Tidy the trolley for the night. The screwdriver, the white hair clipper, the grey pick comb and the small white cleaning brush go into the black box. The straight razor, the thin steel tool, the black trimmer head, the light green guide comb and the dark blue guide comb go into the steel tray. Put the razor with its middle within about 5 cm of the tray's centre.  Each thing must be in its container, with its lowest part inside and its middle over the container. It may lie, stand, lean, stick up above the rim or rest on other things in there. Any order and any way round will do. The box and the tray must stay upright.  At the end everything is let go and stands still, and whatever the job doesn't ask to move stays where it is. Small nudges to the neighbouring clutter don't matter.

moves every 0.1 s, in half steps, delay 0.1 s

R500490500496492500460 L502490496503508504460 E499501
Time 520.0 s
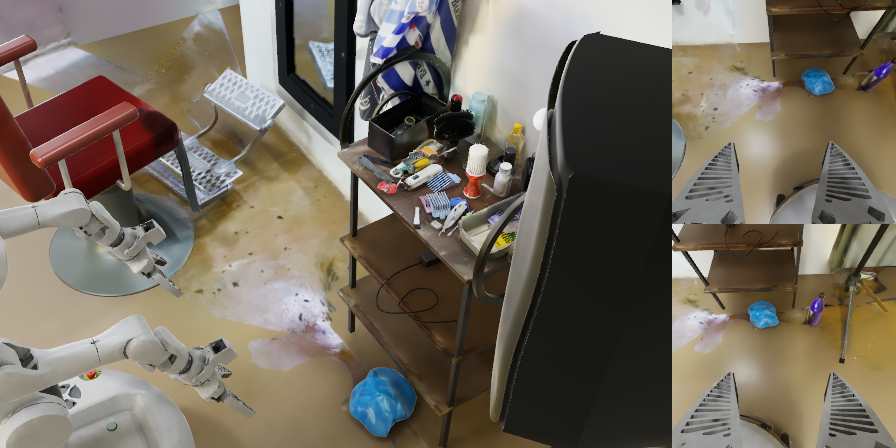C544 R439930546544586525550500413119e332825497 L384932642543588522547499412119e276825598 E500530

R499480502490484497460 L501482494508516507460
R502470501486476497460 L505470491510526510460
R500464500484470496460 L503466490511530513462
R506456497480464494461 L503458495513536514472
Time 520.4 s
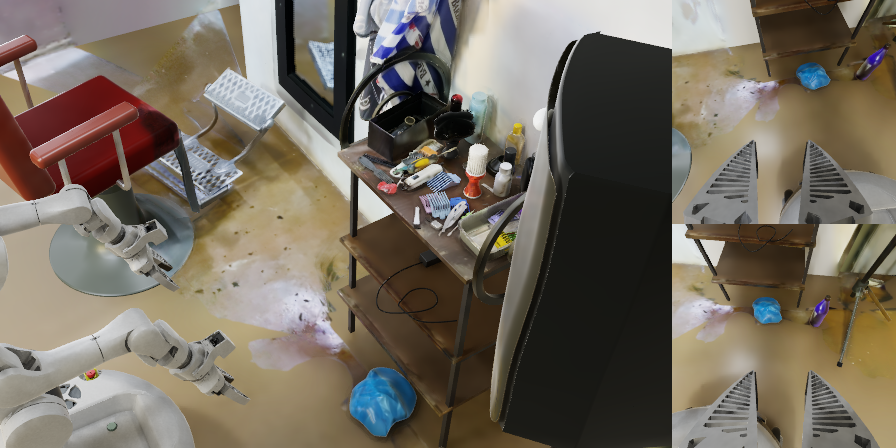C544 R437926547541588525560494420055e334825492 L385928640541589520535505406055e276824603 E500530

R505452496478462495484 L504454493515540515494
R510446494474458493500 L502448496518544517500
R512442495474452493500 L504442497520546518500
R515434492474448493500 L504436500520550518500
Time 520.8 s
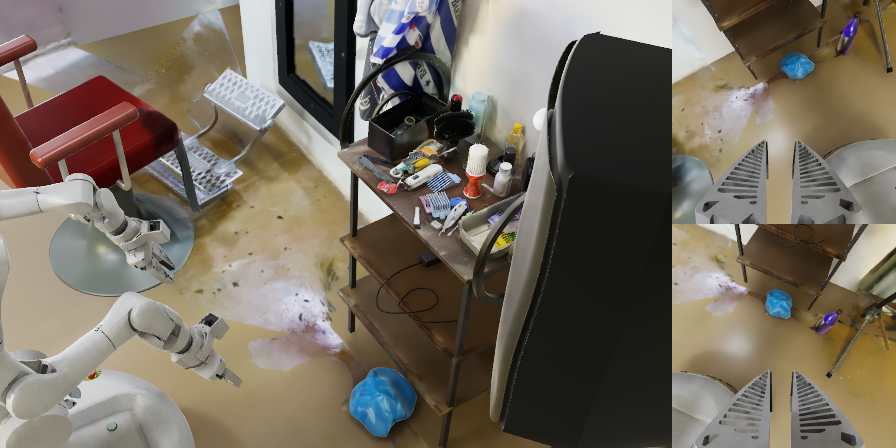C544 R435917549536590523581482444026e345825481 L386919635537591517504517402036e278821617 E500530

R520428488473446492500 L508432502520554518500
R524424490471444491500 L509428505519558519500
R528418490473442490500 L508424473517568523500e563460573
R528414495473440492500 L507410474520580527500e579424611
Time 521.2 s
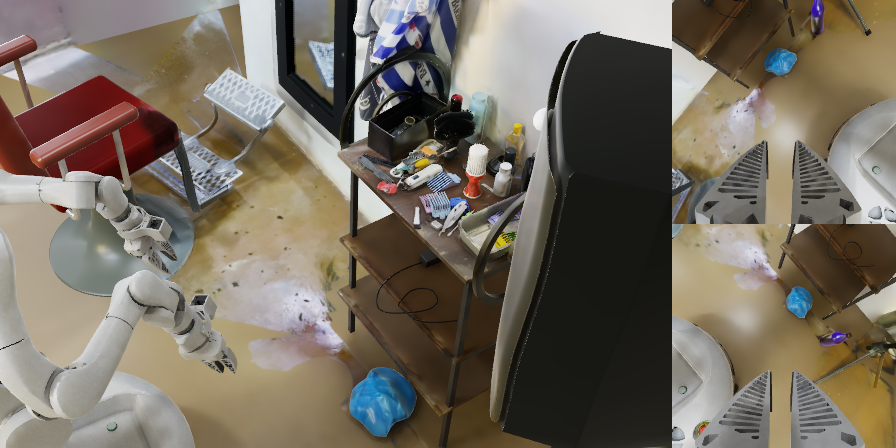C544 R432905549529594520595474485026e367817468 L387909632532593515470526408036e286814631 E500530

R529412497474438493500e627412471 L508402486522582526500e590396628
R543402500478436490500e616404474 L512398507523580521500e588380620
R533404506480434491500 L528398524522570514500
R532404508480432494500 L527408508516568513500
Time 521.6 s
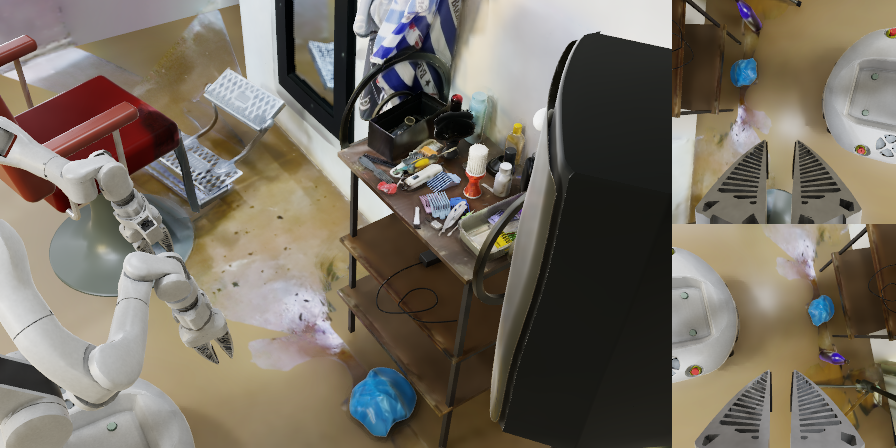C544 R431892548521597514590475535026e390801461 L386893624522597510422524443036e301797651 E500530

R528404511482432495500 L532404504514568512500
R522408510484432496500 L533404502513568509500e564358550
R514414508485432499500e546422495 L538400502511566508500
R511420506486432501500e543424500 L538404500508566507500
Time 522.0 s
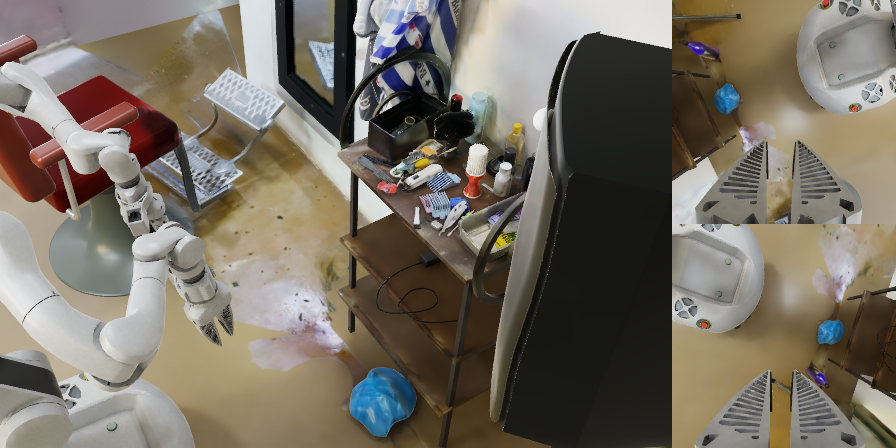C544 R432876549515598510562483577026e402785459 L387878621514599507402515489036e315771663 E500530

R517414511488434501500 L530412491506566510500
R512422507488438501500 L519422490506564510500e534390505
R509426505489440503500 L527418492503562506500
R518420512493442501500 L526424489502558505500
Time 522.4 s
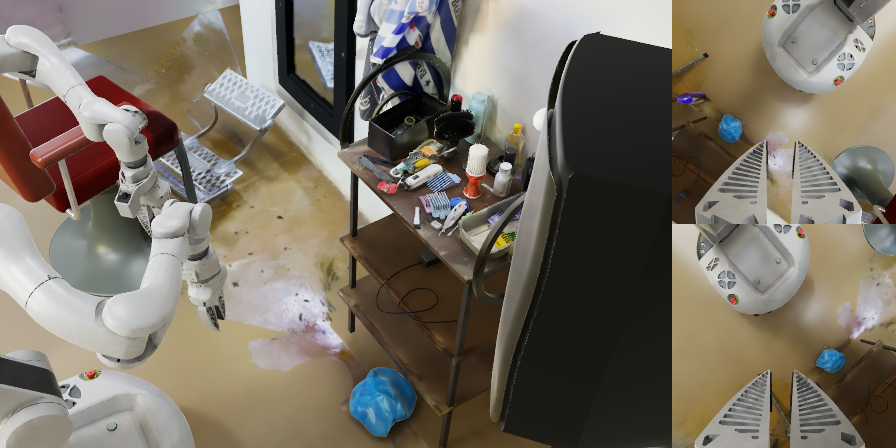C544 R430863548507600505521494598026e409772460 L390863617509600504407507536036e322750665 E500530

R519422515496444500500 L516436488502554508500e527420487
R512432511496450503500 L513442489501550507500
R510438507496454503500 L518442487500548504500
R506448506496458503500 L509454487500542504500e521446482
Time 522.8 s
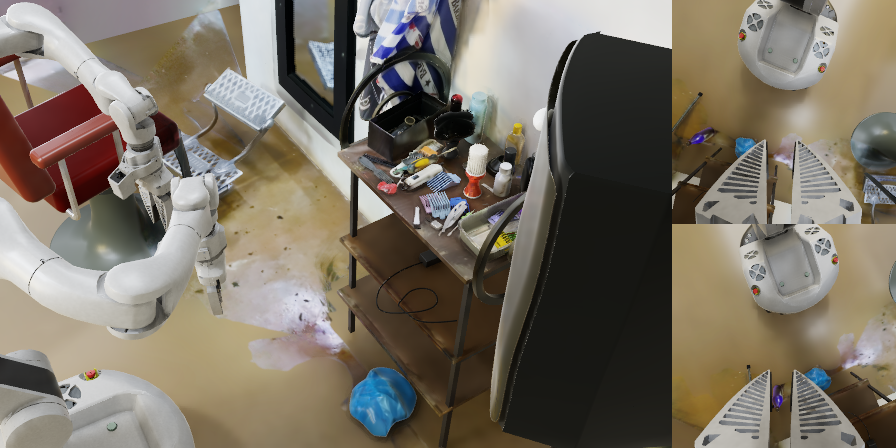C544 R431850549502600503483498598026e415759465 L392851614504600502426502568036e326736663 E500530

R503454506496462503500 L507458490500538504500
R503464504496470503500 L511462492498530504500
R503468504498474504500 L507472492498524504500
R501482503499486502500e508470511 L505482496499514502500e512466486
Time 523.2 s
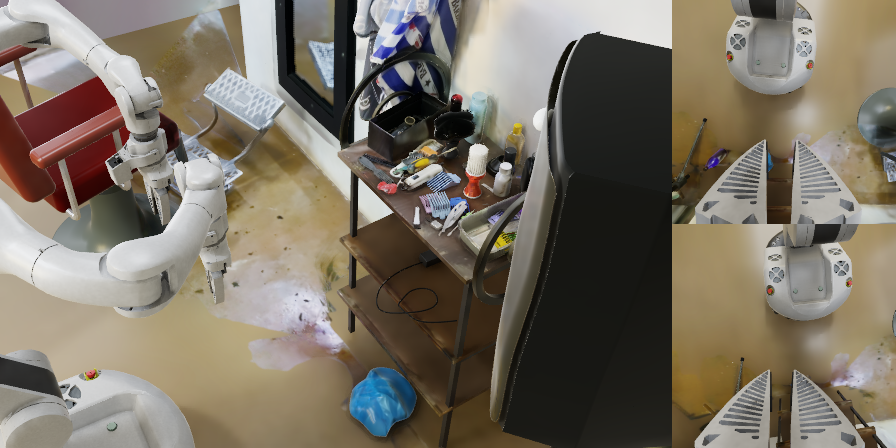C544 R431842550499600501459499591026e418752469 L393844612501600500445500584036e330728661 E500530

R500494500e503478504 L504492497e507470488
R504492505 L506494501
hold
L496502498
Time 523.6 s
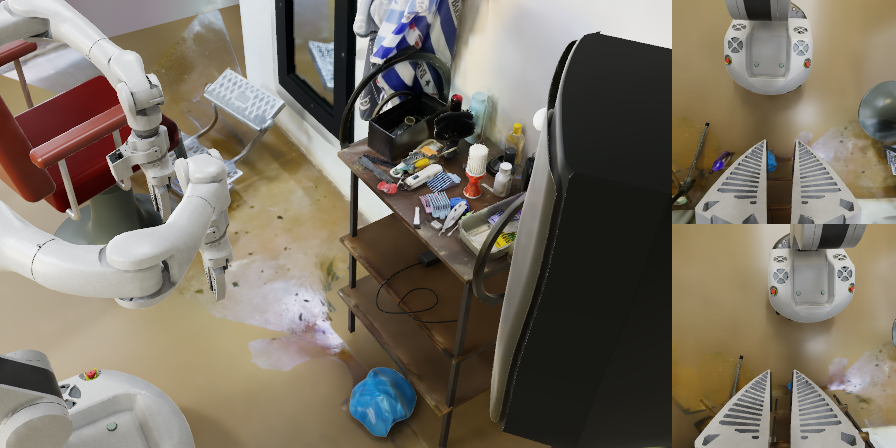C544 R432840550499600500456500590026e419749470 L394842612501600500449500586036e331724659 E500530

L496502498
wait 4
B505500500
B510500500
B515501500
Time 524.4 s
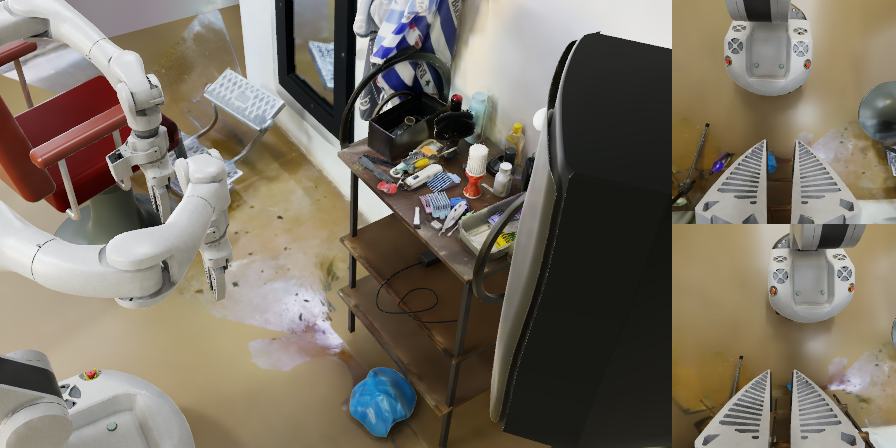C544 R432840550499600500456500590026e419749470 L393842612500600500449500586036e332724659 E500530

B519501500
B521501500
B521501500
B522501500
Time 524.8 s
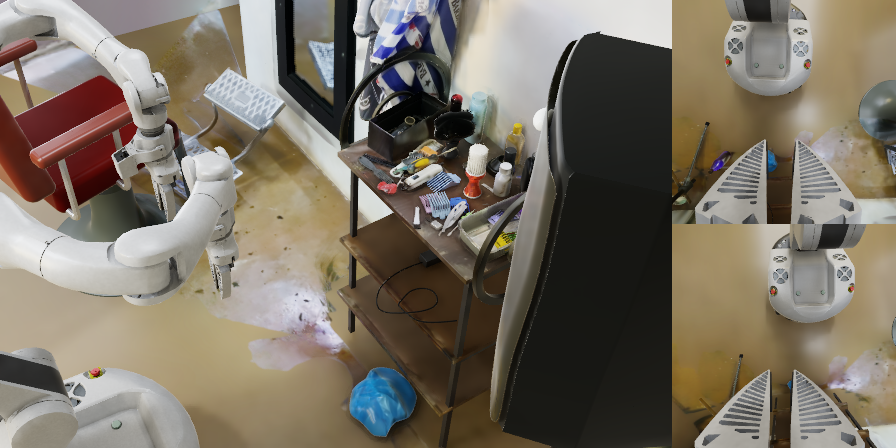C544 R435840552499600500456500590026e422749472 L397842614500600500449500586036e335724661 E500530

B522502500
B522502500
B522502500
B521502500
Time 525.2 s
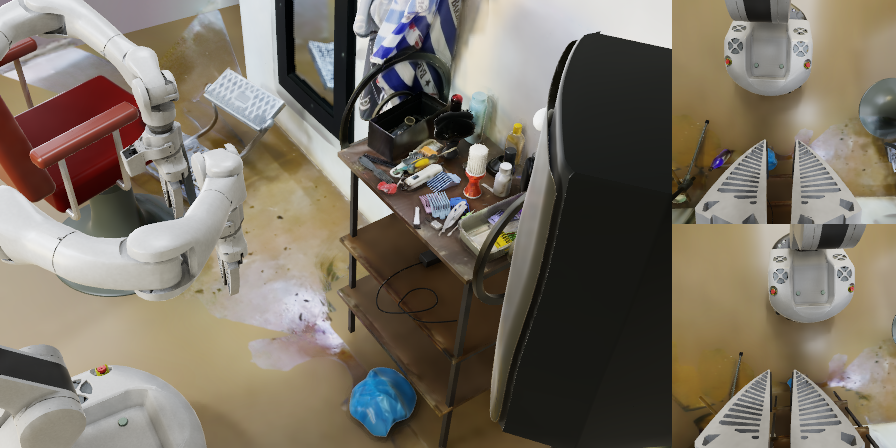C544 R439840554499600500456500590026e427749474 L401842616500600500449500586036e339724663 E500530

B521502500
B521502500
B521502500
B522502500
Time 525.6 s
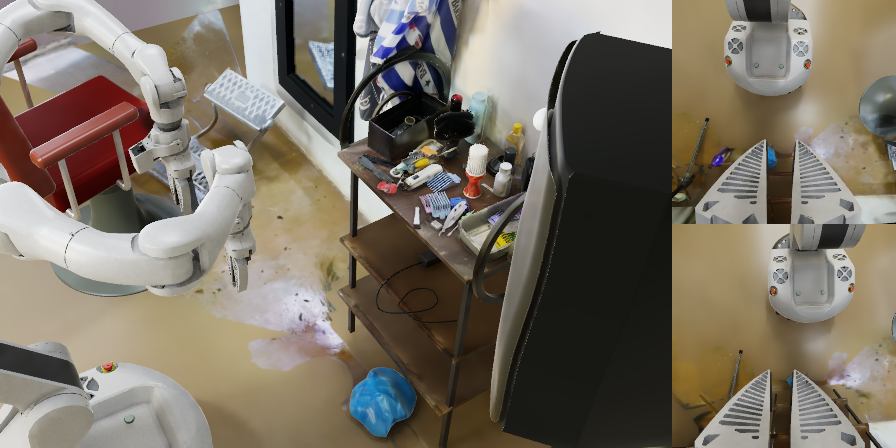C544 R443840556499600500456500590026e431749477 L405842618500600500449500586036e343724665 E500530

B522502500
B522502501
B522502500
B522502500
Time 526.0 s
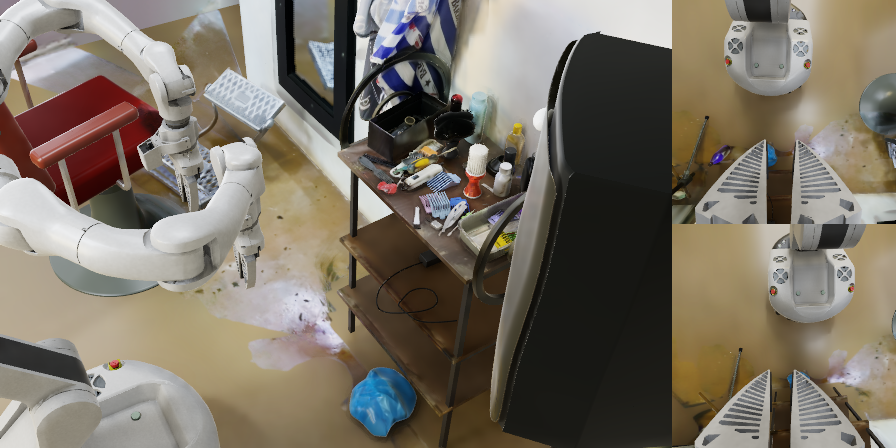C544 R448840559499600500456500590026e435749479 L409842621500600500449500586036e347724668 E500530

B521502500
B521503500
B521503500
B521503501
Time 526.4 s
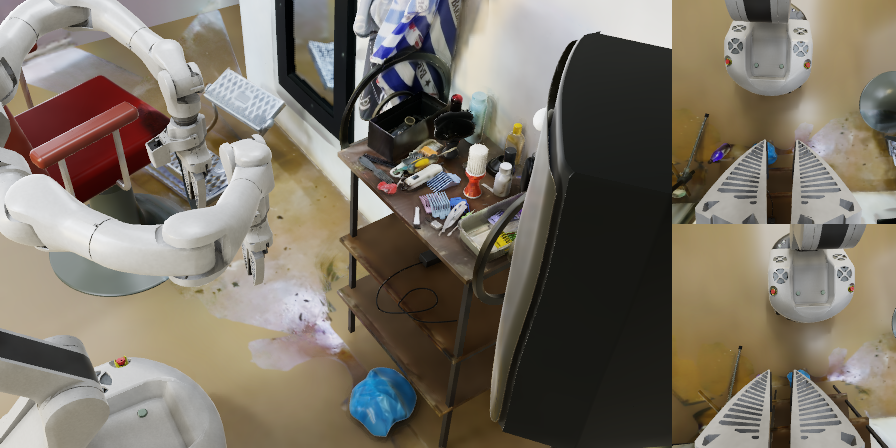C544 R452840561499600500456500590026e439749482 L414842623500600500449500586036e352724670 E500530

B522502501
B522502500
B522502500
B522502500
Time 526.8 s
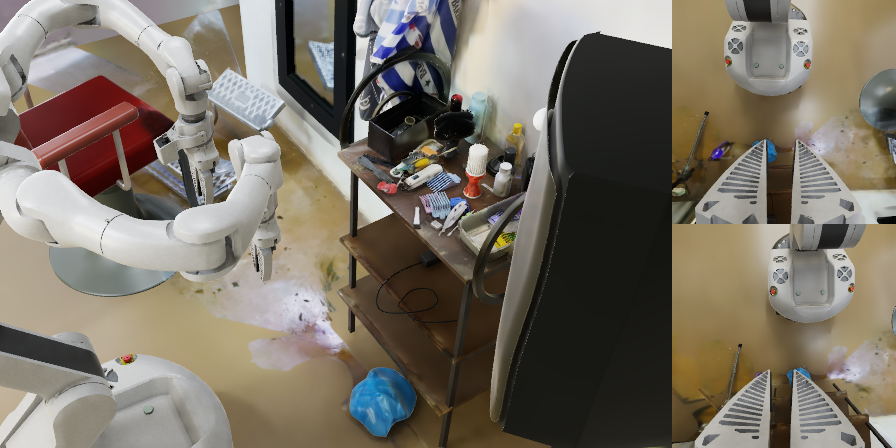C544 R456840564499600500456500590026e443749484 L418842626500600500449500586036e356724673 E500530

B522502500
B522502500
B521502500
B521502500
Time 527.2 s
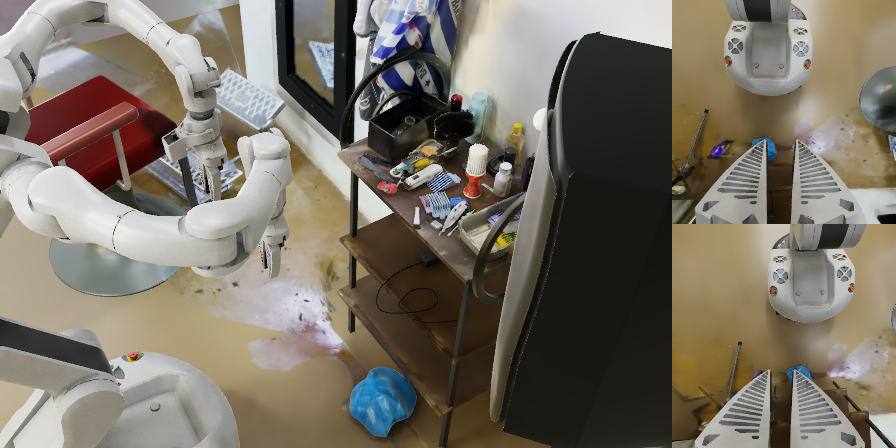C544 R460840566499600500456500590026e448749487 L422842628500600500449500586036e360724675 E500530

B521502500
B521502501
B522502501
B522502500
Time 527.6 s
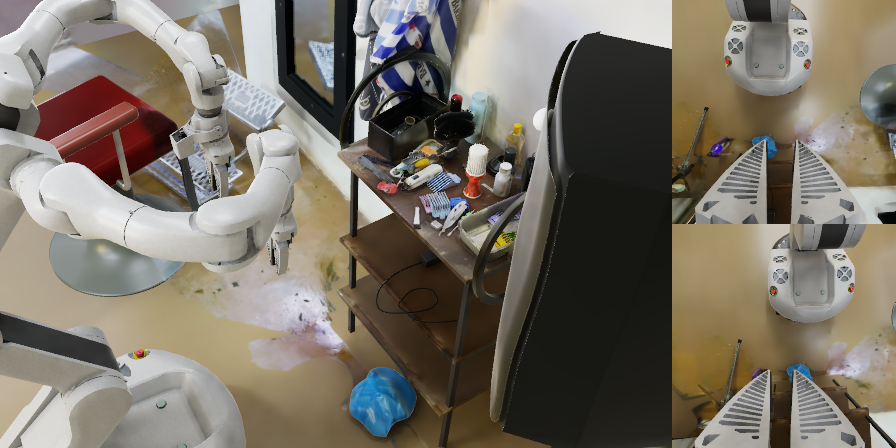C544 R464840569499600500456500590026e452749489 L426842631500600500449500586036e364724678 E500530

B522503500
B522503500
B522503500
B522502500
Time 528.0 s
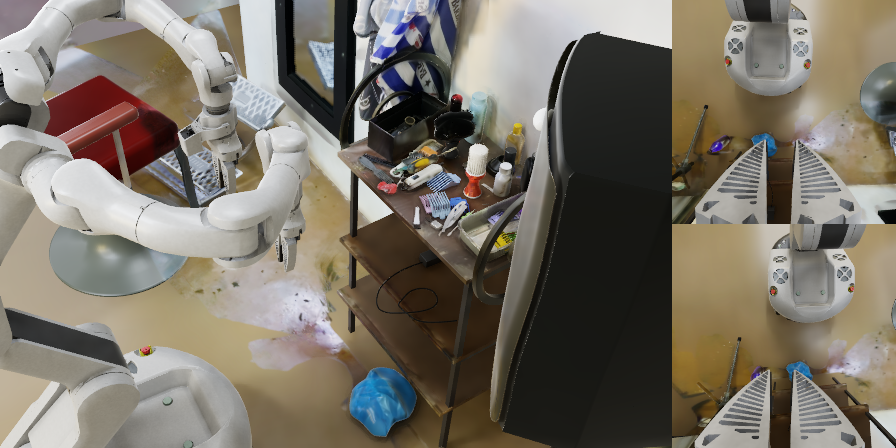C544 R468840571499600500456500590026e456749492 L430842633500600500449500586036e368724680 E500530

B521502500
B521502501
B521502501
B521502500
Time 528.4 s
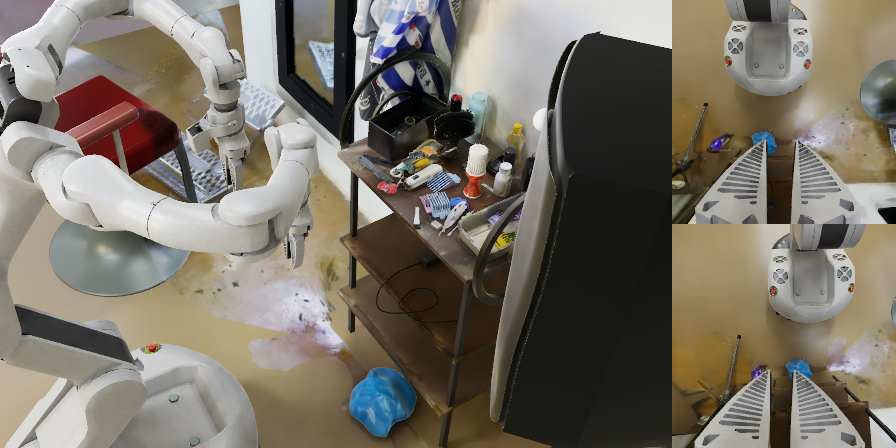C544 R473840574499600500456500590026e460749494 L435842636500600500449500586036e373724683 E500530

B522502500
B522502500
B522502500
B522502501
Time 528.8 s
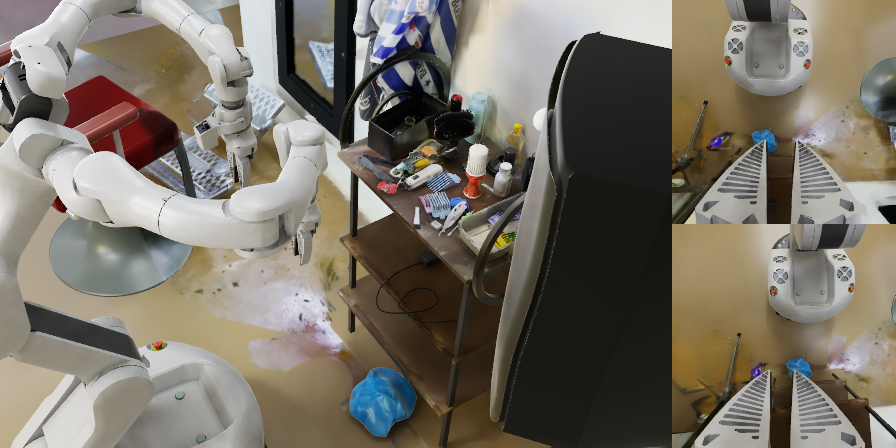C544 R477840576499600500456500590026e464749497 L439842638500600500449500586036e377724685 E500530

B522502501
B521502500
B521502500
B521503500
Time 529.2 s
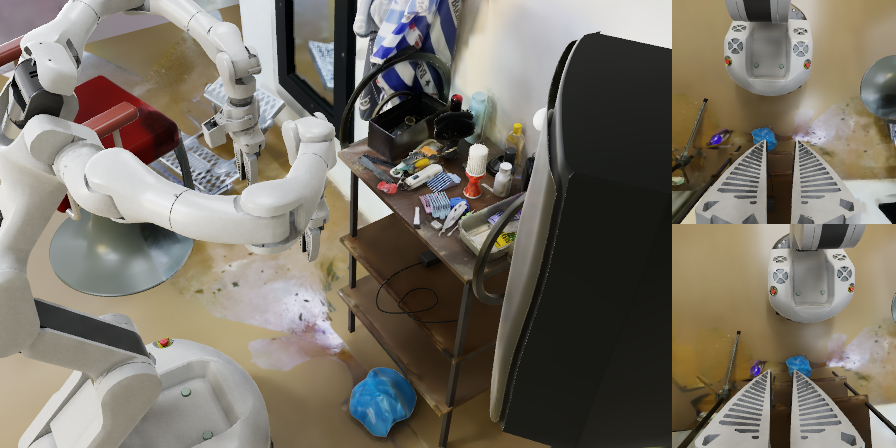C544 R481840579499600500456500590026e469749499 L443842641500600500449500586036e381724688 E500530

B521503500
B522503501
B522502501
B522502501
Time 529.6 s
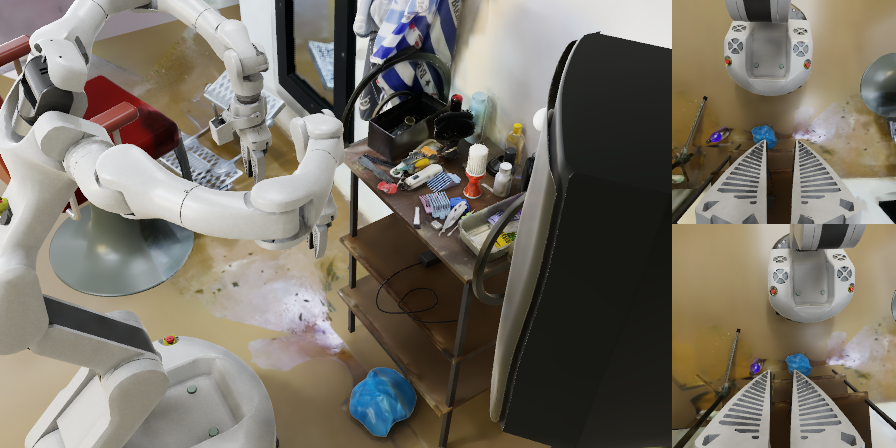C544 R485840581499600500456500590026e473749502 L447842643500600500449500586036e385724691 E500530

B522502500
B522502500
B522502500
B522502500
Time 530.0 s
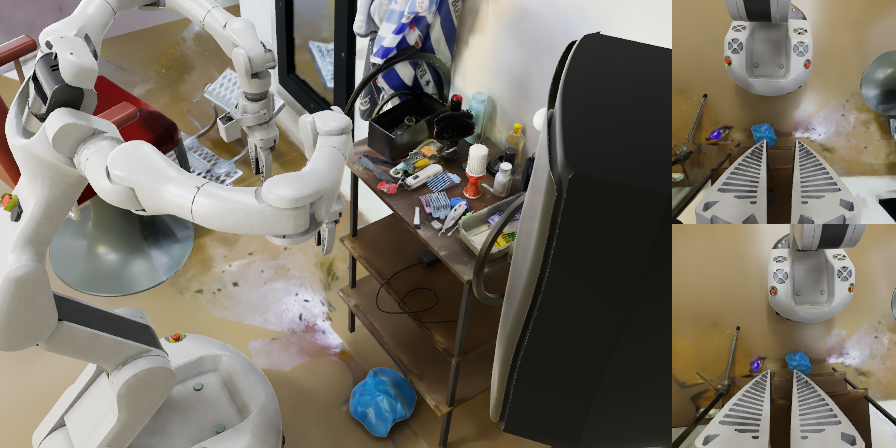C544 R489840584499600500456500590026e477749504 L451842646500600500449500586036e389724693 E500530

B521502501
B521502501
B521502501
B521502500
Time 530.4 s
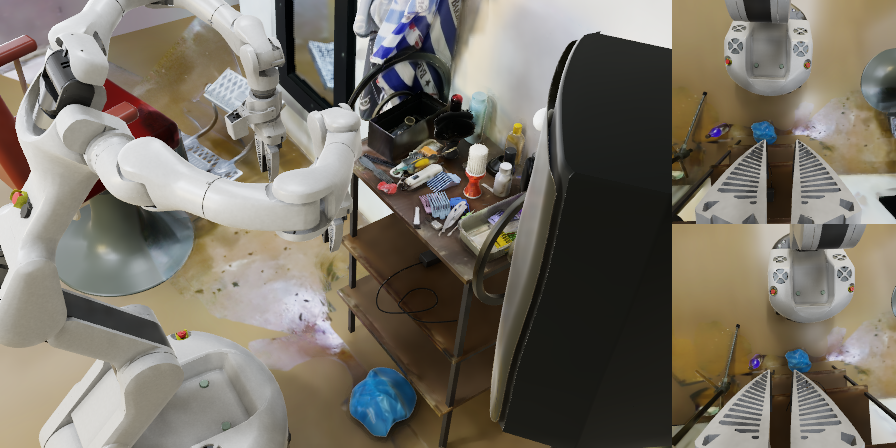C544 R494840587499600500456500590026e481749507 L455842648500600500449500586036e393724696 E500530

B522502500
B522503500
B522503501
B522503501
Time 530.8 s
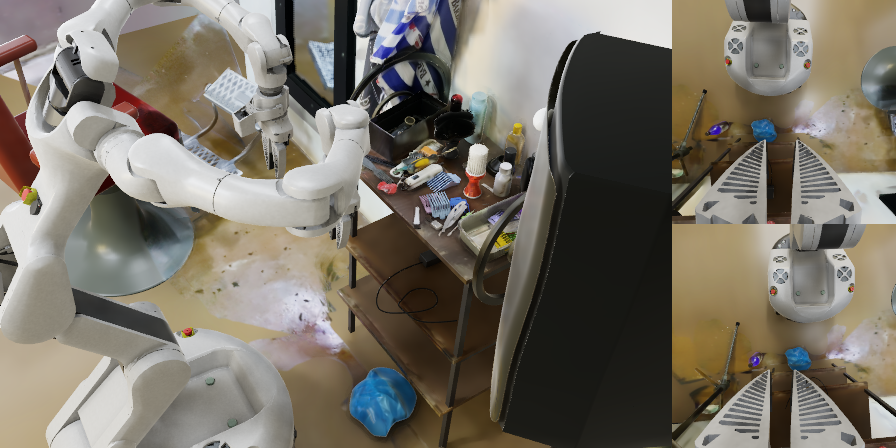C544 R498840589499600500455500590026e485749509 L459842651500600500449500586036e397724698 E500530

B522502500
B521502500
B521502501
B521502501
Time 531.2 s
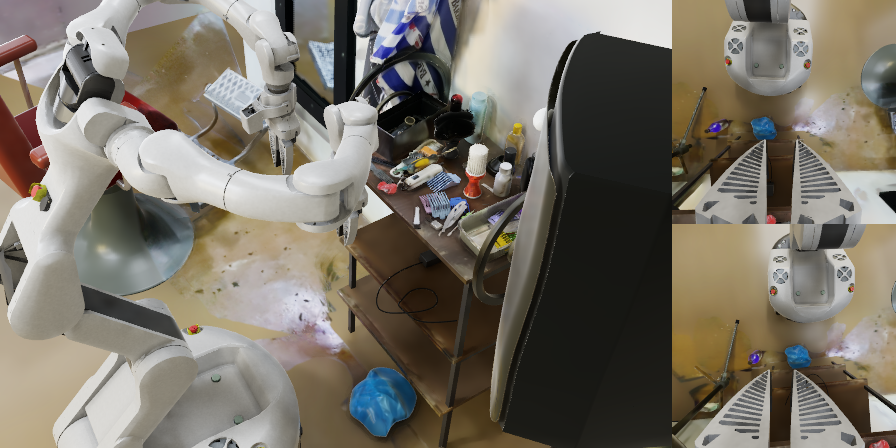C544 R502840592499600500455500590026e490749512 L464842654500600500449500586036e402724701 E500530

B522502500
B522502500
B522502501
B522502501
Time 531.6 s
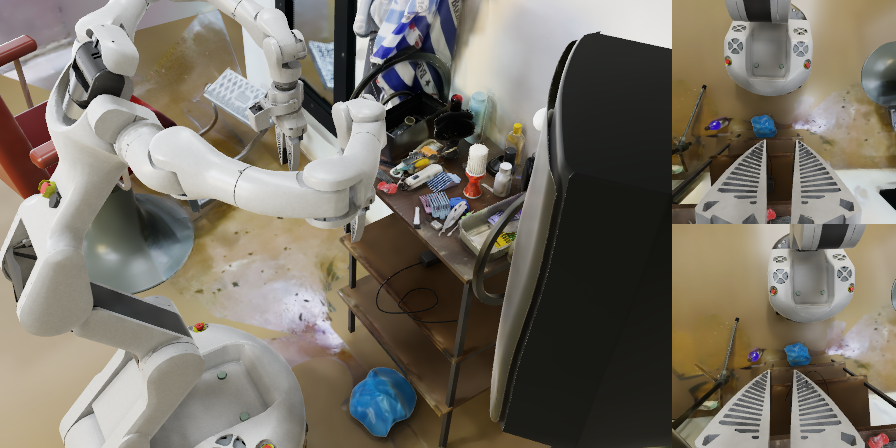C544 R506840594499600500455500590026e494749515 L468842656500600500448500586036e406724703 E500530

B522502500
B521502500
B521502501
B521502501
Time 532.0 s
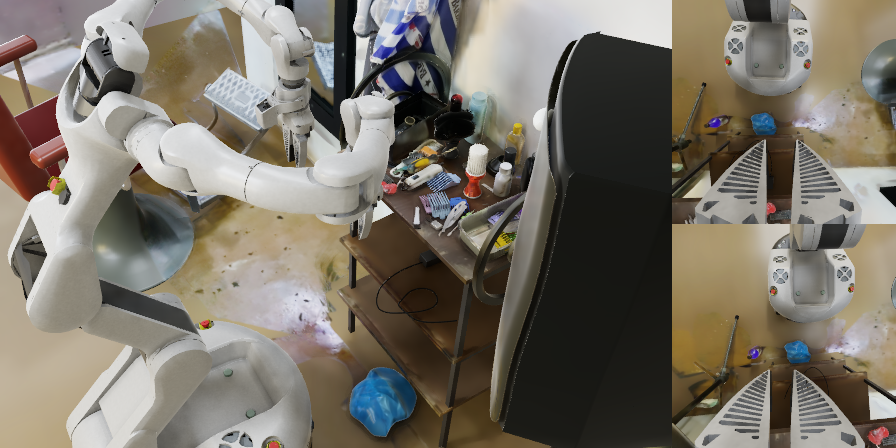C544 R510840597499600500455500589026e498749517 L472842659500600500448500586036e410724706 E500530

B521503500
B522503500
B522503501
B522502501
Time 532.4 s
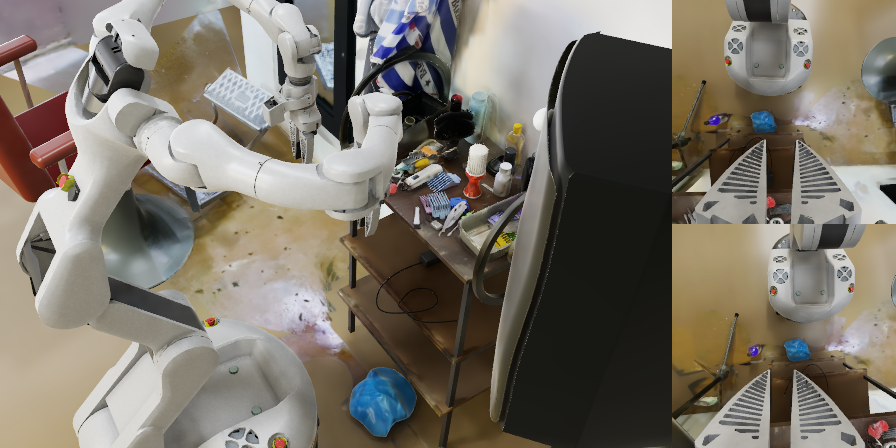C544 R514840599499600500455500589026e502749520 L476842661500600500448500586036e414724708 E500530

B522502500
B522502500
B522502501
B521502501
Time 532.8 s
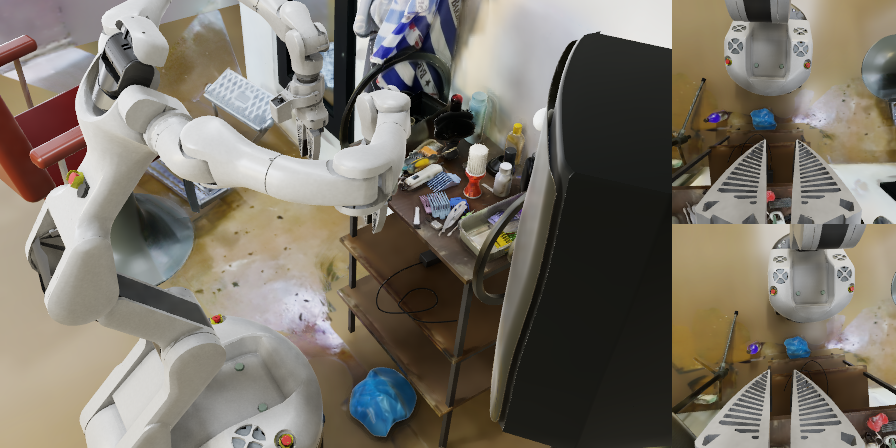C544 R518840602499600500455500589026e506749522 L480842664500600500448500586036e418724711 E500530

B521502500
B521502500
B521502501
B522502501
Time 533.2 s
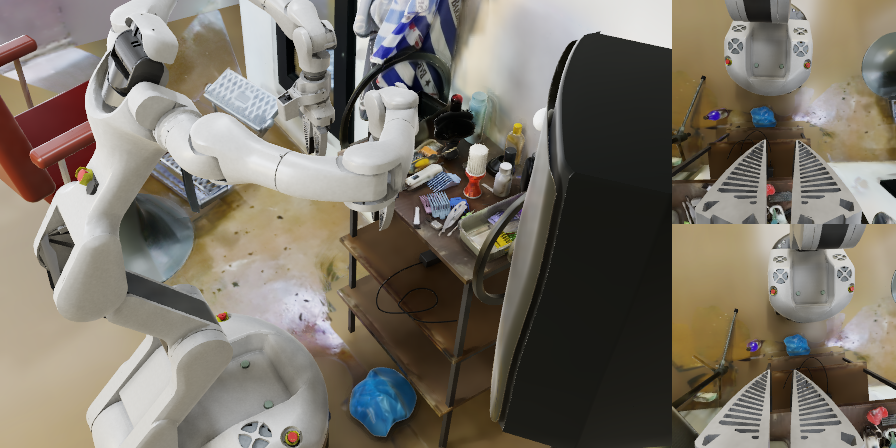C544 R523840605499600500455500589026e510749525 L484842666500600500448500586036e422724713 E500530

B522502500
B522502500
B522502501
B522503501
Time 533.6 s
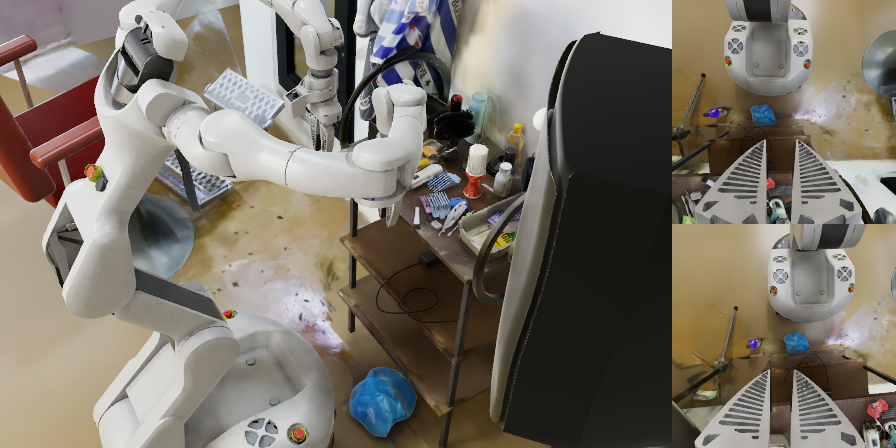C544 R527840607499600500455500589026e515749527 L488842669500600500448500586036e426724716 E500530

B522503500
B521503500
B521502500
B521502501
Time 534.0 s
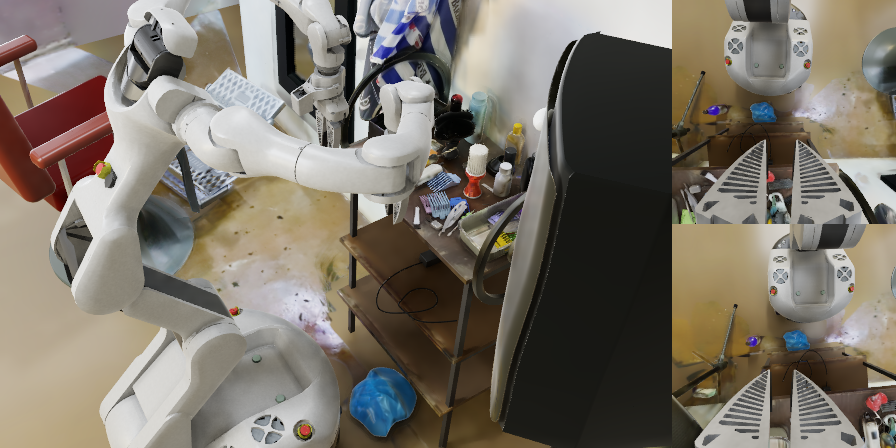C544 R531840610499600500455500589026e519749530 L493842672500600500448500586036e430724718 E500530

B521502501
B522502500
B522502500
B522502501
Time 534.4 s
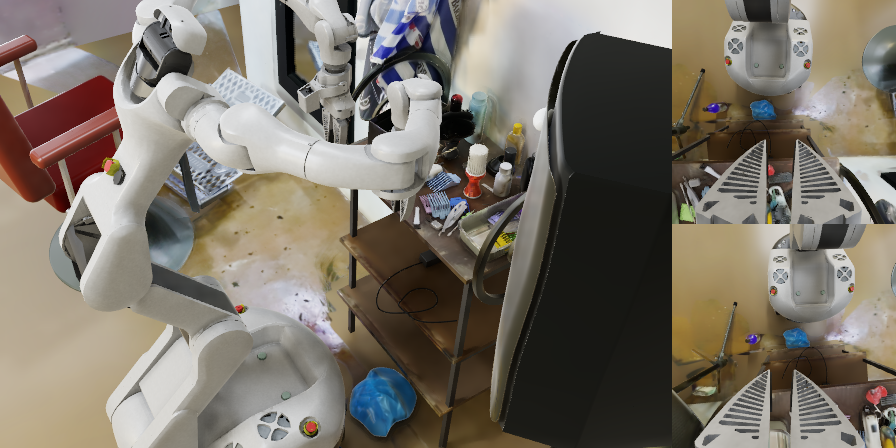C544 R535840612499600500455500589026e523749533 L497842674500600500448500586036e434724721 E500530

B522502501
B522502500
B522502500
B521502501
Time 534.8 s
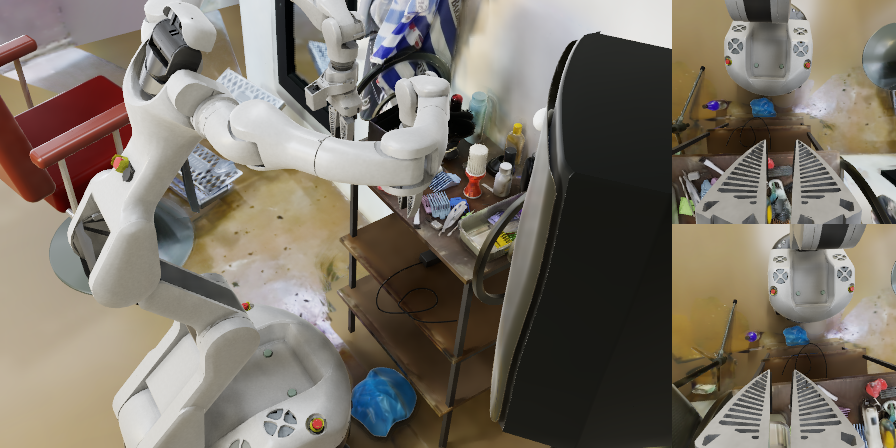C544 R539840615499600500455500589026e527749535 L501842677500600500448500586036e439724723 E500530

B521502501
B521502501
B521503500
B522503500
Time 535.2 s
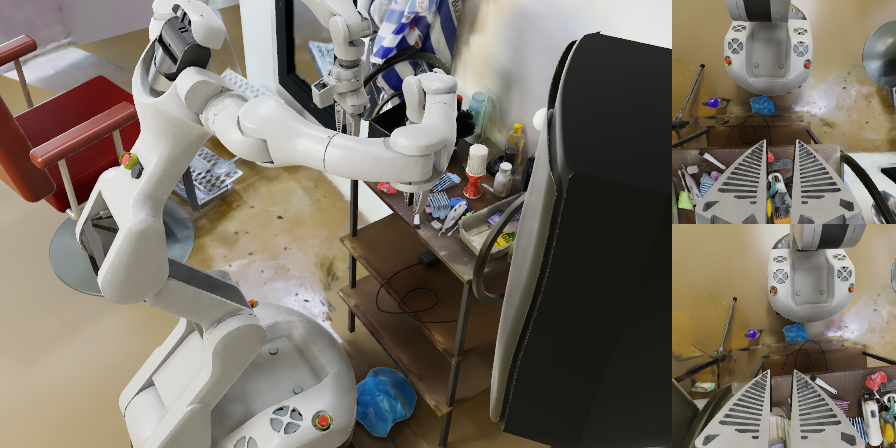C544 R543840617499600500455500589026e532749538 L505842679500600500448500585036e443724726 E500530

B522503501
B522502501
B522502500
B522502500
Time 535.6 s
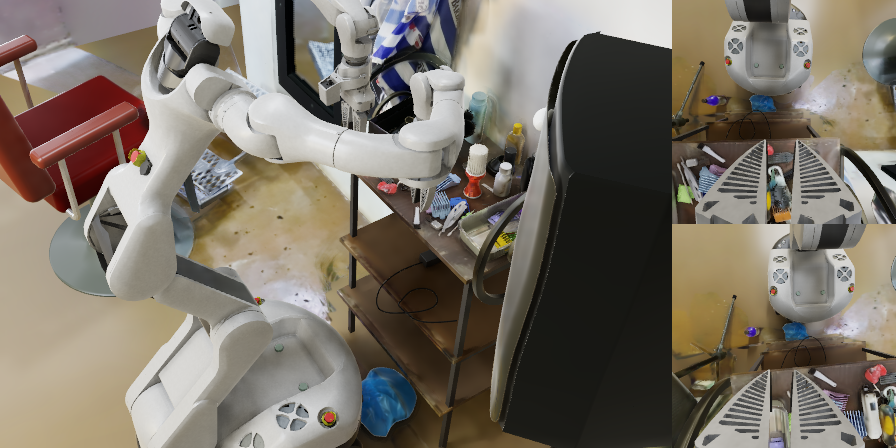C544 R548840620499600500455500589026e536749540 L509842682500600500448500585036e447724729 E500530

B522502501
B521502501
B521502500
B521502500
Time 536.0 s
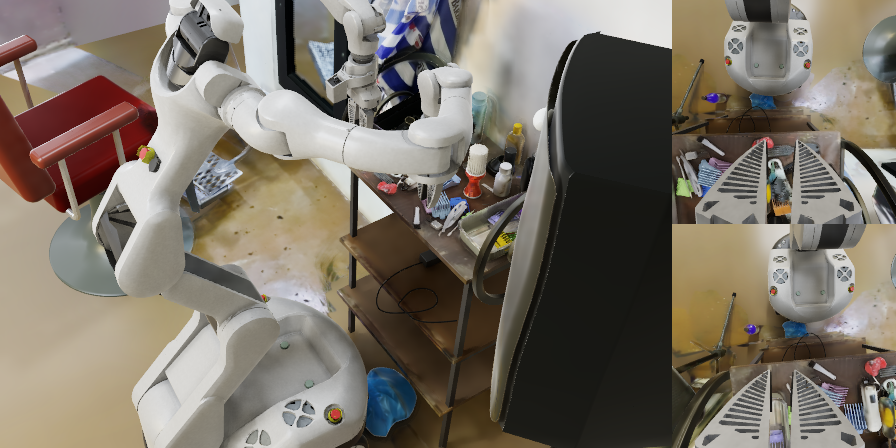C544 R552840623499600500455500589026e540749543 L513842684500600500448500585036e451724731 E500530

B521502501
B522502501
B522502501
B522502500
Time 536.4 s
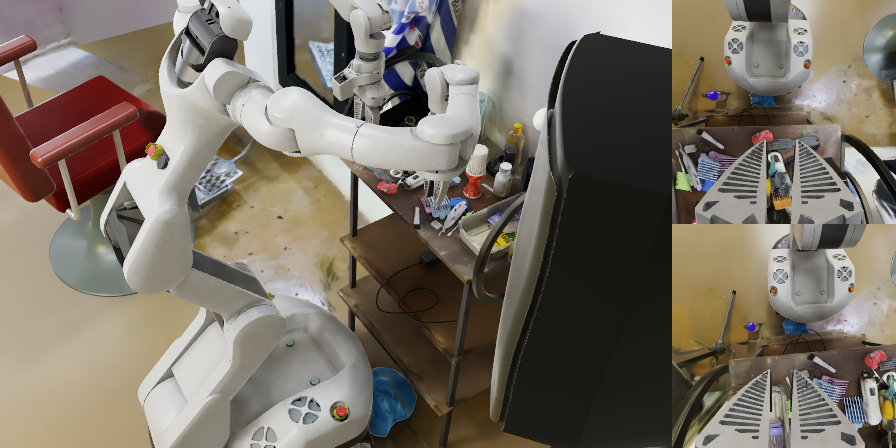C544 R556840625499600500455500589026e544749545 L517842687500600500448500585036e455724734 E500530

B522502500
B517502500
B512502500
B507502500
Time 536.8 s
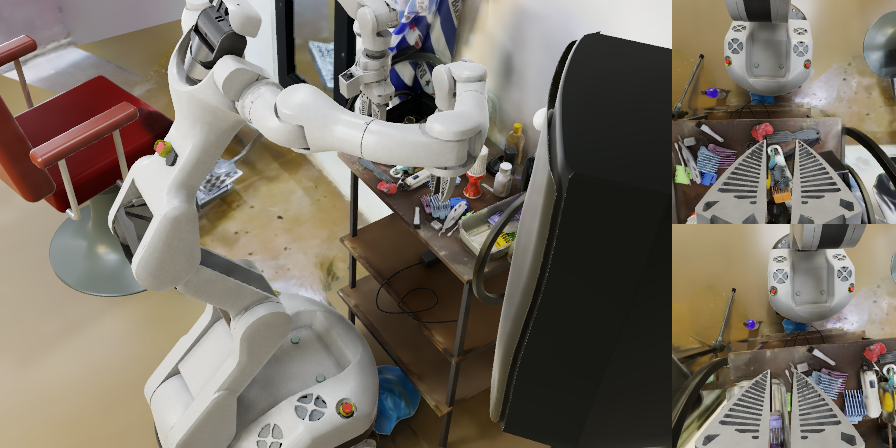C544 R560840628499600500455500589026e548749548 L521842689500600500448500585036e459724736 E500530

hold
hold
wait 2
R508510514500492500500
R516522529500482500500
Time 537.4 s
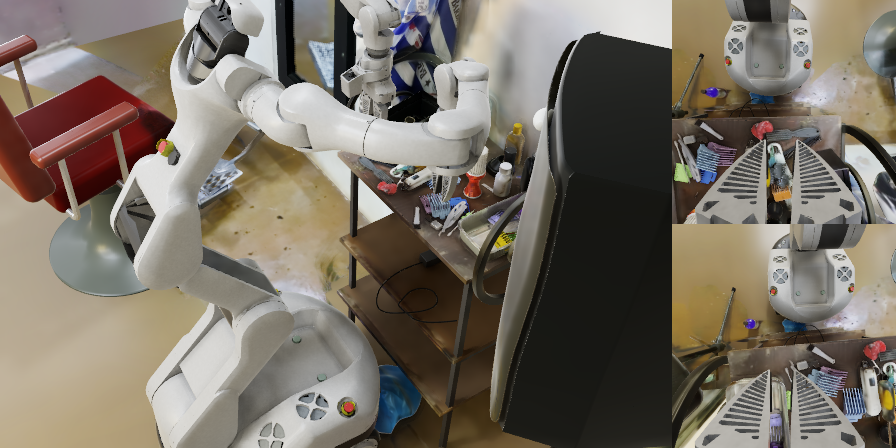C544 R561841629499600500454499589026e549749550 L522842690500600500448500585036e460724736 E500530

R525540546500472500500
R532550559500464500500e522496585
R531572560498462499500e517508594
R535578560499464497500
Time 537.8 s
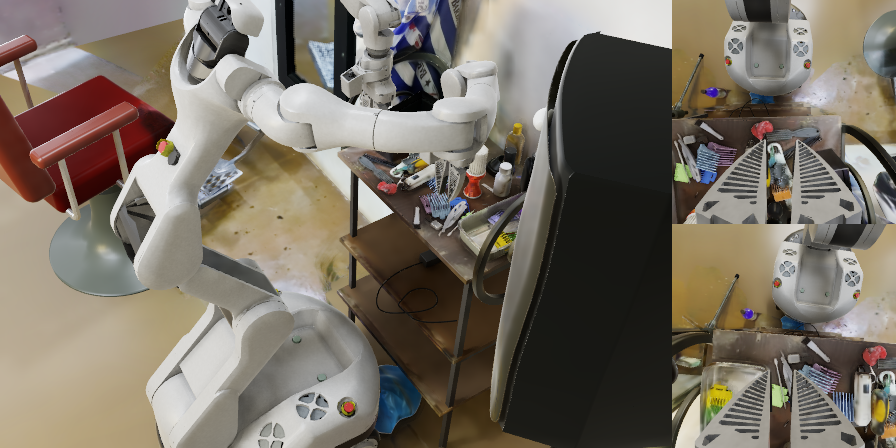C544 R567849638499600501438499578026e552751562 L522842690500600500448500585036e460724736 E500530

R515584540500476500500
R499582518499486502500
R496560507499494502500
R495544502
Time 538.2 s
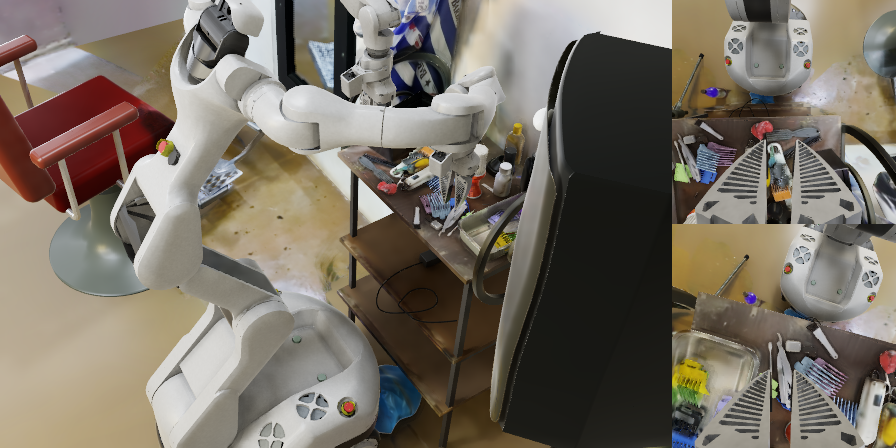C544 R571864645500600501427500568026e553757574 L522842690500600500448500585036e460724737 E500530

R497522501
R499508502
R503500504
R503500504
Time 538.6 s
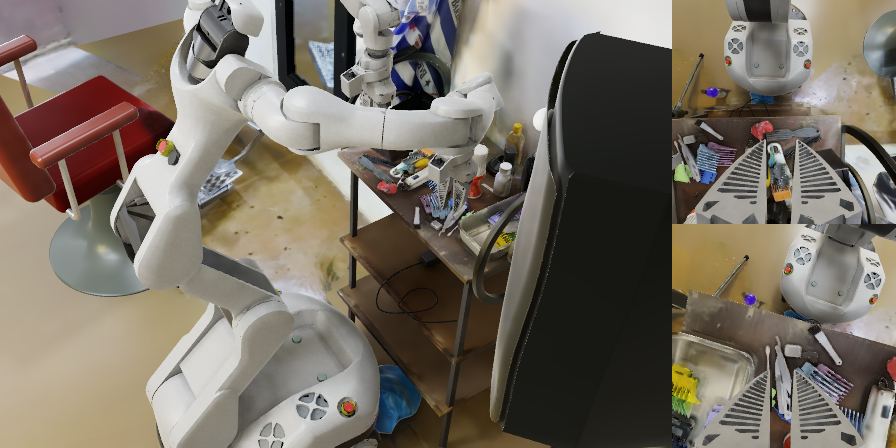C544 R570868645499600500426500567026e552760575 L522842690500600500448500585036e460724737 E500530

hold
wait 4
R500520500500494500500
R500540500497490501500
R493544496497494501500
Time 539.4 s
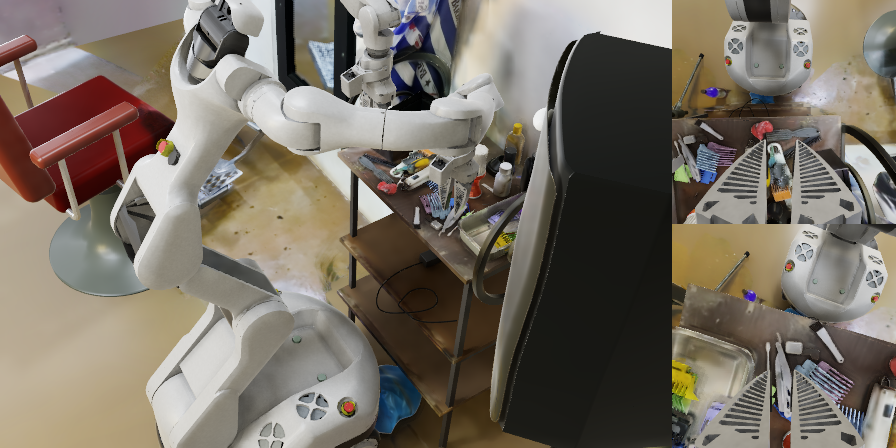C544 R571871646500600500425500566026e552761576 L522842690500600500448500585036e460724737 E500530

R492538498
R496526500
R497518501
R500512500
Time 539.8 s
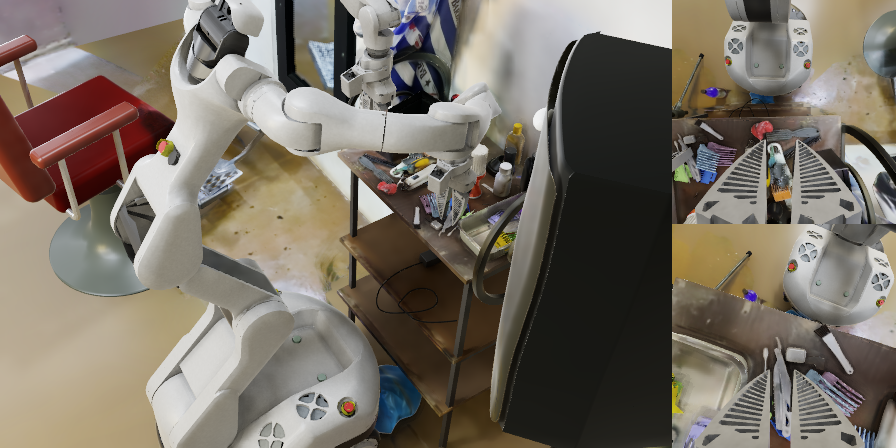C544 R571877646500600500423500564026e551765578 L522842690500600500448500585036e460724737 E500530

R500510500
R500506500
R500504500
R500504500
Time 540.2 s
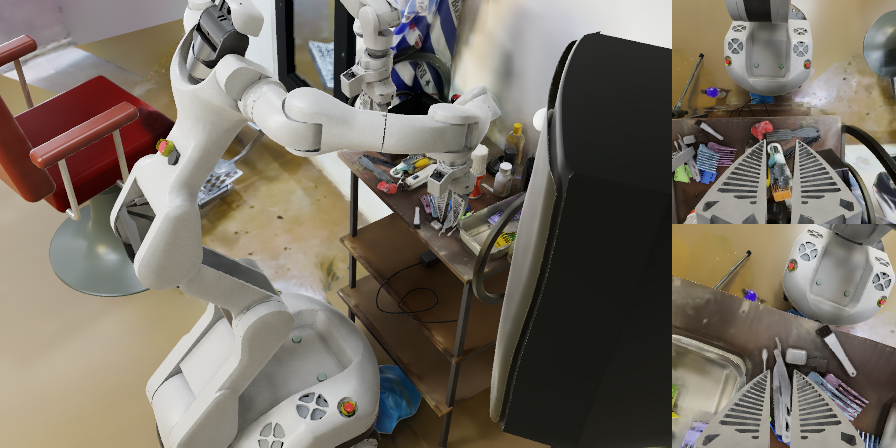C544 R571879645500600499423500564026e551766578 L522842690500600500448500585036e460724737 E500530

hold
R499500502500500500495
R502500501500500500495
R502500501500500500490
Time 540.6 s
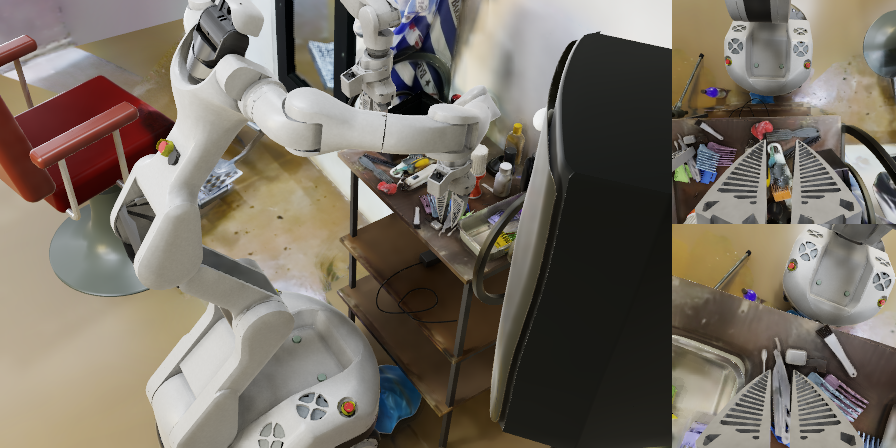C544 R571879646500600500423500564023e551766578 L522842690500600500448500585036e460724737 E500530

R500500500500500500490
R498500499499500502490
R498500499499500502495
R498500499500498500495
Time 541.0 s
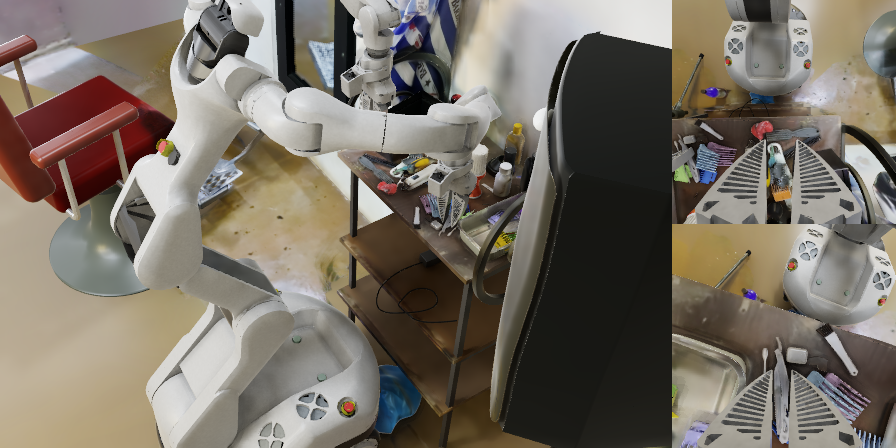C544 R571879646500600499424500564020e551766579 L522842690500600500448500585036e460724737 E500530

R497500501500500500495
R500500500500500500505
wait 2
R500480500
R500460500
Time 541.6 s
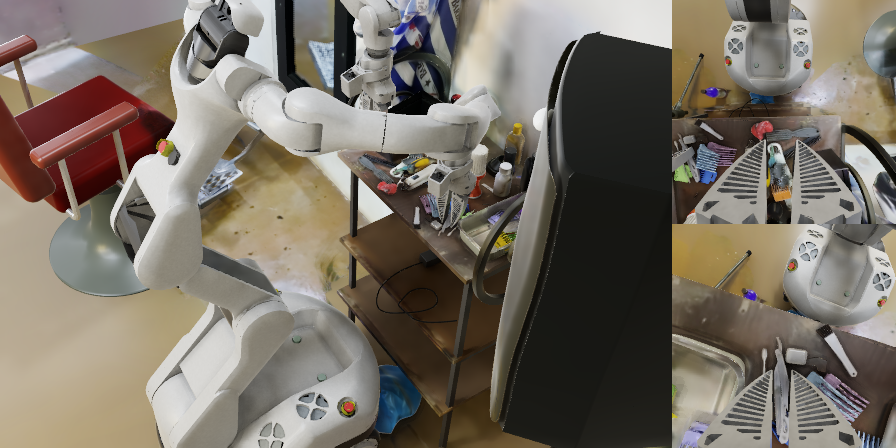C544 R570879646500600499423500564020e551765578 L522842690500600500448500585036e460724737 E500530

R505428498
R511406497500502500500
R556422481501520498500
R598446463501538498500
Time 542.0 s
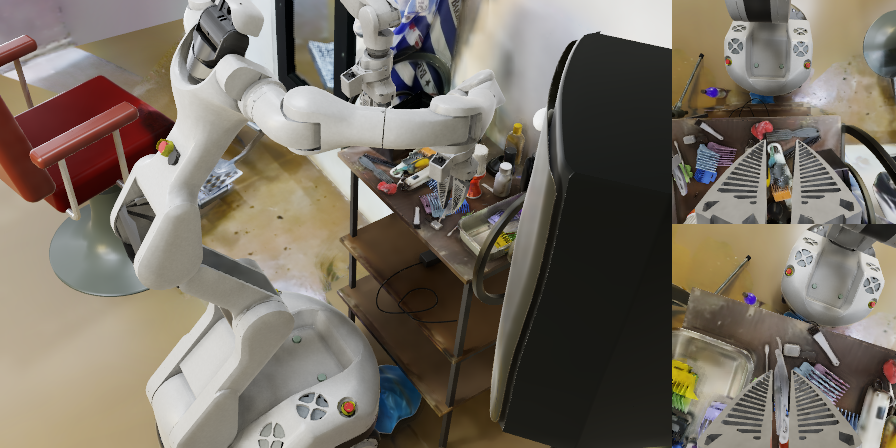C544 R572866646498600500425499567020e553760577 L522842690500600500448500585036e460724737 E500530

R612476450498546499500
R611494452498546499500
R585524462498534499500
R555548471498524499500
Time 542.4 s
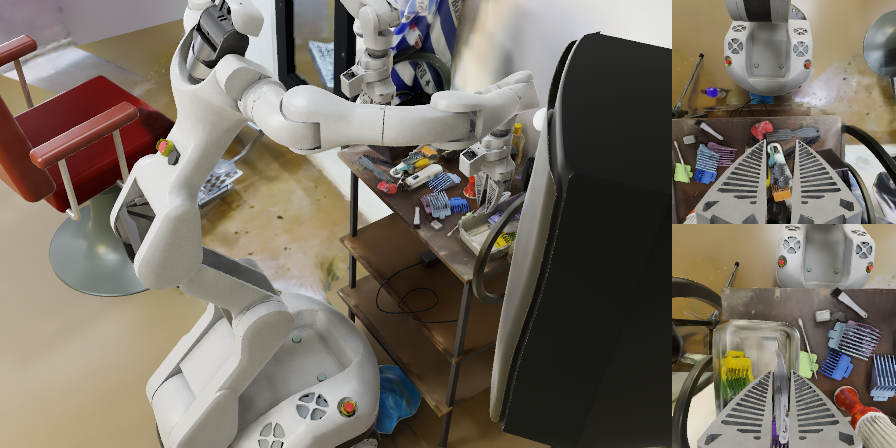C544 R593861638499600501449499586020e553758577 L522842690500600500448500585036e460724737 E500530

R522560480497510501500
R505560491
R495546497
R496530498
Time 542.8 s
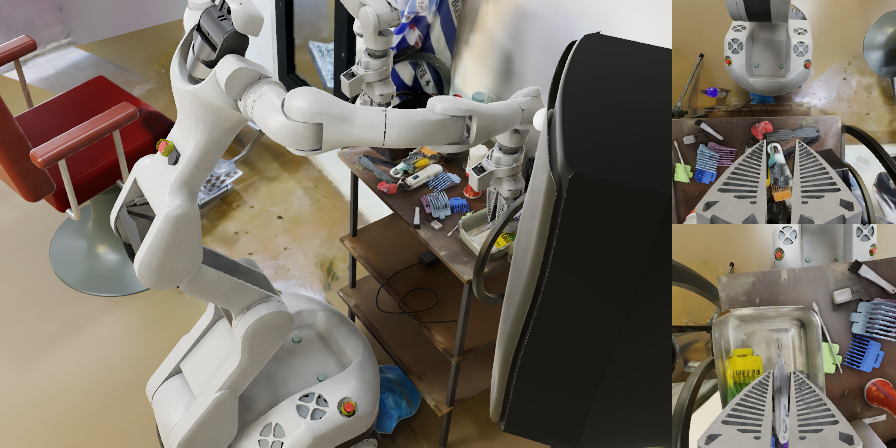C544 R598871635499600500455499590020e551764582 L522842690500600500448500585036e460724737 E500530

R498514499500500500514
R498506499498500499506
hold
hold
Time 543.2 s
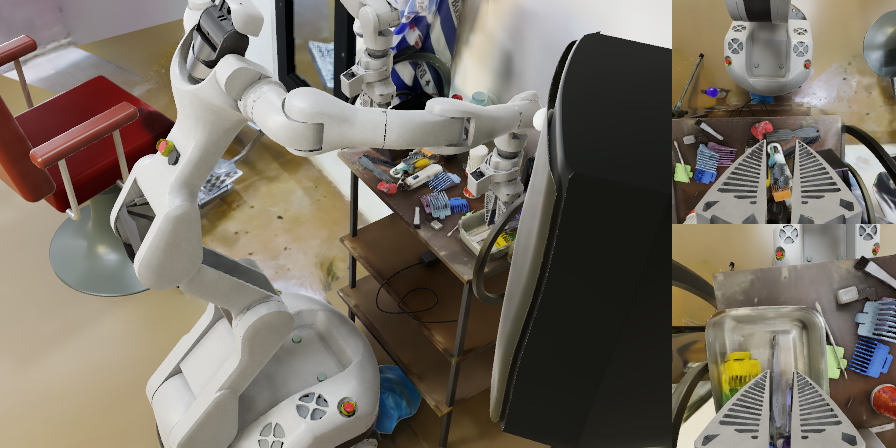C544 R598874635500600500455500589027e551766583 L522842690500600500448500585036e460724737 E500530

hold
hold
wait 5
R499478497
R499456497
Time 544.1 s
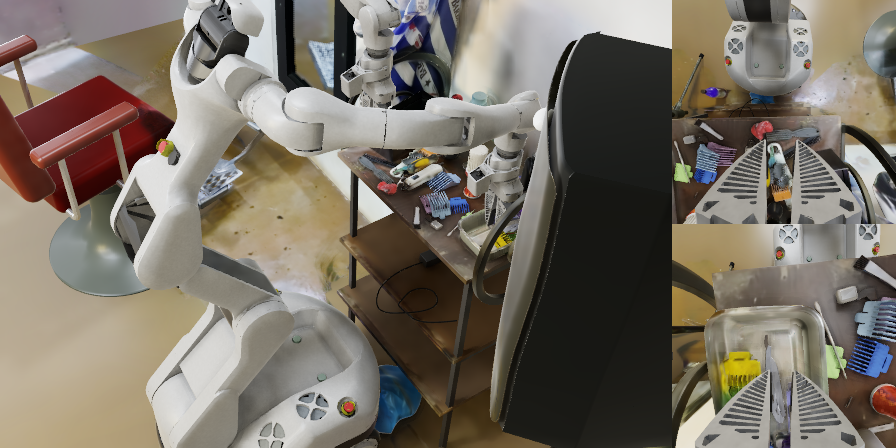C544 R597874635499600500455500589026e551765582 L522842690500600500448500585036e460724737 E500530

R486434508494492494484
R467424518487482491484
R432452536479468484494
R410484547471458477500
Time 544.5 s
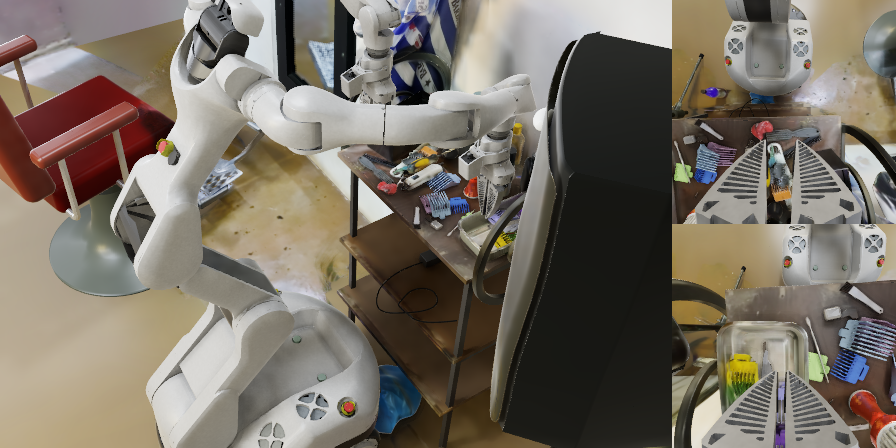C544 R591863637504600492448509585009e552759581 L522842690500600500448500585036e460724737 E500530

R409514548475460479500
R428530543480468482500e489480569
R462536523488482489500e492480552
R487524523498492495500
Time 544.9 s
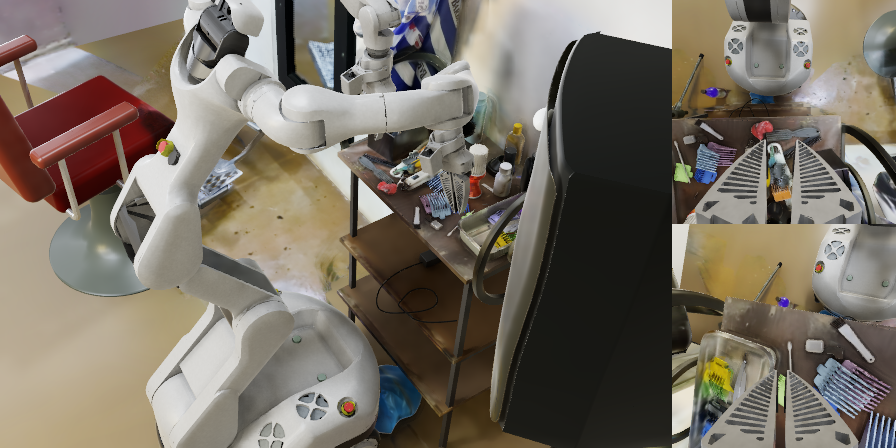C544 R575868644519596478432529567009e552756589 L522842690500600500448500585036e460724737 E500530

R502514508
R505506498
R506502497
R506502497
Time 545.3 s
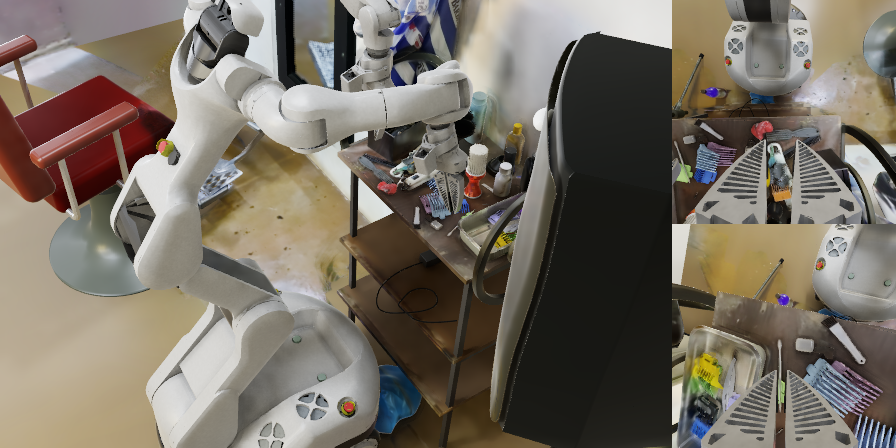C544 R573870646521595478431530566009e551755593 L522842690500600500448500585036e460724737 E500530

R506502497
R506502497
R504500497
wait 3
R507518495
R510536490
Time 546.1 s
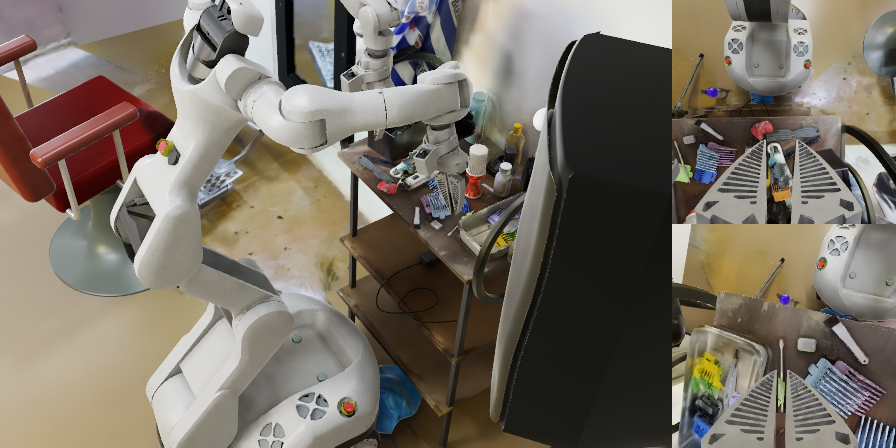C544 R574870646522595478431531566009e551756593 L522842690500600500448500585036e460724737 E500530

R508540486
R503536490e498502508
R501526494e499494511
R506510506
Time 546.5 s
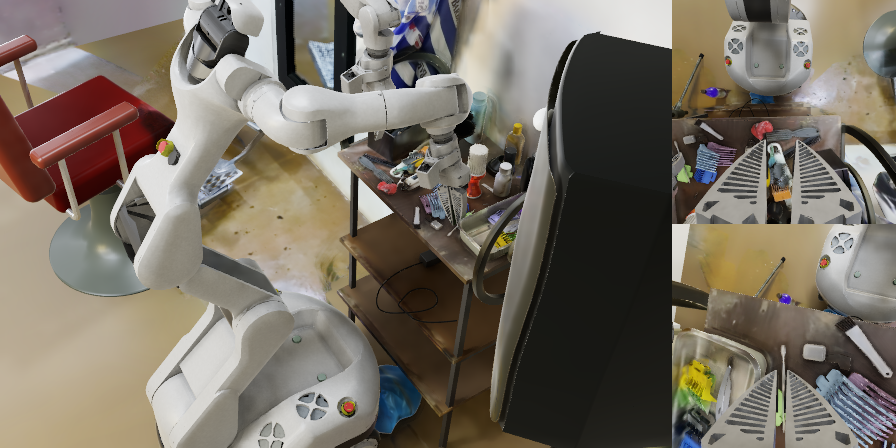C544 R576878643521595478431531565009e550758593 L522842690500600500448500585036e460724737 E500530

R505506503
R503506499
R500508500
R500506500
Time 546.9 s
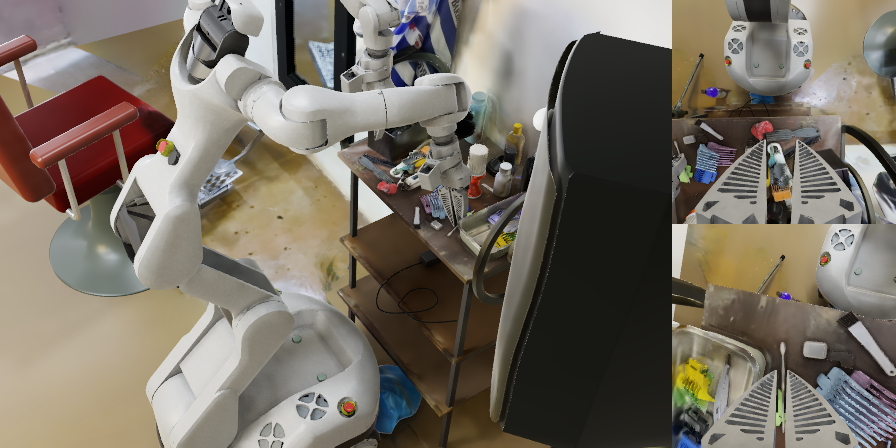C544 R577880643522595478431531566009e550758594 L522842690500600500448500585036e460724737 E500530

hold
Re500490504
R498502499500500500495e500490504
R500500500500500500495 B500500500
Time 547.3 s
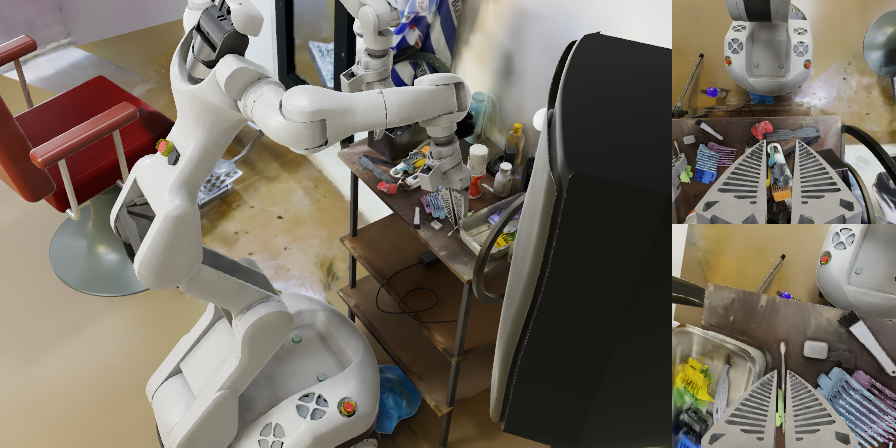C544 R577880643522595478431531566007e550758594 L522842690500600500448500585036e459724737 E500530

R500500500500500500495
R498500499500500500495
R497500501500500500496
R497500501500500500508
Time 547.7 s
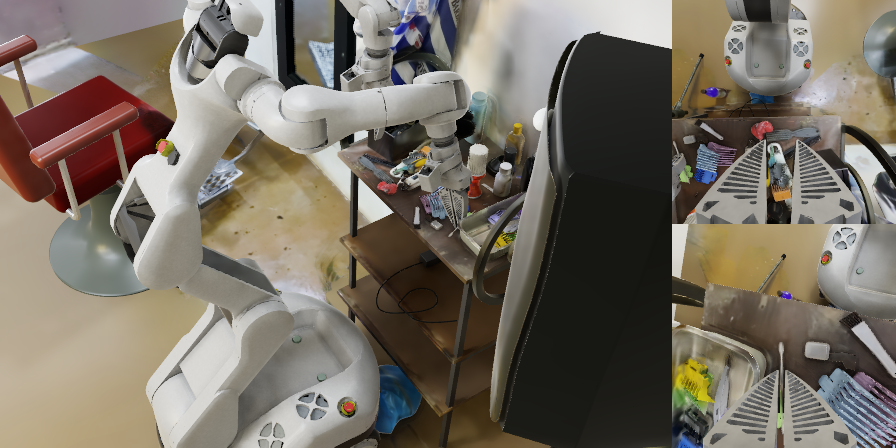C544 R577880643522595478431531565005e550757594 L522842690500600500448500585036e459724736 E500530

hold
hold
hold
R496482503
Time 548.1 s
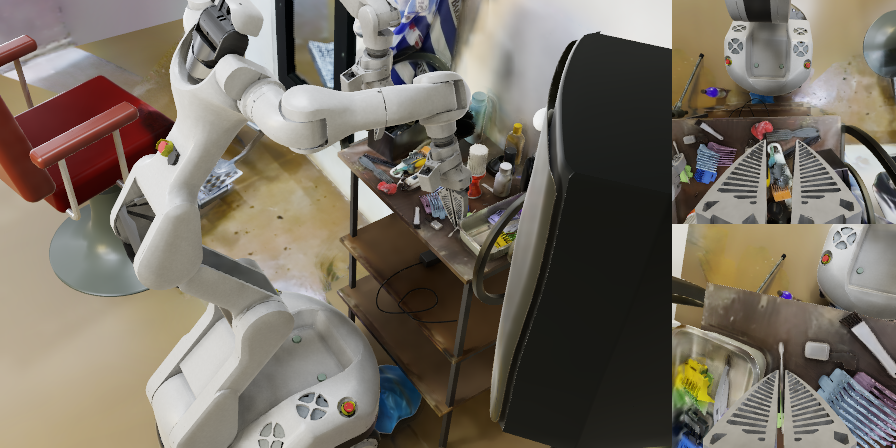C544 R577880643522595478431531565005e550757594 L522842690500600500448500585036e459724736 E500530

R493464505
R492434510
R492412514
R529414498510514508500
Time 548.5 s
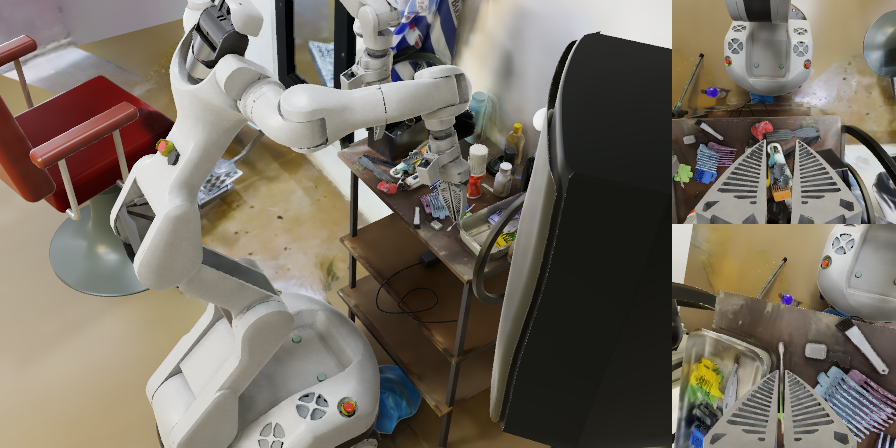C544 R576872643522595477431532565005e551752592 L522842690500600500448500585036e459724736 E500530

R564426476517526514500e513454448
R589458458521532516500e511484442
R599486450523534517500
R571530459515524510500
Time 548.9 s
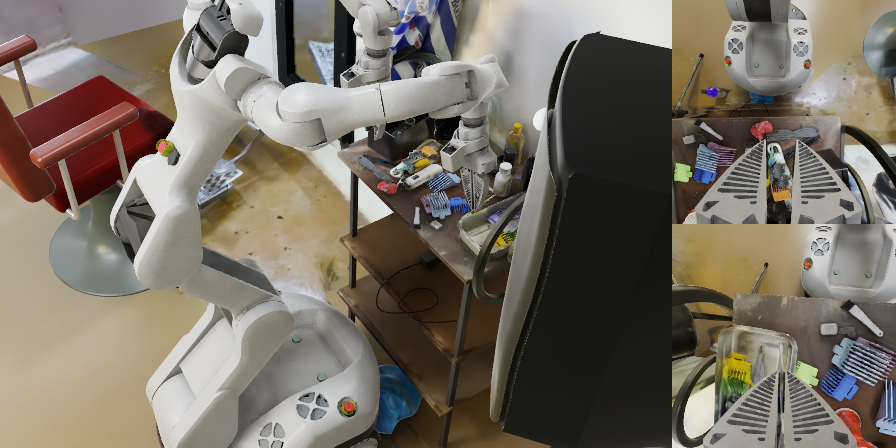C544 R588861638510599487441517579005e553747585 L522842690500600500448500585036e459724736 E500530

R534562475508514507500
R503566495504506505500
R496558500
R493542508
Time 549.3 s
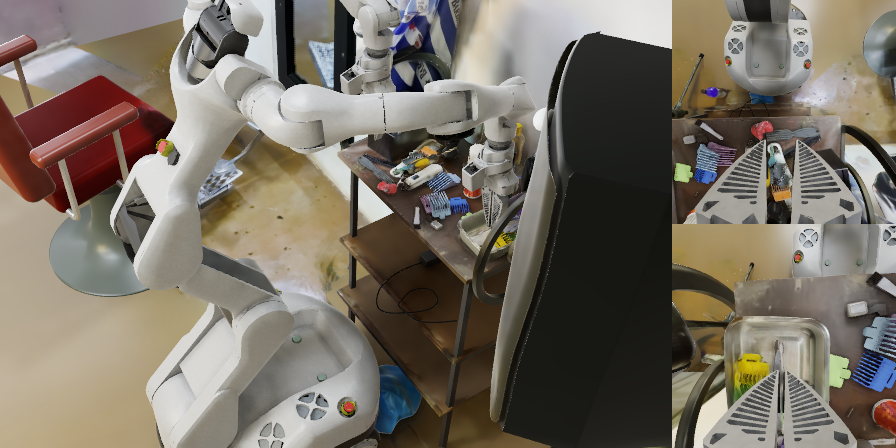C544 R596871632505599491449510585005e553755583 L522842690500600500448500585036e459724736 E500530

R496528507
R498512508
R498504508
R497500510
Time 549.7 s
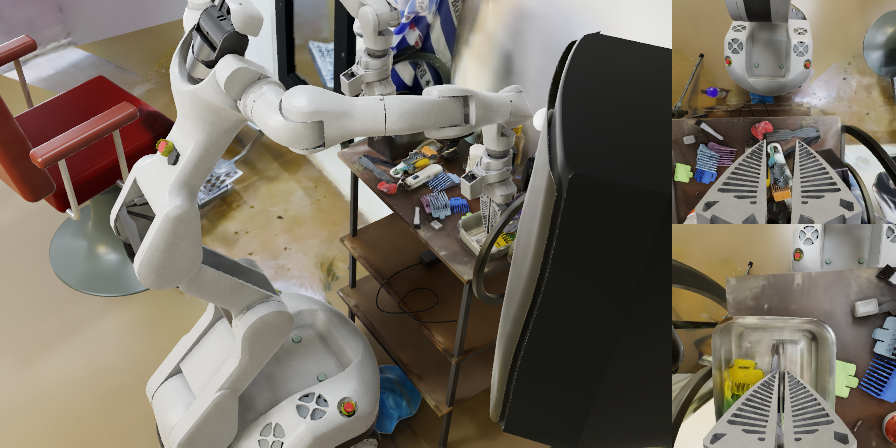C544 R596877632505599491449510585005e552758584 L522842690500600500448500585036e459724736 E500530

R497498510
R498498508
R498498508
R499498506
hold
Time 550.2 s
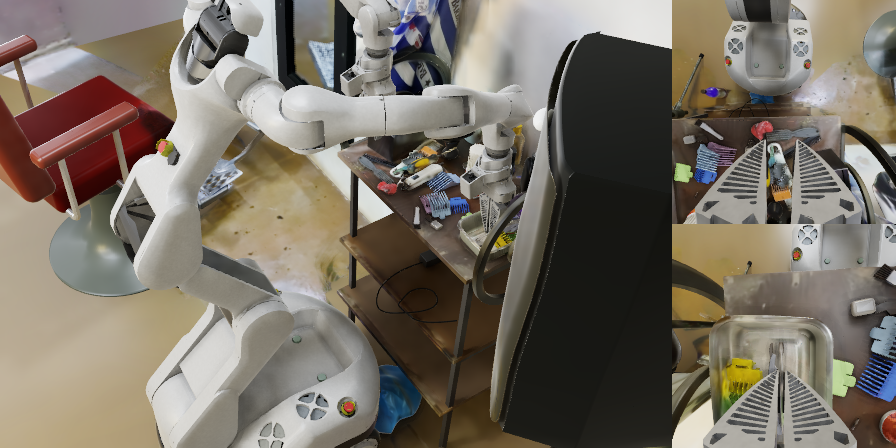C544 R596877633505600491449510585005e552759584 L522842690500600500448500585036e459724736 E500530

hold
hold
hold
R498500499499500502514
R498500499499500502508
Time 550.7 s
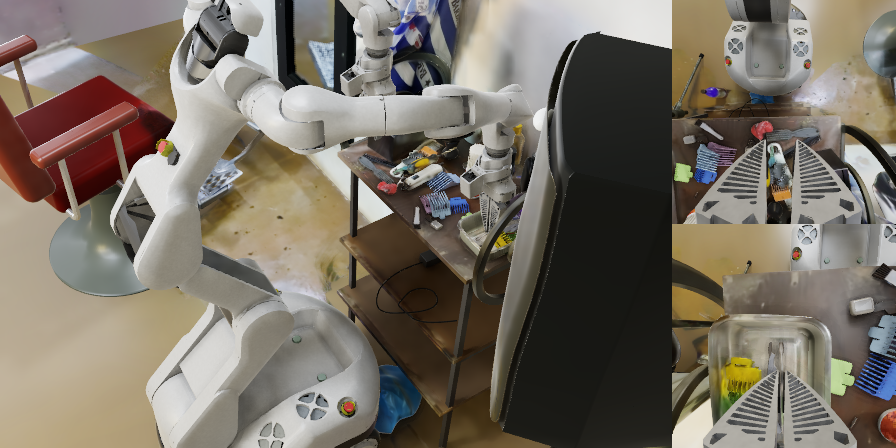C544 R596876633505600491449510585007e552759584 L522842690500600500448500585036e459724736 E500530

hold
hold
hold
hold
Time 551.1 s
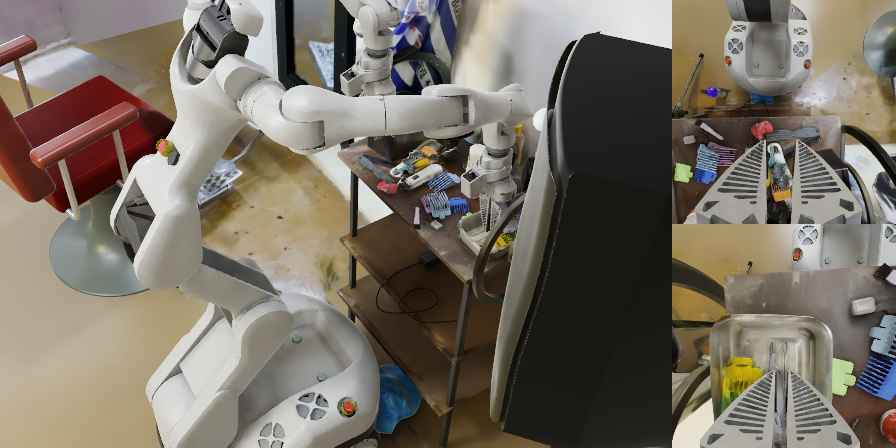C544 R596876633504599491449510585013e552759585 L522842690500600500448500585036e459724736 E500530

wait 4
R500482500
R500462500
R505436503501510498540
R503420506501522498540
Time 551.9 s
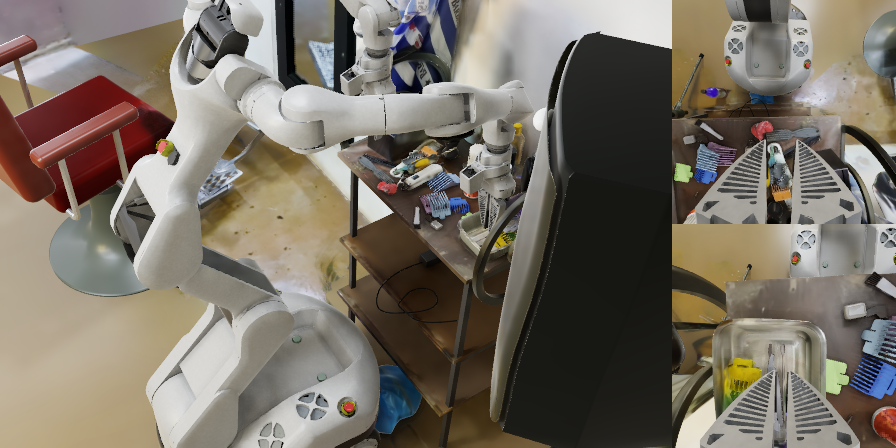C544 R594872634503600491450509586022e552756584 L522842690500600500448500585036e459724736 E500530

R504440514502544496528
R503464515504560497510
R500484512501566498505
R500492512501566498500
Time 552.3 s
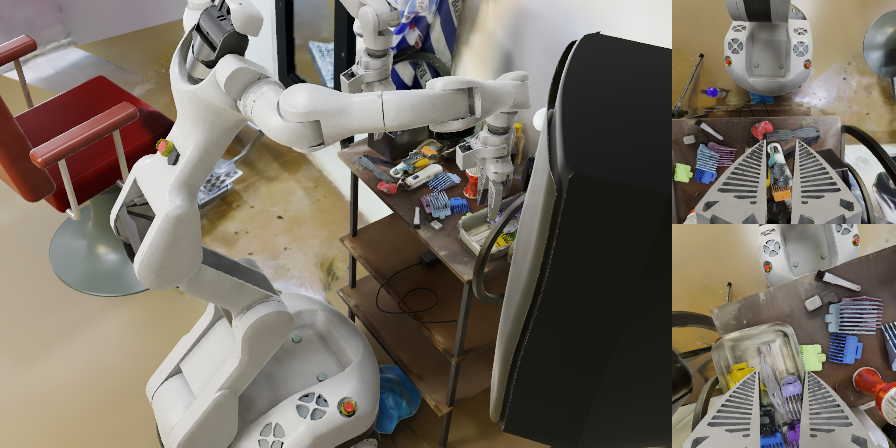C544 R592862639500600494481506598057e553750579 L522842690500600500448500585036e459724736 E500530

R496498511501566498500
R495498513501568498500
R495498518502568496500
R495498518502566496500
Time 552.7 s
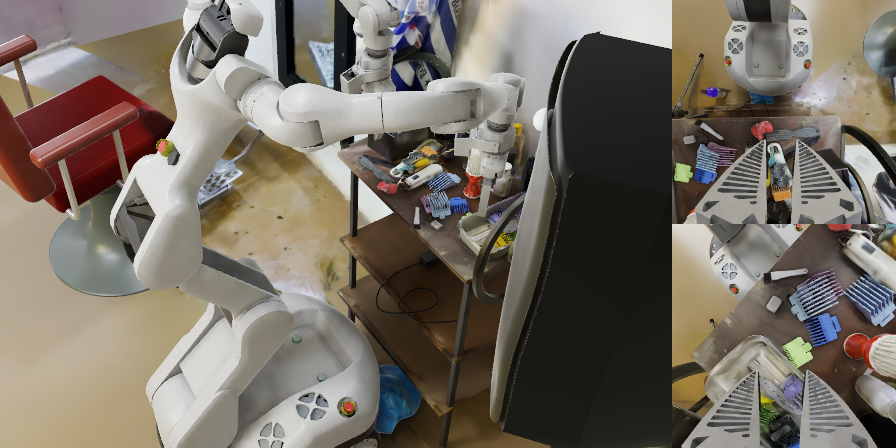C544 R590862643497600496529505596058e554749577 L522842690500600500448500585036e459724736 E500530

R495498518502566496500
R495500518502566496500e501490510
R493506517502566496500e500496516
R494508515500566496500
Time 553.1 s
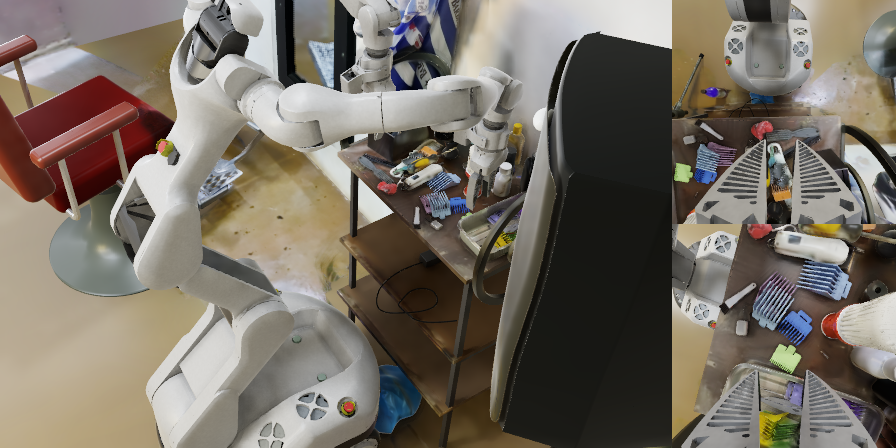C544 R588862648497600500570502571058e554749578 L522842690500600500448500585036e459724736 E500530

R490516518500566496500
R486530513497566496500
R490536501496542498500
R493540492496520500500
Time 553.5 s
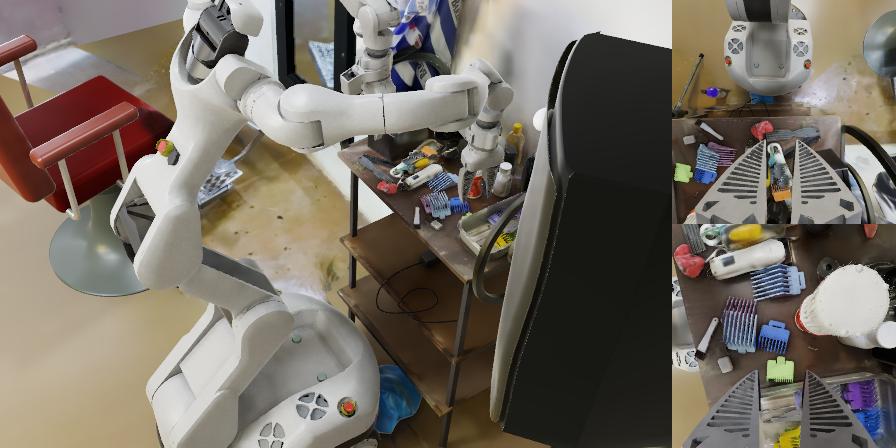C544 R587865653500600503594499534058e553752583 L522842690500600500448500585036e459724736 E500530

R497524494497508501500
R498510495
R500502496
hold
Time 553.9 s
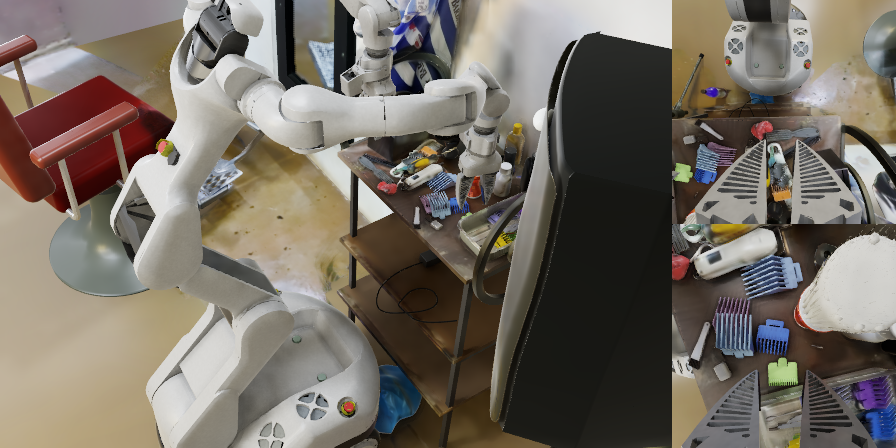C544 R586869653501600501596499528058e552756585 L522842690500600500448500585036e459724736 E500530

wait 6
R501520498500496500500
R505542496500492500500
R505546496500494500500
R502540496
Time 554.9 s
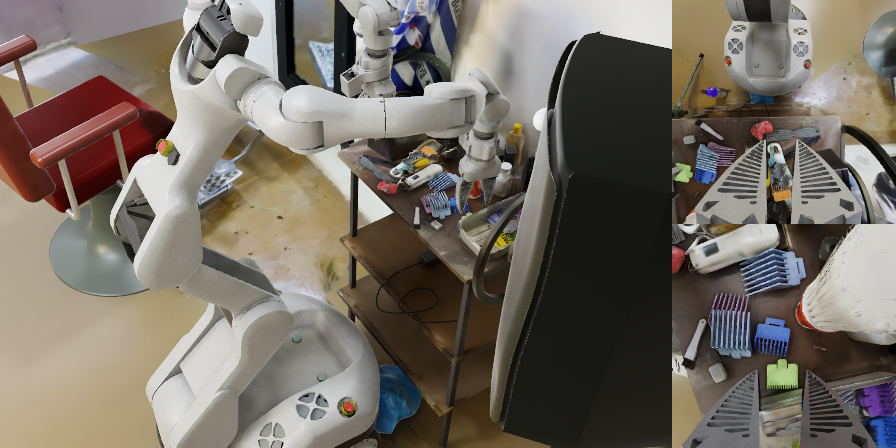C544 R586873653500600501595500530058e552758585 L522842690500600500448500585036e459724736 E500530

R504528497
R504522497
R505516498
R505512498
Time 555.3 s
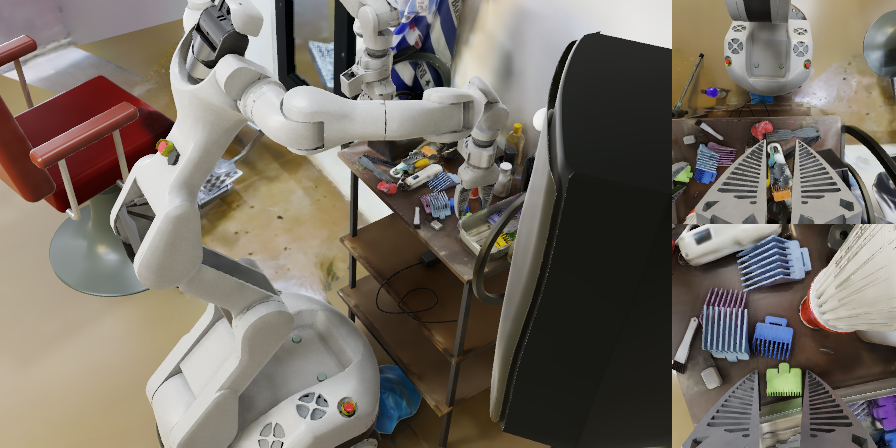C544 R586878652499600501595500531058e551761586 L522842690500600500448500585036e459724736 E500530

R505508498
R505506498
R507504499
R507504499
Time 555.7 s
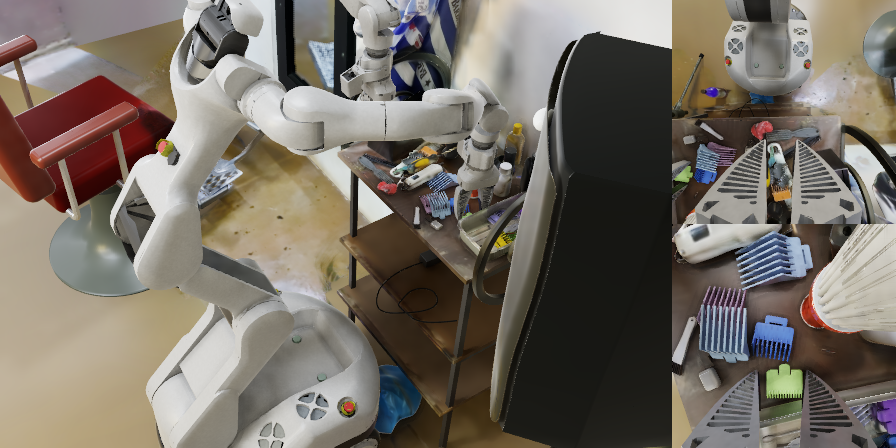C544 R586879652499600501595500531058e551762586 L522842690500600500448500585036e459724736 E500530

R505504498499498497495
R505502498499498497495
R503502499498498499493
R502502501500500500493
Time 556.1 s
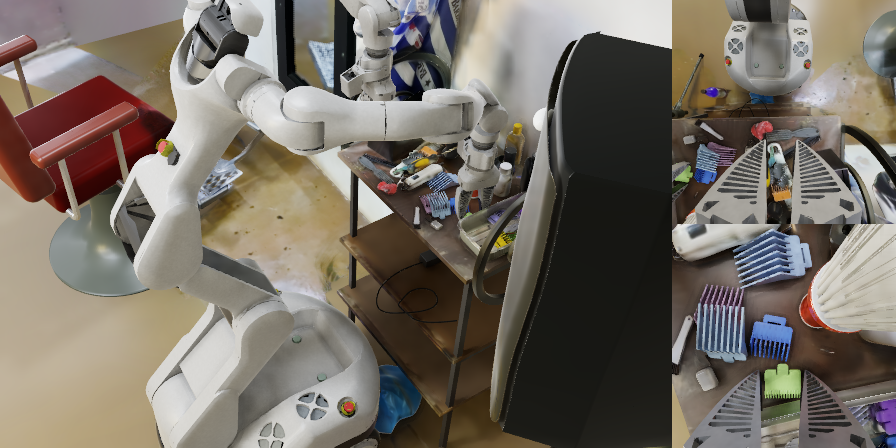C544 R586880652500600501595499531053e551762586 L522842690500600500448500585036e459724736 E500530

R500500500500500500493
R500500500500500500493
R499500502500500500493
R500500500500500500493
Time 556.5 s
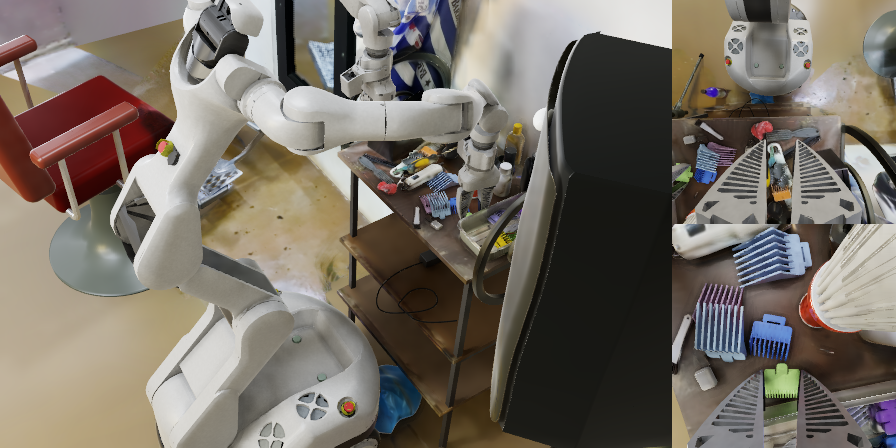C544 R587880652500600501595499531045e551762586 L522842690500600500448500585036e459724736 E500530

R500500500500500500495
R500500500500500500507
hold
hold
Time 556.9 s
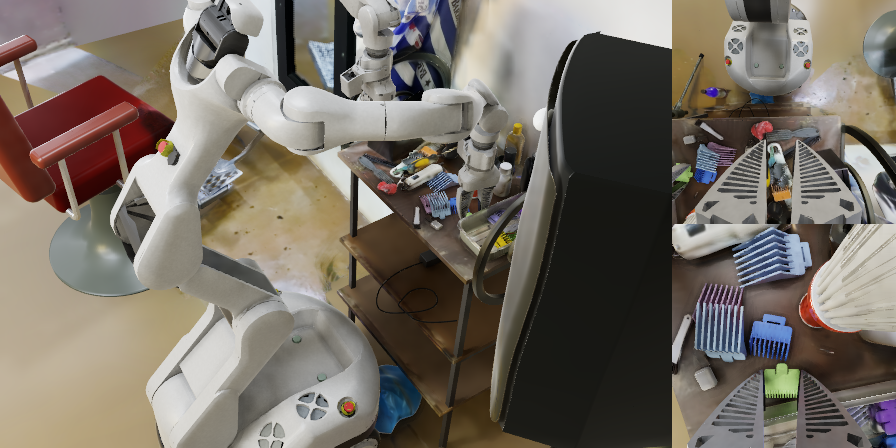C544 R587880652500600501595499531045e551762586 L522842690500600500448500585036e459724736 E500530

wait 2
R500484500
R500468500
R503444499
R502426501
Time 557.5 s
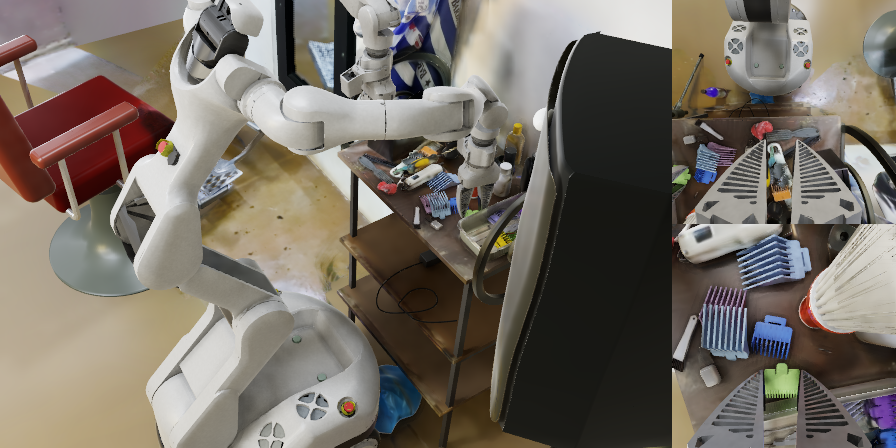C544 R586876652501600501595499532045e551760585 L522842690500600500448500585036e459724736 E500530

R525420488500496500500
R545420477500488500500
R568448467501482498500
R578478463502478496500
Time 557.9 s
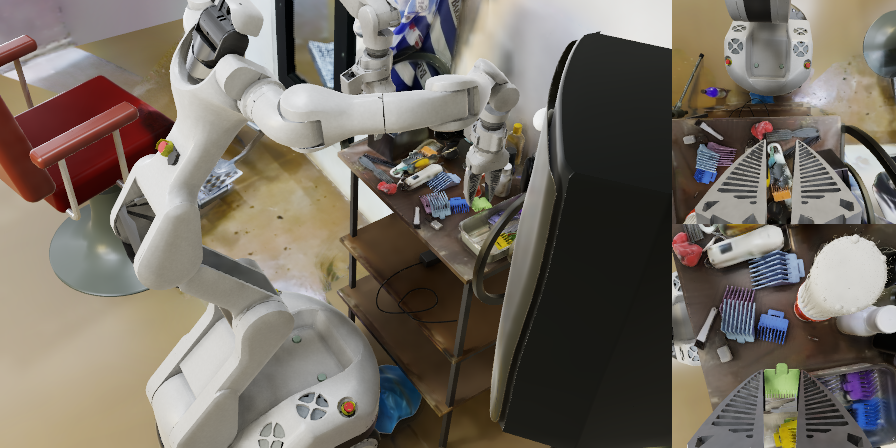C544 R591863649500600500593500538045e553752582 L522842690500600500448500585036e459724736 E500530

R565510465501482498500
R548526474500486500500
R524542481499492502500
R505546491
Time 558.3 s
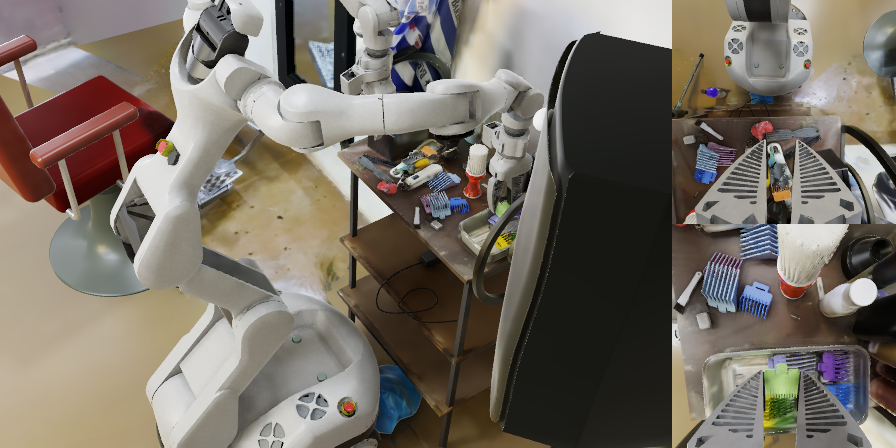C544 R603864643501600501588499548045e553753580 L522842690500600500448500585036e459724736 E500530

R498536495
R499526497
R501514498500500500514
R500506500500500500512
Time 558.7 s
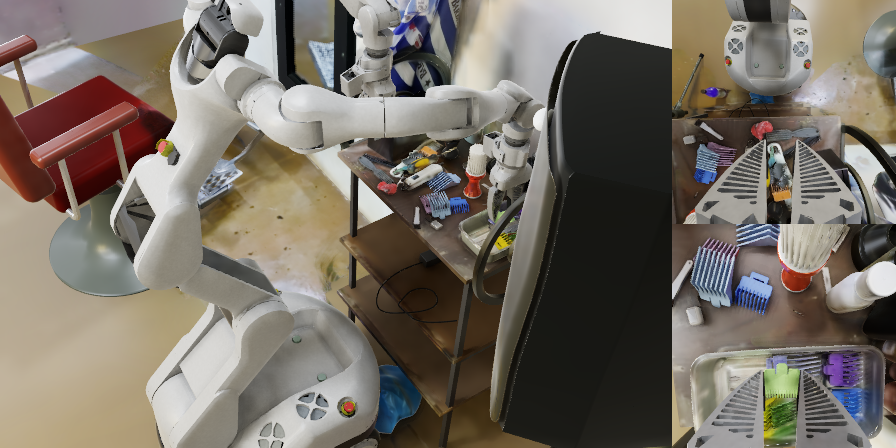C544 R603870642500600501587500549047e553757581 L522842690500600500448500585036e459724736 E500530

R500502500500498500507
hold
hold
hold
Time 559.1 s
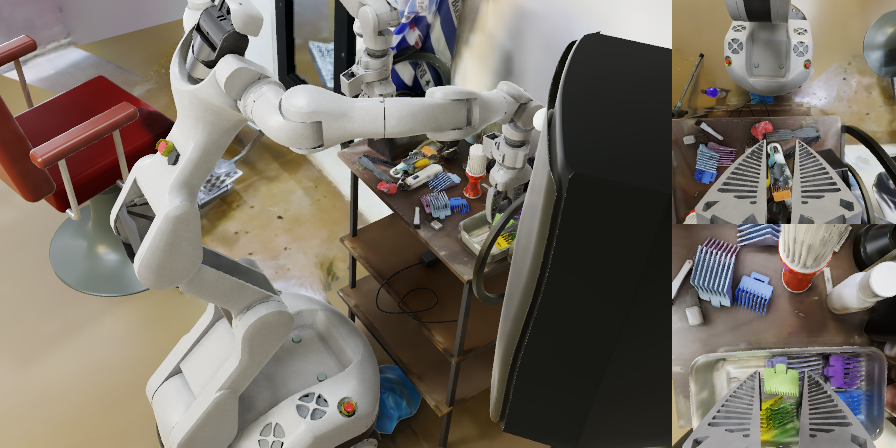C544 R603870643500600501587499549056e553757581 L522842690500600500448500585036e459724736 E500530

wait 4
R499480502500502500527
R499458502500502500527
R482448529506512501514
R462450552511524504500
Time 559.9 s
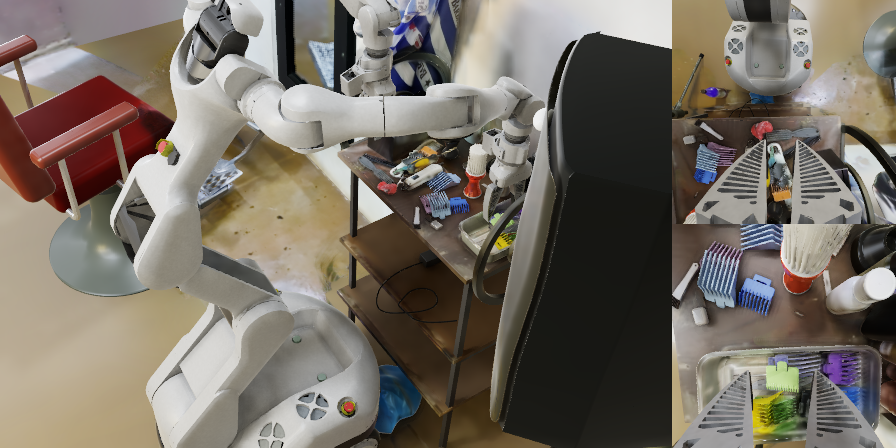C544 R602866643500600501588500548080e553755580 L522842690500600500448500585036e459724736 E500530

R443470578517534507500
R435490590519538506500
R435512572517534507500
R442526555512528507500
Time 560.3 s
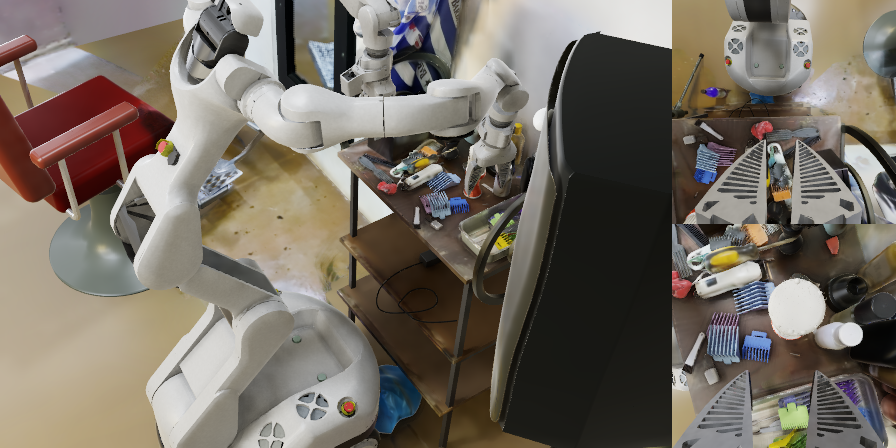C544 R592861660498599515596498526081e553754581 L522842690500600500448500585036e459724736 E500530

R463534530507518504500
R476536510503508504500e493538501
R487520502
R493512496
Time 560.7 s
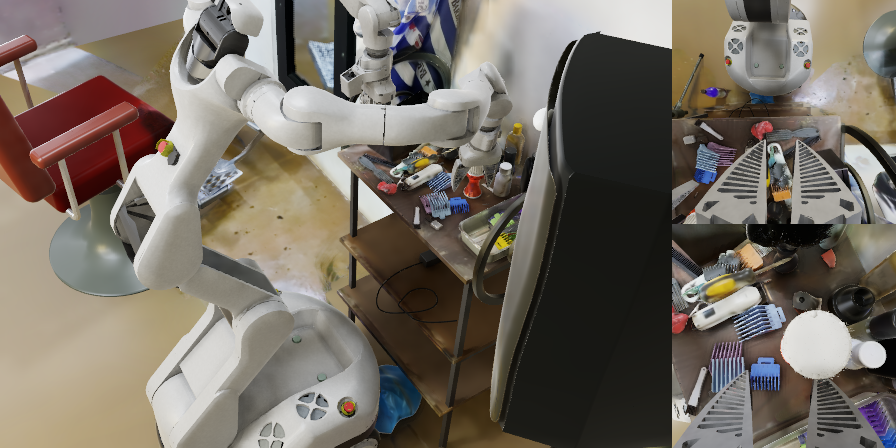C544 R586866666498598520599499516081e552760581 L522842690500600500448500585036e459724736 E500530

hold
hold
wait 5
R498522499
R496544498
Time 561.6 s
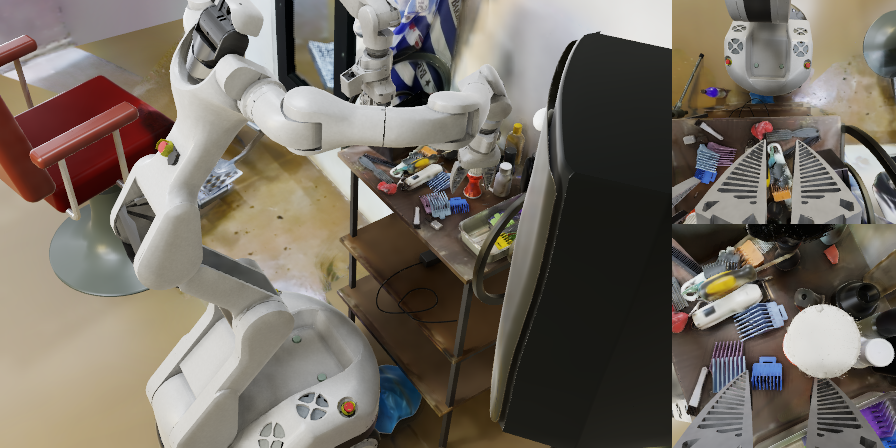C544 R585868666497598520599500515081e552762581 L522842690500600500448500585036e459724736 E500530

R491546500
R488540500
R493528501
R496520503
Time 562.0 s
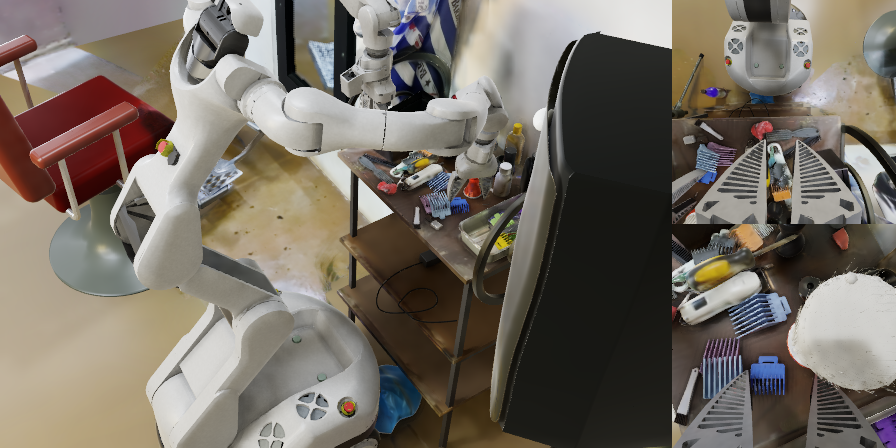C544 R584875665497598520599500515081e551766582 L522842690500600500448500585036e459724736 E500530

R499514502
R499512502
R501508503
R501506503
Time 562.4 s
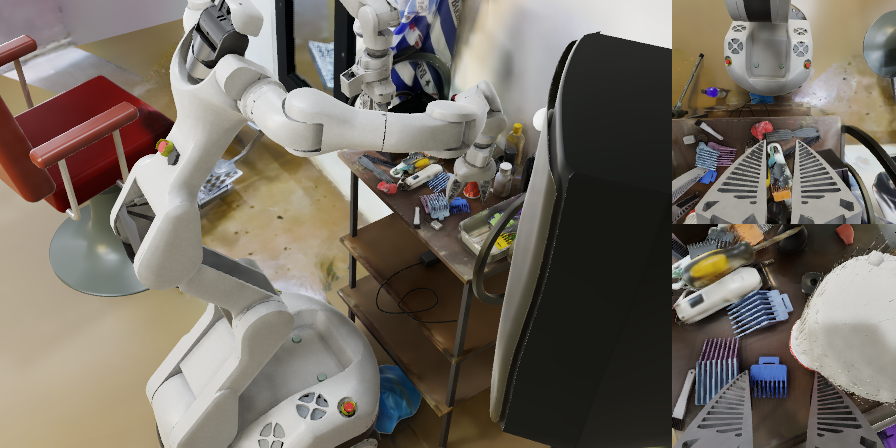C544 R584877665497598520599500515082e550767582 L522842690500600500448500585036e459724736 E500530

R500506500
R500506500
R500506500498500499495
R498506499498500499495
R498506499500500500490
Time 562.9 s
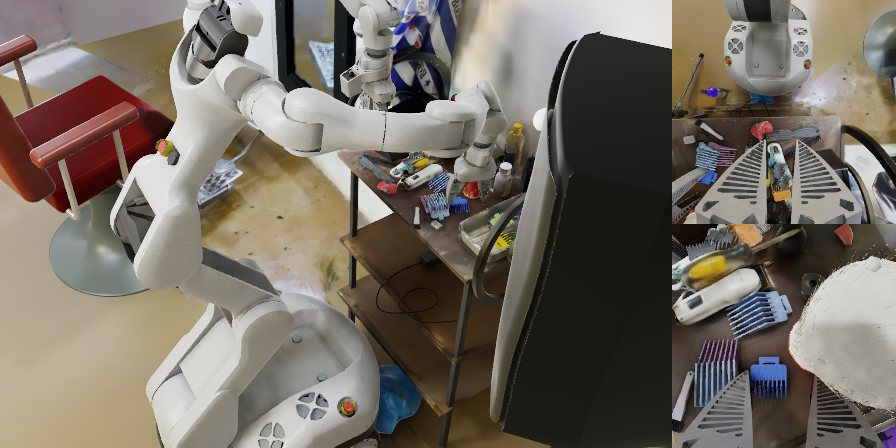C544 R584877666497598520599500515080e550767582 L522842690500600500448500585036e459724736 E500530

R501506498501500498490
R500508496500500500490
R500508496498500499490
R502508496498500499490
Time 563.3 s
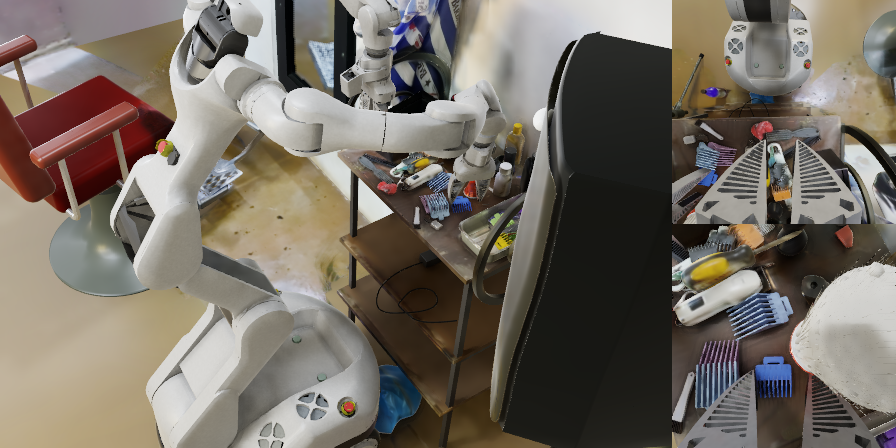C544 R584877666497598520599500515065e550767582 L522842690500600500448500585036e459724736 E500530

R503506495498500499490
R503506495498500499490
R503504495499500497490
R503504495499500497490
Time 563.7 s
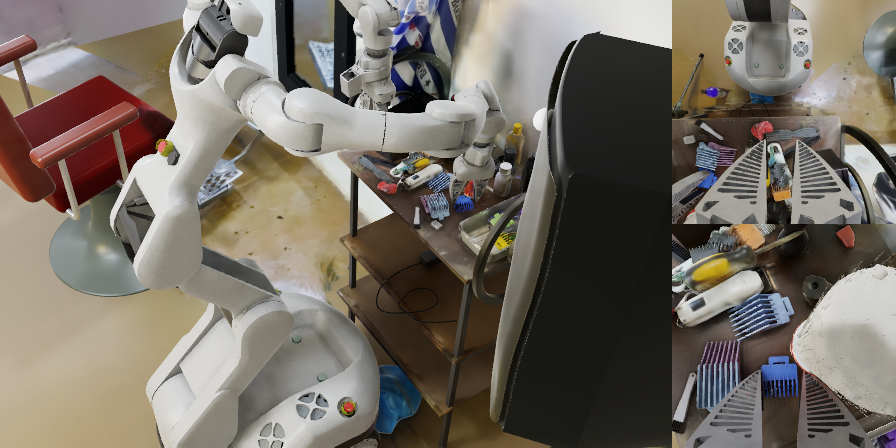C544 R583877666497598520599500515049e550767582 L522842690500600500448500585036e459724736 E500530

R503506495498500499490
R503506495500502500490
R503504495500500500490
R500506496498500499495
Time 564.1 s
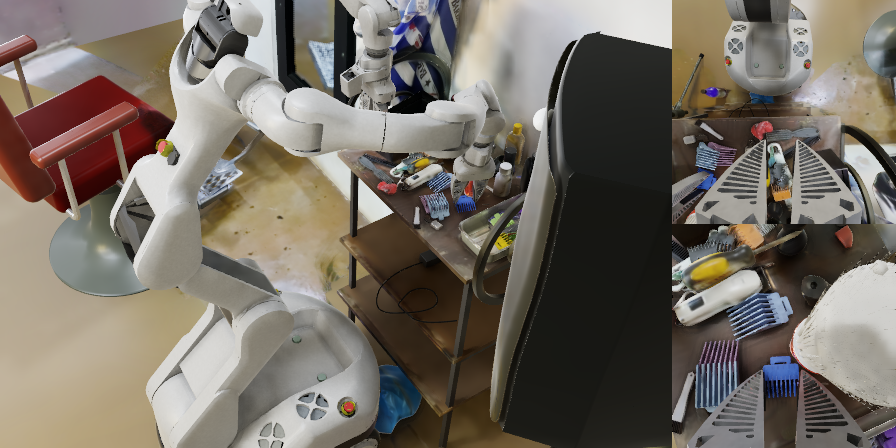C544 R584877666498598520599499515044e550767582 L522842690500600500448500585036e459724736 E500530

R499506497498500499495
R499504497500500500495
R499504497500500500505
R499504497
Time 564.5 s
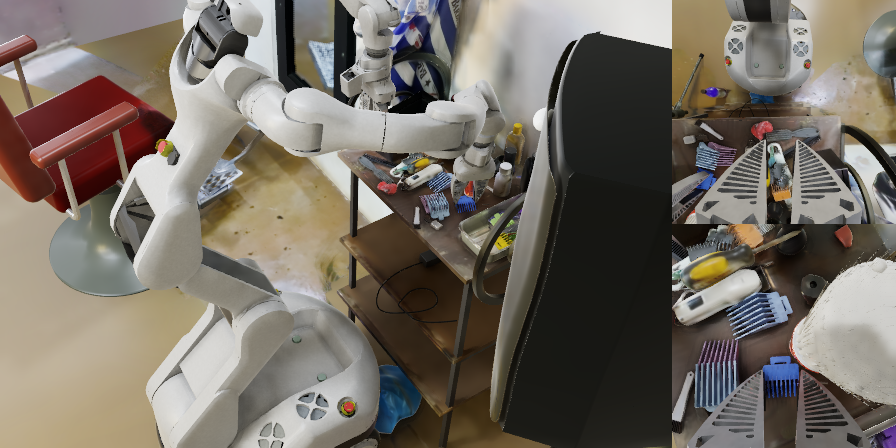C544 R584877666498598520599499515044e550767582 L522842690500600500448500585036e459724736 E500530

R499506497
R499506497
R499504497
R499504497
R499504497
R499504497
R499504497
R499504497
R499504497
R499504497
R500488491
R501474487
R504446480
R506426476
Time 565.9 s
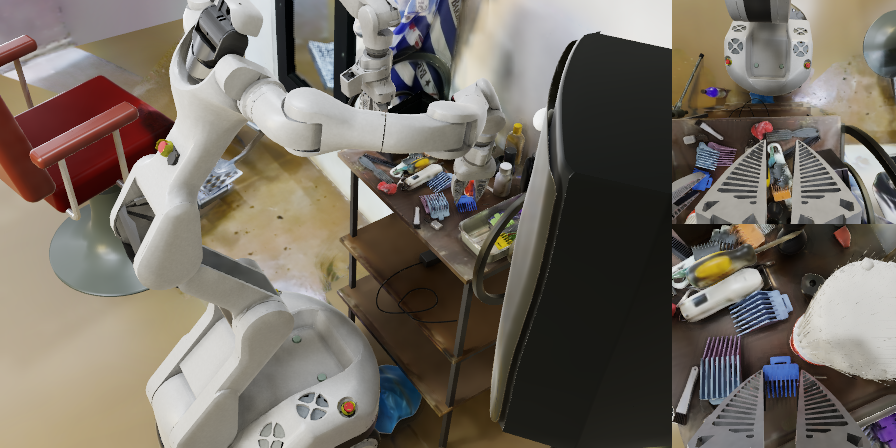C544 R584874664498598520599499515044e551765579 L522842690500600500448500585036e459724736 E500530

R527428451496492500500
R544440428489486499500
R567462420487478495500
R575480418487474495500
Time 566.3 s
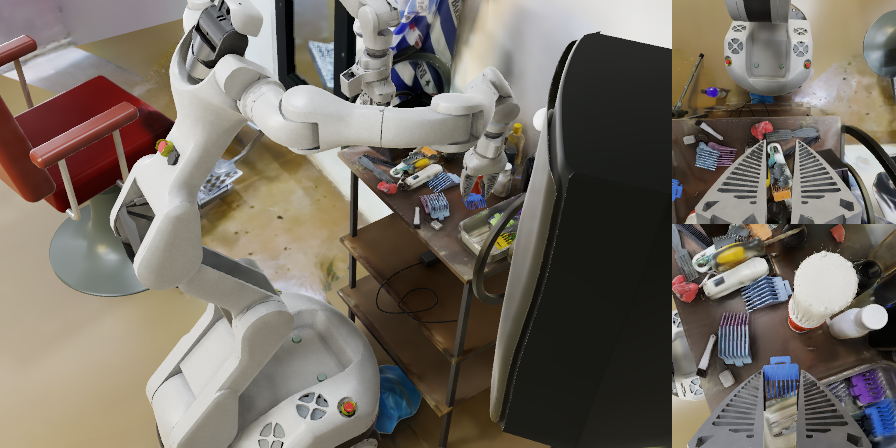C544 R589863652497599514597500523044e553756573 L522842690500600500448500585036e459724736 E500530

R572490423487476495500e501494487
R565492431487478495500e501500489
R547510439490482497500
R539522446490484497500
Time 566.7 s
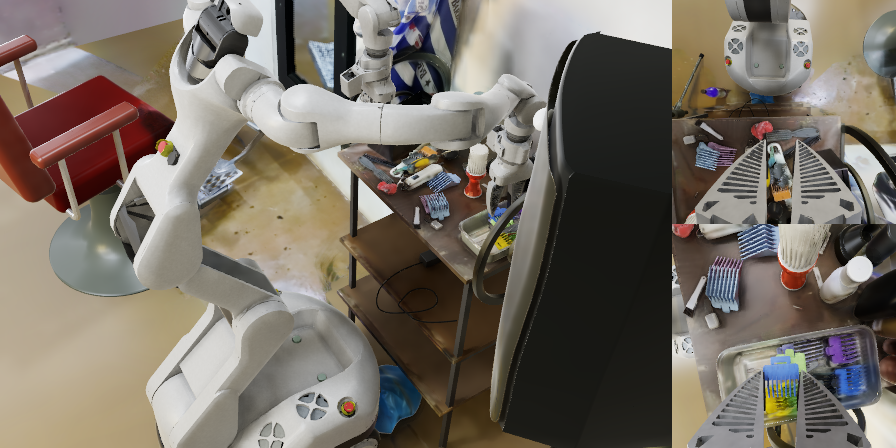C544 R602861636499600504592500539044e553754571 L522842690500600500448500585036e459724736 E500530

R524532465494490499500
R509542484497494501500
R500538491
R498530495
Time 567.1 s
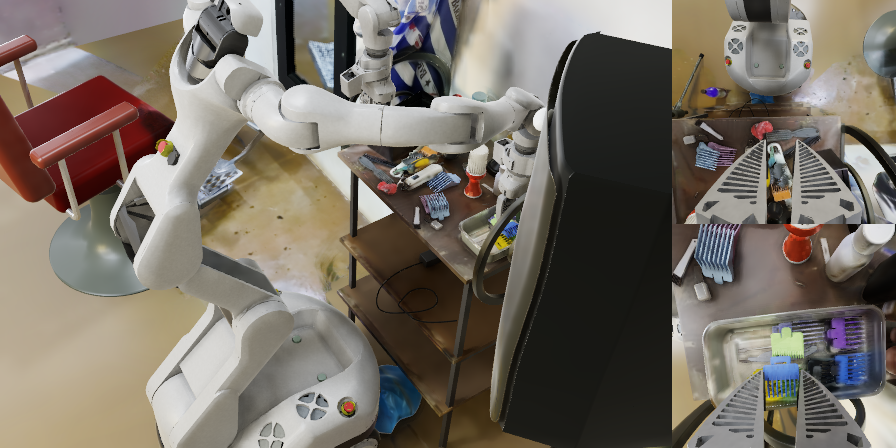C544 R607867630500600501590500544044e553757571 L522842690500600500448500585036e459724736 E500530

R499516497498498499517
R499512497498500499517
R497508496500500500511
R499506497
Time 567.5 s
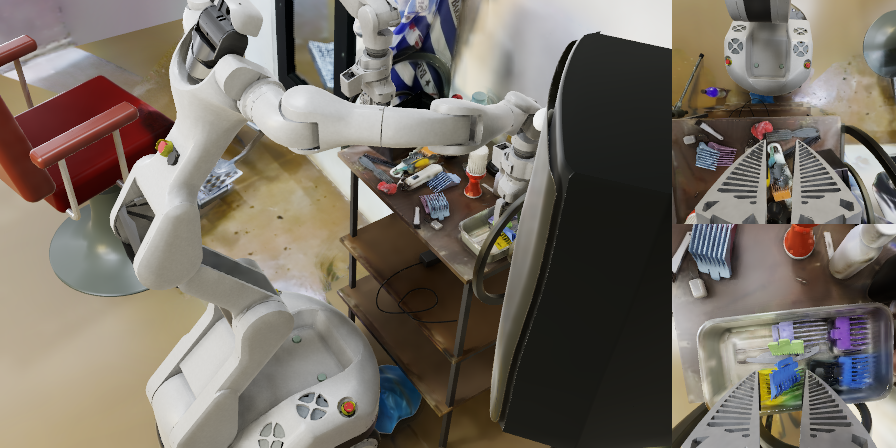C544 R607869630500600500590500544059e552758571 L522842690500600500448500585036e459724736 E500530

R499504497
R498504499
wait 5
R500480500 L520508502496498498500
R500460500 L540516506495498497500
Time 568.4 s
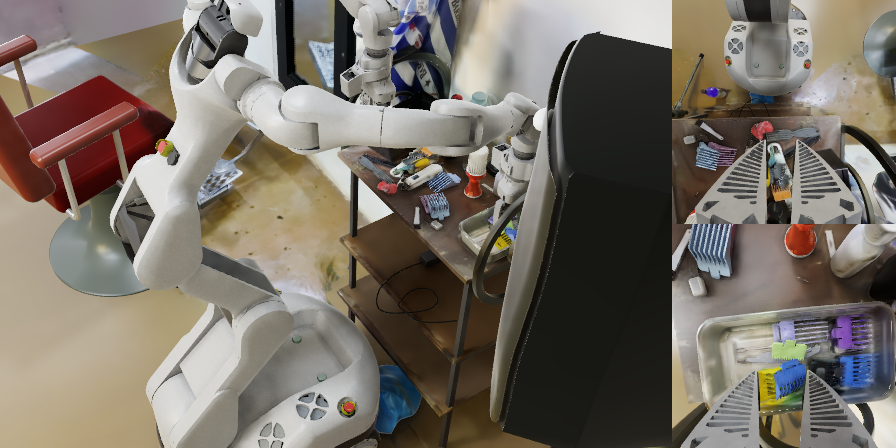C544 R606869630500600500589500545060e552757571 L522842690501600500448501585036e460724736 E500530

R504428500 L566526509490496492500
R503408499500498500500 L585532508487496491500e539500478
R494390499500484500500 L595548509487494491500e550510471
R485380494499472497500 L604552514490494490500
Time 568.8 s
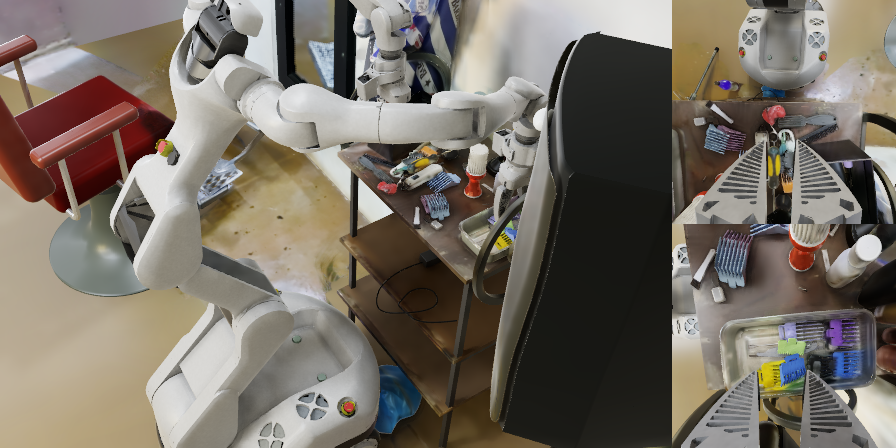C544 R605856629499600500588501547060e553750567 L537848691506599492445510583036e465727734 E500530

R466398491502454496500 L573566508489496494500
R452422487503438499500 L546572500493498496500
R442452484501432498500e483444445 L522558498
R443470483501430498500e481448451 L507544495
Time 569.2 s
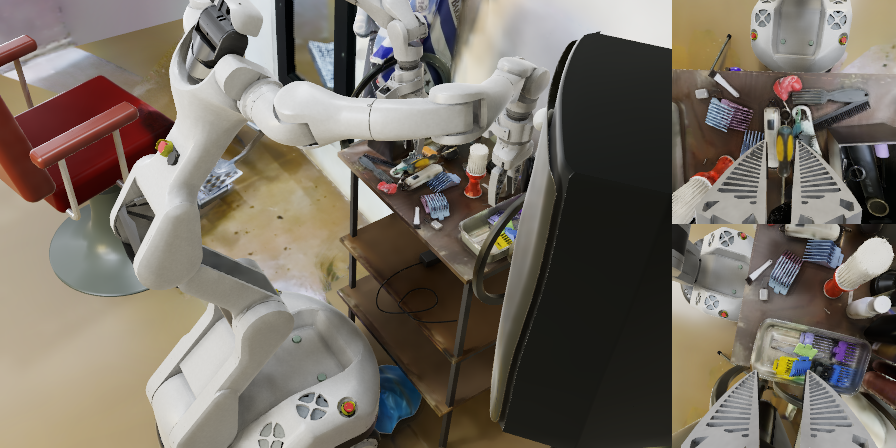C544 R595840626499600499566501575060e551739557 L550860694511599487443517580036e473734729 E500530

R446470491504430497500 L502524496
R444482490503430499500 L499510497
R440492485503432499500
R440496485501432498500e485478473
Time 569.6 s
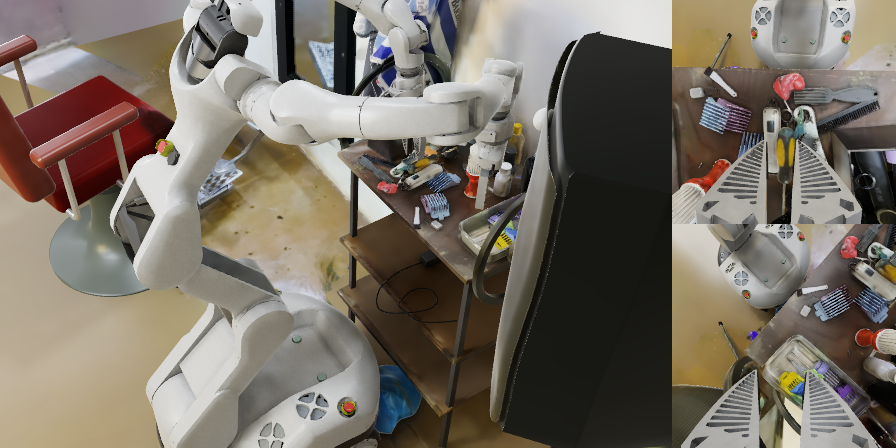C544 R582836622500600500522500598060e548733548 L551864693511598487443517580036e474737728 E500530

R438496484500430500500e488474480
R442490489501430498500
R448494487501438498500
R451498485500446500500
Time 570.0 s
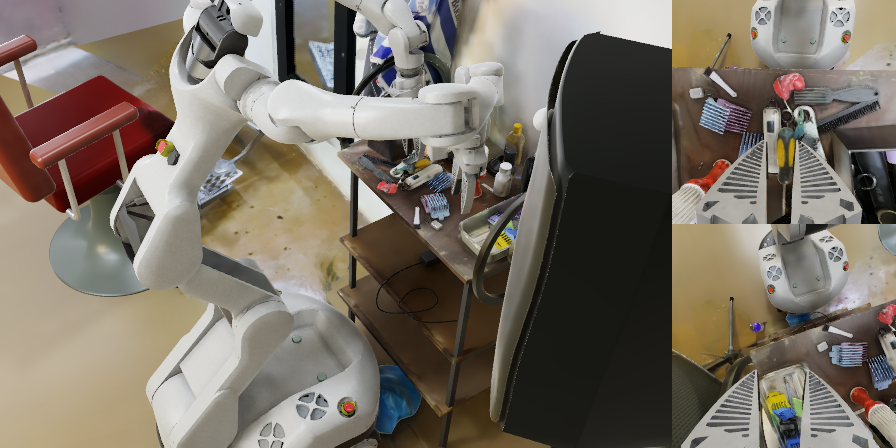C544 R569837618500600500473500596060e545730543 L551864693511598487443517580036e474737728 E500530

R475498491500470500500e496488495
R494498499500490500500e499488502
R508494502
R508496502
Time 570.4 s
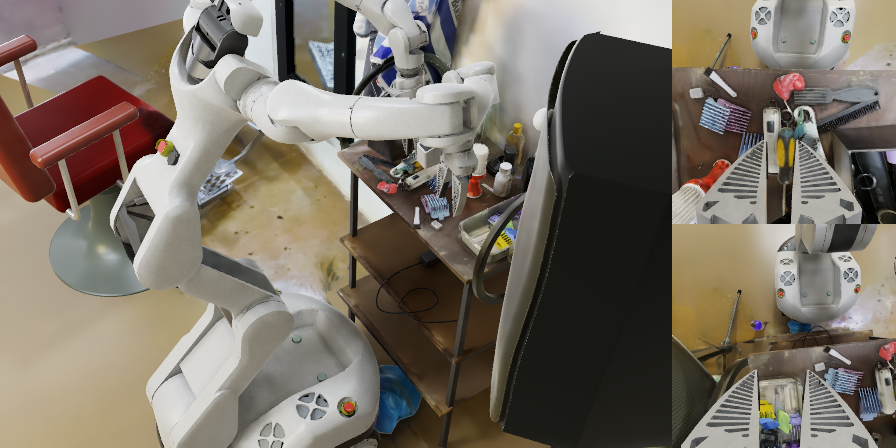C544 R564837616499600500456500590060e544729542 L551864693511598487443517580036e474737728 E500530

R508496502
R508496502
R506498501
R504498502
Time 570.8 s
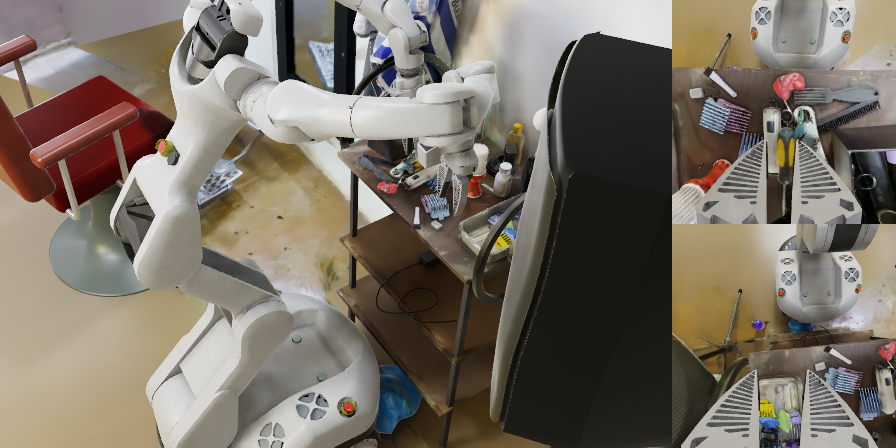C544 R564837616500600500456500590060e544729542 L551864693511598487443517580036e474737728 E500530

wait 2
L502516501497502501500
L504532502
L502532501
L498526499
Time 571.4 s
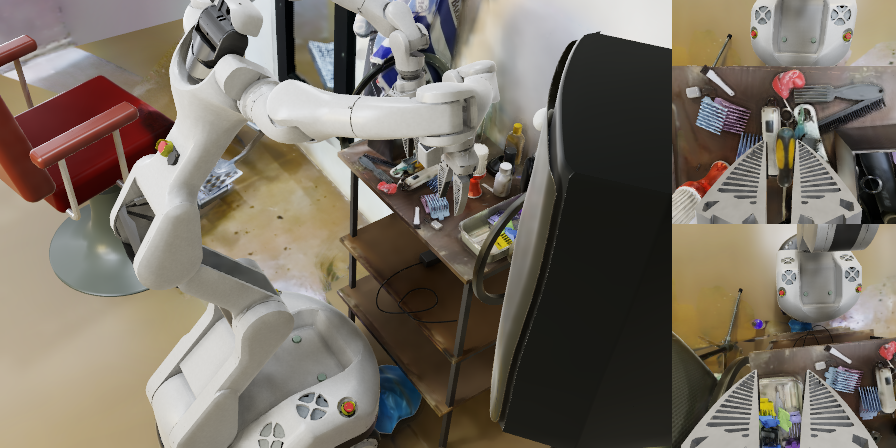C544 R565836616500600500456500590060e544729542 L552867693511598485444518581036e475739728 E500530

L498522499
L497522501
L497520501
L497520501
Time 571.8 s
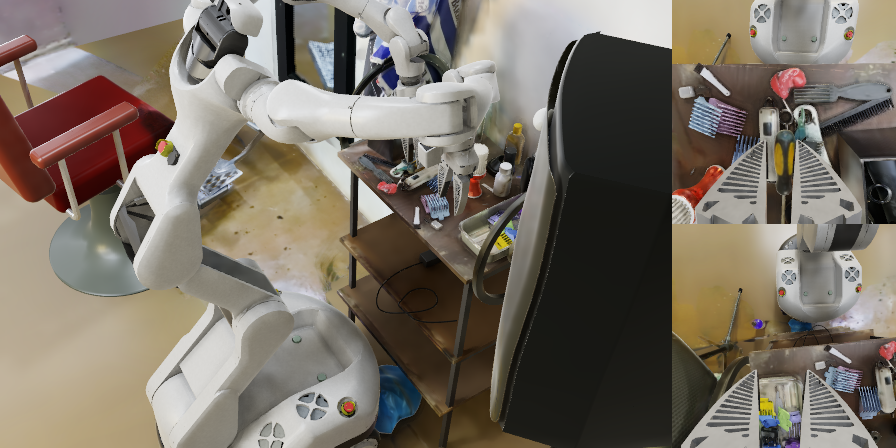C544 R565836616500600500456500590060e544729542 L552871693511598485444518581036e477741727 E500530

L497518501
L497516501
L497512501
L497510501
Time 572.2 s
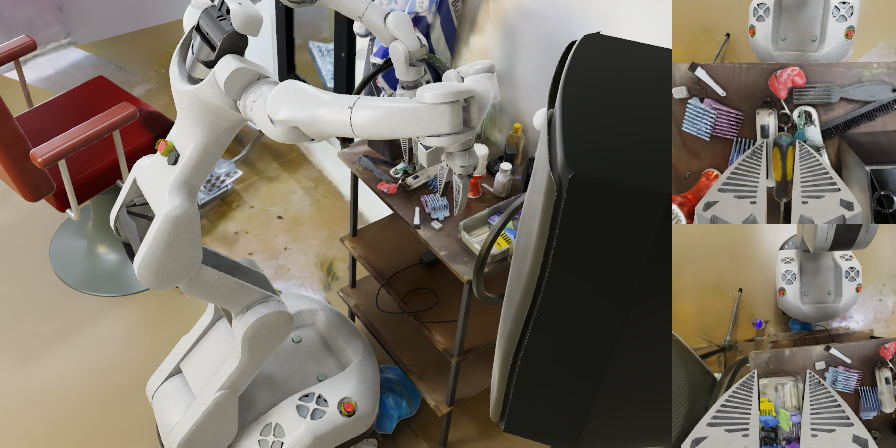C544 R565836616500600500456500590060e544729542 L552874693511598485444518581036e477743726 E500530

L499508502502500501495
L499506502502500501495
L499504502500500500495
L500502504500498500495
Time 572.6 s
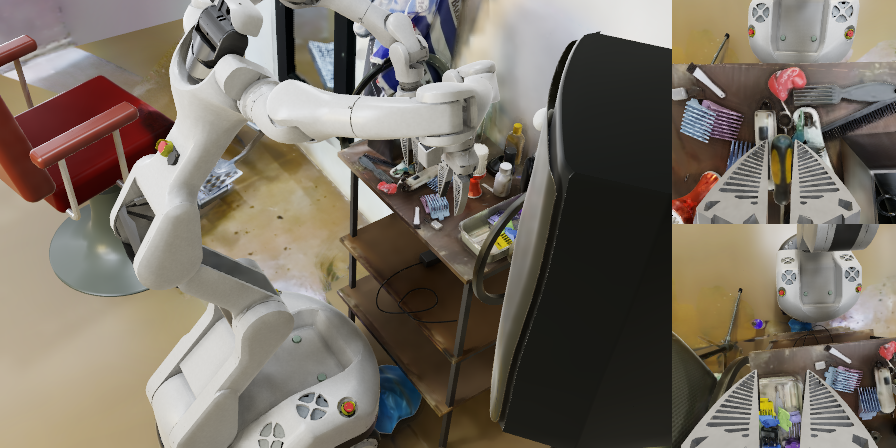C544 R565836616500600500456500590060e544729542 L552875693511598485444518581031e477743726 E500530

L498502504500498500495
L499502502500500500495
L499502502500500500495
L499502502500500500495
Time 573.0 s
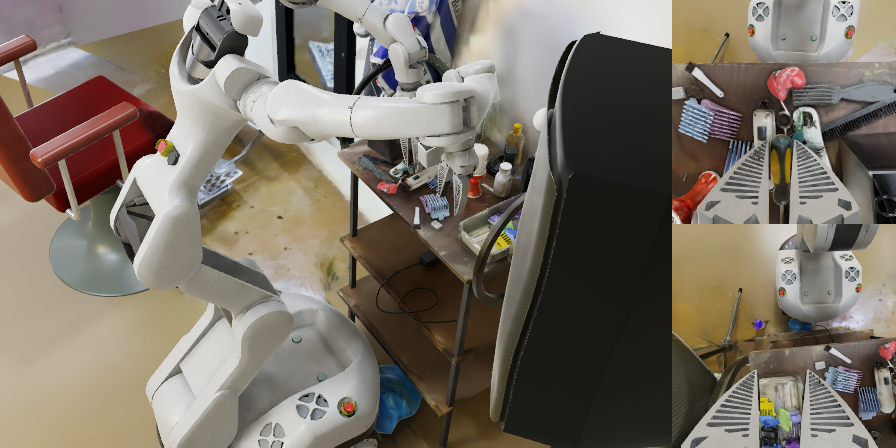C544 R565836616500600500456500590060e544729542 L551875693511598486444518581029e477743726 E500530

L500500500500500500507
hold
hold
hold
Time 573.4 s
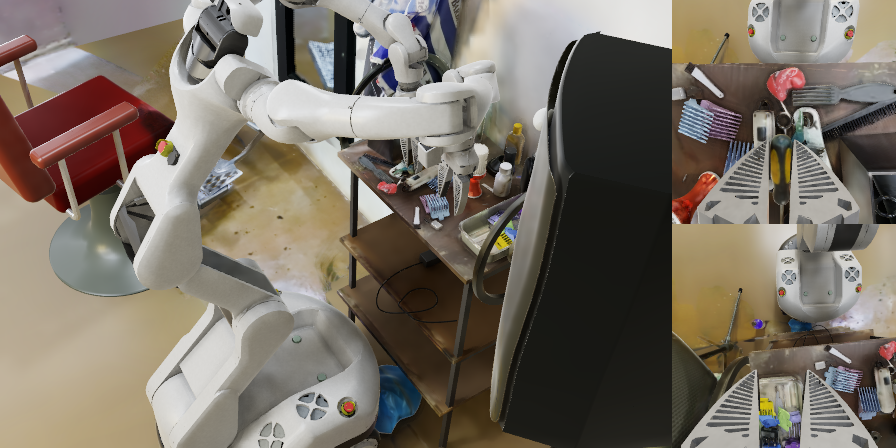C544 R565836616500600500456500590060e544729542 L551875693511598485444518581029e477743726 E500530

hold
L500484500
L496468498
L472462480
L451462464
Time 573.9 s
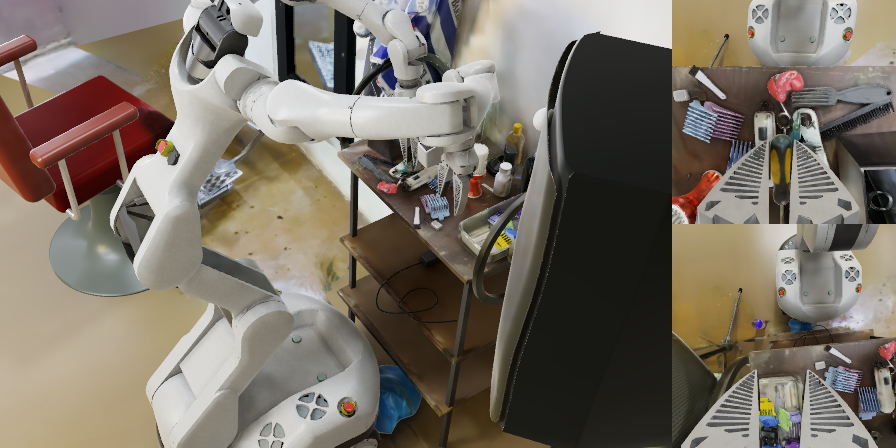C544 R565836616500600500456500590060e544729542 L550872692511598486444518581029e475741728 E500530

L427462451
L414462445
L422438471504492505500
L436414504510486510500
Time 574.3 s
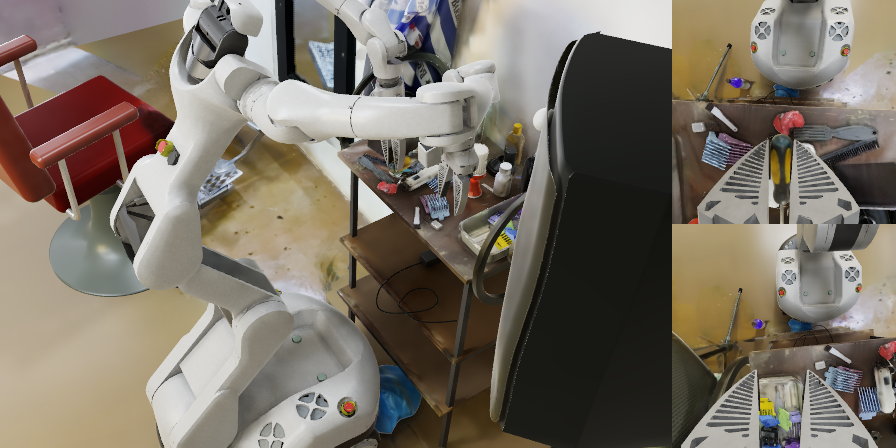C544 R565836616500600500456500590060e544729542 L535864683510599486444517581029e466735735 E500530

L457424554513486509500
L471444587514486508500
L478470607512486507500
L479492612508490507500
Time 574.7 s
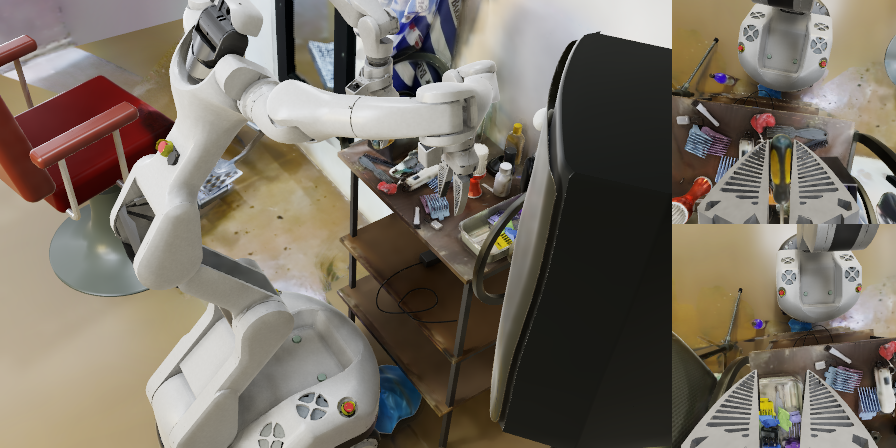C544 R565836616500600500456500590060e544729542 L525851695504600496435505576029e458727738 E500530

L508498614504492505500e495476497
L534498612504496505500e523476483
L560496590
L554516571
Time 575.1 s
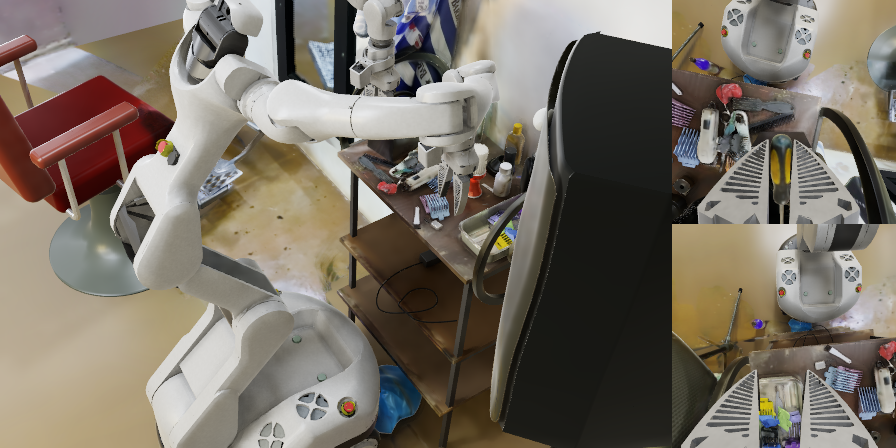C544 R565836616500600500456500590060e544729542 L528851718501600501431500572029e457725737 E500530

L531546535
L516562509
L506560494e526520489
L501552494e521516491
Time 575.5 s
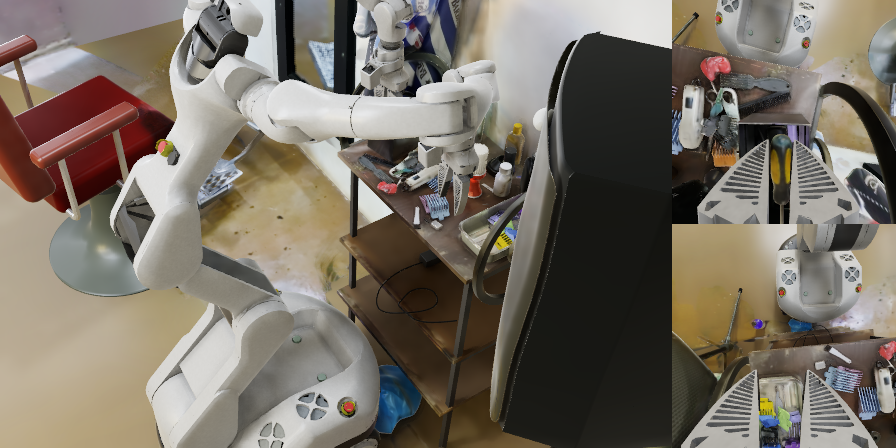C544 R565836616500600500456500590060e544729542 L533860725500600500431500572029e464729735 E500530

L505532498
L504524497
L501514498498500499514
L501506498498500499510
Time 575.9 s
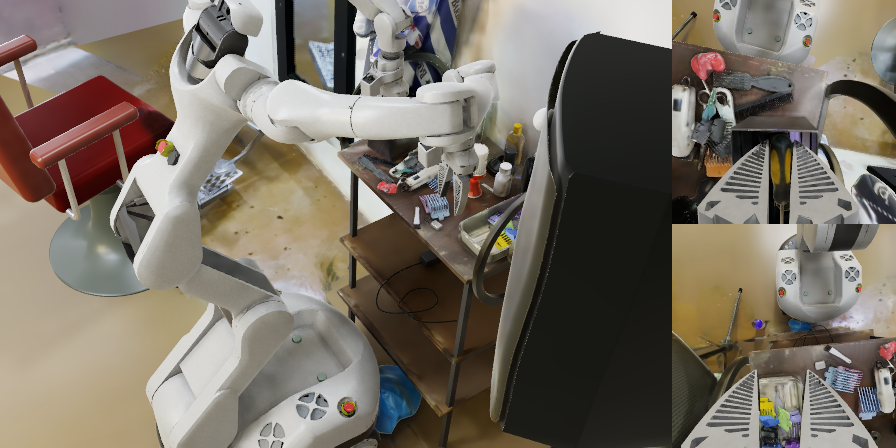C544 R565836616500600500456500590060e544729542 L533866725501600500431500573031e467732734 E500530

L500502500500500500505
hold
hold
hold
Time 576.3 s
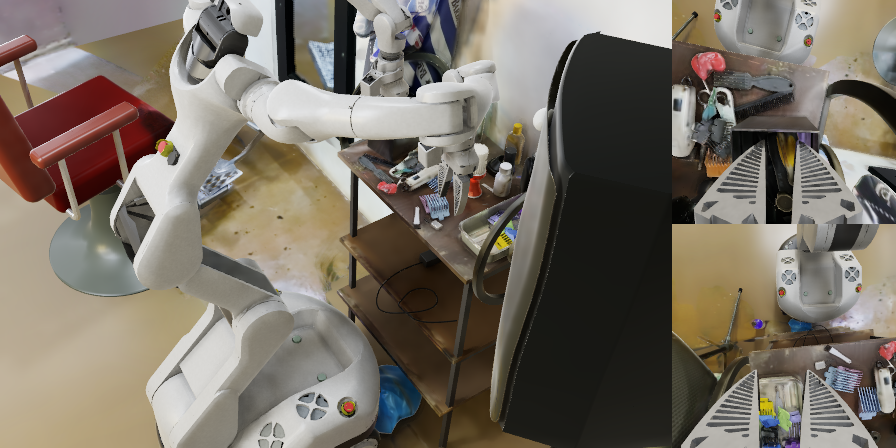C544 R565836616500600500456500590060e544729542 L533867725501600500431501573038e467732734 E500530

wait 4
L500480500
L500458500
L505428491
L509408484
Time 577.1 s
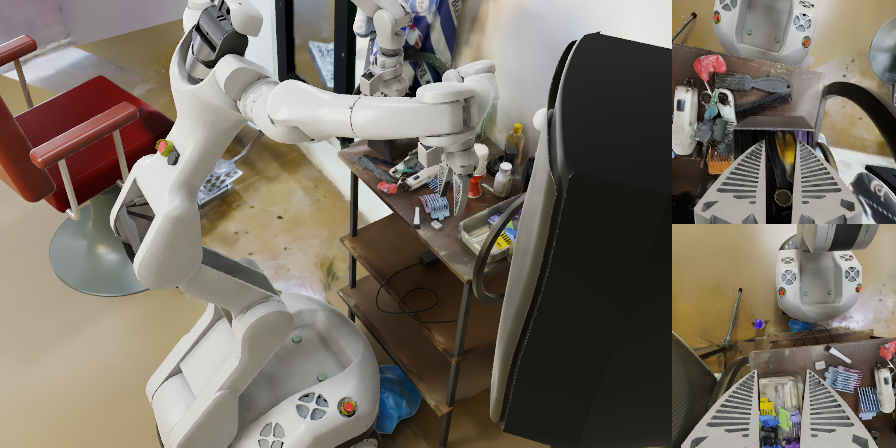C544 R565836616500600500456500590060e544729542 L532862725500600501431500573038e466729734 E500530

L526430444499506497500
L540464403499510497500
L547494382498510499500e562484450
L554510381498510499500e573492438
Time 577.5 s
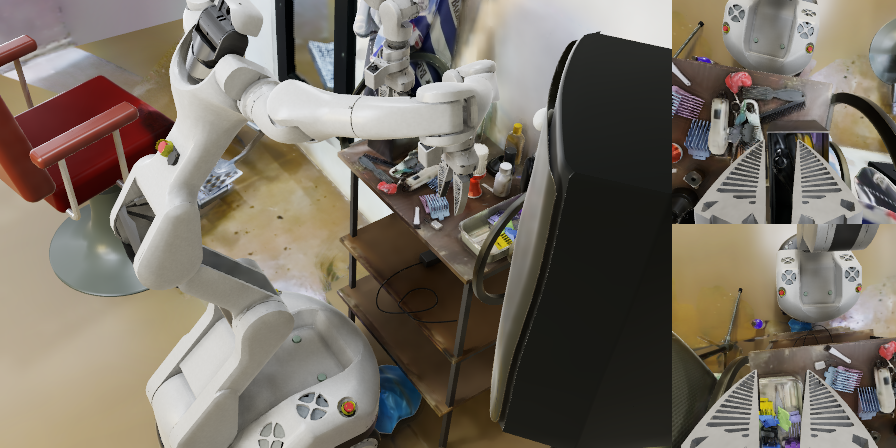C544 R565836617500600500456500590060e544729542 L537852712500600500434500575038e468724730 E500530

L560524391501512498500
L563534395500512500500
L551546412497508501500
L537558433497506501500
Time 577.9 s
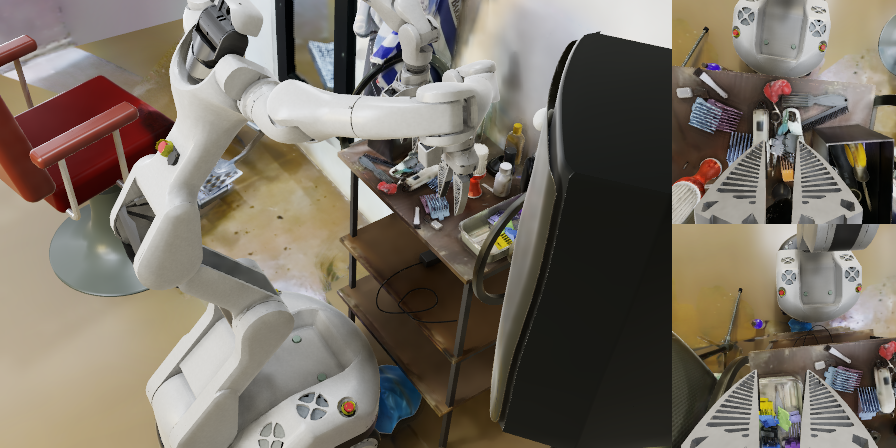C544 R565836617500600500456500590060e544729542 L548857693501600501439500579038e481726718 E500530

L520550461
L508538477
L504518489e510504485
L504506493e507496488
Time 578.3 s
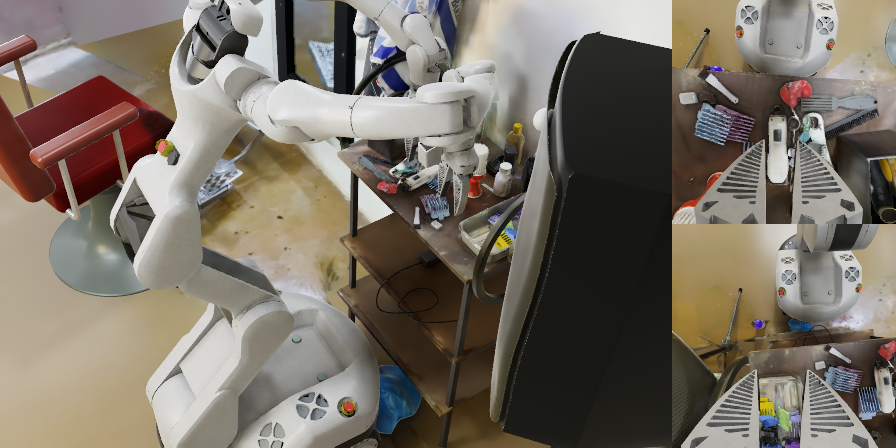C544 R565836617500600500456500590060e544729542 L552866686501600500441500581038e487733712 E500530

L505496496
L503498495
L500498496
L500498496
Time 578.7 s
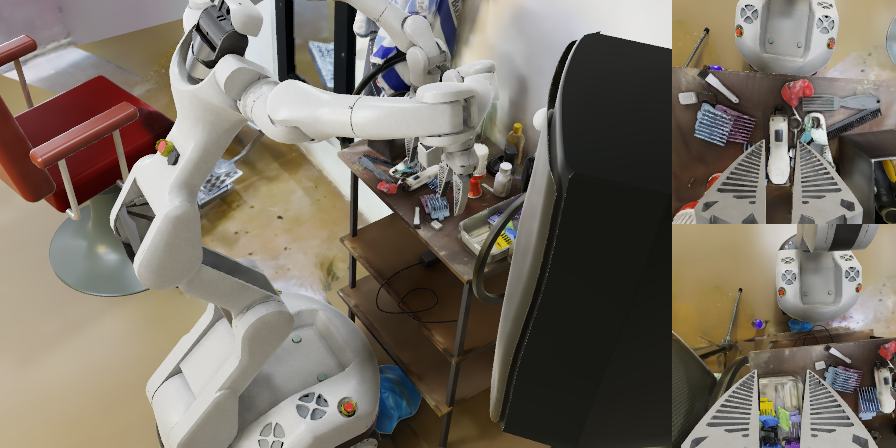C544 R565836617500600500456500590060e544729542 L552867686501600500441500581038e488732711 E500530

hold
hold
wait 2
L501518498
L504534497
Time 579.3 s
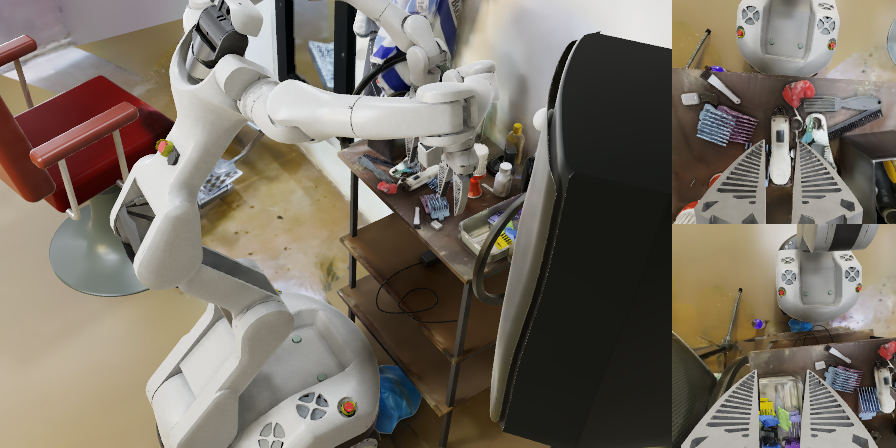C544 R565836617500600500456500590060e544729542 L552867686501600500441501581038e488732710 E500530

L501536498
L498530499
L499524502
L501522503
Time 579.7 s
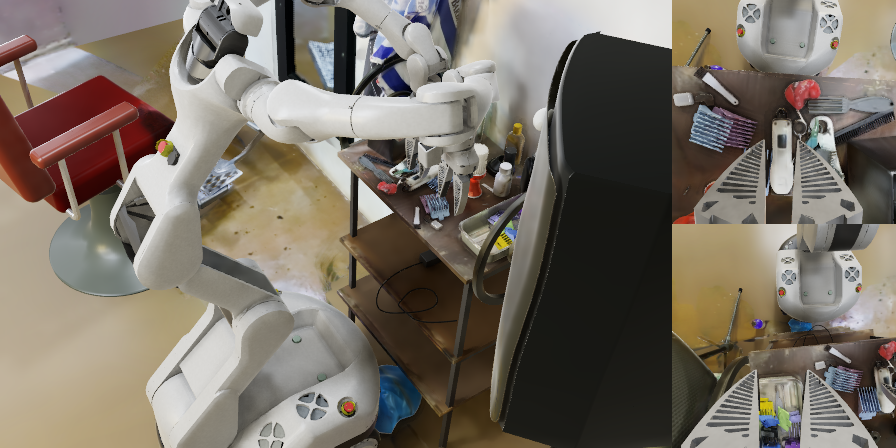C544 R565836617500600500456500590060e544729542 L553872685501600499441501581038e490736709 E500530

L501522503
L499522502
L499522502
L499520502
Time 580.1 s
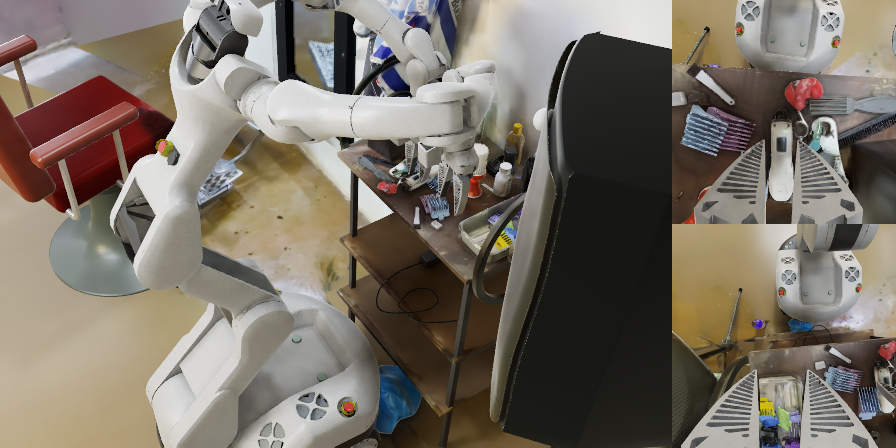C544 R565836617500600500456500590060e544729542 L553876685501600499441501580038e490738708 E500530

L499518502
L499516502
L499514502
L499510502
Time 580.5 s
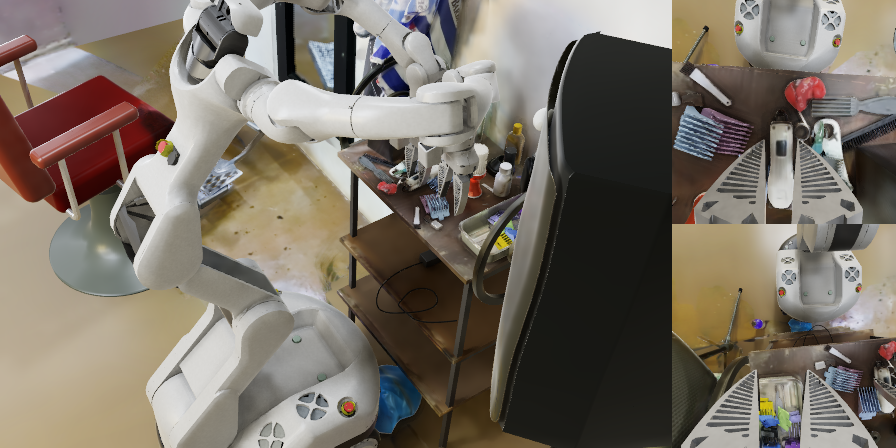C544 R565836617500600500456500590060e544729542 L553879685501600499441501580038e491740708 E500530

L501506503502500501493
L501504503502500501493
L499504502502500501486
L497504501500500500486
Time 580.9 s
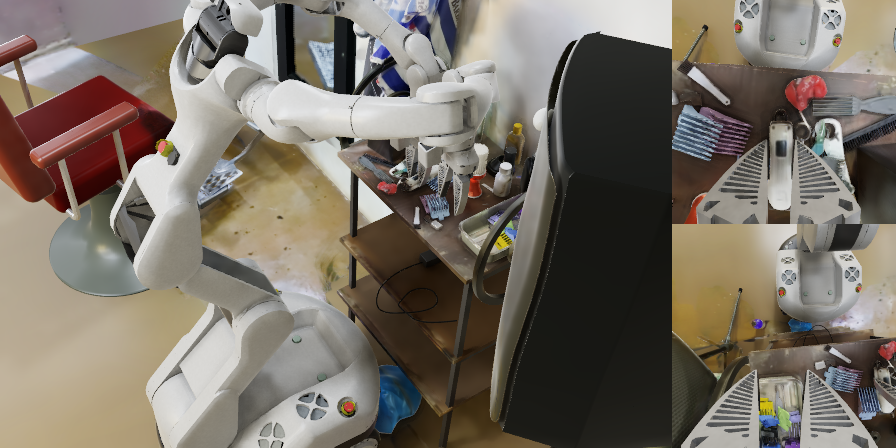C544 R565836617500600500456500590060e544729542 L553879685501600500441501580032e491741707 E500530

L497504501500500500486
L499502502500500500493
L499502502502500501493
L499502502502500501493
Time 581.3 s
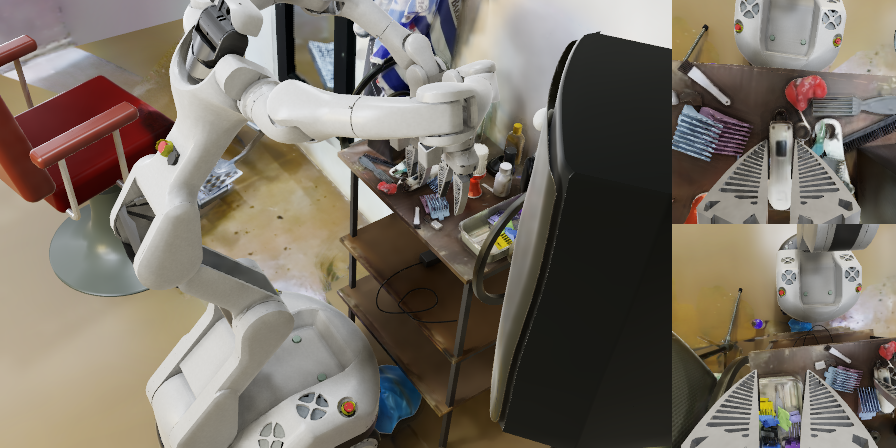C544 R565836617500600500456500590060e544729542 L553879685501600500440501580032e491741707 E500530

L499504502
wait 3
L499486502
L499468502
L499438497
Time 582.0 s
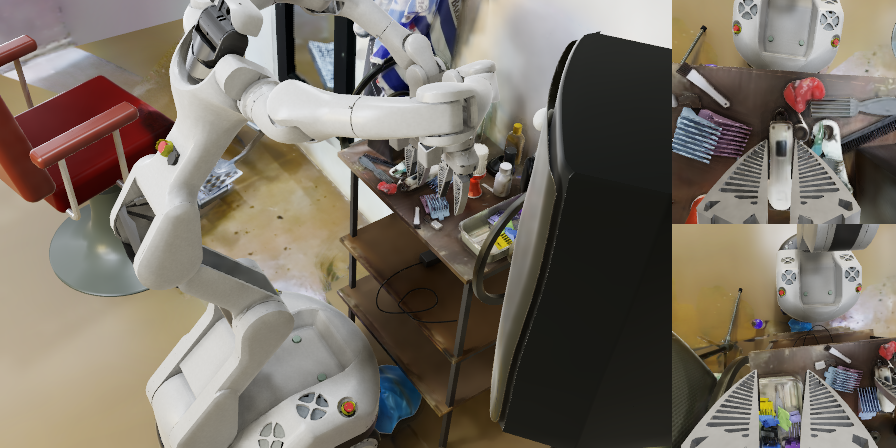C544 R565836617500600500456500590060e544729542 L552878685500600500441500581032e490739708 E500530

L500418496
L492398486
L478388481
L470400518500496496490
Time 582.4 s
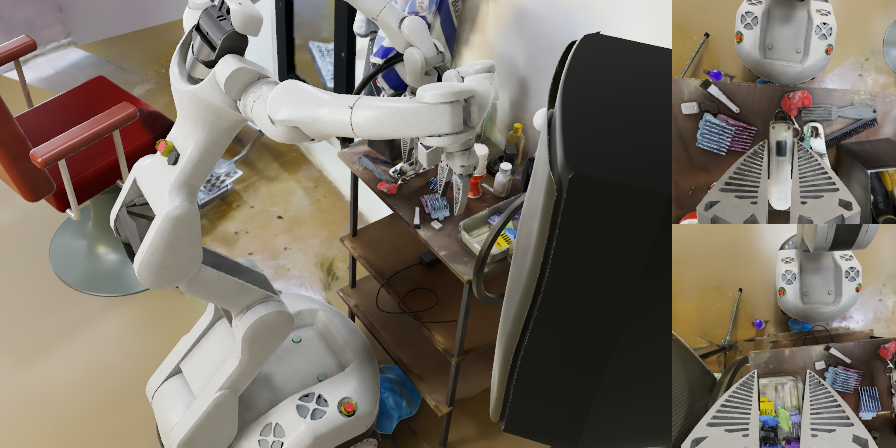C544 R565836617500600500456500590060e544729542 L548863683499600500441499581032e486729712 E500530

L466420557500492496490
L467454594501488498490
L469484613500488500490e448476544
L473496620500488500490e453486540
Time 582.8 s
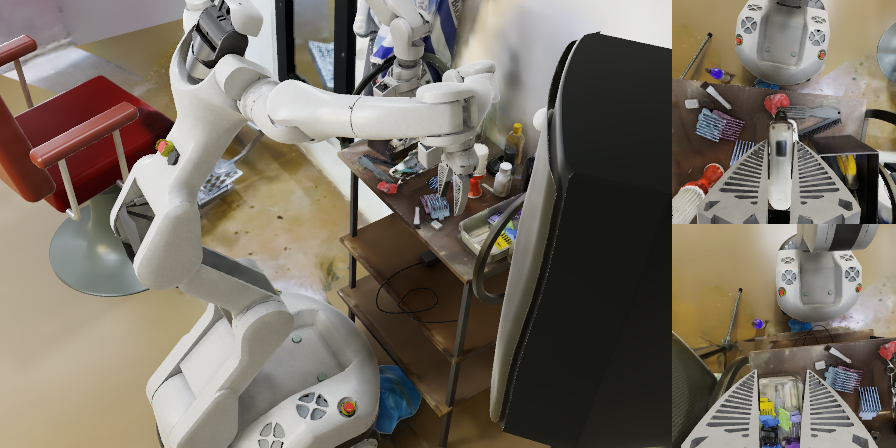C544 R565836617500600500456500590060e544729542 L540851695500600500437500578032e476719722 E500530

L483490618501488498490
L507494616501492498490
L530498615499494497490
L543518592
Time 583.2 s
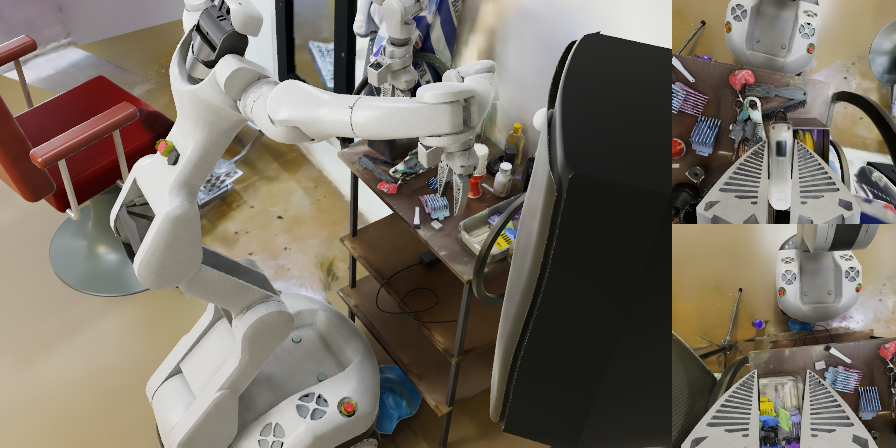C544 R565836617500600500456500590060e544729542 L538850719500600500432500573032e470719727 E500530

L551532569
L536552529
L515568506
L506560494
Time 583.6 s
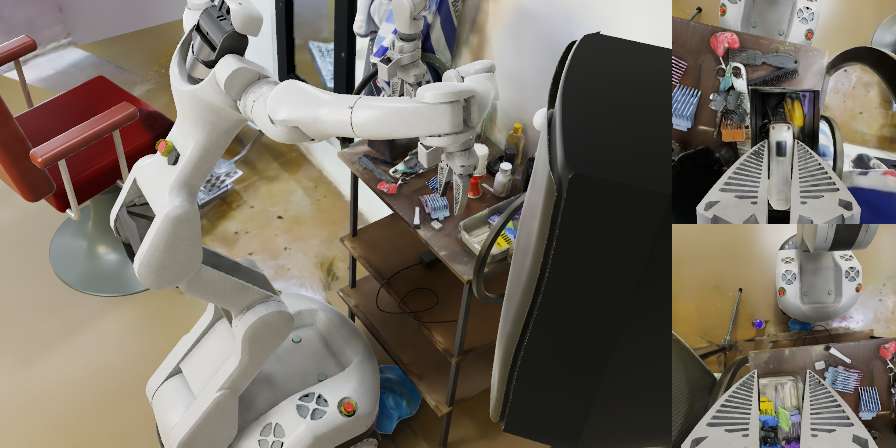C544 R565836617500600500456500590060e544729542 L545858731501600500431500572032e477728724 E500530

L505548496
L506534497
L506524497
L508512498501500498514
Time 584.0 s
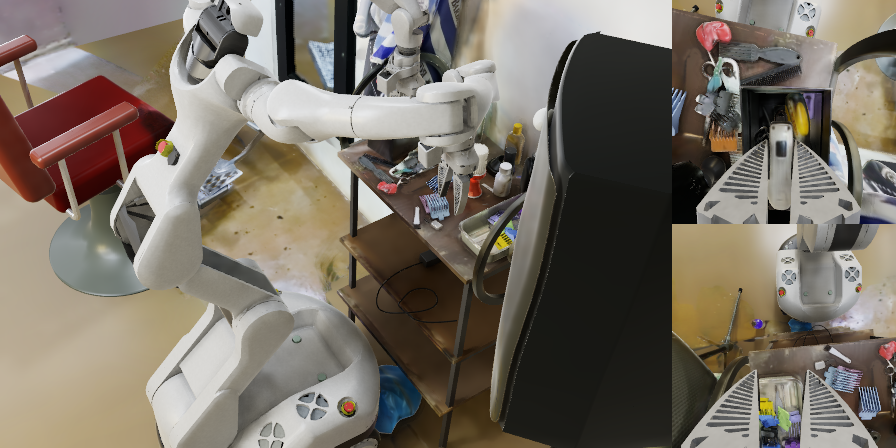C544 R565836617500600500456500590060e544729542 L544867731500600500431500573032e479734723 E500530

L508502498501500498511
L507498499500500500508
L506498501
L505498498
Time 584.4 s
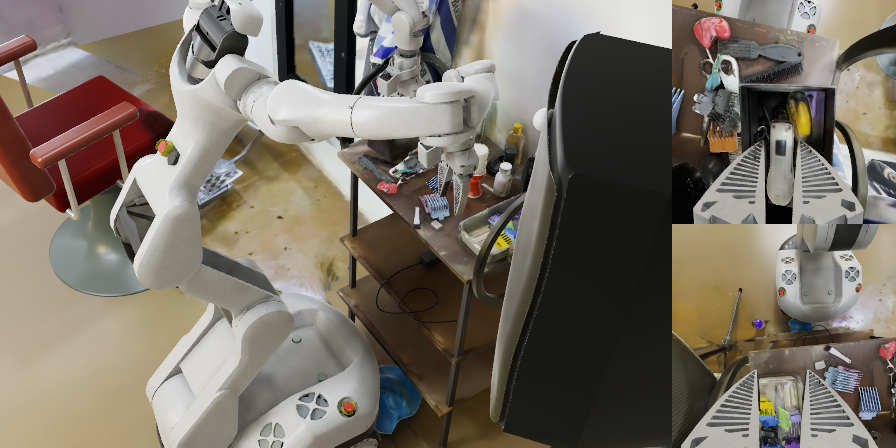C544 R565836617500600500456500590060e544729542 L545868731500600500431500572041e480735722 E500530

L505498496
L504498497
hold
hold
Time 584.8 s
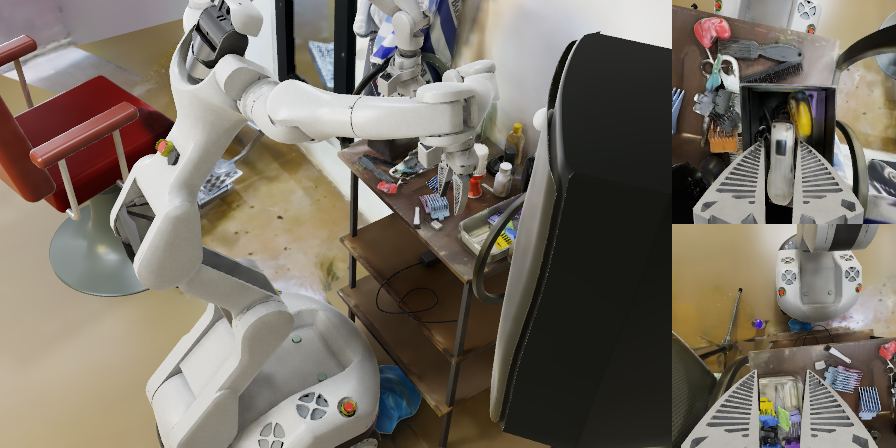C544 R565836617500600500456500590060e544729542 L545868731500600500431500573041e480735722 E500530

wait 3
L501478498
L501456498
L502426496501496498488
L499406493501492498488
L495428463501464498494
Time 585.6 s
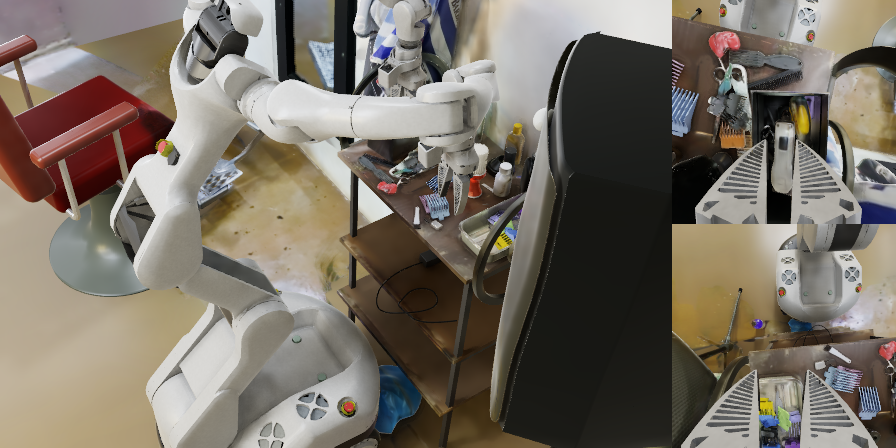C544 R565836617500600500456500590060e544729542 L544858729500600500430500571032e477729724 E500530

L488462434501438498500
L475490425503426499500
L470502426504424502500
L462510436504422502500
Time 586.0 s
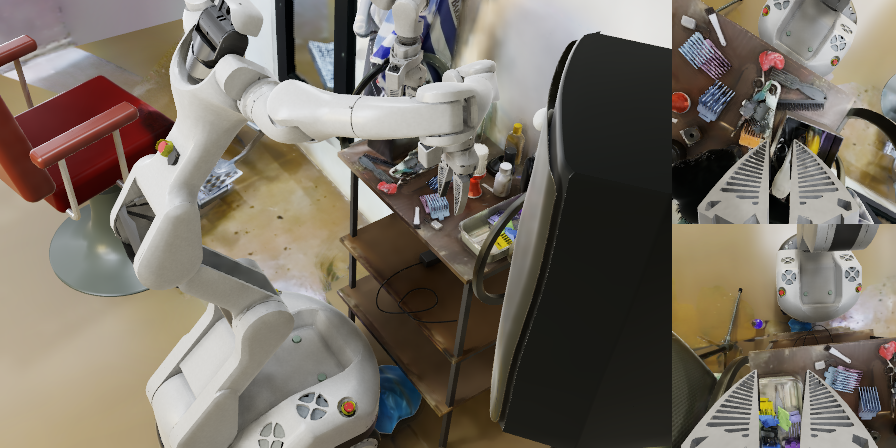C544 R565836617500600500456500590060e544729542 L543851715501600499408501539029e471720727 E500530

L459514445504422500500
L456516464503424499500
L449520481503424499500
L443534496502426501500
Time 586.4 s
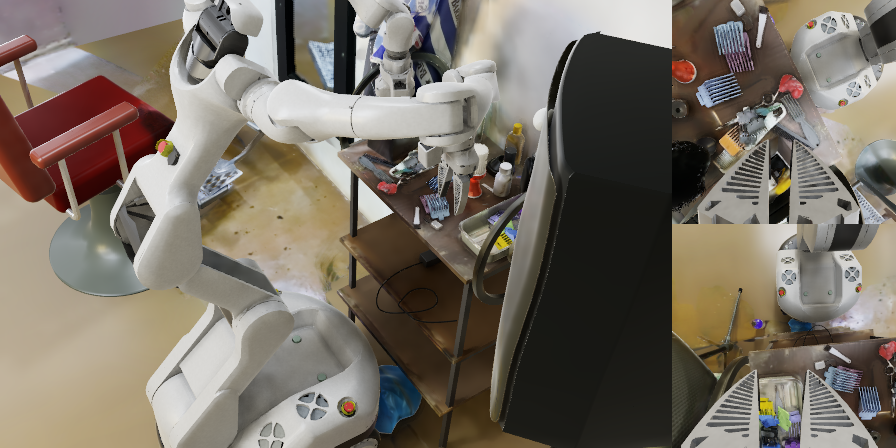C544 R565836617500600500456500590060e544729542 L535853703501600500401501485029e469719728 E500530

L437546502504430502500
L446566507503446504500
L452584508503460504500
L470572504501478503500
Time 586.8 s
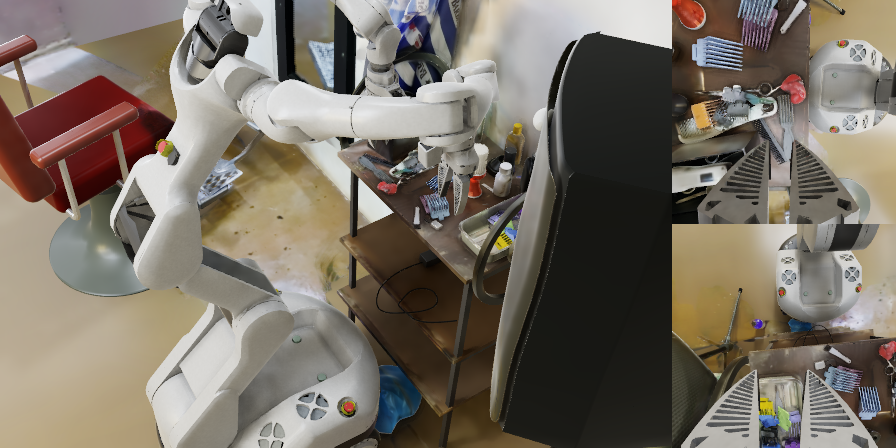C544 R565836617500600500456500590060e544729542 L526862702501600500417501444029e467728732 E500530

L478556506500492504500
L494528506e510504494
L499512506e507492495
L505500507
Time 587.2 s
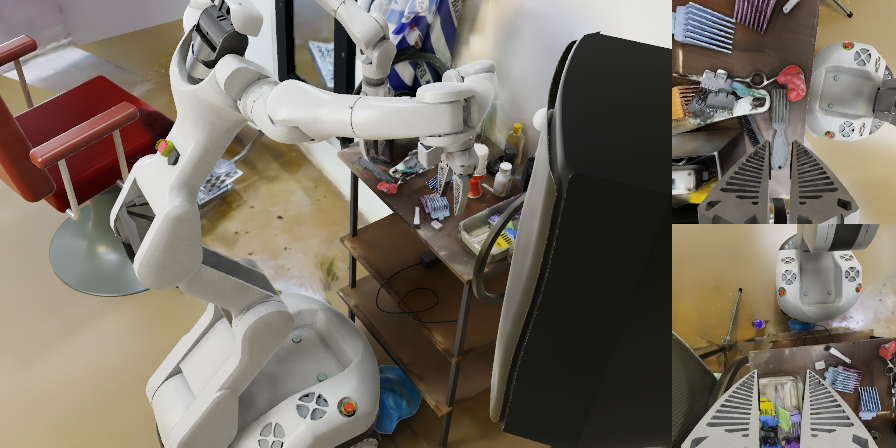C544 R565836617500600500456500590060e544729542 L523871702499600500421499438029e468735733 E500530

L502502505
L497504505
L496504507
L497502505
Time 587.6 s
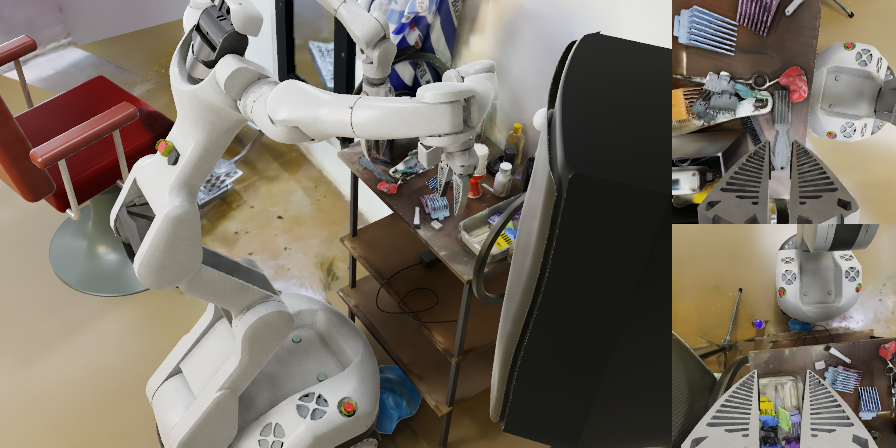C544 R565836617500600500456500590060e544729542 L523871702500600500421500439029e468735733 E500530

hold
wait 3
L496522503
L494544503
L496546503
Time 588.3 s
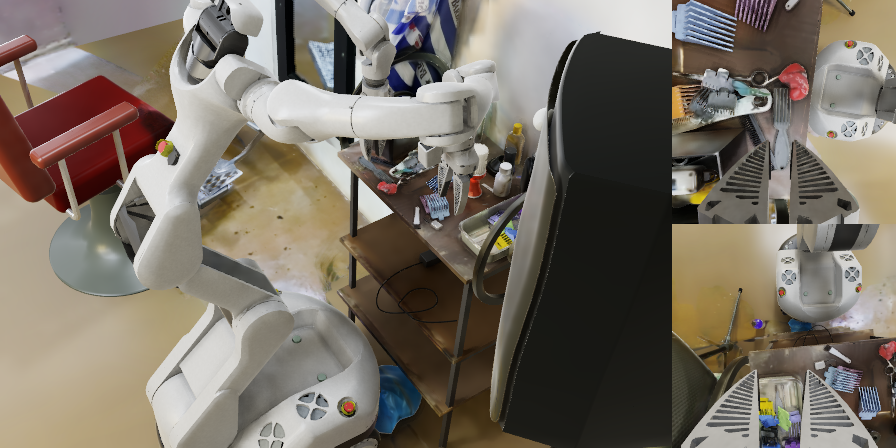C544 R565836617500600500456500590060e544729542 L523873703500600500421500439029e469736733 E500530

L500538500
L501528498e515502490
L501522498e516496488
L510508499
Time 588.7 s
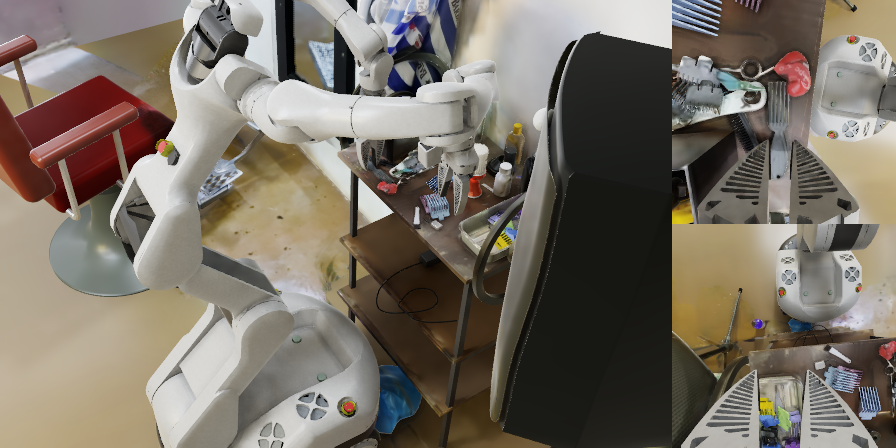C544 R565836617500600500456500590060e544729542 L521881703499600500421500438029e470739732 E500530

L505506498
L501506498
L501508498
L499506497
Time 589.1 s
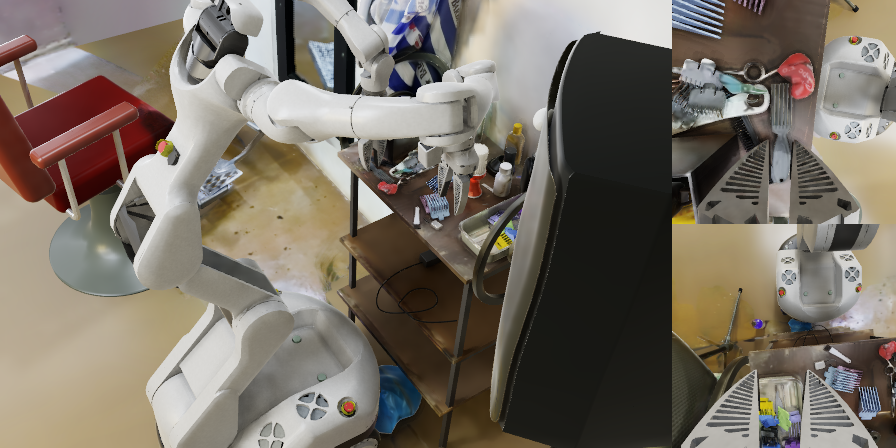C544 R565836617500600500456500590060e544729542 L522882703500600501421500439029e471739731 E500530

L501504498e509490491
L501502498500502500495e509488491
L503500499501502498495
L501502498500500500493
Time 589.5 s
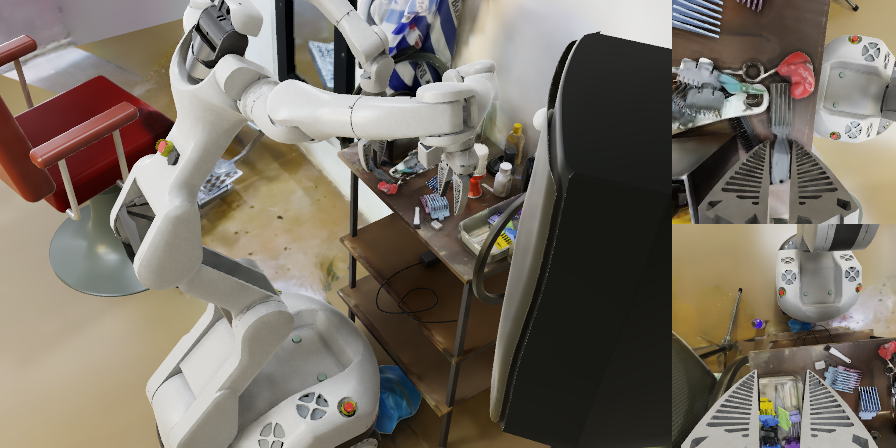C544 R565836617500600500456500590060e544729542 L522882703500600501421501439026e472737730 E500530

L501502498500500500493
L501502498500500500495
L501500498500500500495
L501500498500500500507
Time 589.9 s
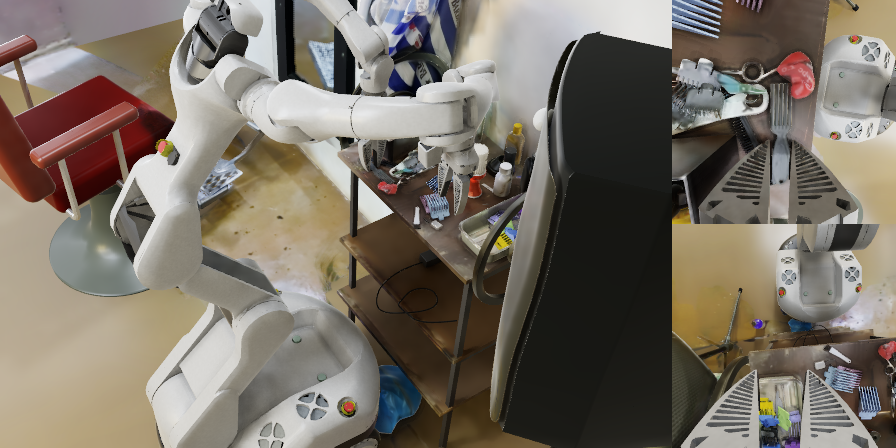C544 R565836617500600500456500590060e544729542 L522882703500600501421501439025e472737730 E500530

hold
hold
hold
L499494502506500506500
L495486504513500509500
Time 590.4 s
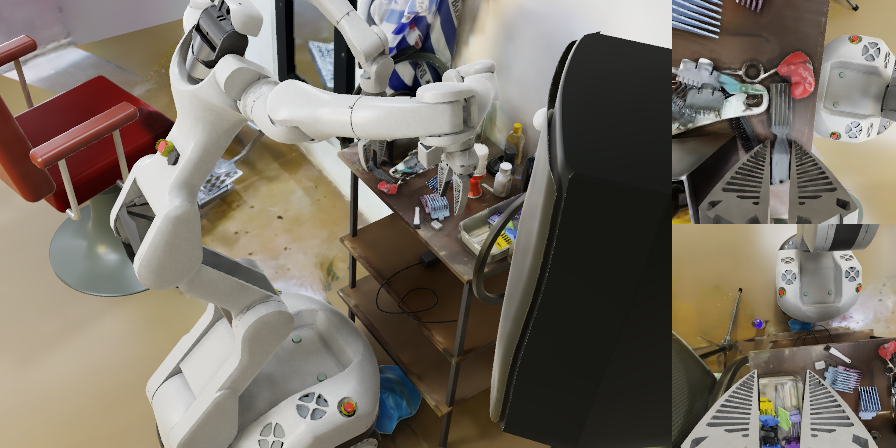C544 R565836617500600500455500590060e544729542 L522882703499600502421501439025e473737730 E500530

L493486508508500507500
L496488511
L495480513e496468498
L494472511e497460496
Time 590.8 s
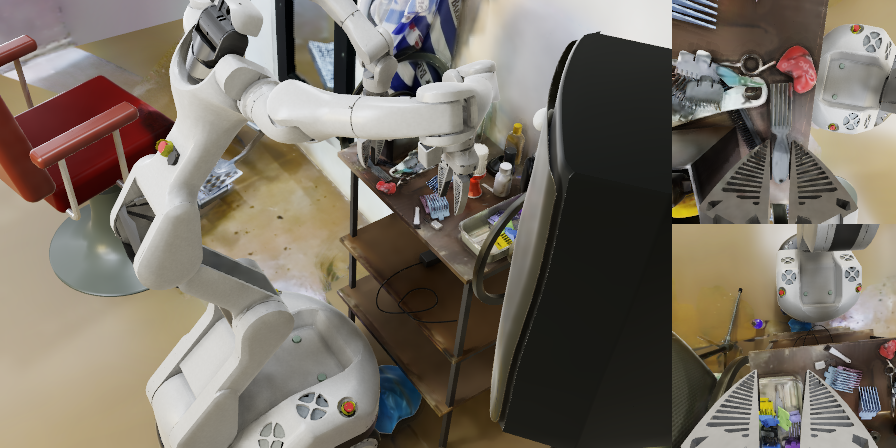C544 R565836617500600500456500590060e544729542 L520880705495600506421500439025e475735728 E500530

L507440504
L503420499
L498396499
L504378497501502498500
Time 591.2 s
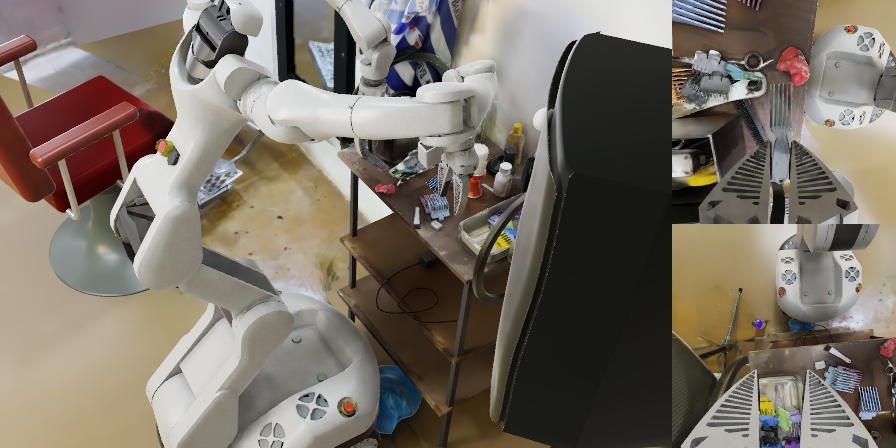C544 R565836617500600500456500590060e544729542 L518868705495600506421499439025e472725728 E500530

L524400522502530496500e474406481
L543426542501554498500e480416475
L556454547501568498500
L559480551501570498500
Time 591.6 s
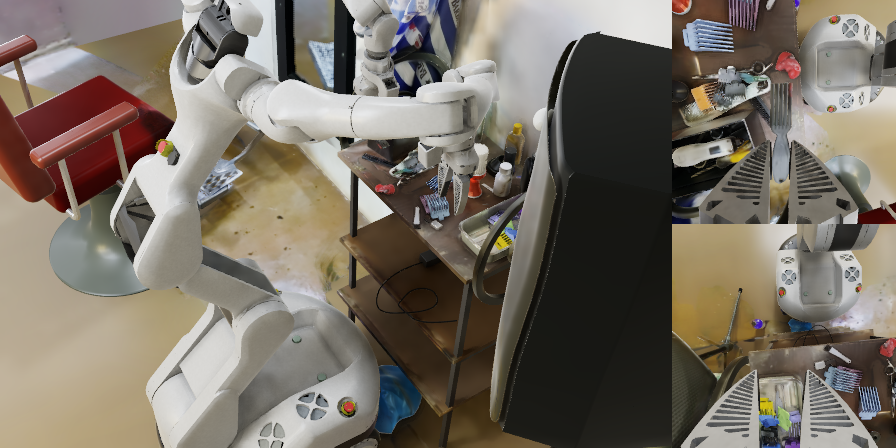C544 R565836617500600500456500590060e544729542 L522852711497600508408500461025e467711725 E500530

L553494550500570500500
L553496550498572499500
L550498550498572499500
L546500553500570500500
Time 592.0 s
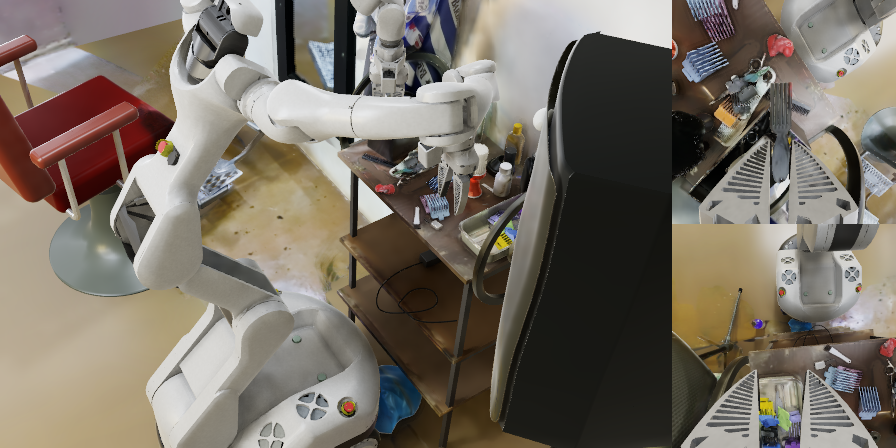C544 R565836617500600500456500590060e544729542 L534850722502600509401501513025e467709724 E500530

L543504554501570503500
L543506554501570503500e525546505
L539524545499562502500e531556501
L530546533497552501500
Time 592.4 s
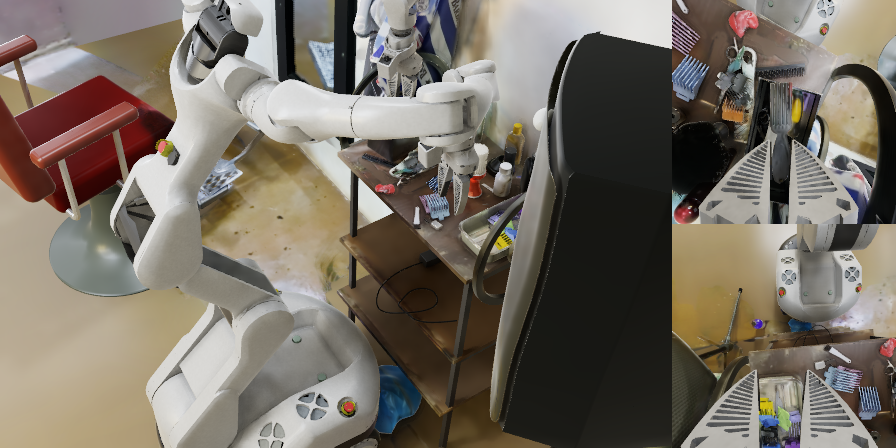C544 R565836617500600500456500590060e544729542 L544850735507599509419500559025e471716725 E500530

L514554512499530502500
L505554496498510504500
L504540493
L504528493
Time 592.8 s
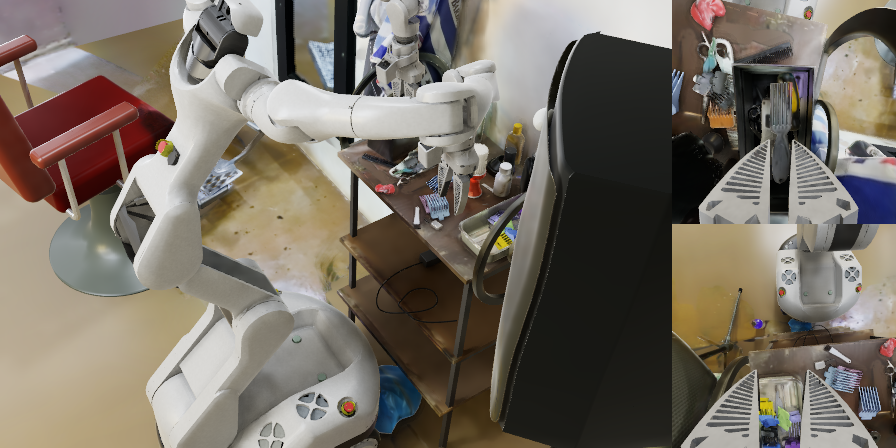C544 R565836617500600500456500590060e544729542 L547860738507600507431500572025e477725723 E500530

L504512493498500499514
L506502494499500497508
L507498495
L505496498
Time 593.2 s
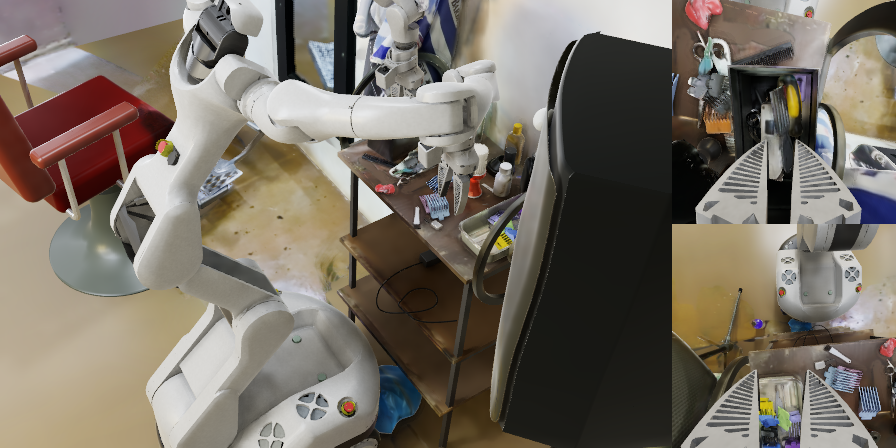C544 R565836617500600500456500590060e544729542 L546863738507600506431500572034e477727723 E500530

L507496499
L507496499
L504496500
L504498497
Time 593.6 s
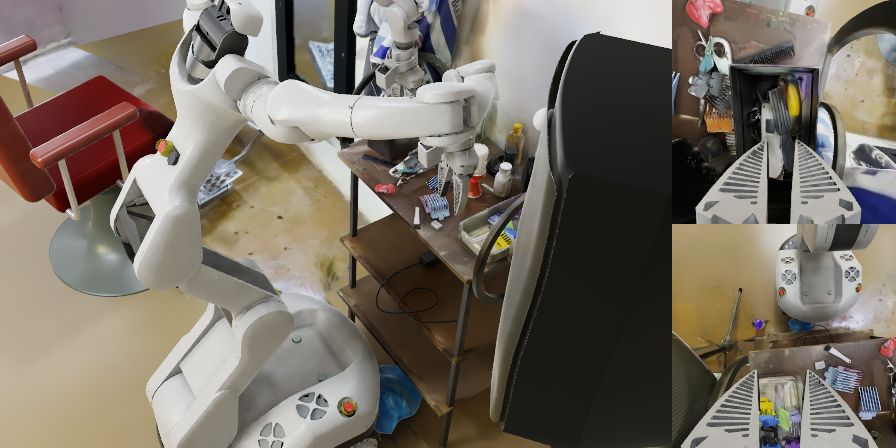C544 R565836617500600500456500590060e544729542 L547863738507600506431500572034e477727723 E500530

hold
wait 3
L500480500
L500458500
L495440481499492502485
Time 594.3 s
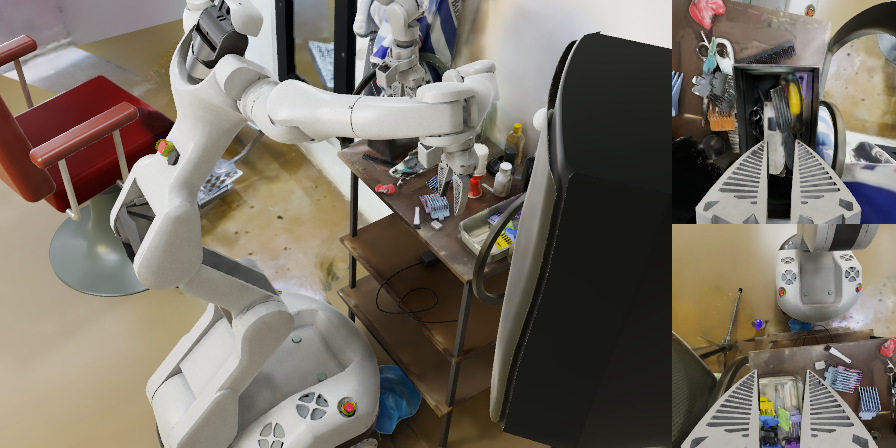C544 R565836617500600500456500590060e544729542 L547860737508599507431500573034e476725723 E500530

L488432459499486502485
L484458425497476501495
L476486398496466503500
L472502386498462504500
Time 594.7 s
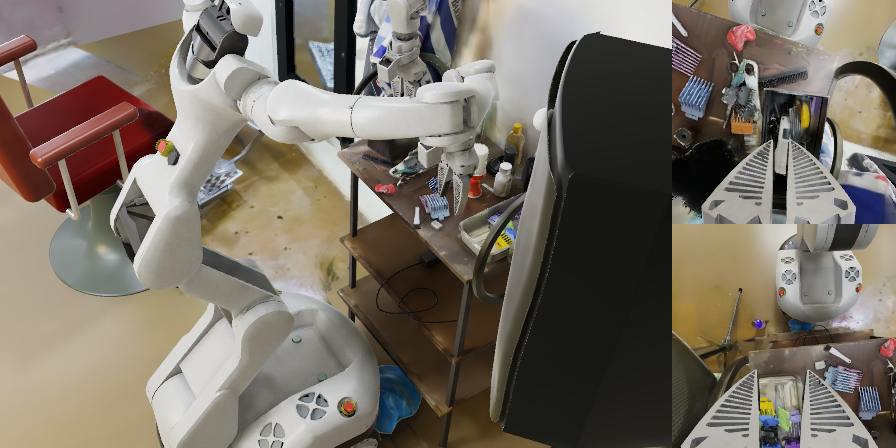C544 R565836617500600500456500590060e544729542 L545851725506600505422501563017e473716724 E500530

L474504385498464504500e502488492
L489510384498468504500e520502481
L496520383495468504500
L505524384498472504500
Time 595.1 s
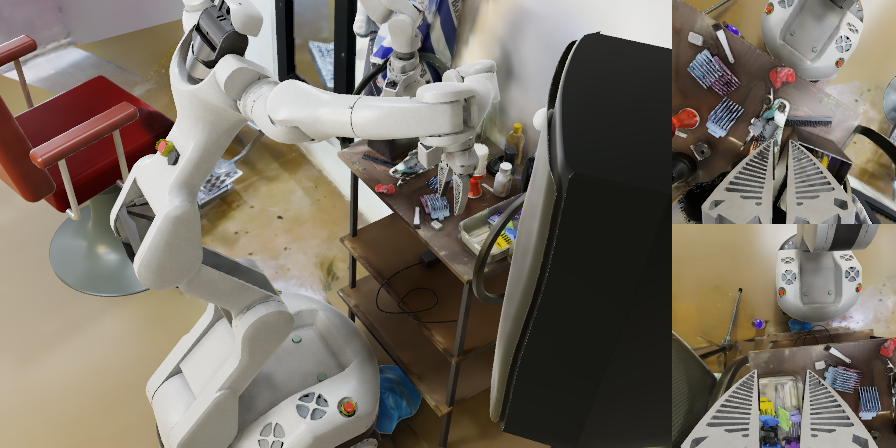C544 R565836617500600500456500590060e544729542 L543851701504600504409502541017e475714720 E500530

L516526383498474504500
L522526382498476504500
L523528385498476504500
L521536388496476503500
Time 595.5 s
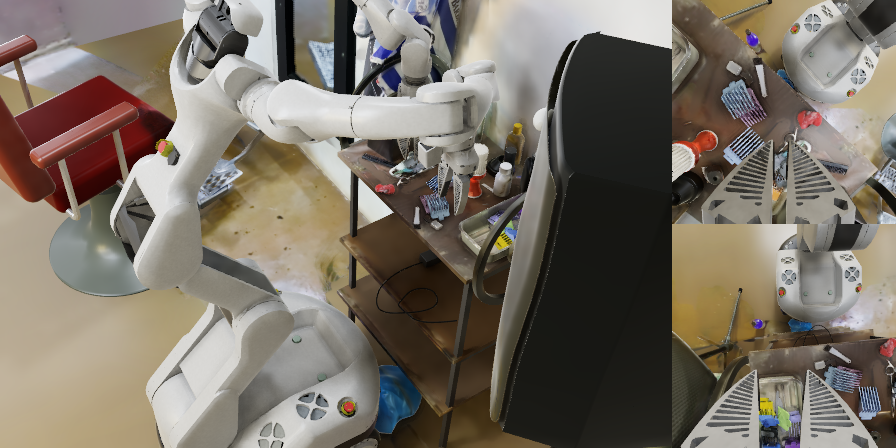C544 R565836617500600500456500590060e544729542 L548855677502600502403501523017e485719709 E500530

L520544390496478503500
L509560422498484504500
L500574450499490502500
L495564477499494502500e515558485
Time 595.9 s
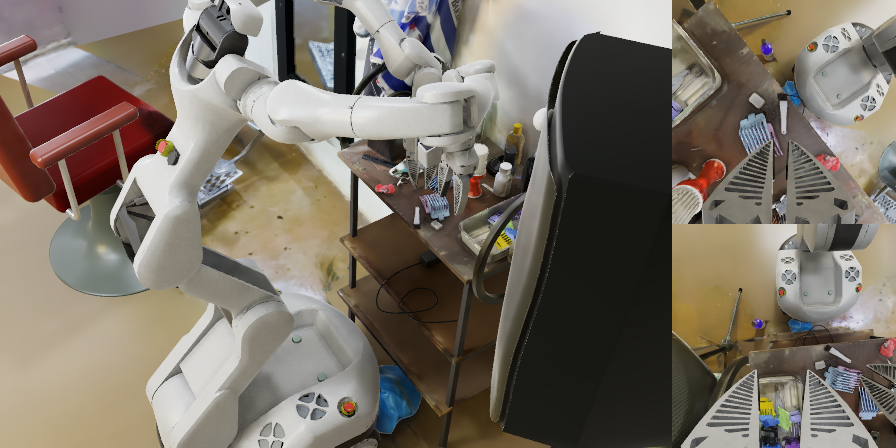C544 R565836617500600500456500590060e544729542 L553863659502600501401502511017e493728697 E500530

L491550491e509546496
L492528498
L493512501
L495504502
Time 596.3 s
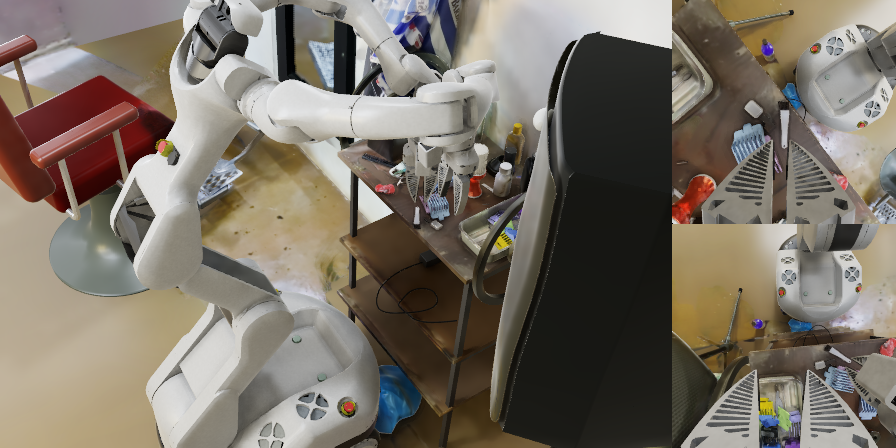C544 R565836617500600500456500590060e544729542 L552871656502600500400502509017e495735696 E500530

L496504503
L496504503
L496504503
L496504503
L496502503
L496502503
hold
L495524502
L493544501501500503500
L495548502
L499540497
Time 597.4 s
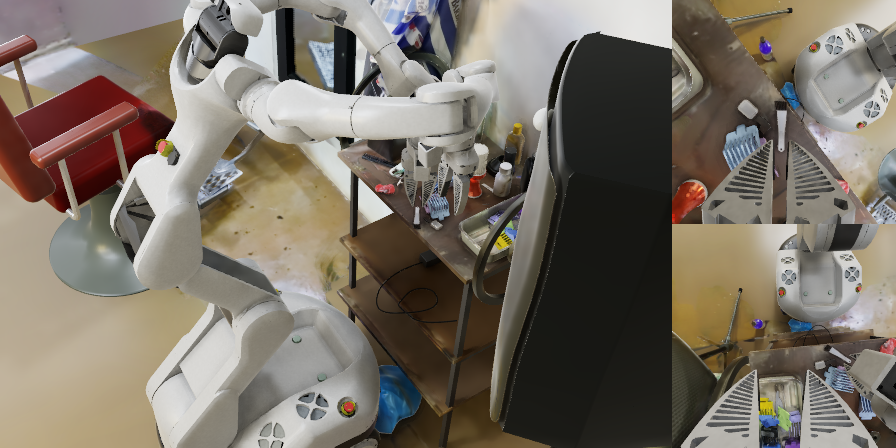C544 R565836617500600500456500590060e544729542 L551876657500600501400500508018e496738695 E500530

L501528498
L501522498
L502516501
L500512500
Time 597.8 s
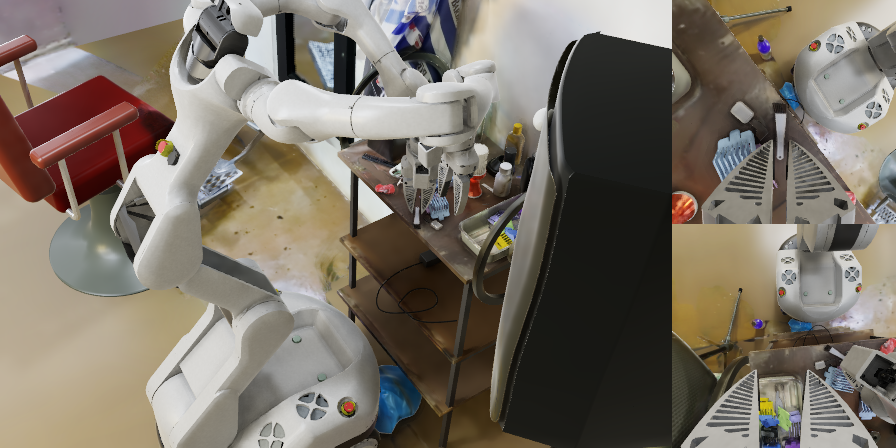C544 R565836617500600500456500590060e544729542 L551881657500600501400500508018e496742693 E500530

L502508501
L502506501
L502506501
L502506501
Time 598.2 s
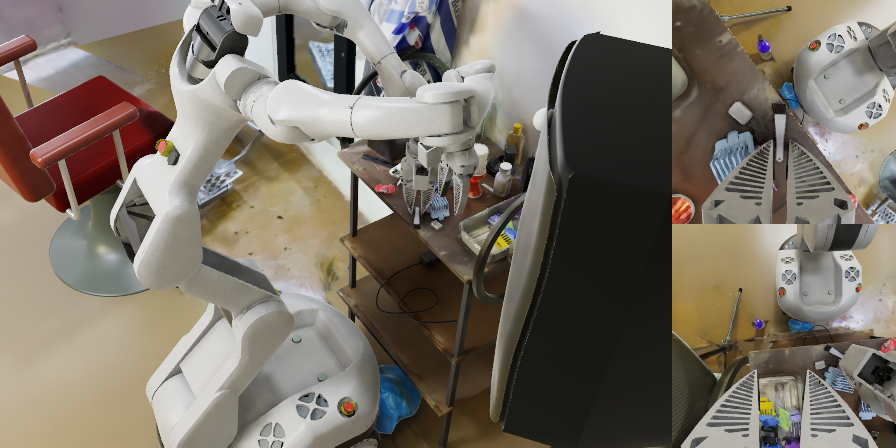C544 R565836617500600500456500590060e544729542 L551882656500600501400500508018e496743693 E500530

L502504501500500500495
L503502499500500500495
L502502501500500500495
L500502500500500500495
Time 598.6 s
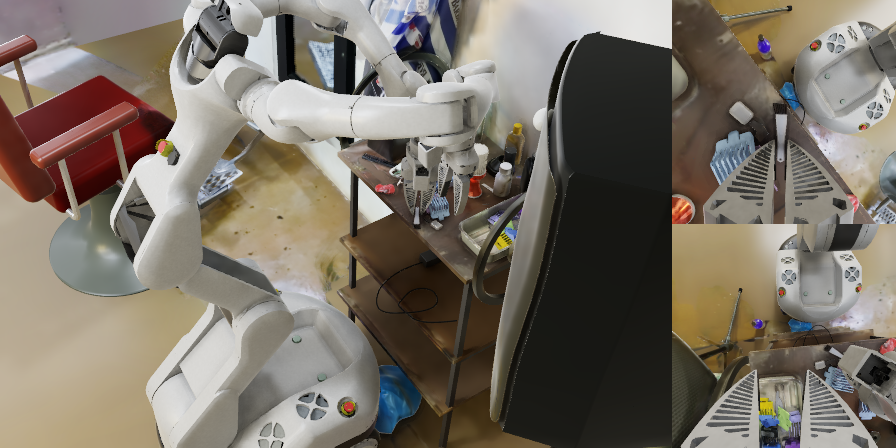C544 R565836617500600500456500590060e544729542 L551882656500600501400500508013e496743693 E500530

L500502500500500500495
L500502500500500500495
L500502500500500500495
L500502500500500500495
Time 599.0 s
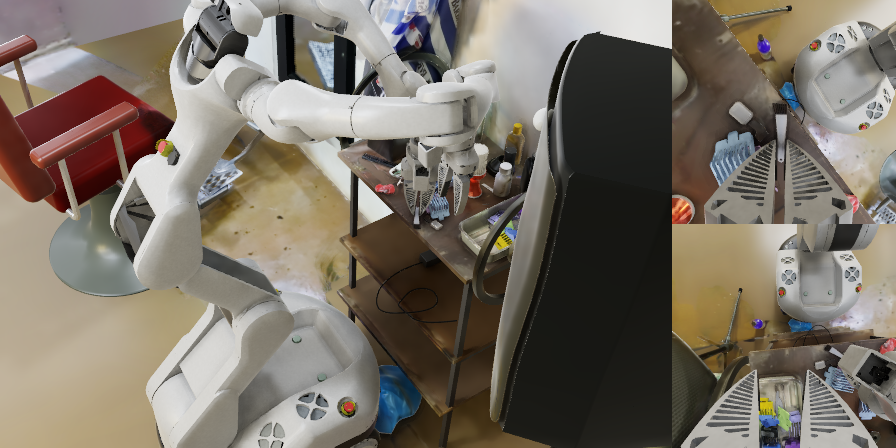C544 R565836617500600500456500590060e544729542 L551882656500600501400500508011e496743693 E500530

L500502500500500500508
hold
hold
hold
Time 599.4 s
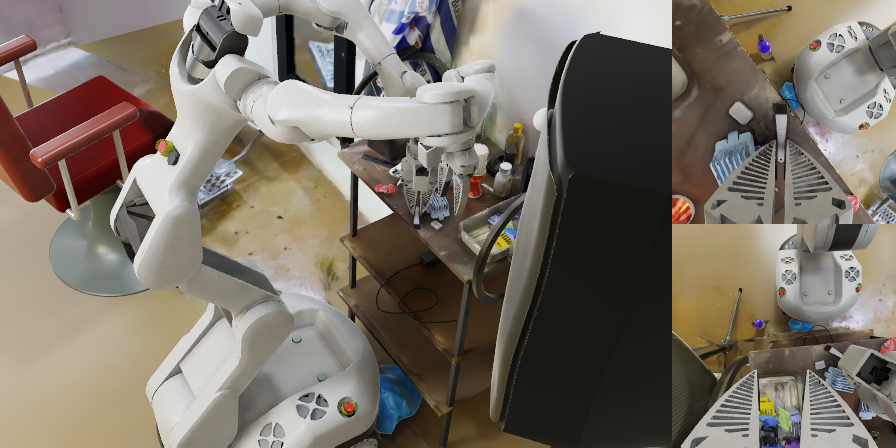C544 R565836617500600500456500590060e544729542 L551882656500600501400500508011e496743693 E500530

L500484500
L500466500
L502436501
L504414497
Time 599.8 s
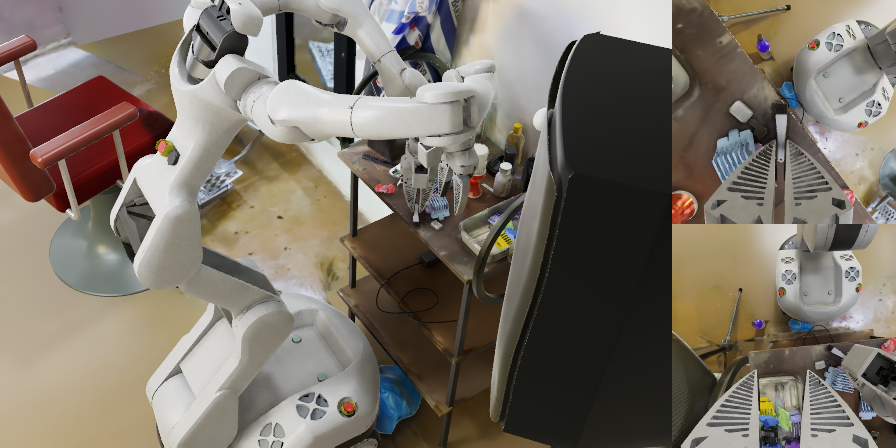C544 R565836617500600500456500590060e544729542 L550879657500600501400500509011e496740694 E500530

L503396515498504499500
L499386531498508499500
L489408565499518497500
L481436592499528497500
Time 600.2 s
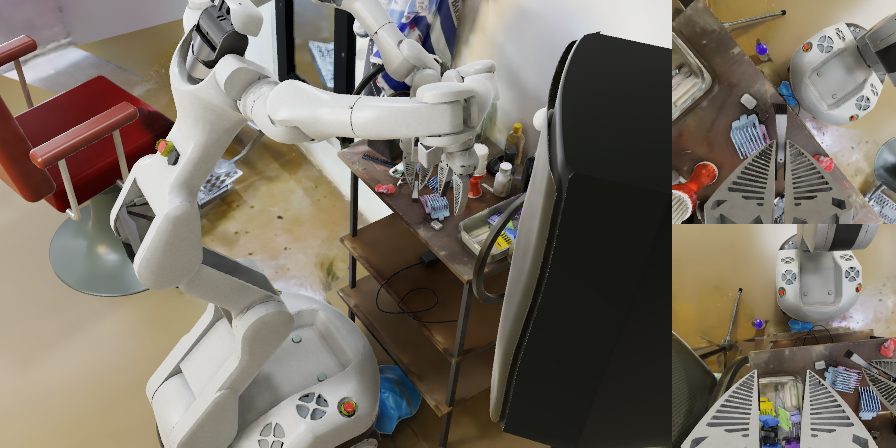C544 R565836617500600500456500590060e544729542 L549860661500600501401500514011e492727701 E500530

L475462616500532500500
L474470618500532500500
L472476617500532500500
L473476615498532499500
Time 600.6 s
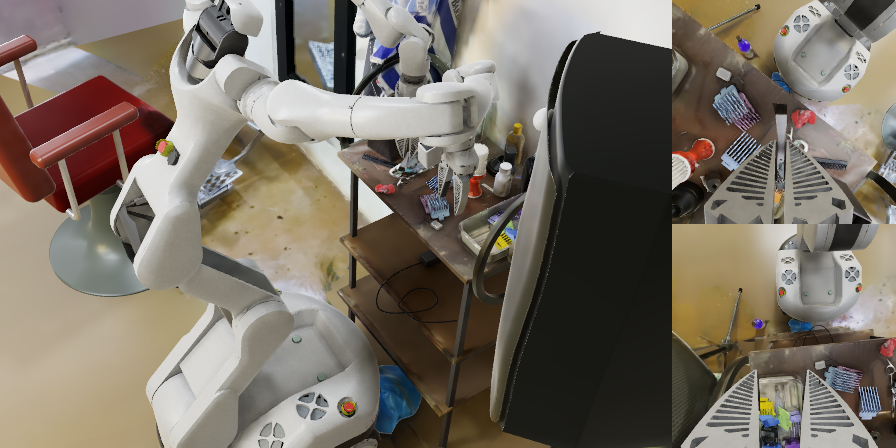C544 R565836617500600500456500590060e544729542 L544854684500600501407500537011e481718715 E500530

L481478617498532499500
L491482620500530500500
L505488619500526500500
L514494620499524502500
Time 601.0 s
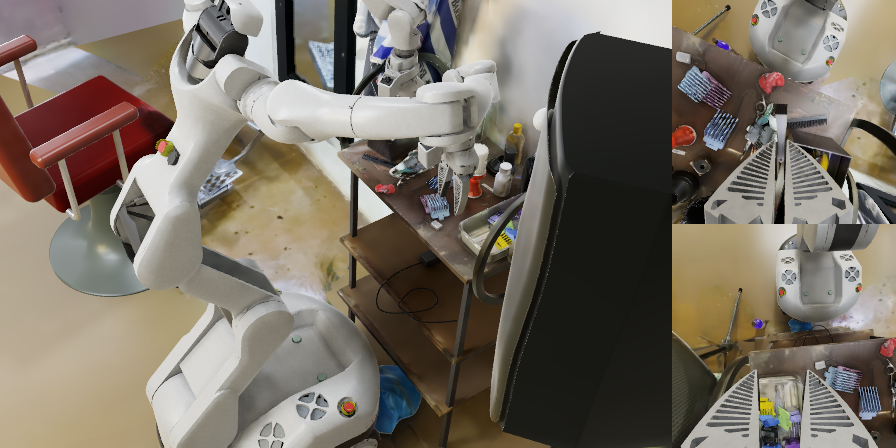C544 R565836617500600500456500590060e544729542 L541851707501600501418500558011e473717724 E500530

L516500612499522502500
L515504602500520500500
L515520572498516499500
L517536548498512499500
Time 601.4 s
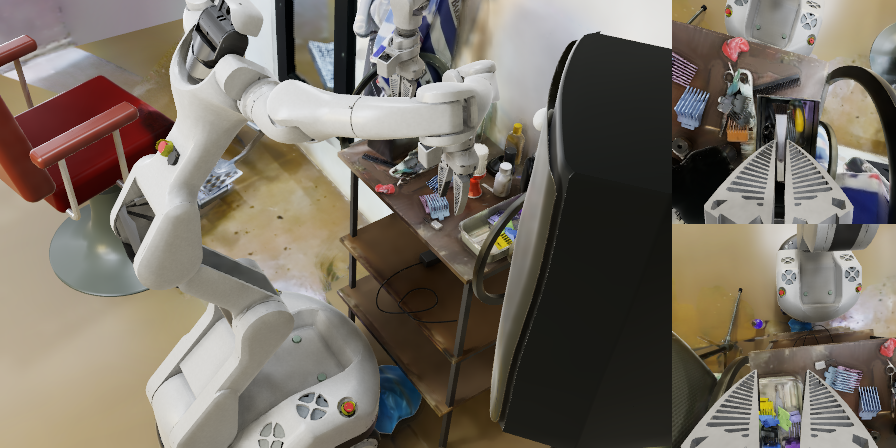C544 R565836617500600500456500590060e544729542 L543851730500600501428499570011e474723726 E500530

L510546519500508500500
L504546500
L506534494
L506522497
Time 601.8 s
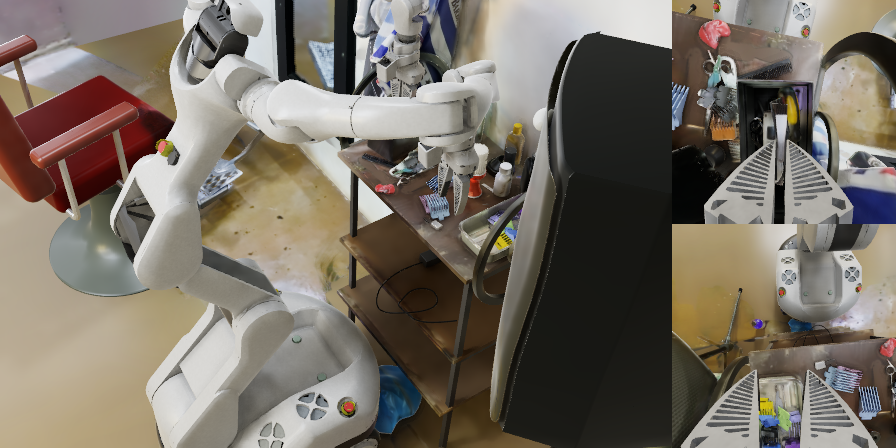C544 R565836617500600500456500590060e544729542 L544860735500600501432499573011e478730724 E500530

L507510495498500499514
L507500495498500499512
L507496495498500499507
L509496496
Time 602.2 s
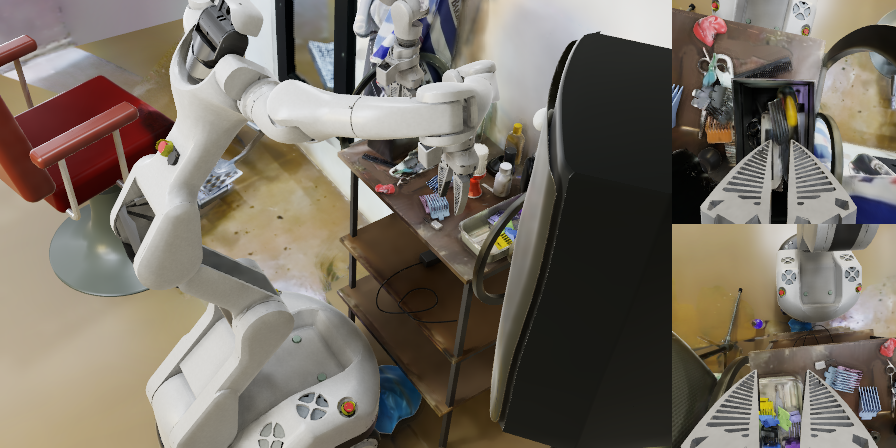C544 R565836617500600500456500590060e544729542 L544863735500600501431499573021e479732723 E500530

L508496493
L508496493
L506496497
L505496498
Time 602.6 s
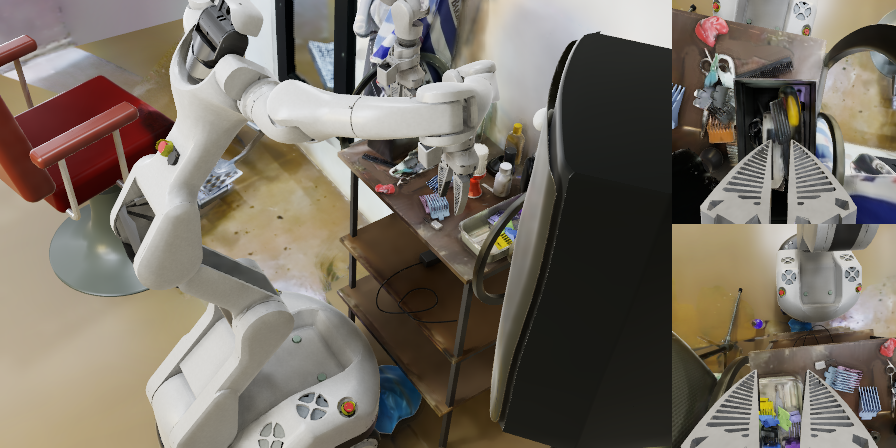C544 R565836617500600500456500590060e544729542 L544862735500600501432500573021e479732723 E500530

hold
hold
hold
hold
R501506519503502495488 L500482500
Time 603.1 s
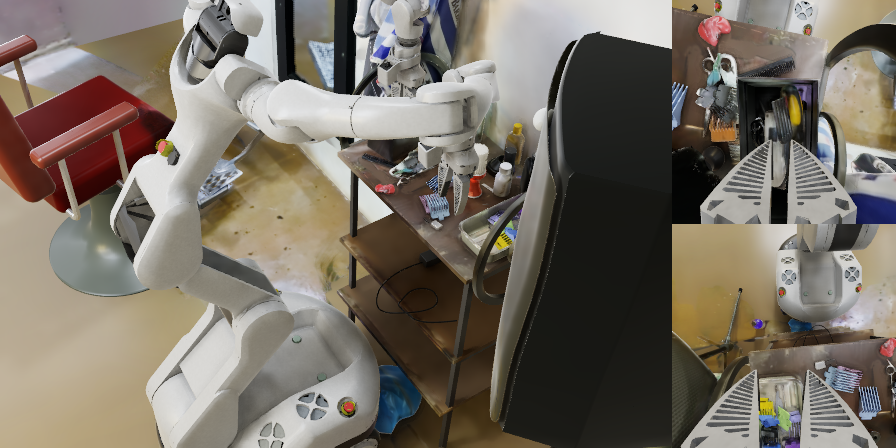C544 R565836617500600500456500590060e544729543 L545862735500600500431500573021e479732723 E500530

R501510539506504489488 L500462500
R502516567509504484494 L498436499
R500522582512506479500 L496420495
R499528598512506475500 L488418480
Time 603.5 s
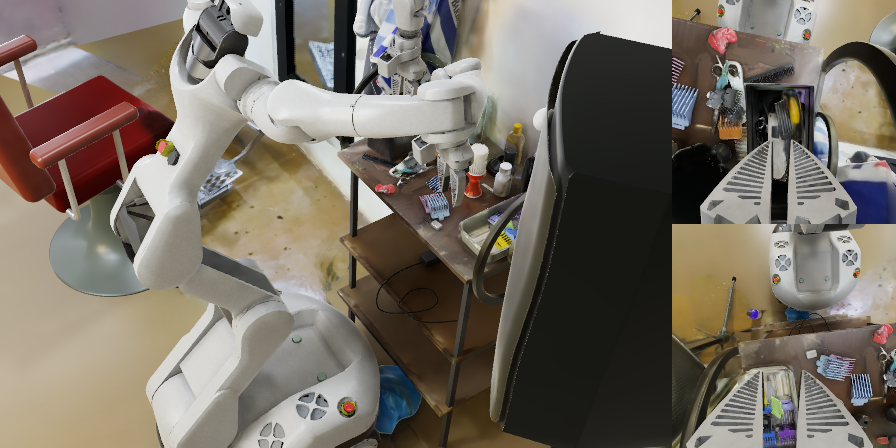C544 R566838626509599504459500591047e546728546 L544853733500600500432500573021e477727724 E500530

R496530610513506473500e529498575 L482426467
R495532613511506472500 L479448468
R495532616512506470500 L478466474
R493536612512506470500 L485486490
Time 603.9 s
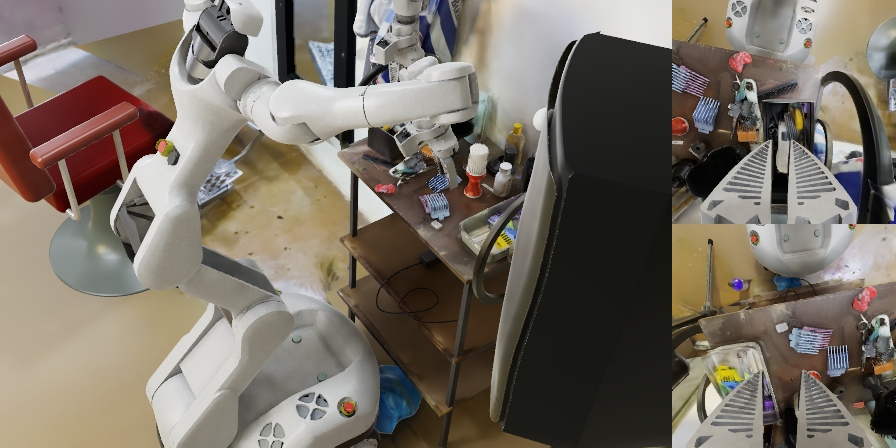C544 R567843649531594512464499593047e550729561 L542840725501600500432501573021e470717726 E500530

R488538612509508471500 L494498503e501480489
R487536614509508471500 L493504508e508484486
R488538617509506471500 L503496504
R497546613509504471500e458550655
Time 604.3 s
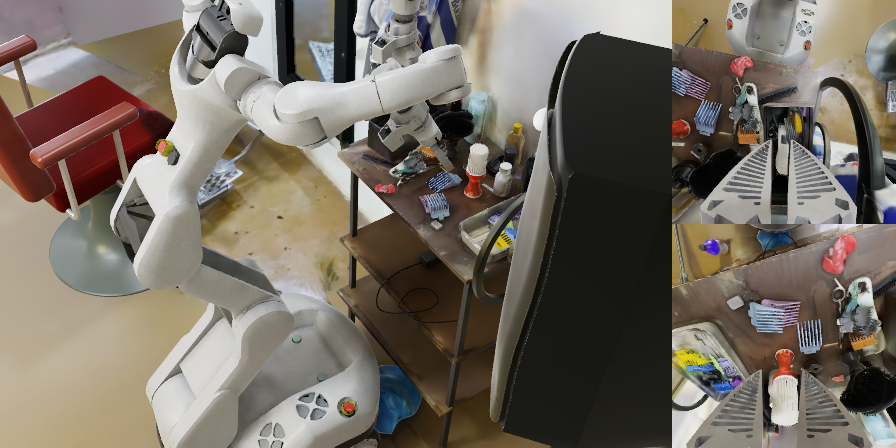C544 R568849671552584516470500595047e551738588 L540839725501600500432500573021e470713725 E500530

R505552610509504471500e442554646 L495504504
R529562584507502474500 L495504504
R540576563505502478500 L495504504e506490489
R546574537504502484500 Le507488488
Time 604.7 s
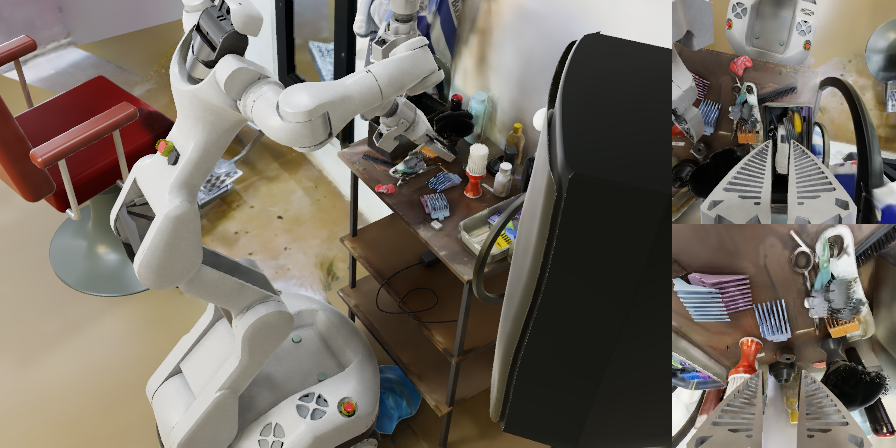C544 R574859691568570519474499596047e543750612 L540839725500600500431500573021e470713725 E500530

R539566524503498490500 L506494497
R531550510e484542507
R519538506499500497500e487530507
R508520502
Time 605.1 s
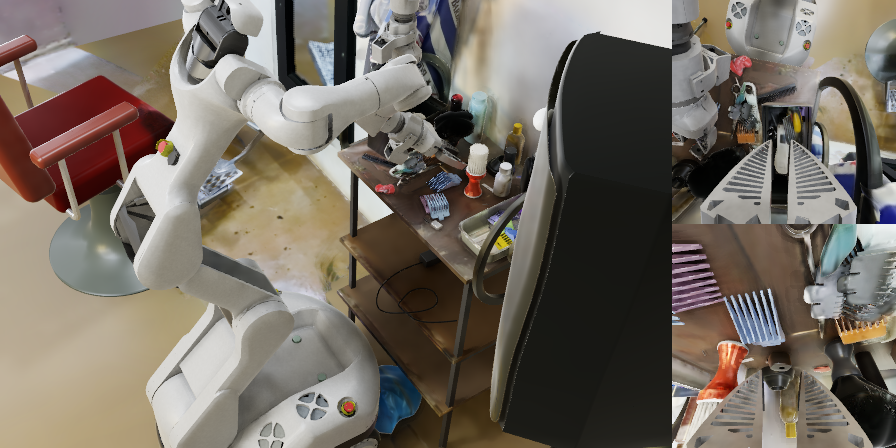C544 R582869696573565521473499596047e538762616 L540839725501600500432500573021e470712724 E500530

R499512497
R499506497
R499506497
R499506497
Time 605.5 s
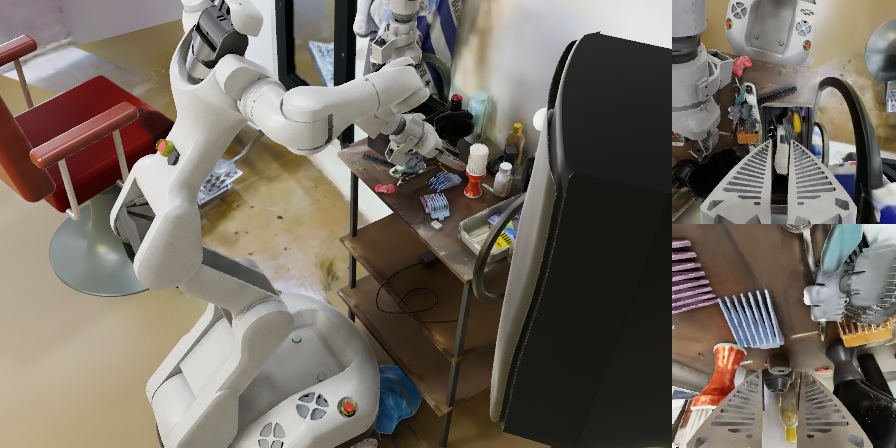C544 R583870696574565520474499597047e537763616 L540839725500600500431500573021e470711723 E500530

R499504497
hold
hold
R508508498
R515514497
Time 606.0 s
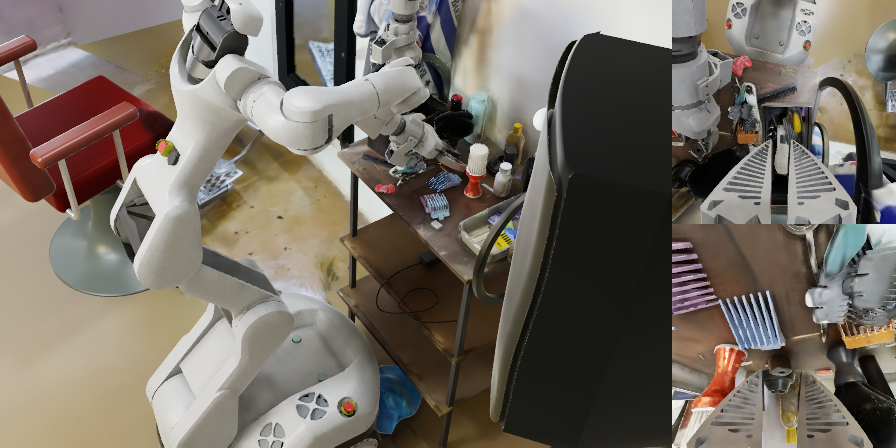C544 R583871696573565521474500596047e537764616 L540839725500600500431500573021e470711723 E500530

R523520499
R528524504
R526524503
R524522502
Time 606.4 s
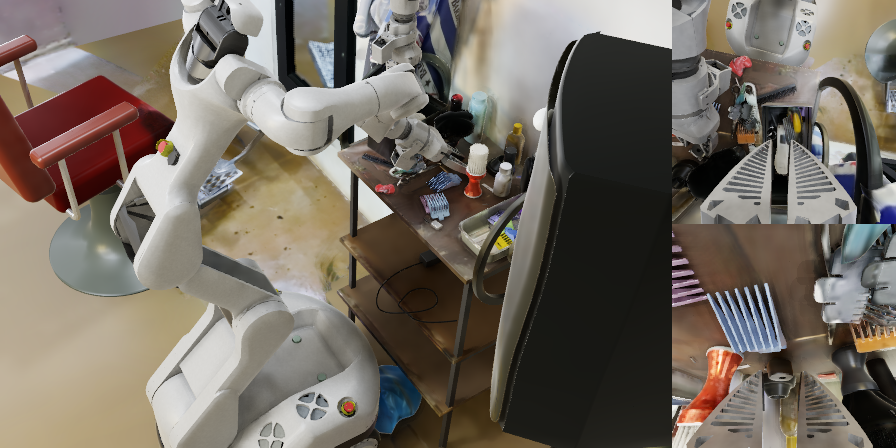C544 R587875697574565521473499596047e537767616 L540839725500600500431500573021e470711723 E500530

R520518502
R514516499
R510512499e500520488
R505510498e501518489
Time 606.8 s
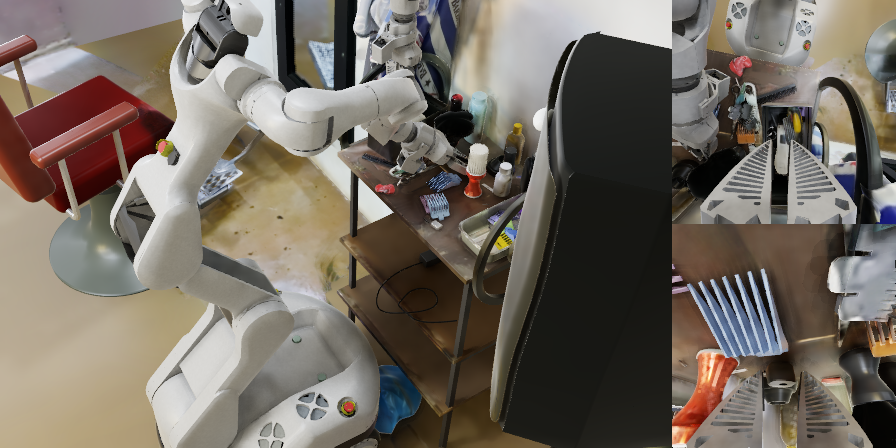C544 R591878698574564521473500596047e536770615 L540839725500600500431500573021e470711723 E500530

R504506497
R502502501
R503498504500500500495
R500498504502500501495
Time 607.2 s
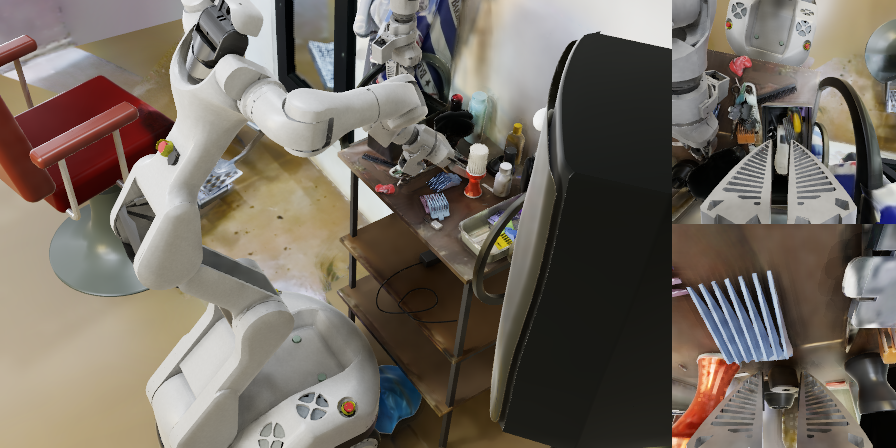C544 R592879697574565520473500596046e536773614 L540839725500600500431500573021e470711723 E500530

R499496506503500499490
R499496506503500499490
R498498504500500500490
R499498502500500500490
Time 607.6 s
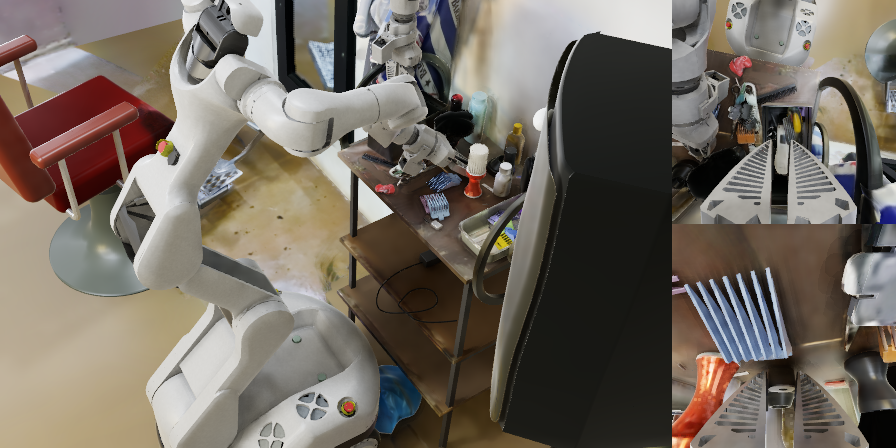C544 R592879697574564520473500596037e536773614 L540839725500600500431500573021e470711723 E500530

R499500502500500500495
R502500501500500500495
R502500501500500500495
R502500501500500500505
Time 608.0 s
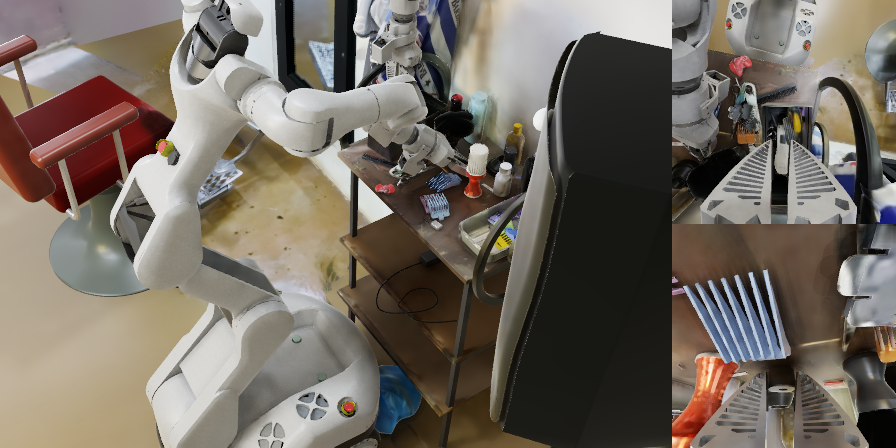C544 R592879697574565520473500596036e536772614 L540839725500600500431500573021e470711723 E500530

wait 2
R494482499
R489464496
R482434495
R476416494
R441424486502500501500
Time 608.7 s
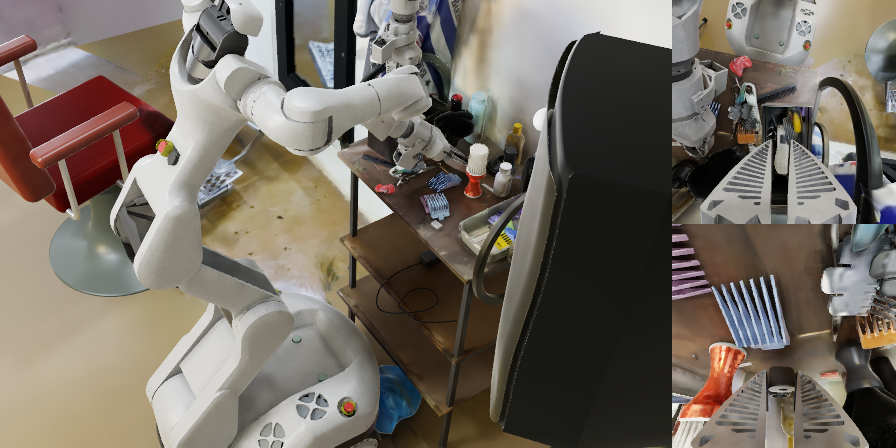C544 R587871696573565520473500596036e539765614 L540839725500600500431500573021e470711723 E500530

R411440476500500504500
R400452461499498506500
R405456450499498506500
R459472420499494506500e519424483
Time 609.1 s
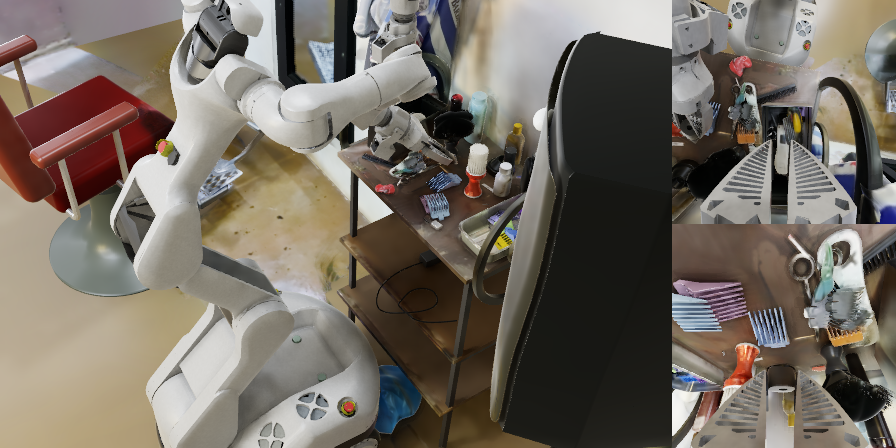C544 R569861689570568520473500596036e541753614 L540839725500600500431500573021e470711723 E500530

R511484397499488506500e537420445
R552488378498490503500
R560492384500490504500
R561496383500490504500
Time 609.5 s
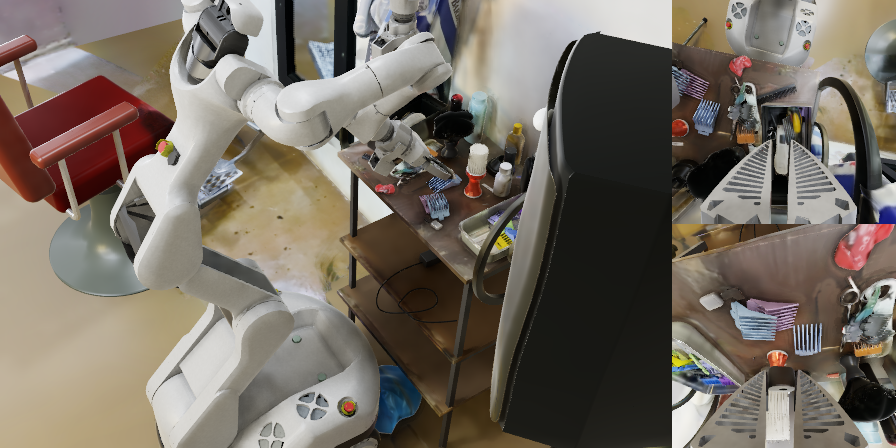C544 R569859669565572525464500593036e547740603 L540839725500600500431500573021e470711723 E500530

R558498383497490505500
R557498385497490505500
R559496386499490506500
R555498396499492506500
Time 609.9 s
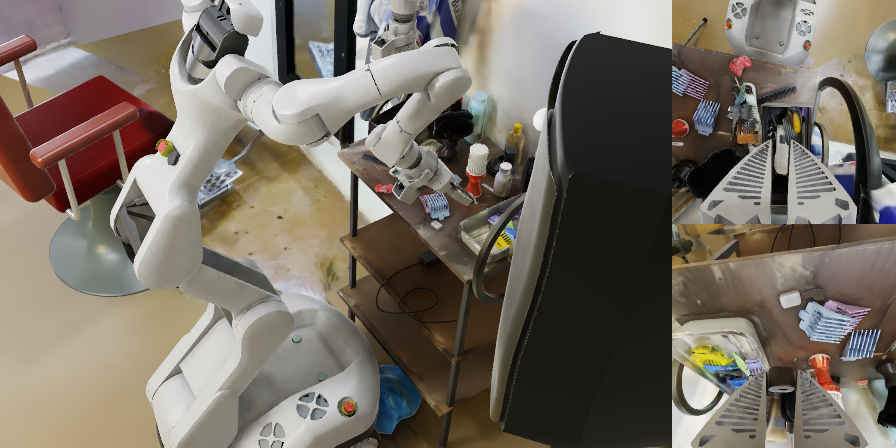C544 R580860645559575529456500590036e552730579 L540839725500600500431500573021e470711723 E500530

R552500406498492503500
R543526439499494502500e482550346
R541560443e491572406
R518570467
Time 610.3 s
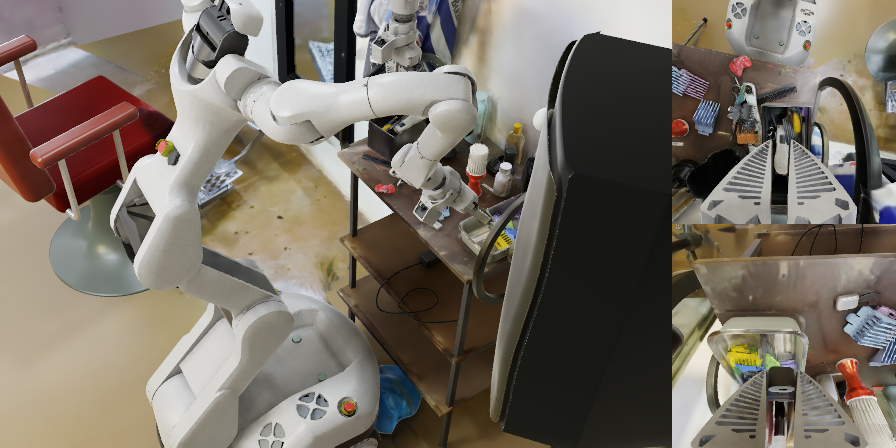C544 R589863631556576533450500586036e550730555 L540839725500600500431500573021e470711723 E500530

R505562491
R501544498e498552483
R497534496e493548471
R497526485499502502514
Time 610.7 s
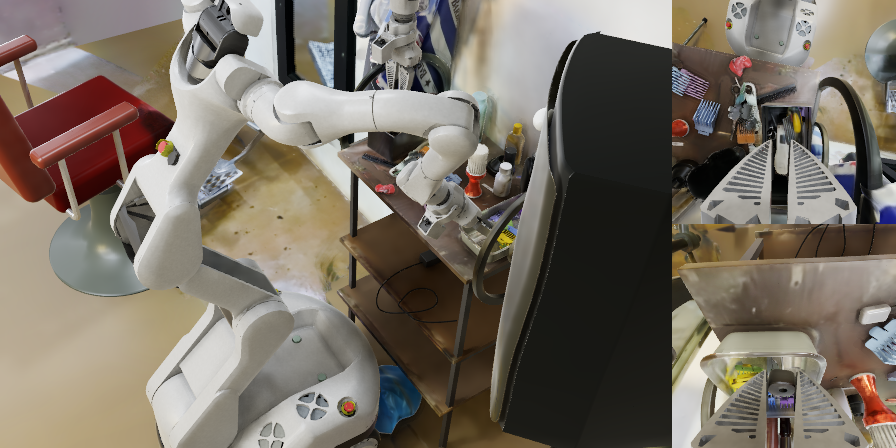C544 R592872630556576533450499587036e550740552 L540839725500600500431500573021e470711723 E500530

R496516486499502502510
R498504495499500502505
R500502496
R502500497
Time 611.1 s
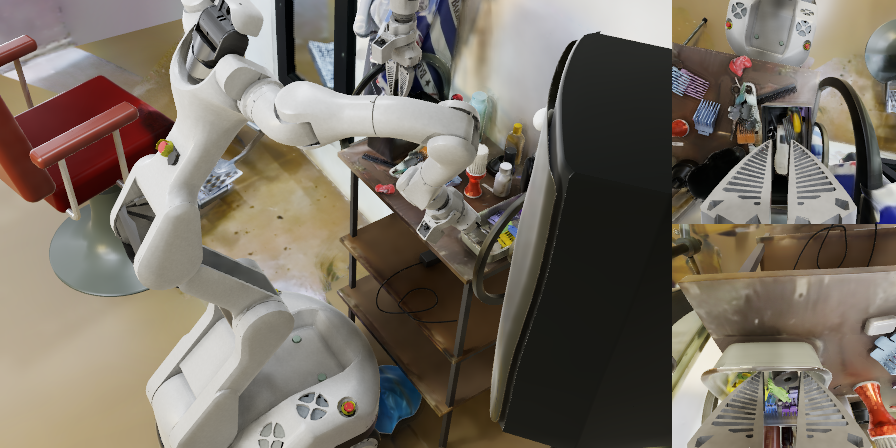C544 R591875629555577532450499587046e549743549 L540839725500600500431500573021e470711723 E500530

R503500495
R502502497
R502502497
hold
hold
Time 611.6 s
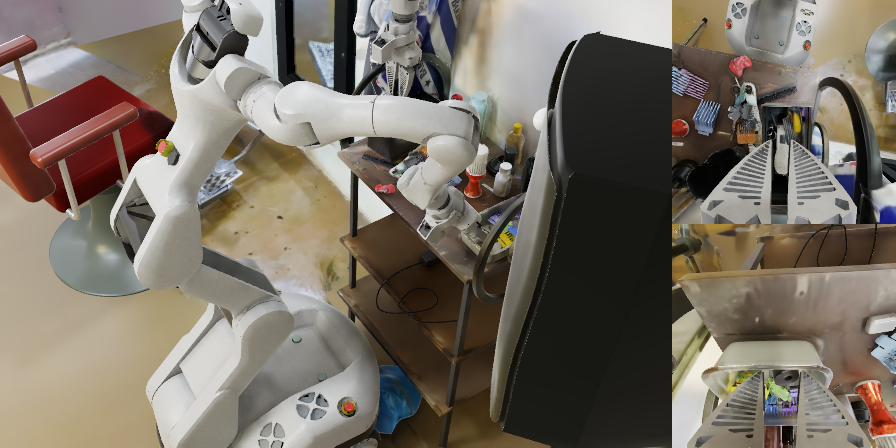C544 R591875629555577532450499587046e549742549 L540839725500600500431500573021e470711723 E500530

hold
R496482495
R490460494
R481428497496500507500e475458450
R473408499492502514500e464444437
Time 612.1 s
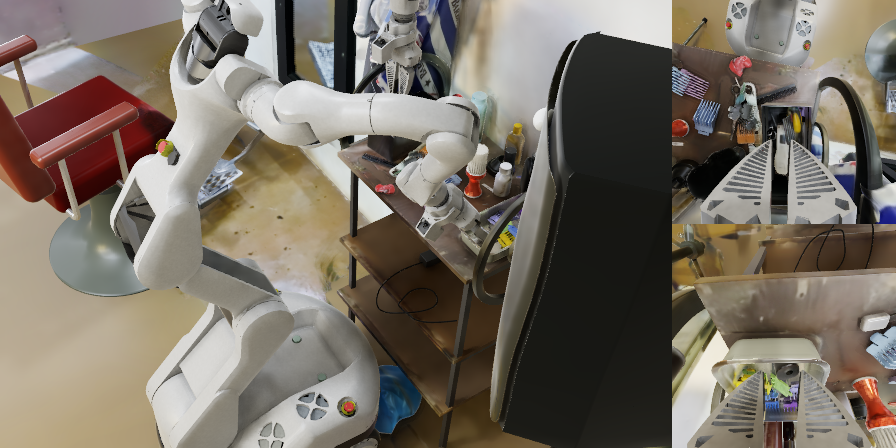C544 R589870627554578531451500587046e548738547 L540839725500600500431500573021e470711723 E500530

R468396508484504532500
R460398514477504546500
R471406520478500540500
R479430513482498533500e509466542
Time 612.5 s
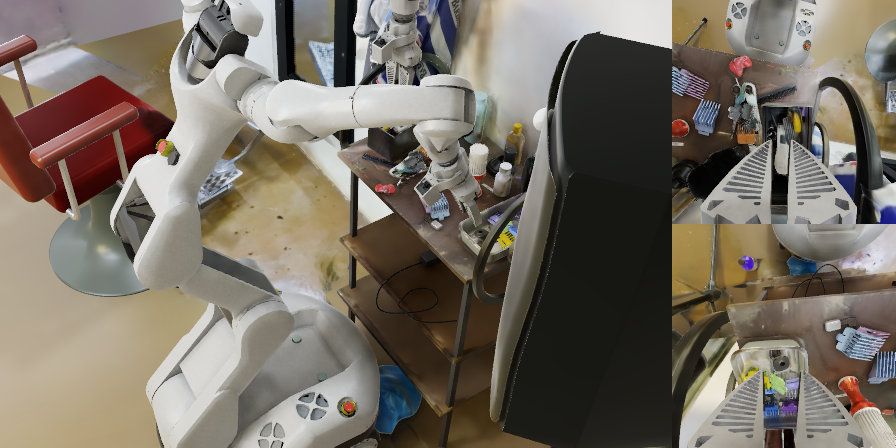C544 R580854626532593517455499589046e544724543 L540839725500600500431500573021e470711723 E500530

R490466506490498518500e507496520
R499494497
R498504499
hold
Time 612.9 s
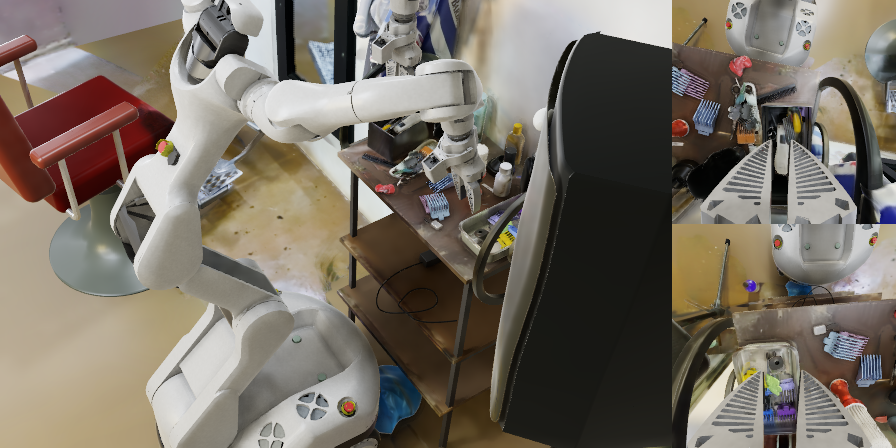C544 R578847628521597512454499589046e545720548 L540839725500600500431500573021e470711723 E500530

hold
hold
hold
hold
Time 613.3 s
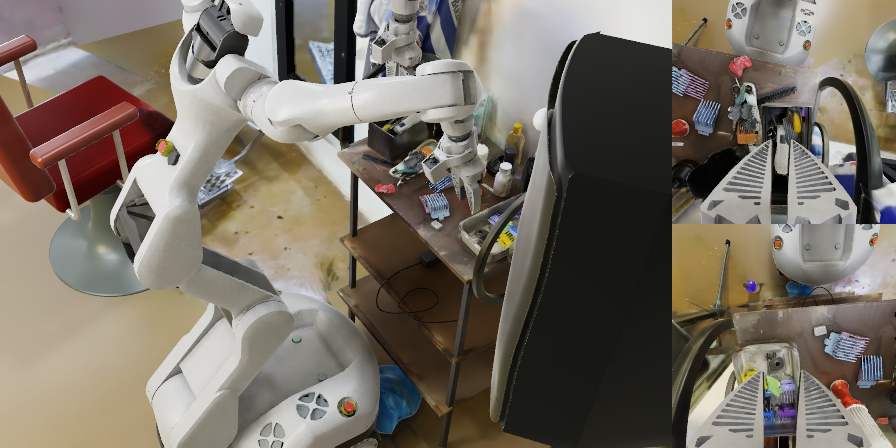C544 R578847627521597512454499589046e545720548 L540839725500600500431500573021e470711723 E500530

hold
hold
hold
hold
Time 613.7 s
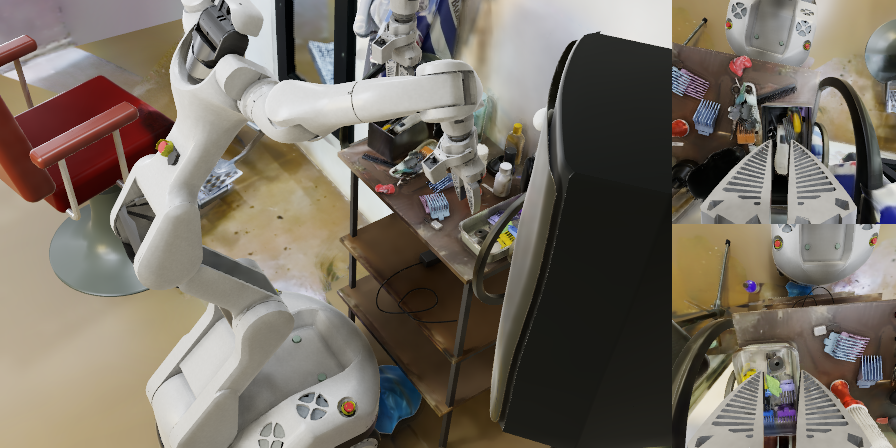C544 R578847627521597512454499589046e545721548 L540839725500600500431500573021e470711723 E500530

hold
hold
hold
hold
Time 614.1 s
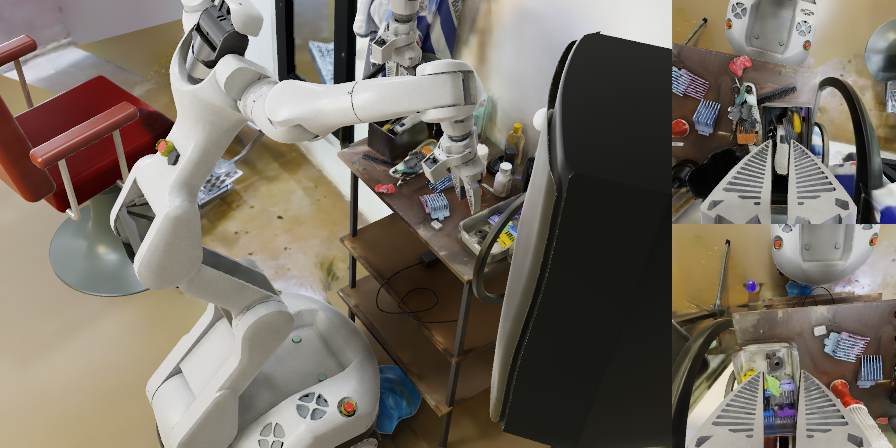C544 R578847627521597512454499589046e545721548 L540839725500600500431500573021e470711723 E500530

hold
hold
hold
hold
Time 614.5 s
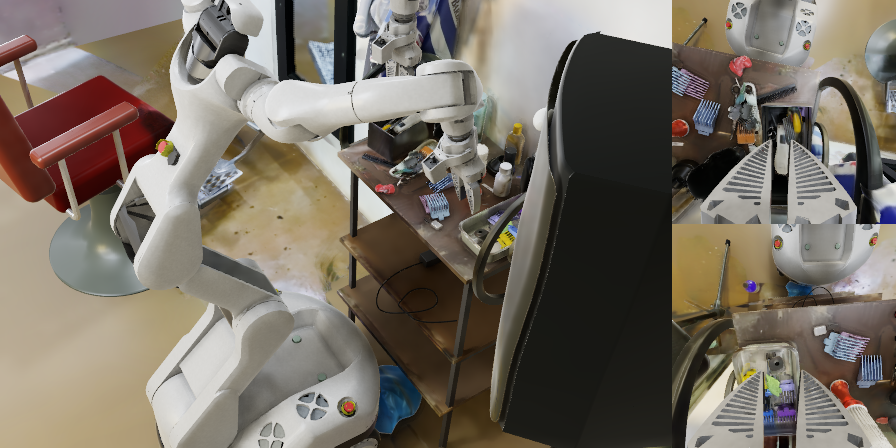C544 R578847627521597512454499589046e545721548 L540839725500600500431500573021e470711723 E500530

done
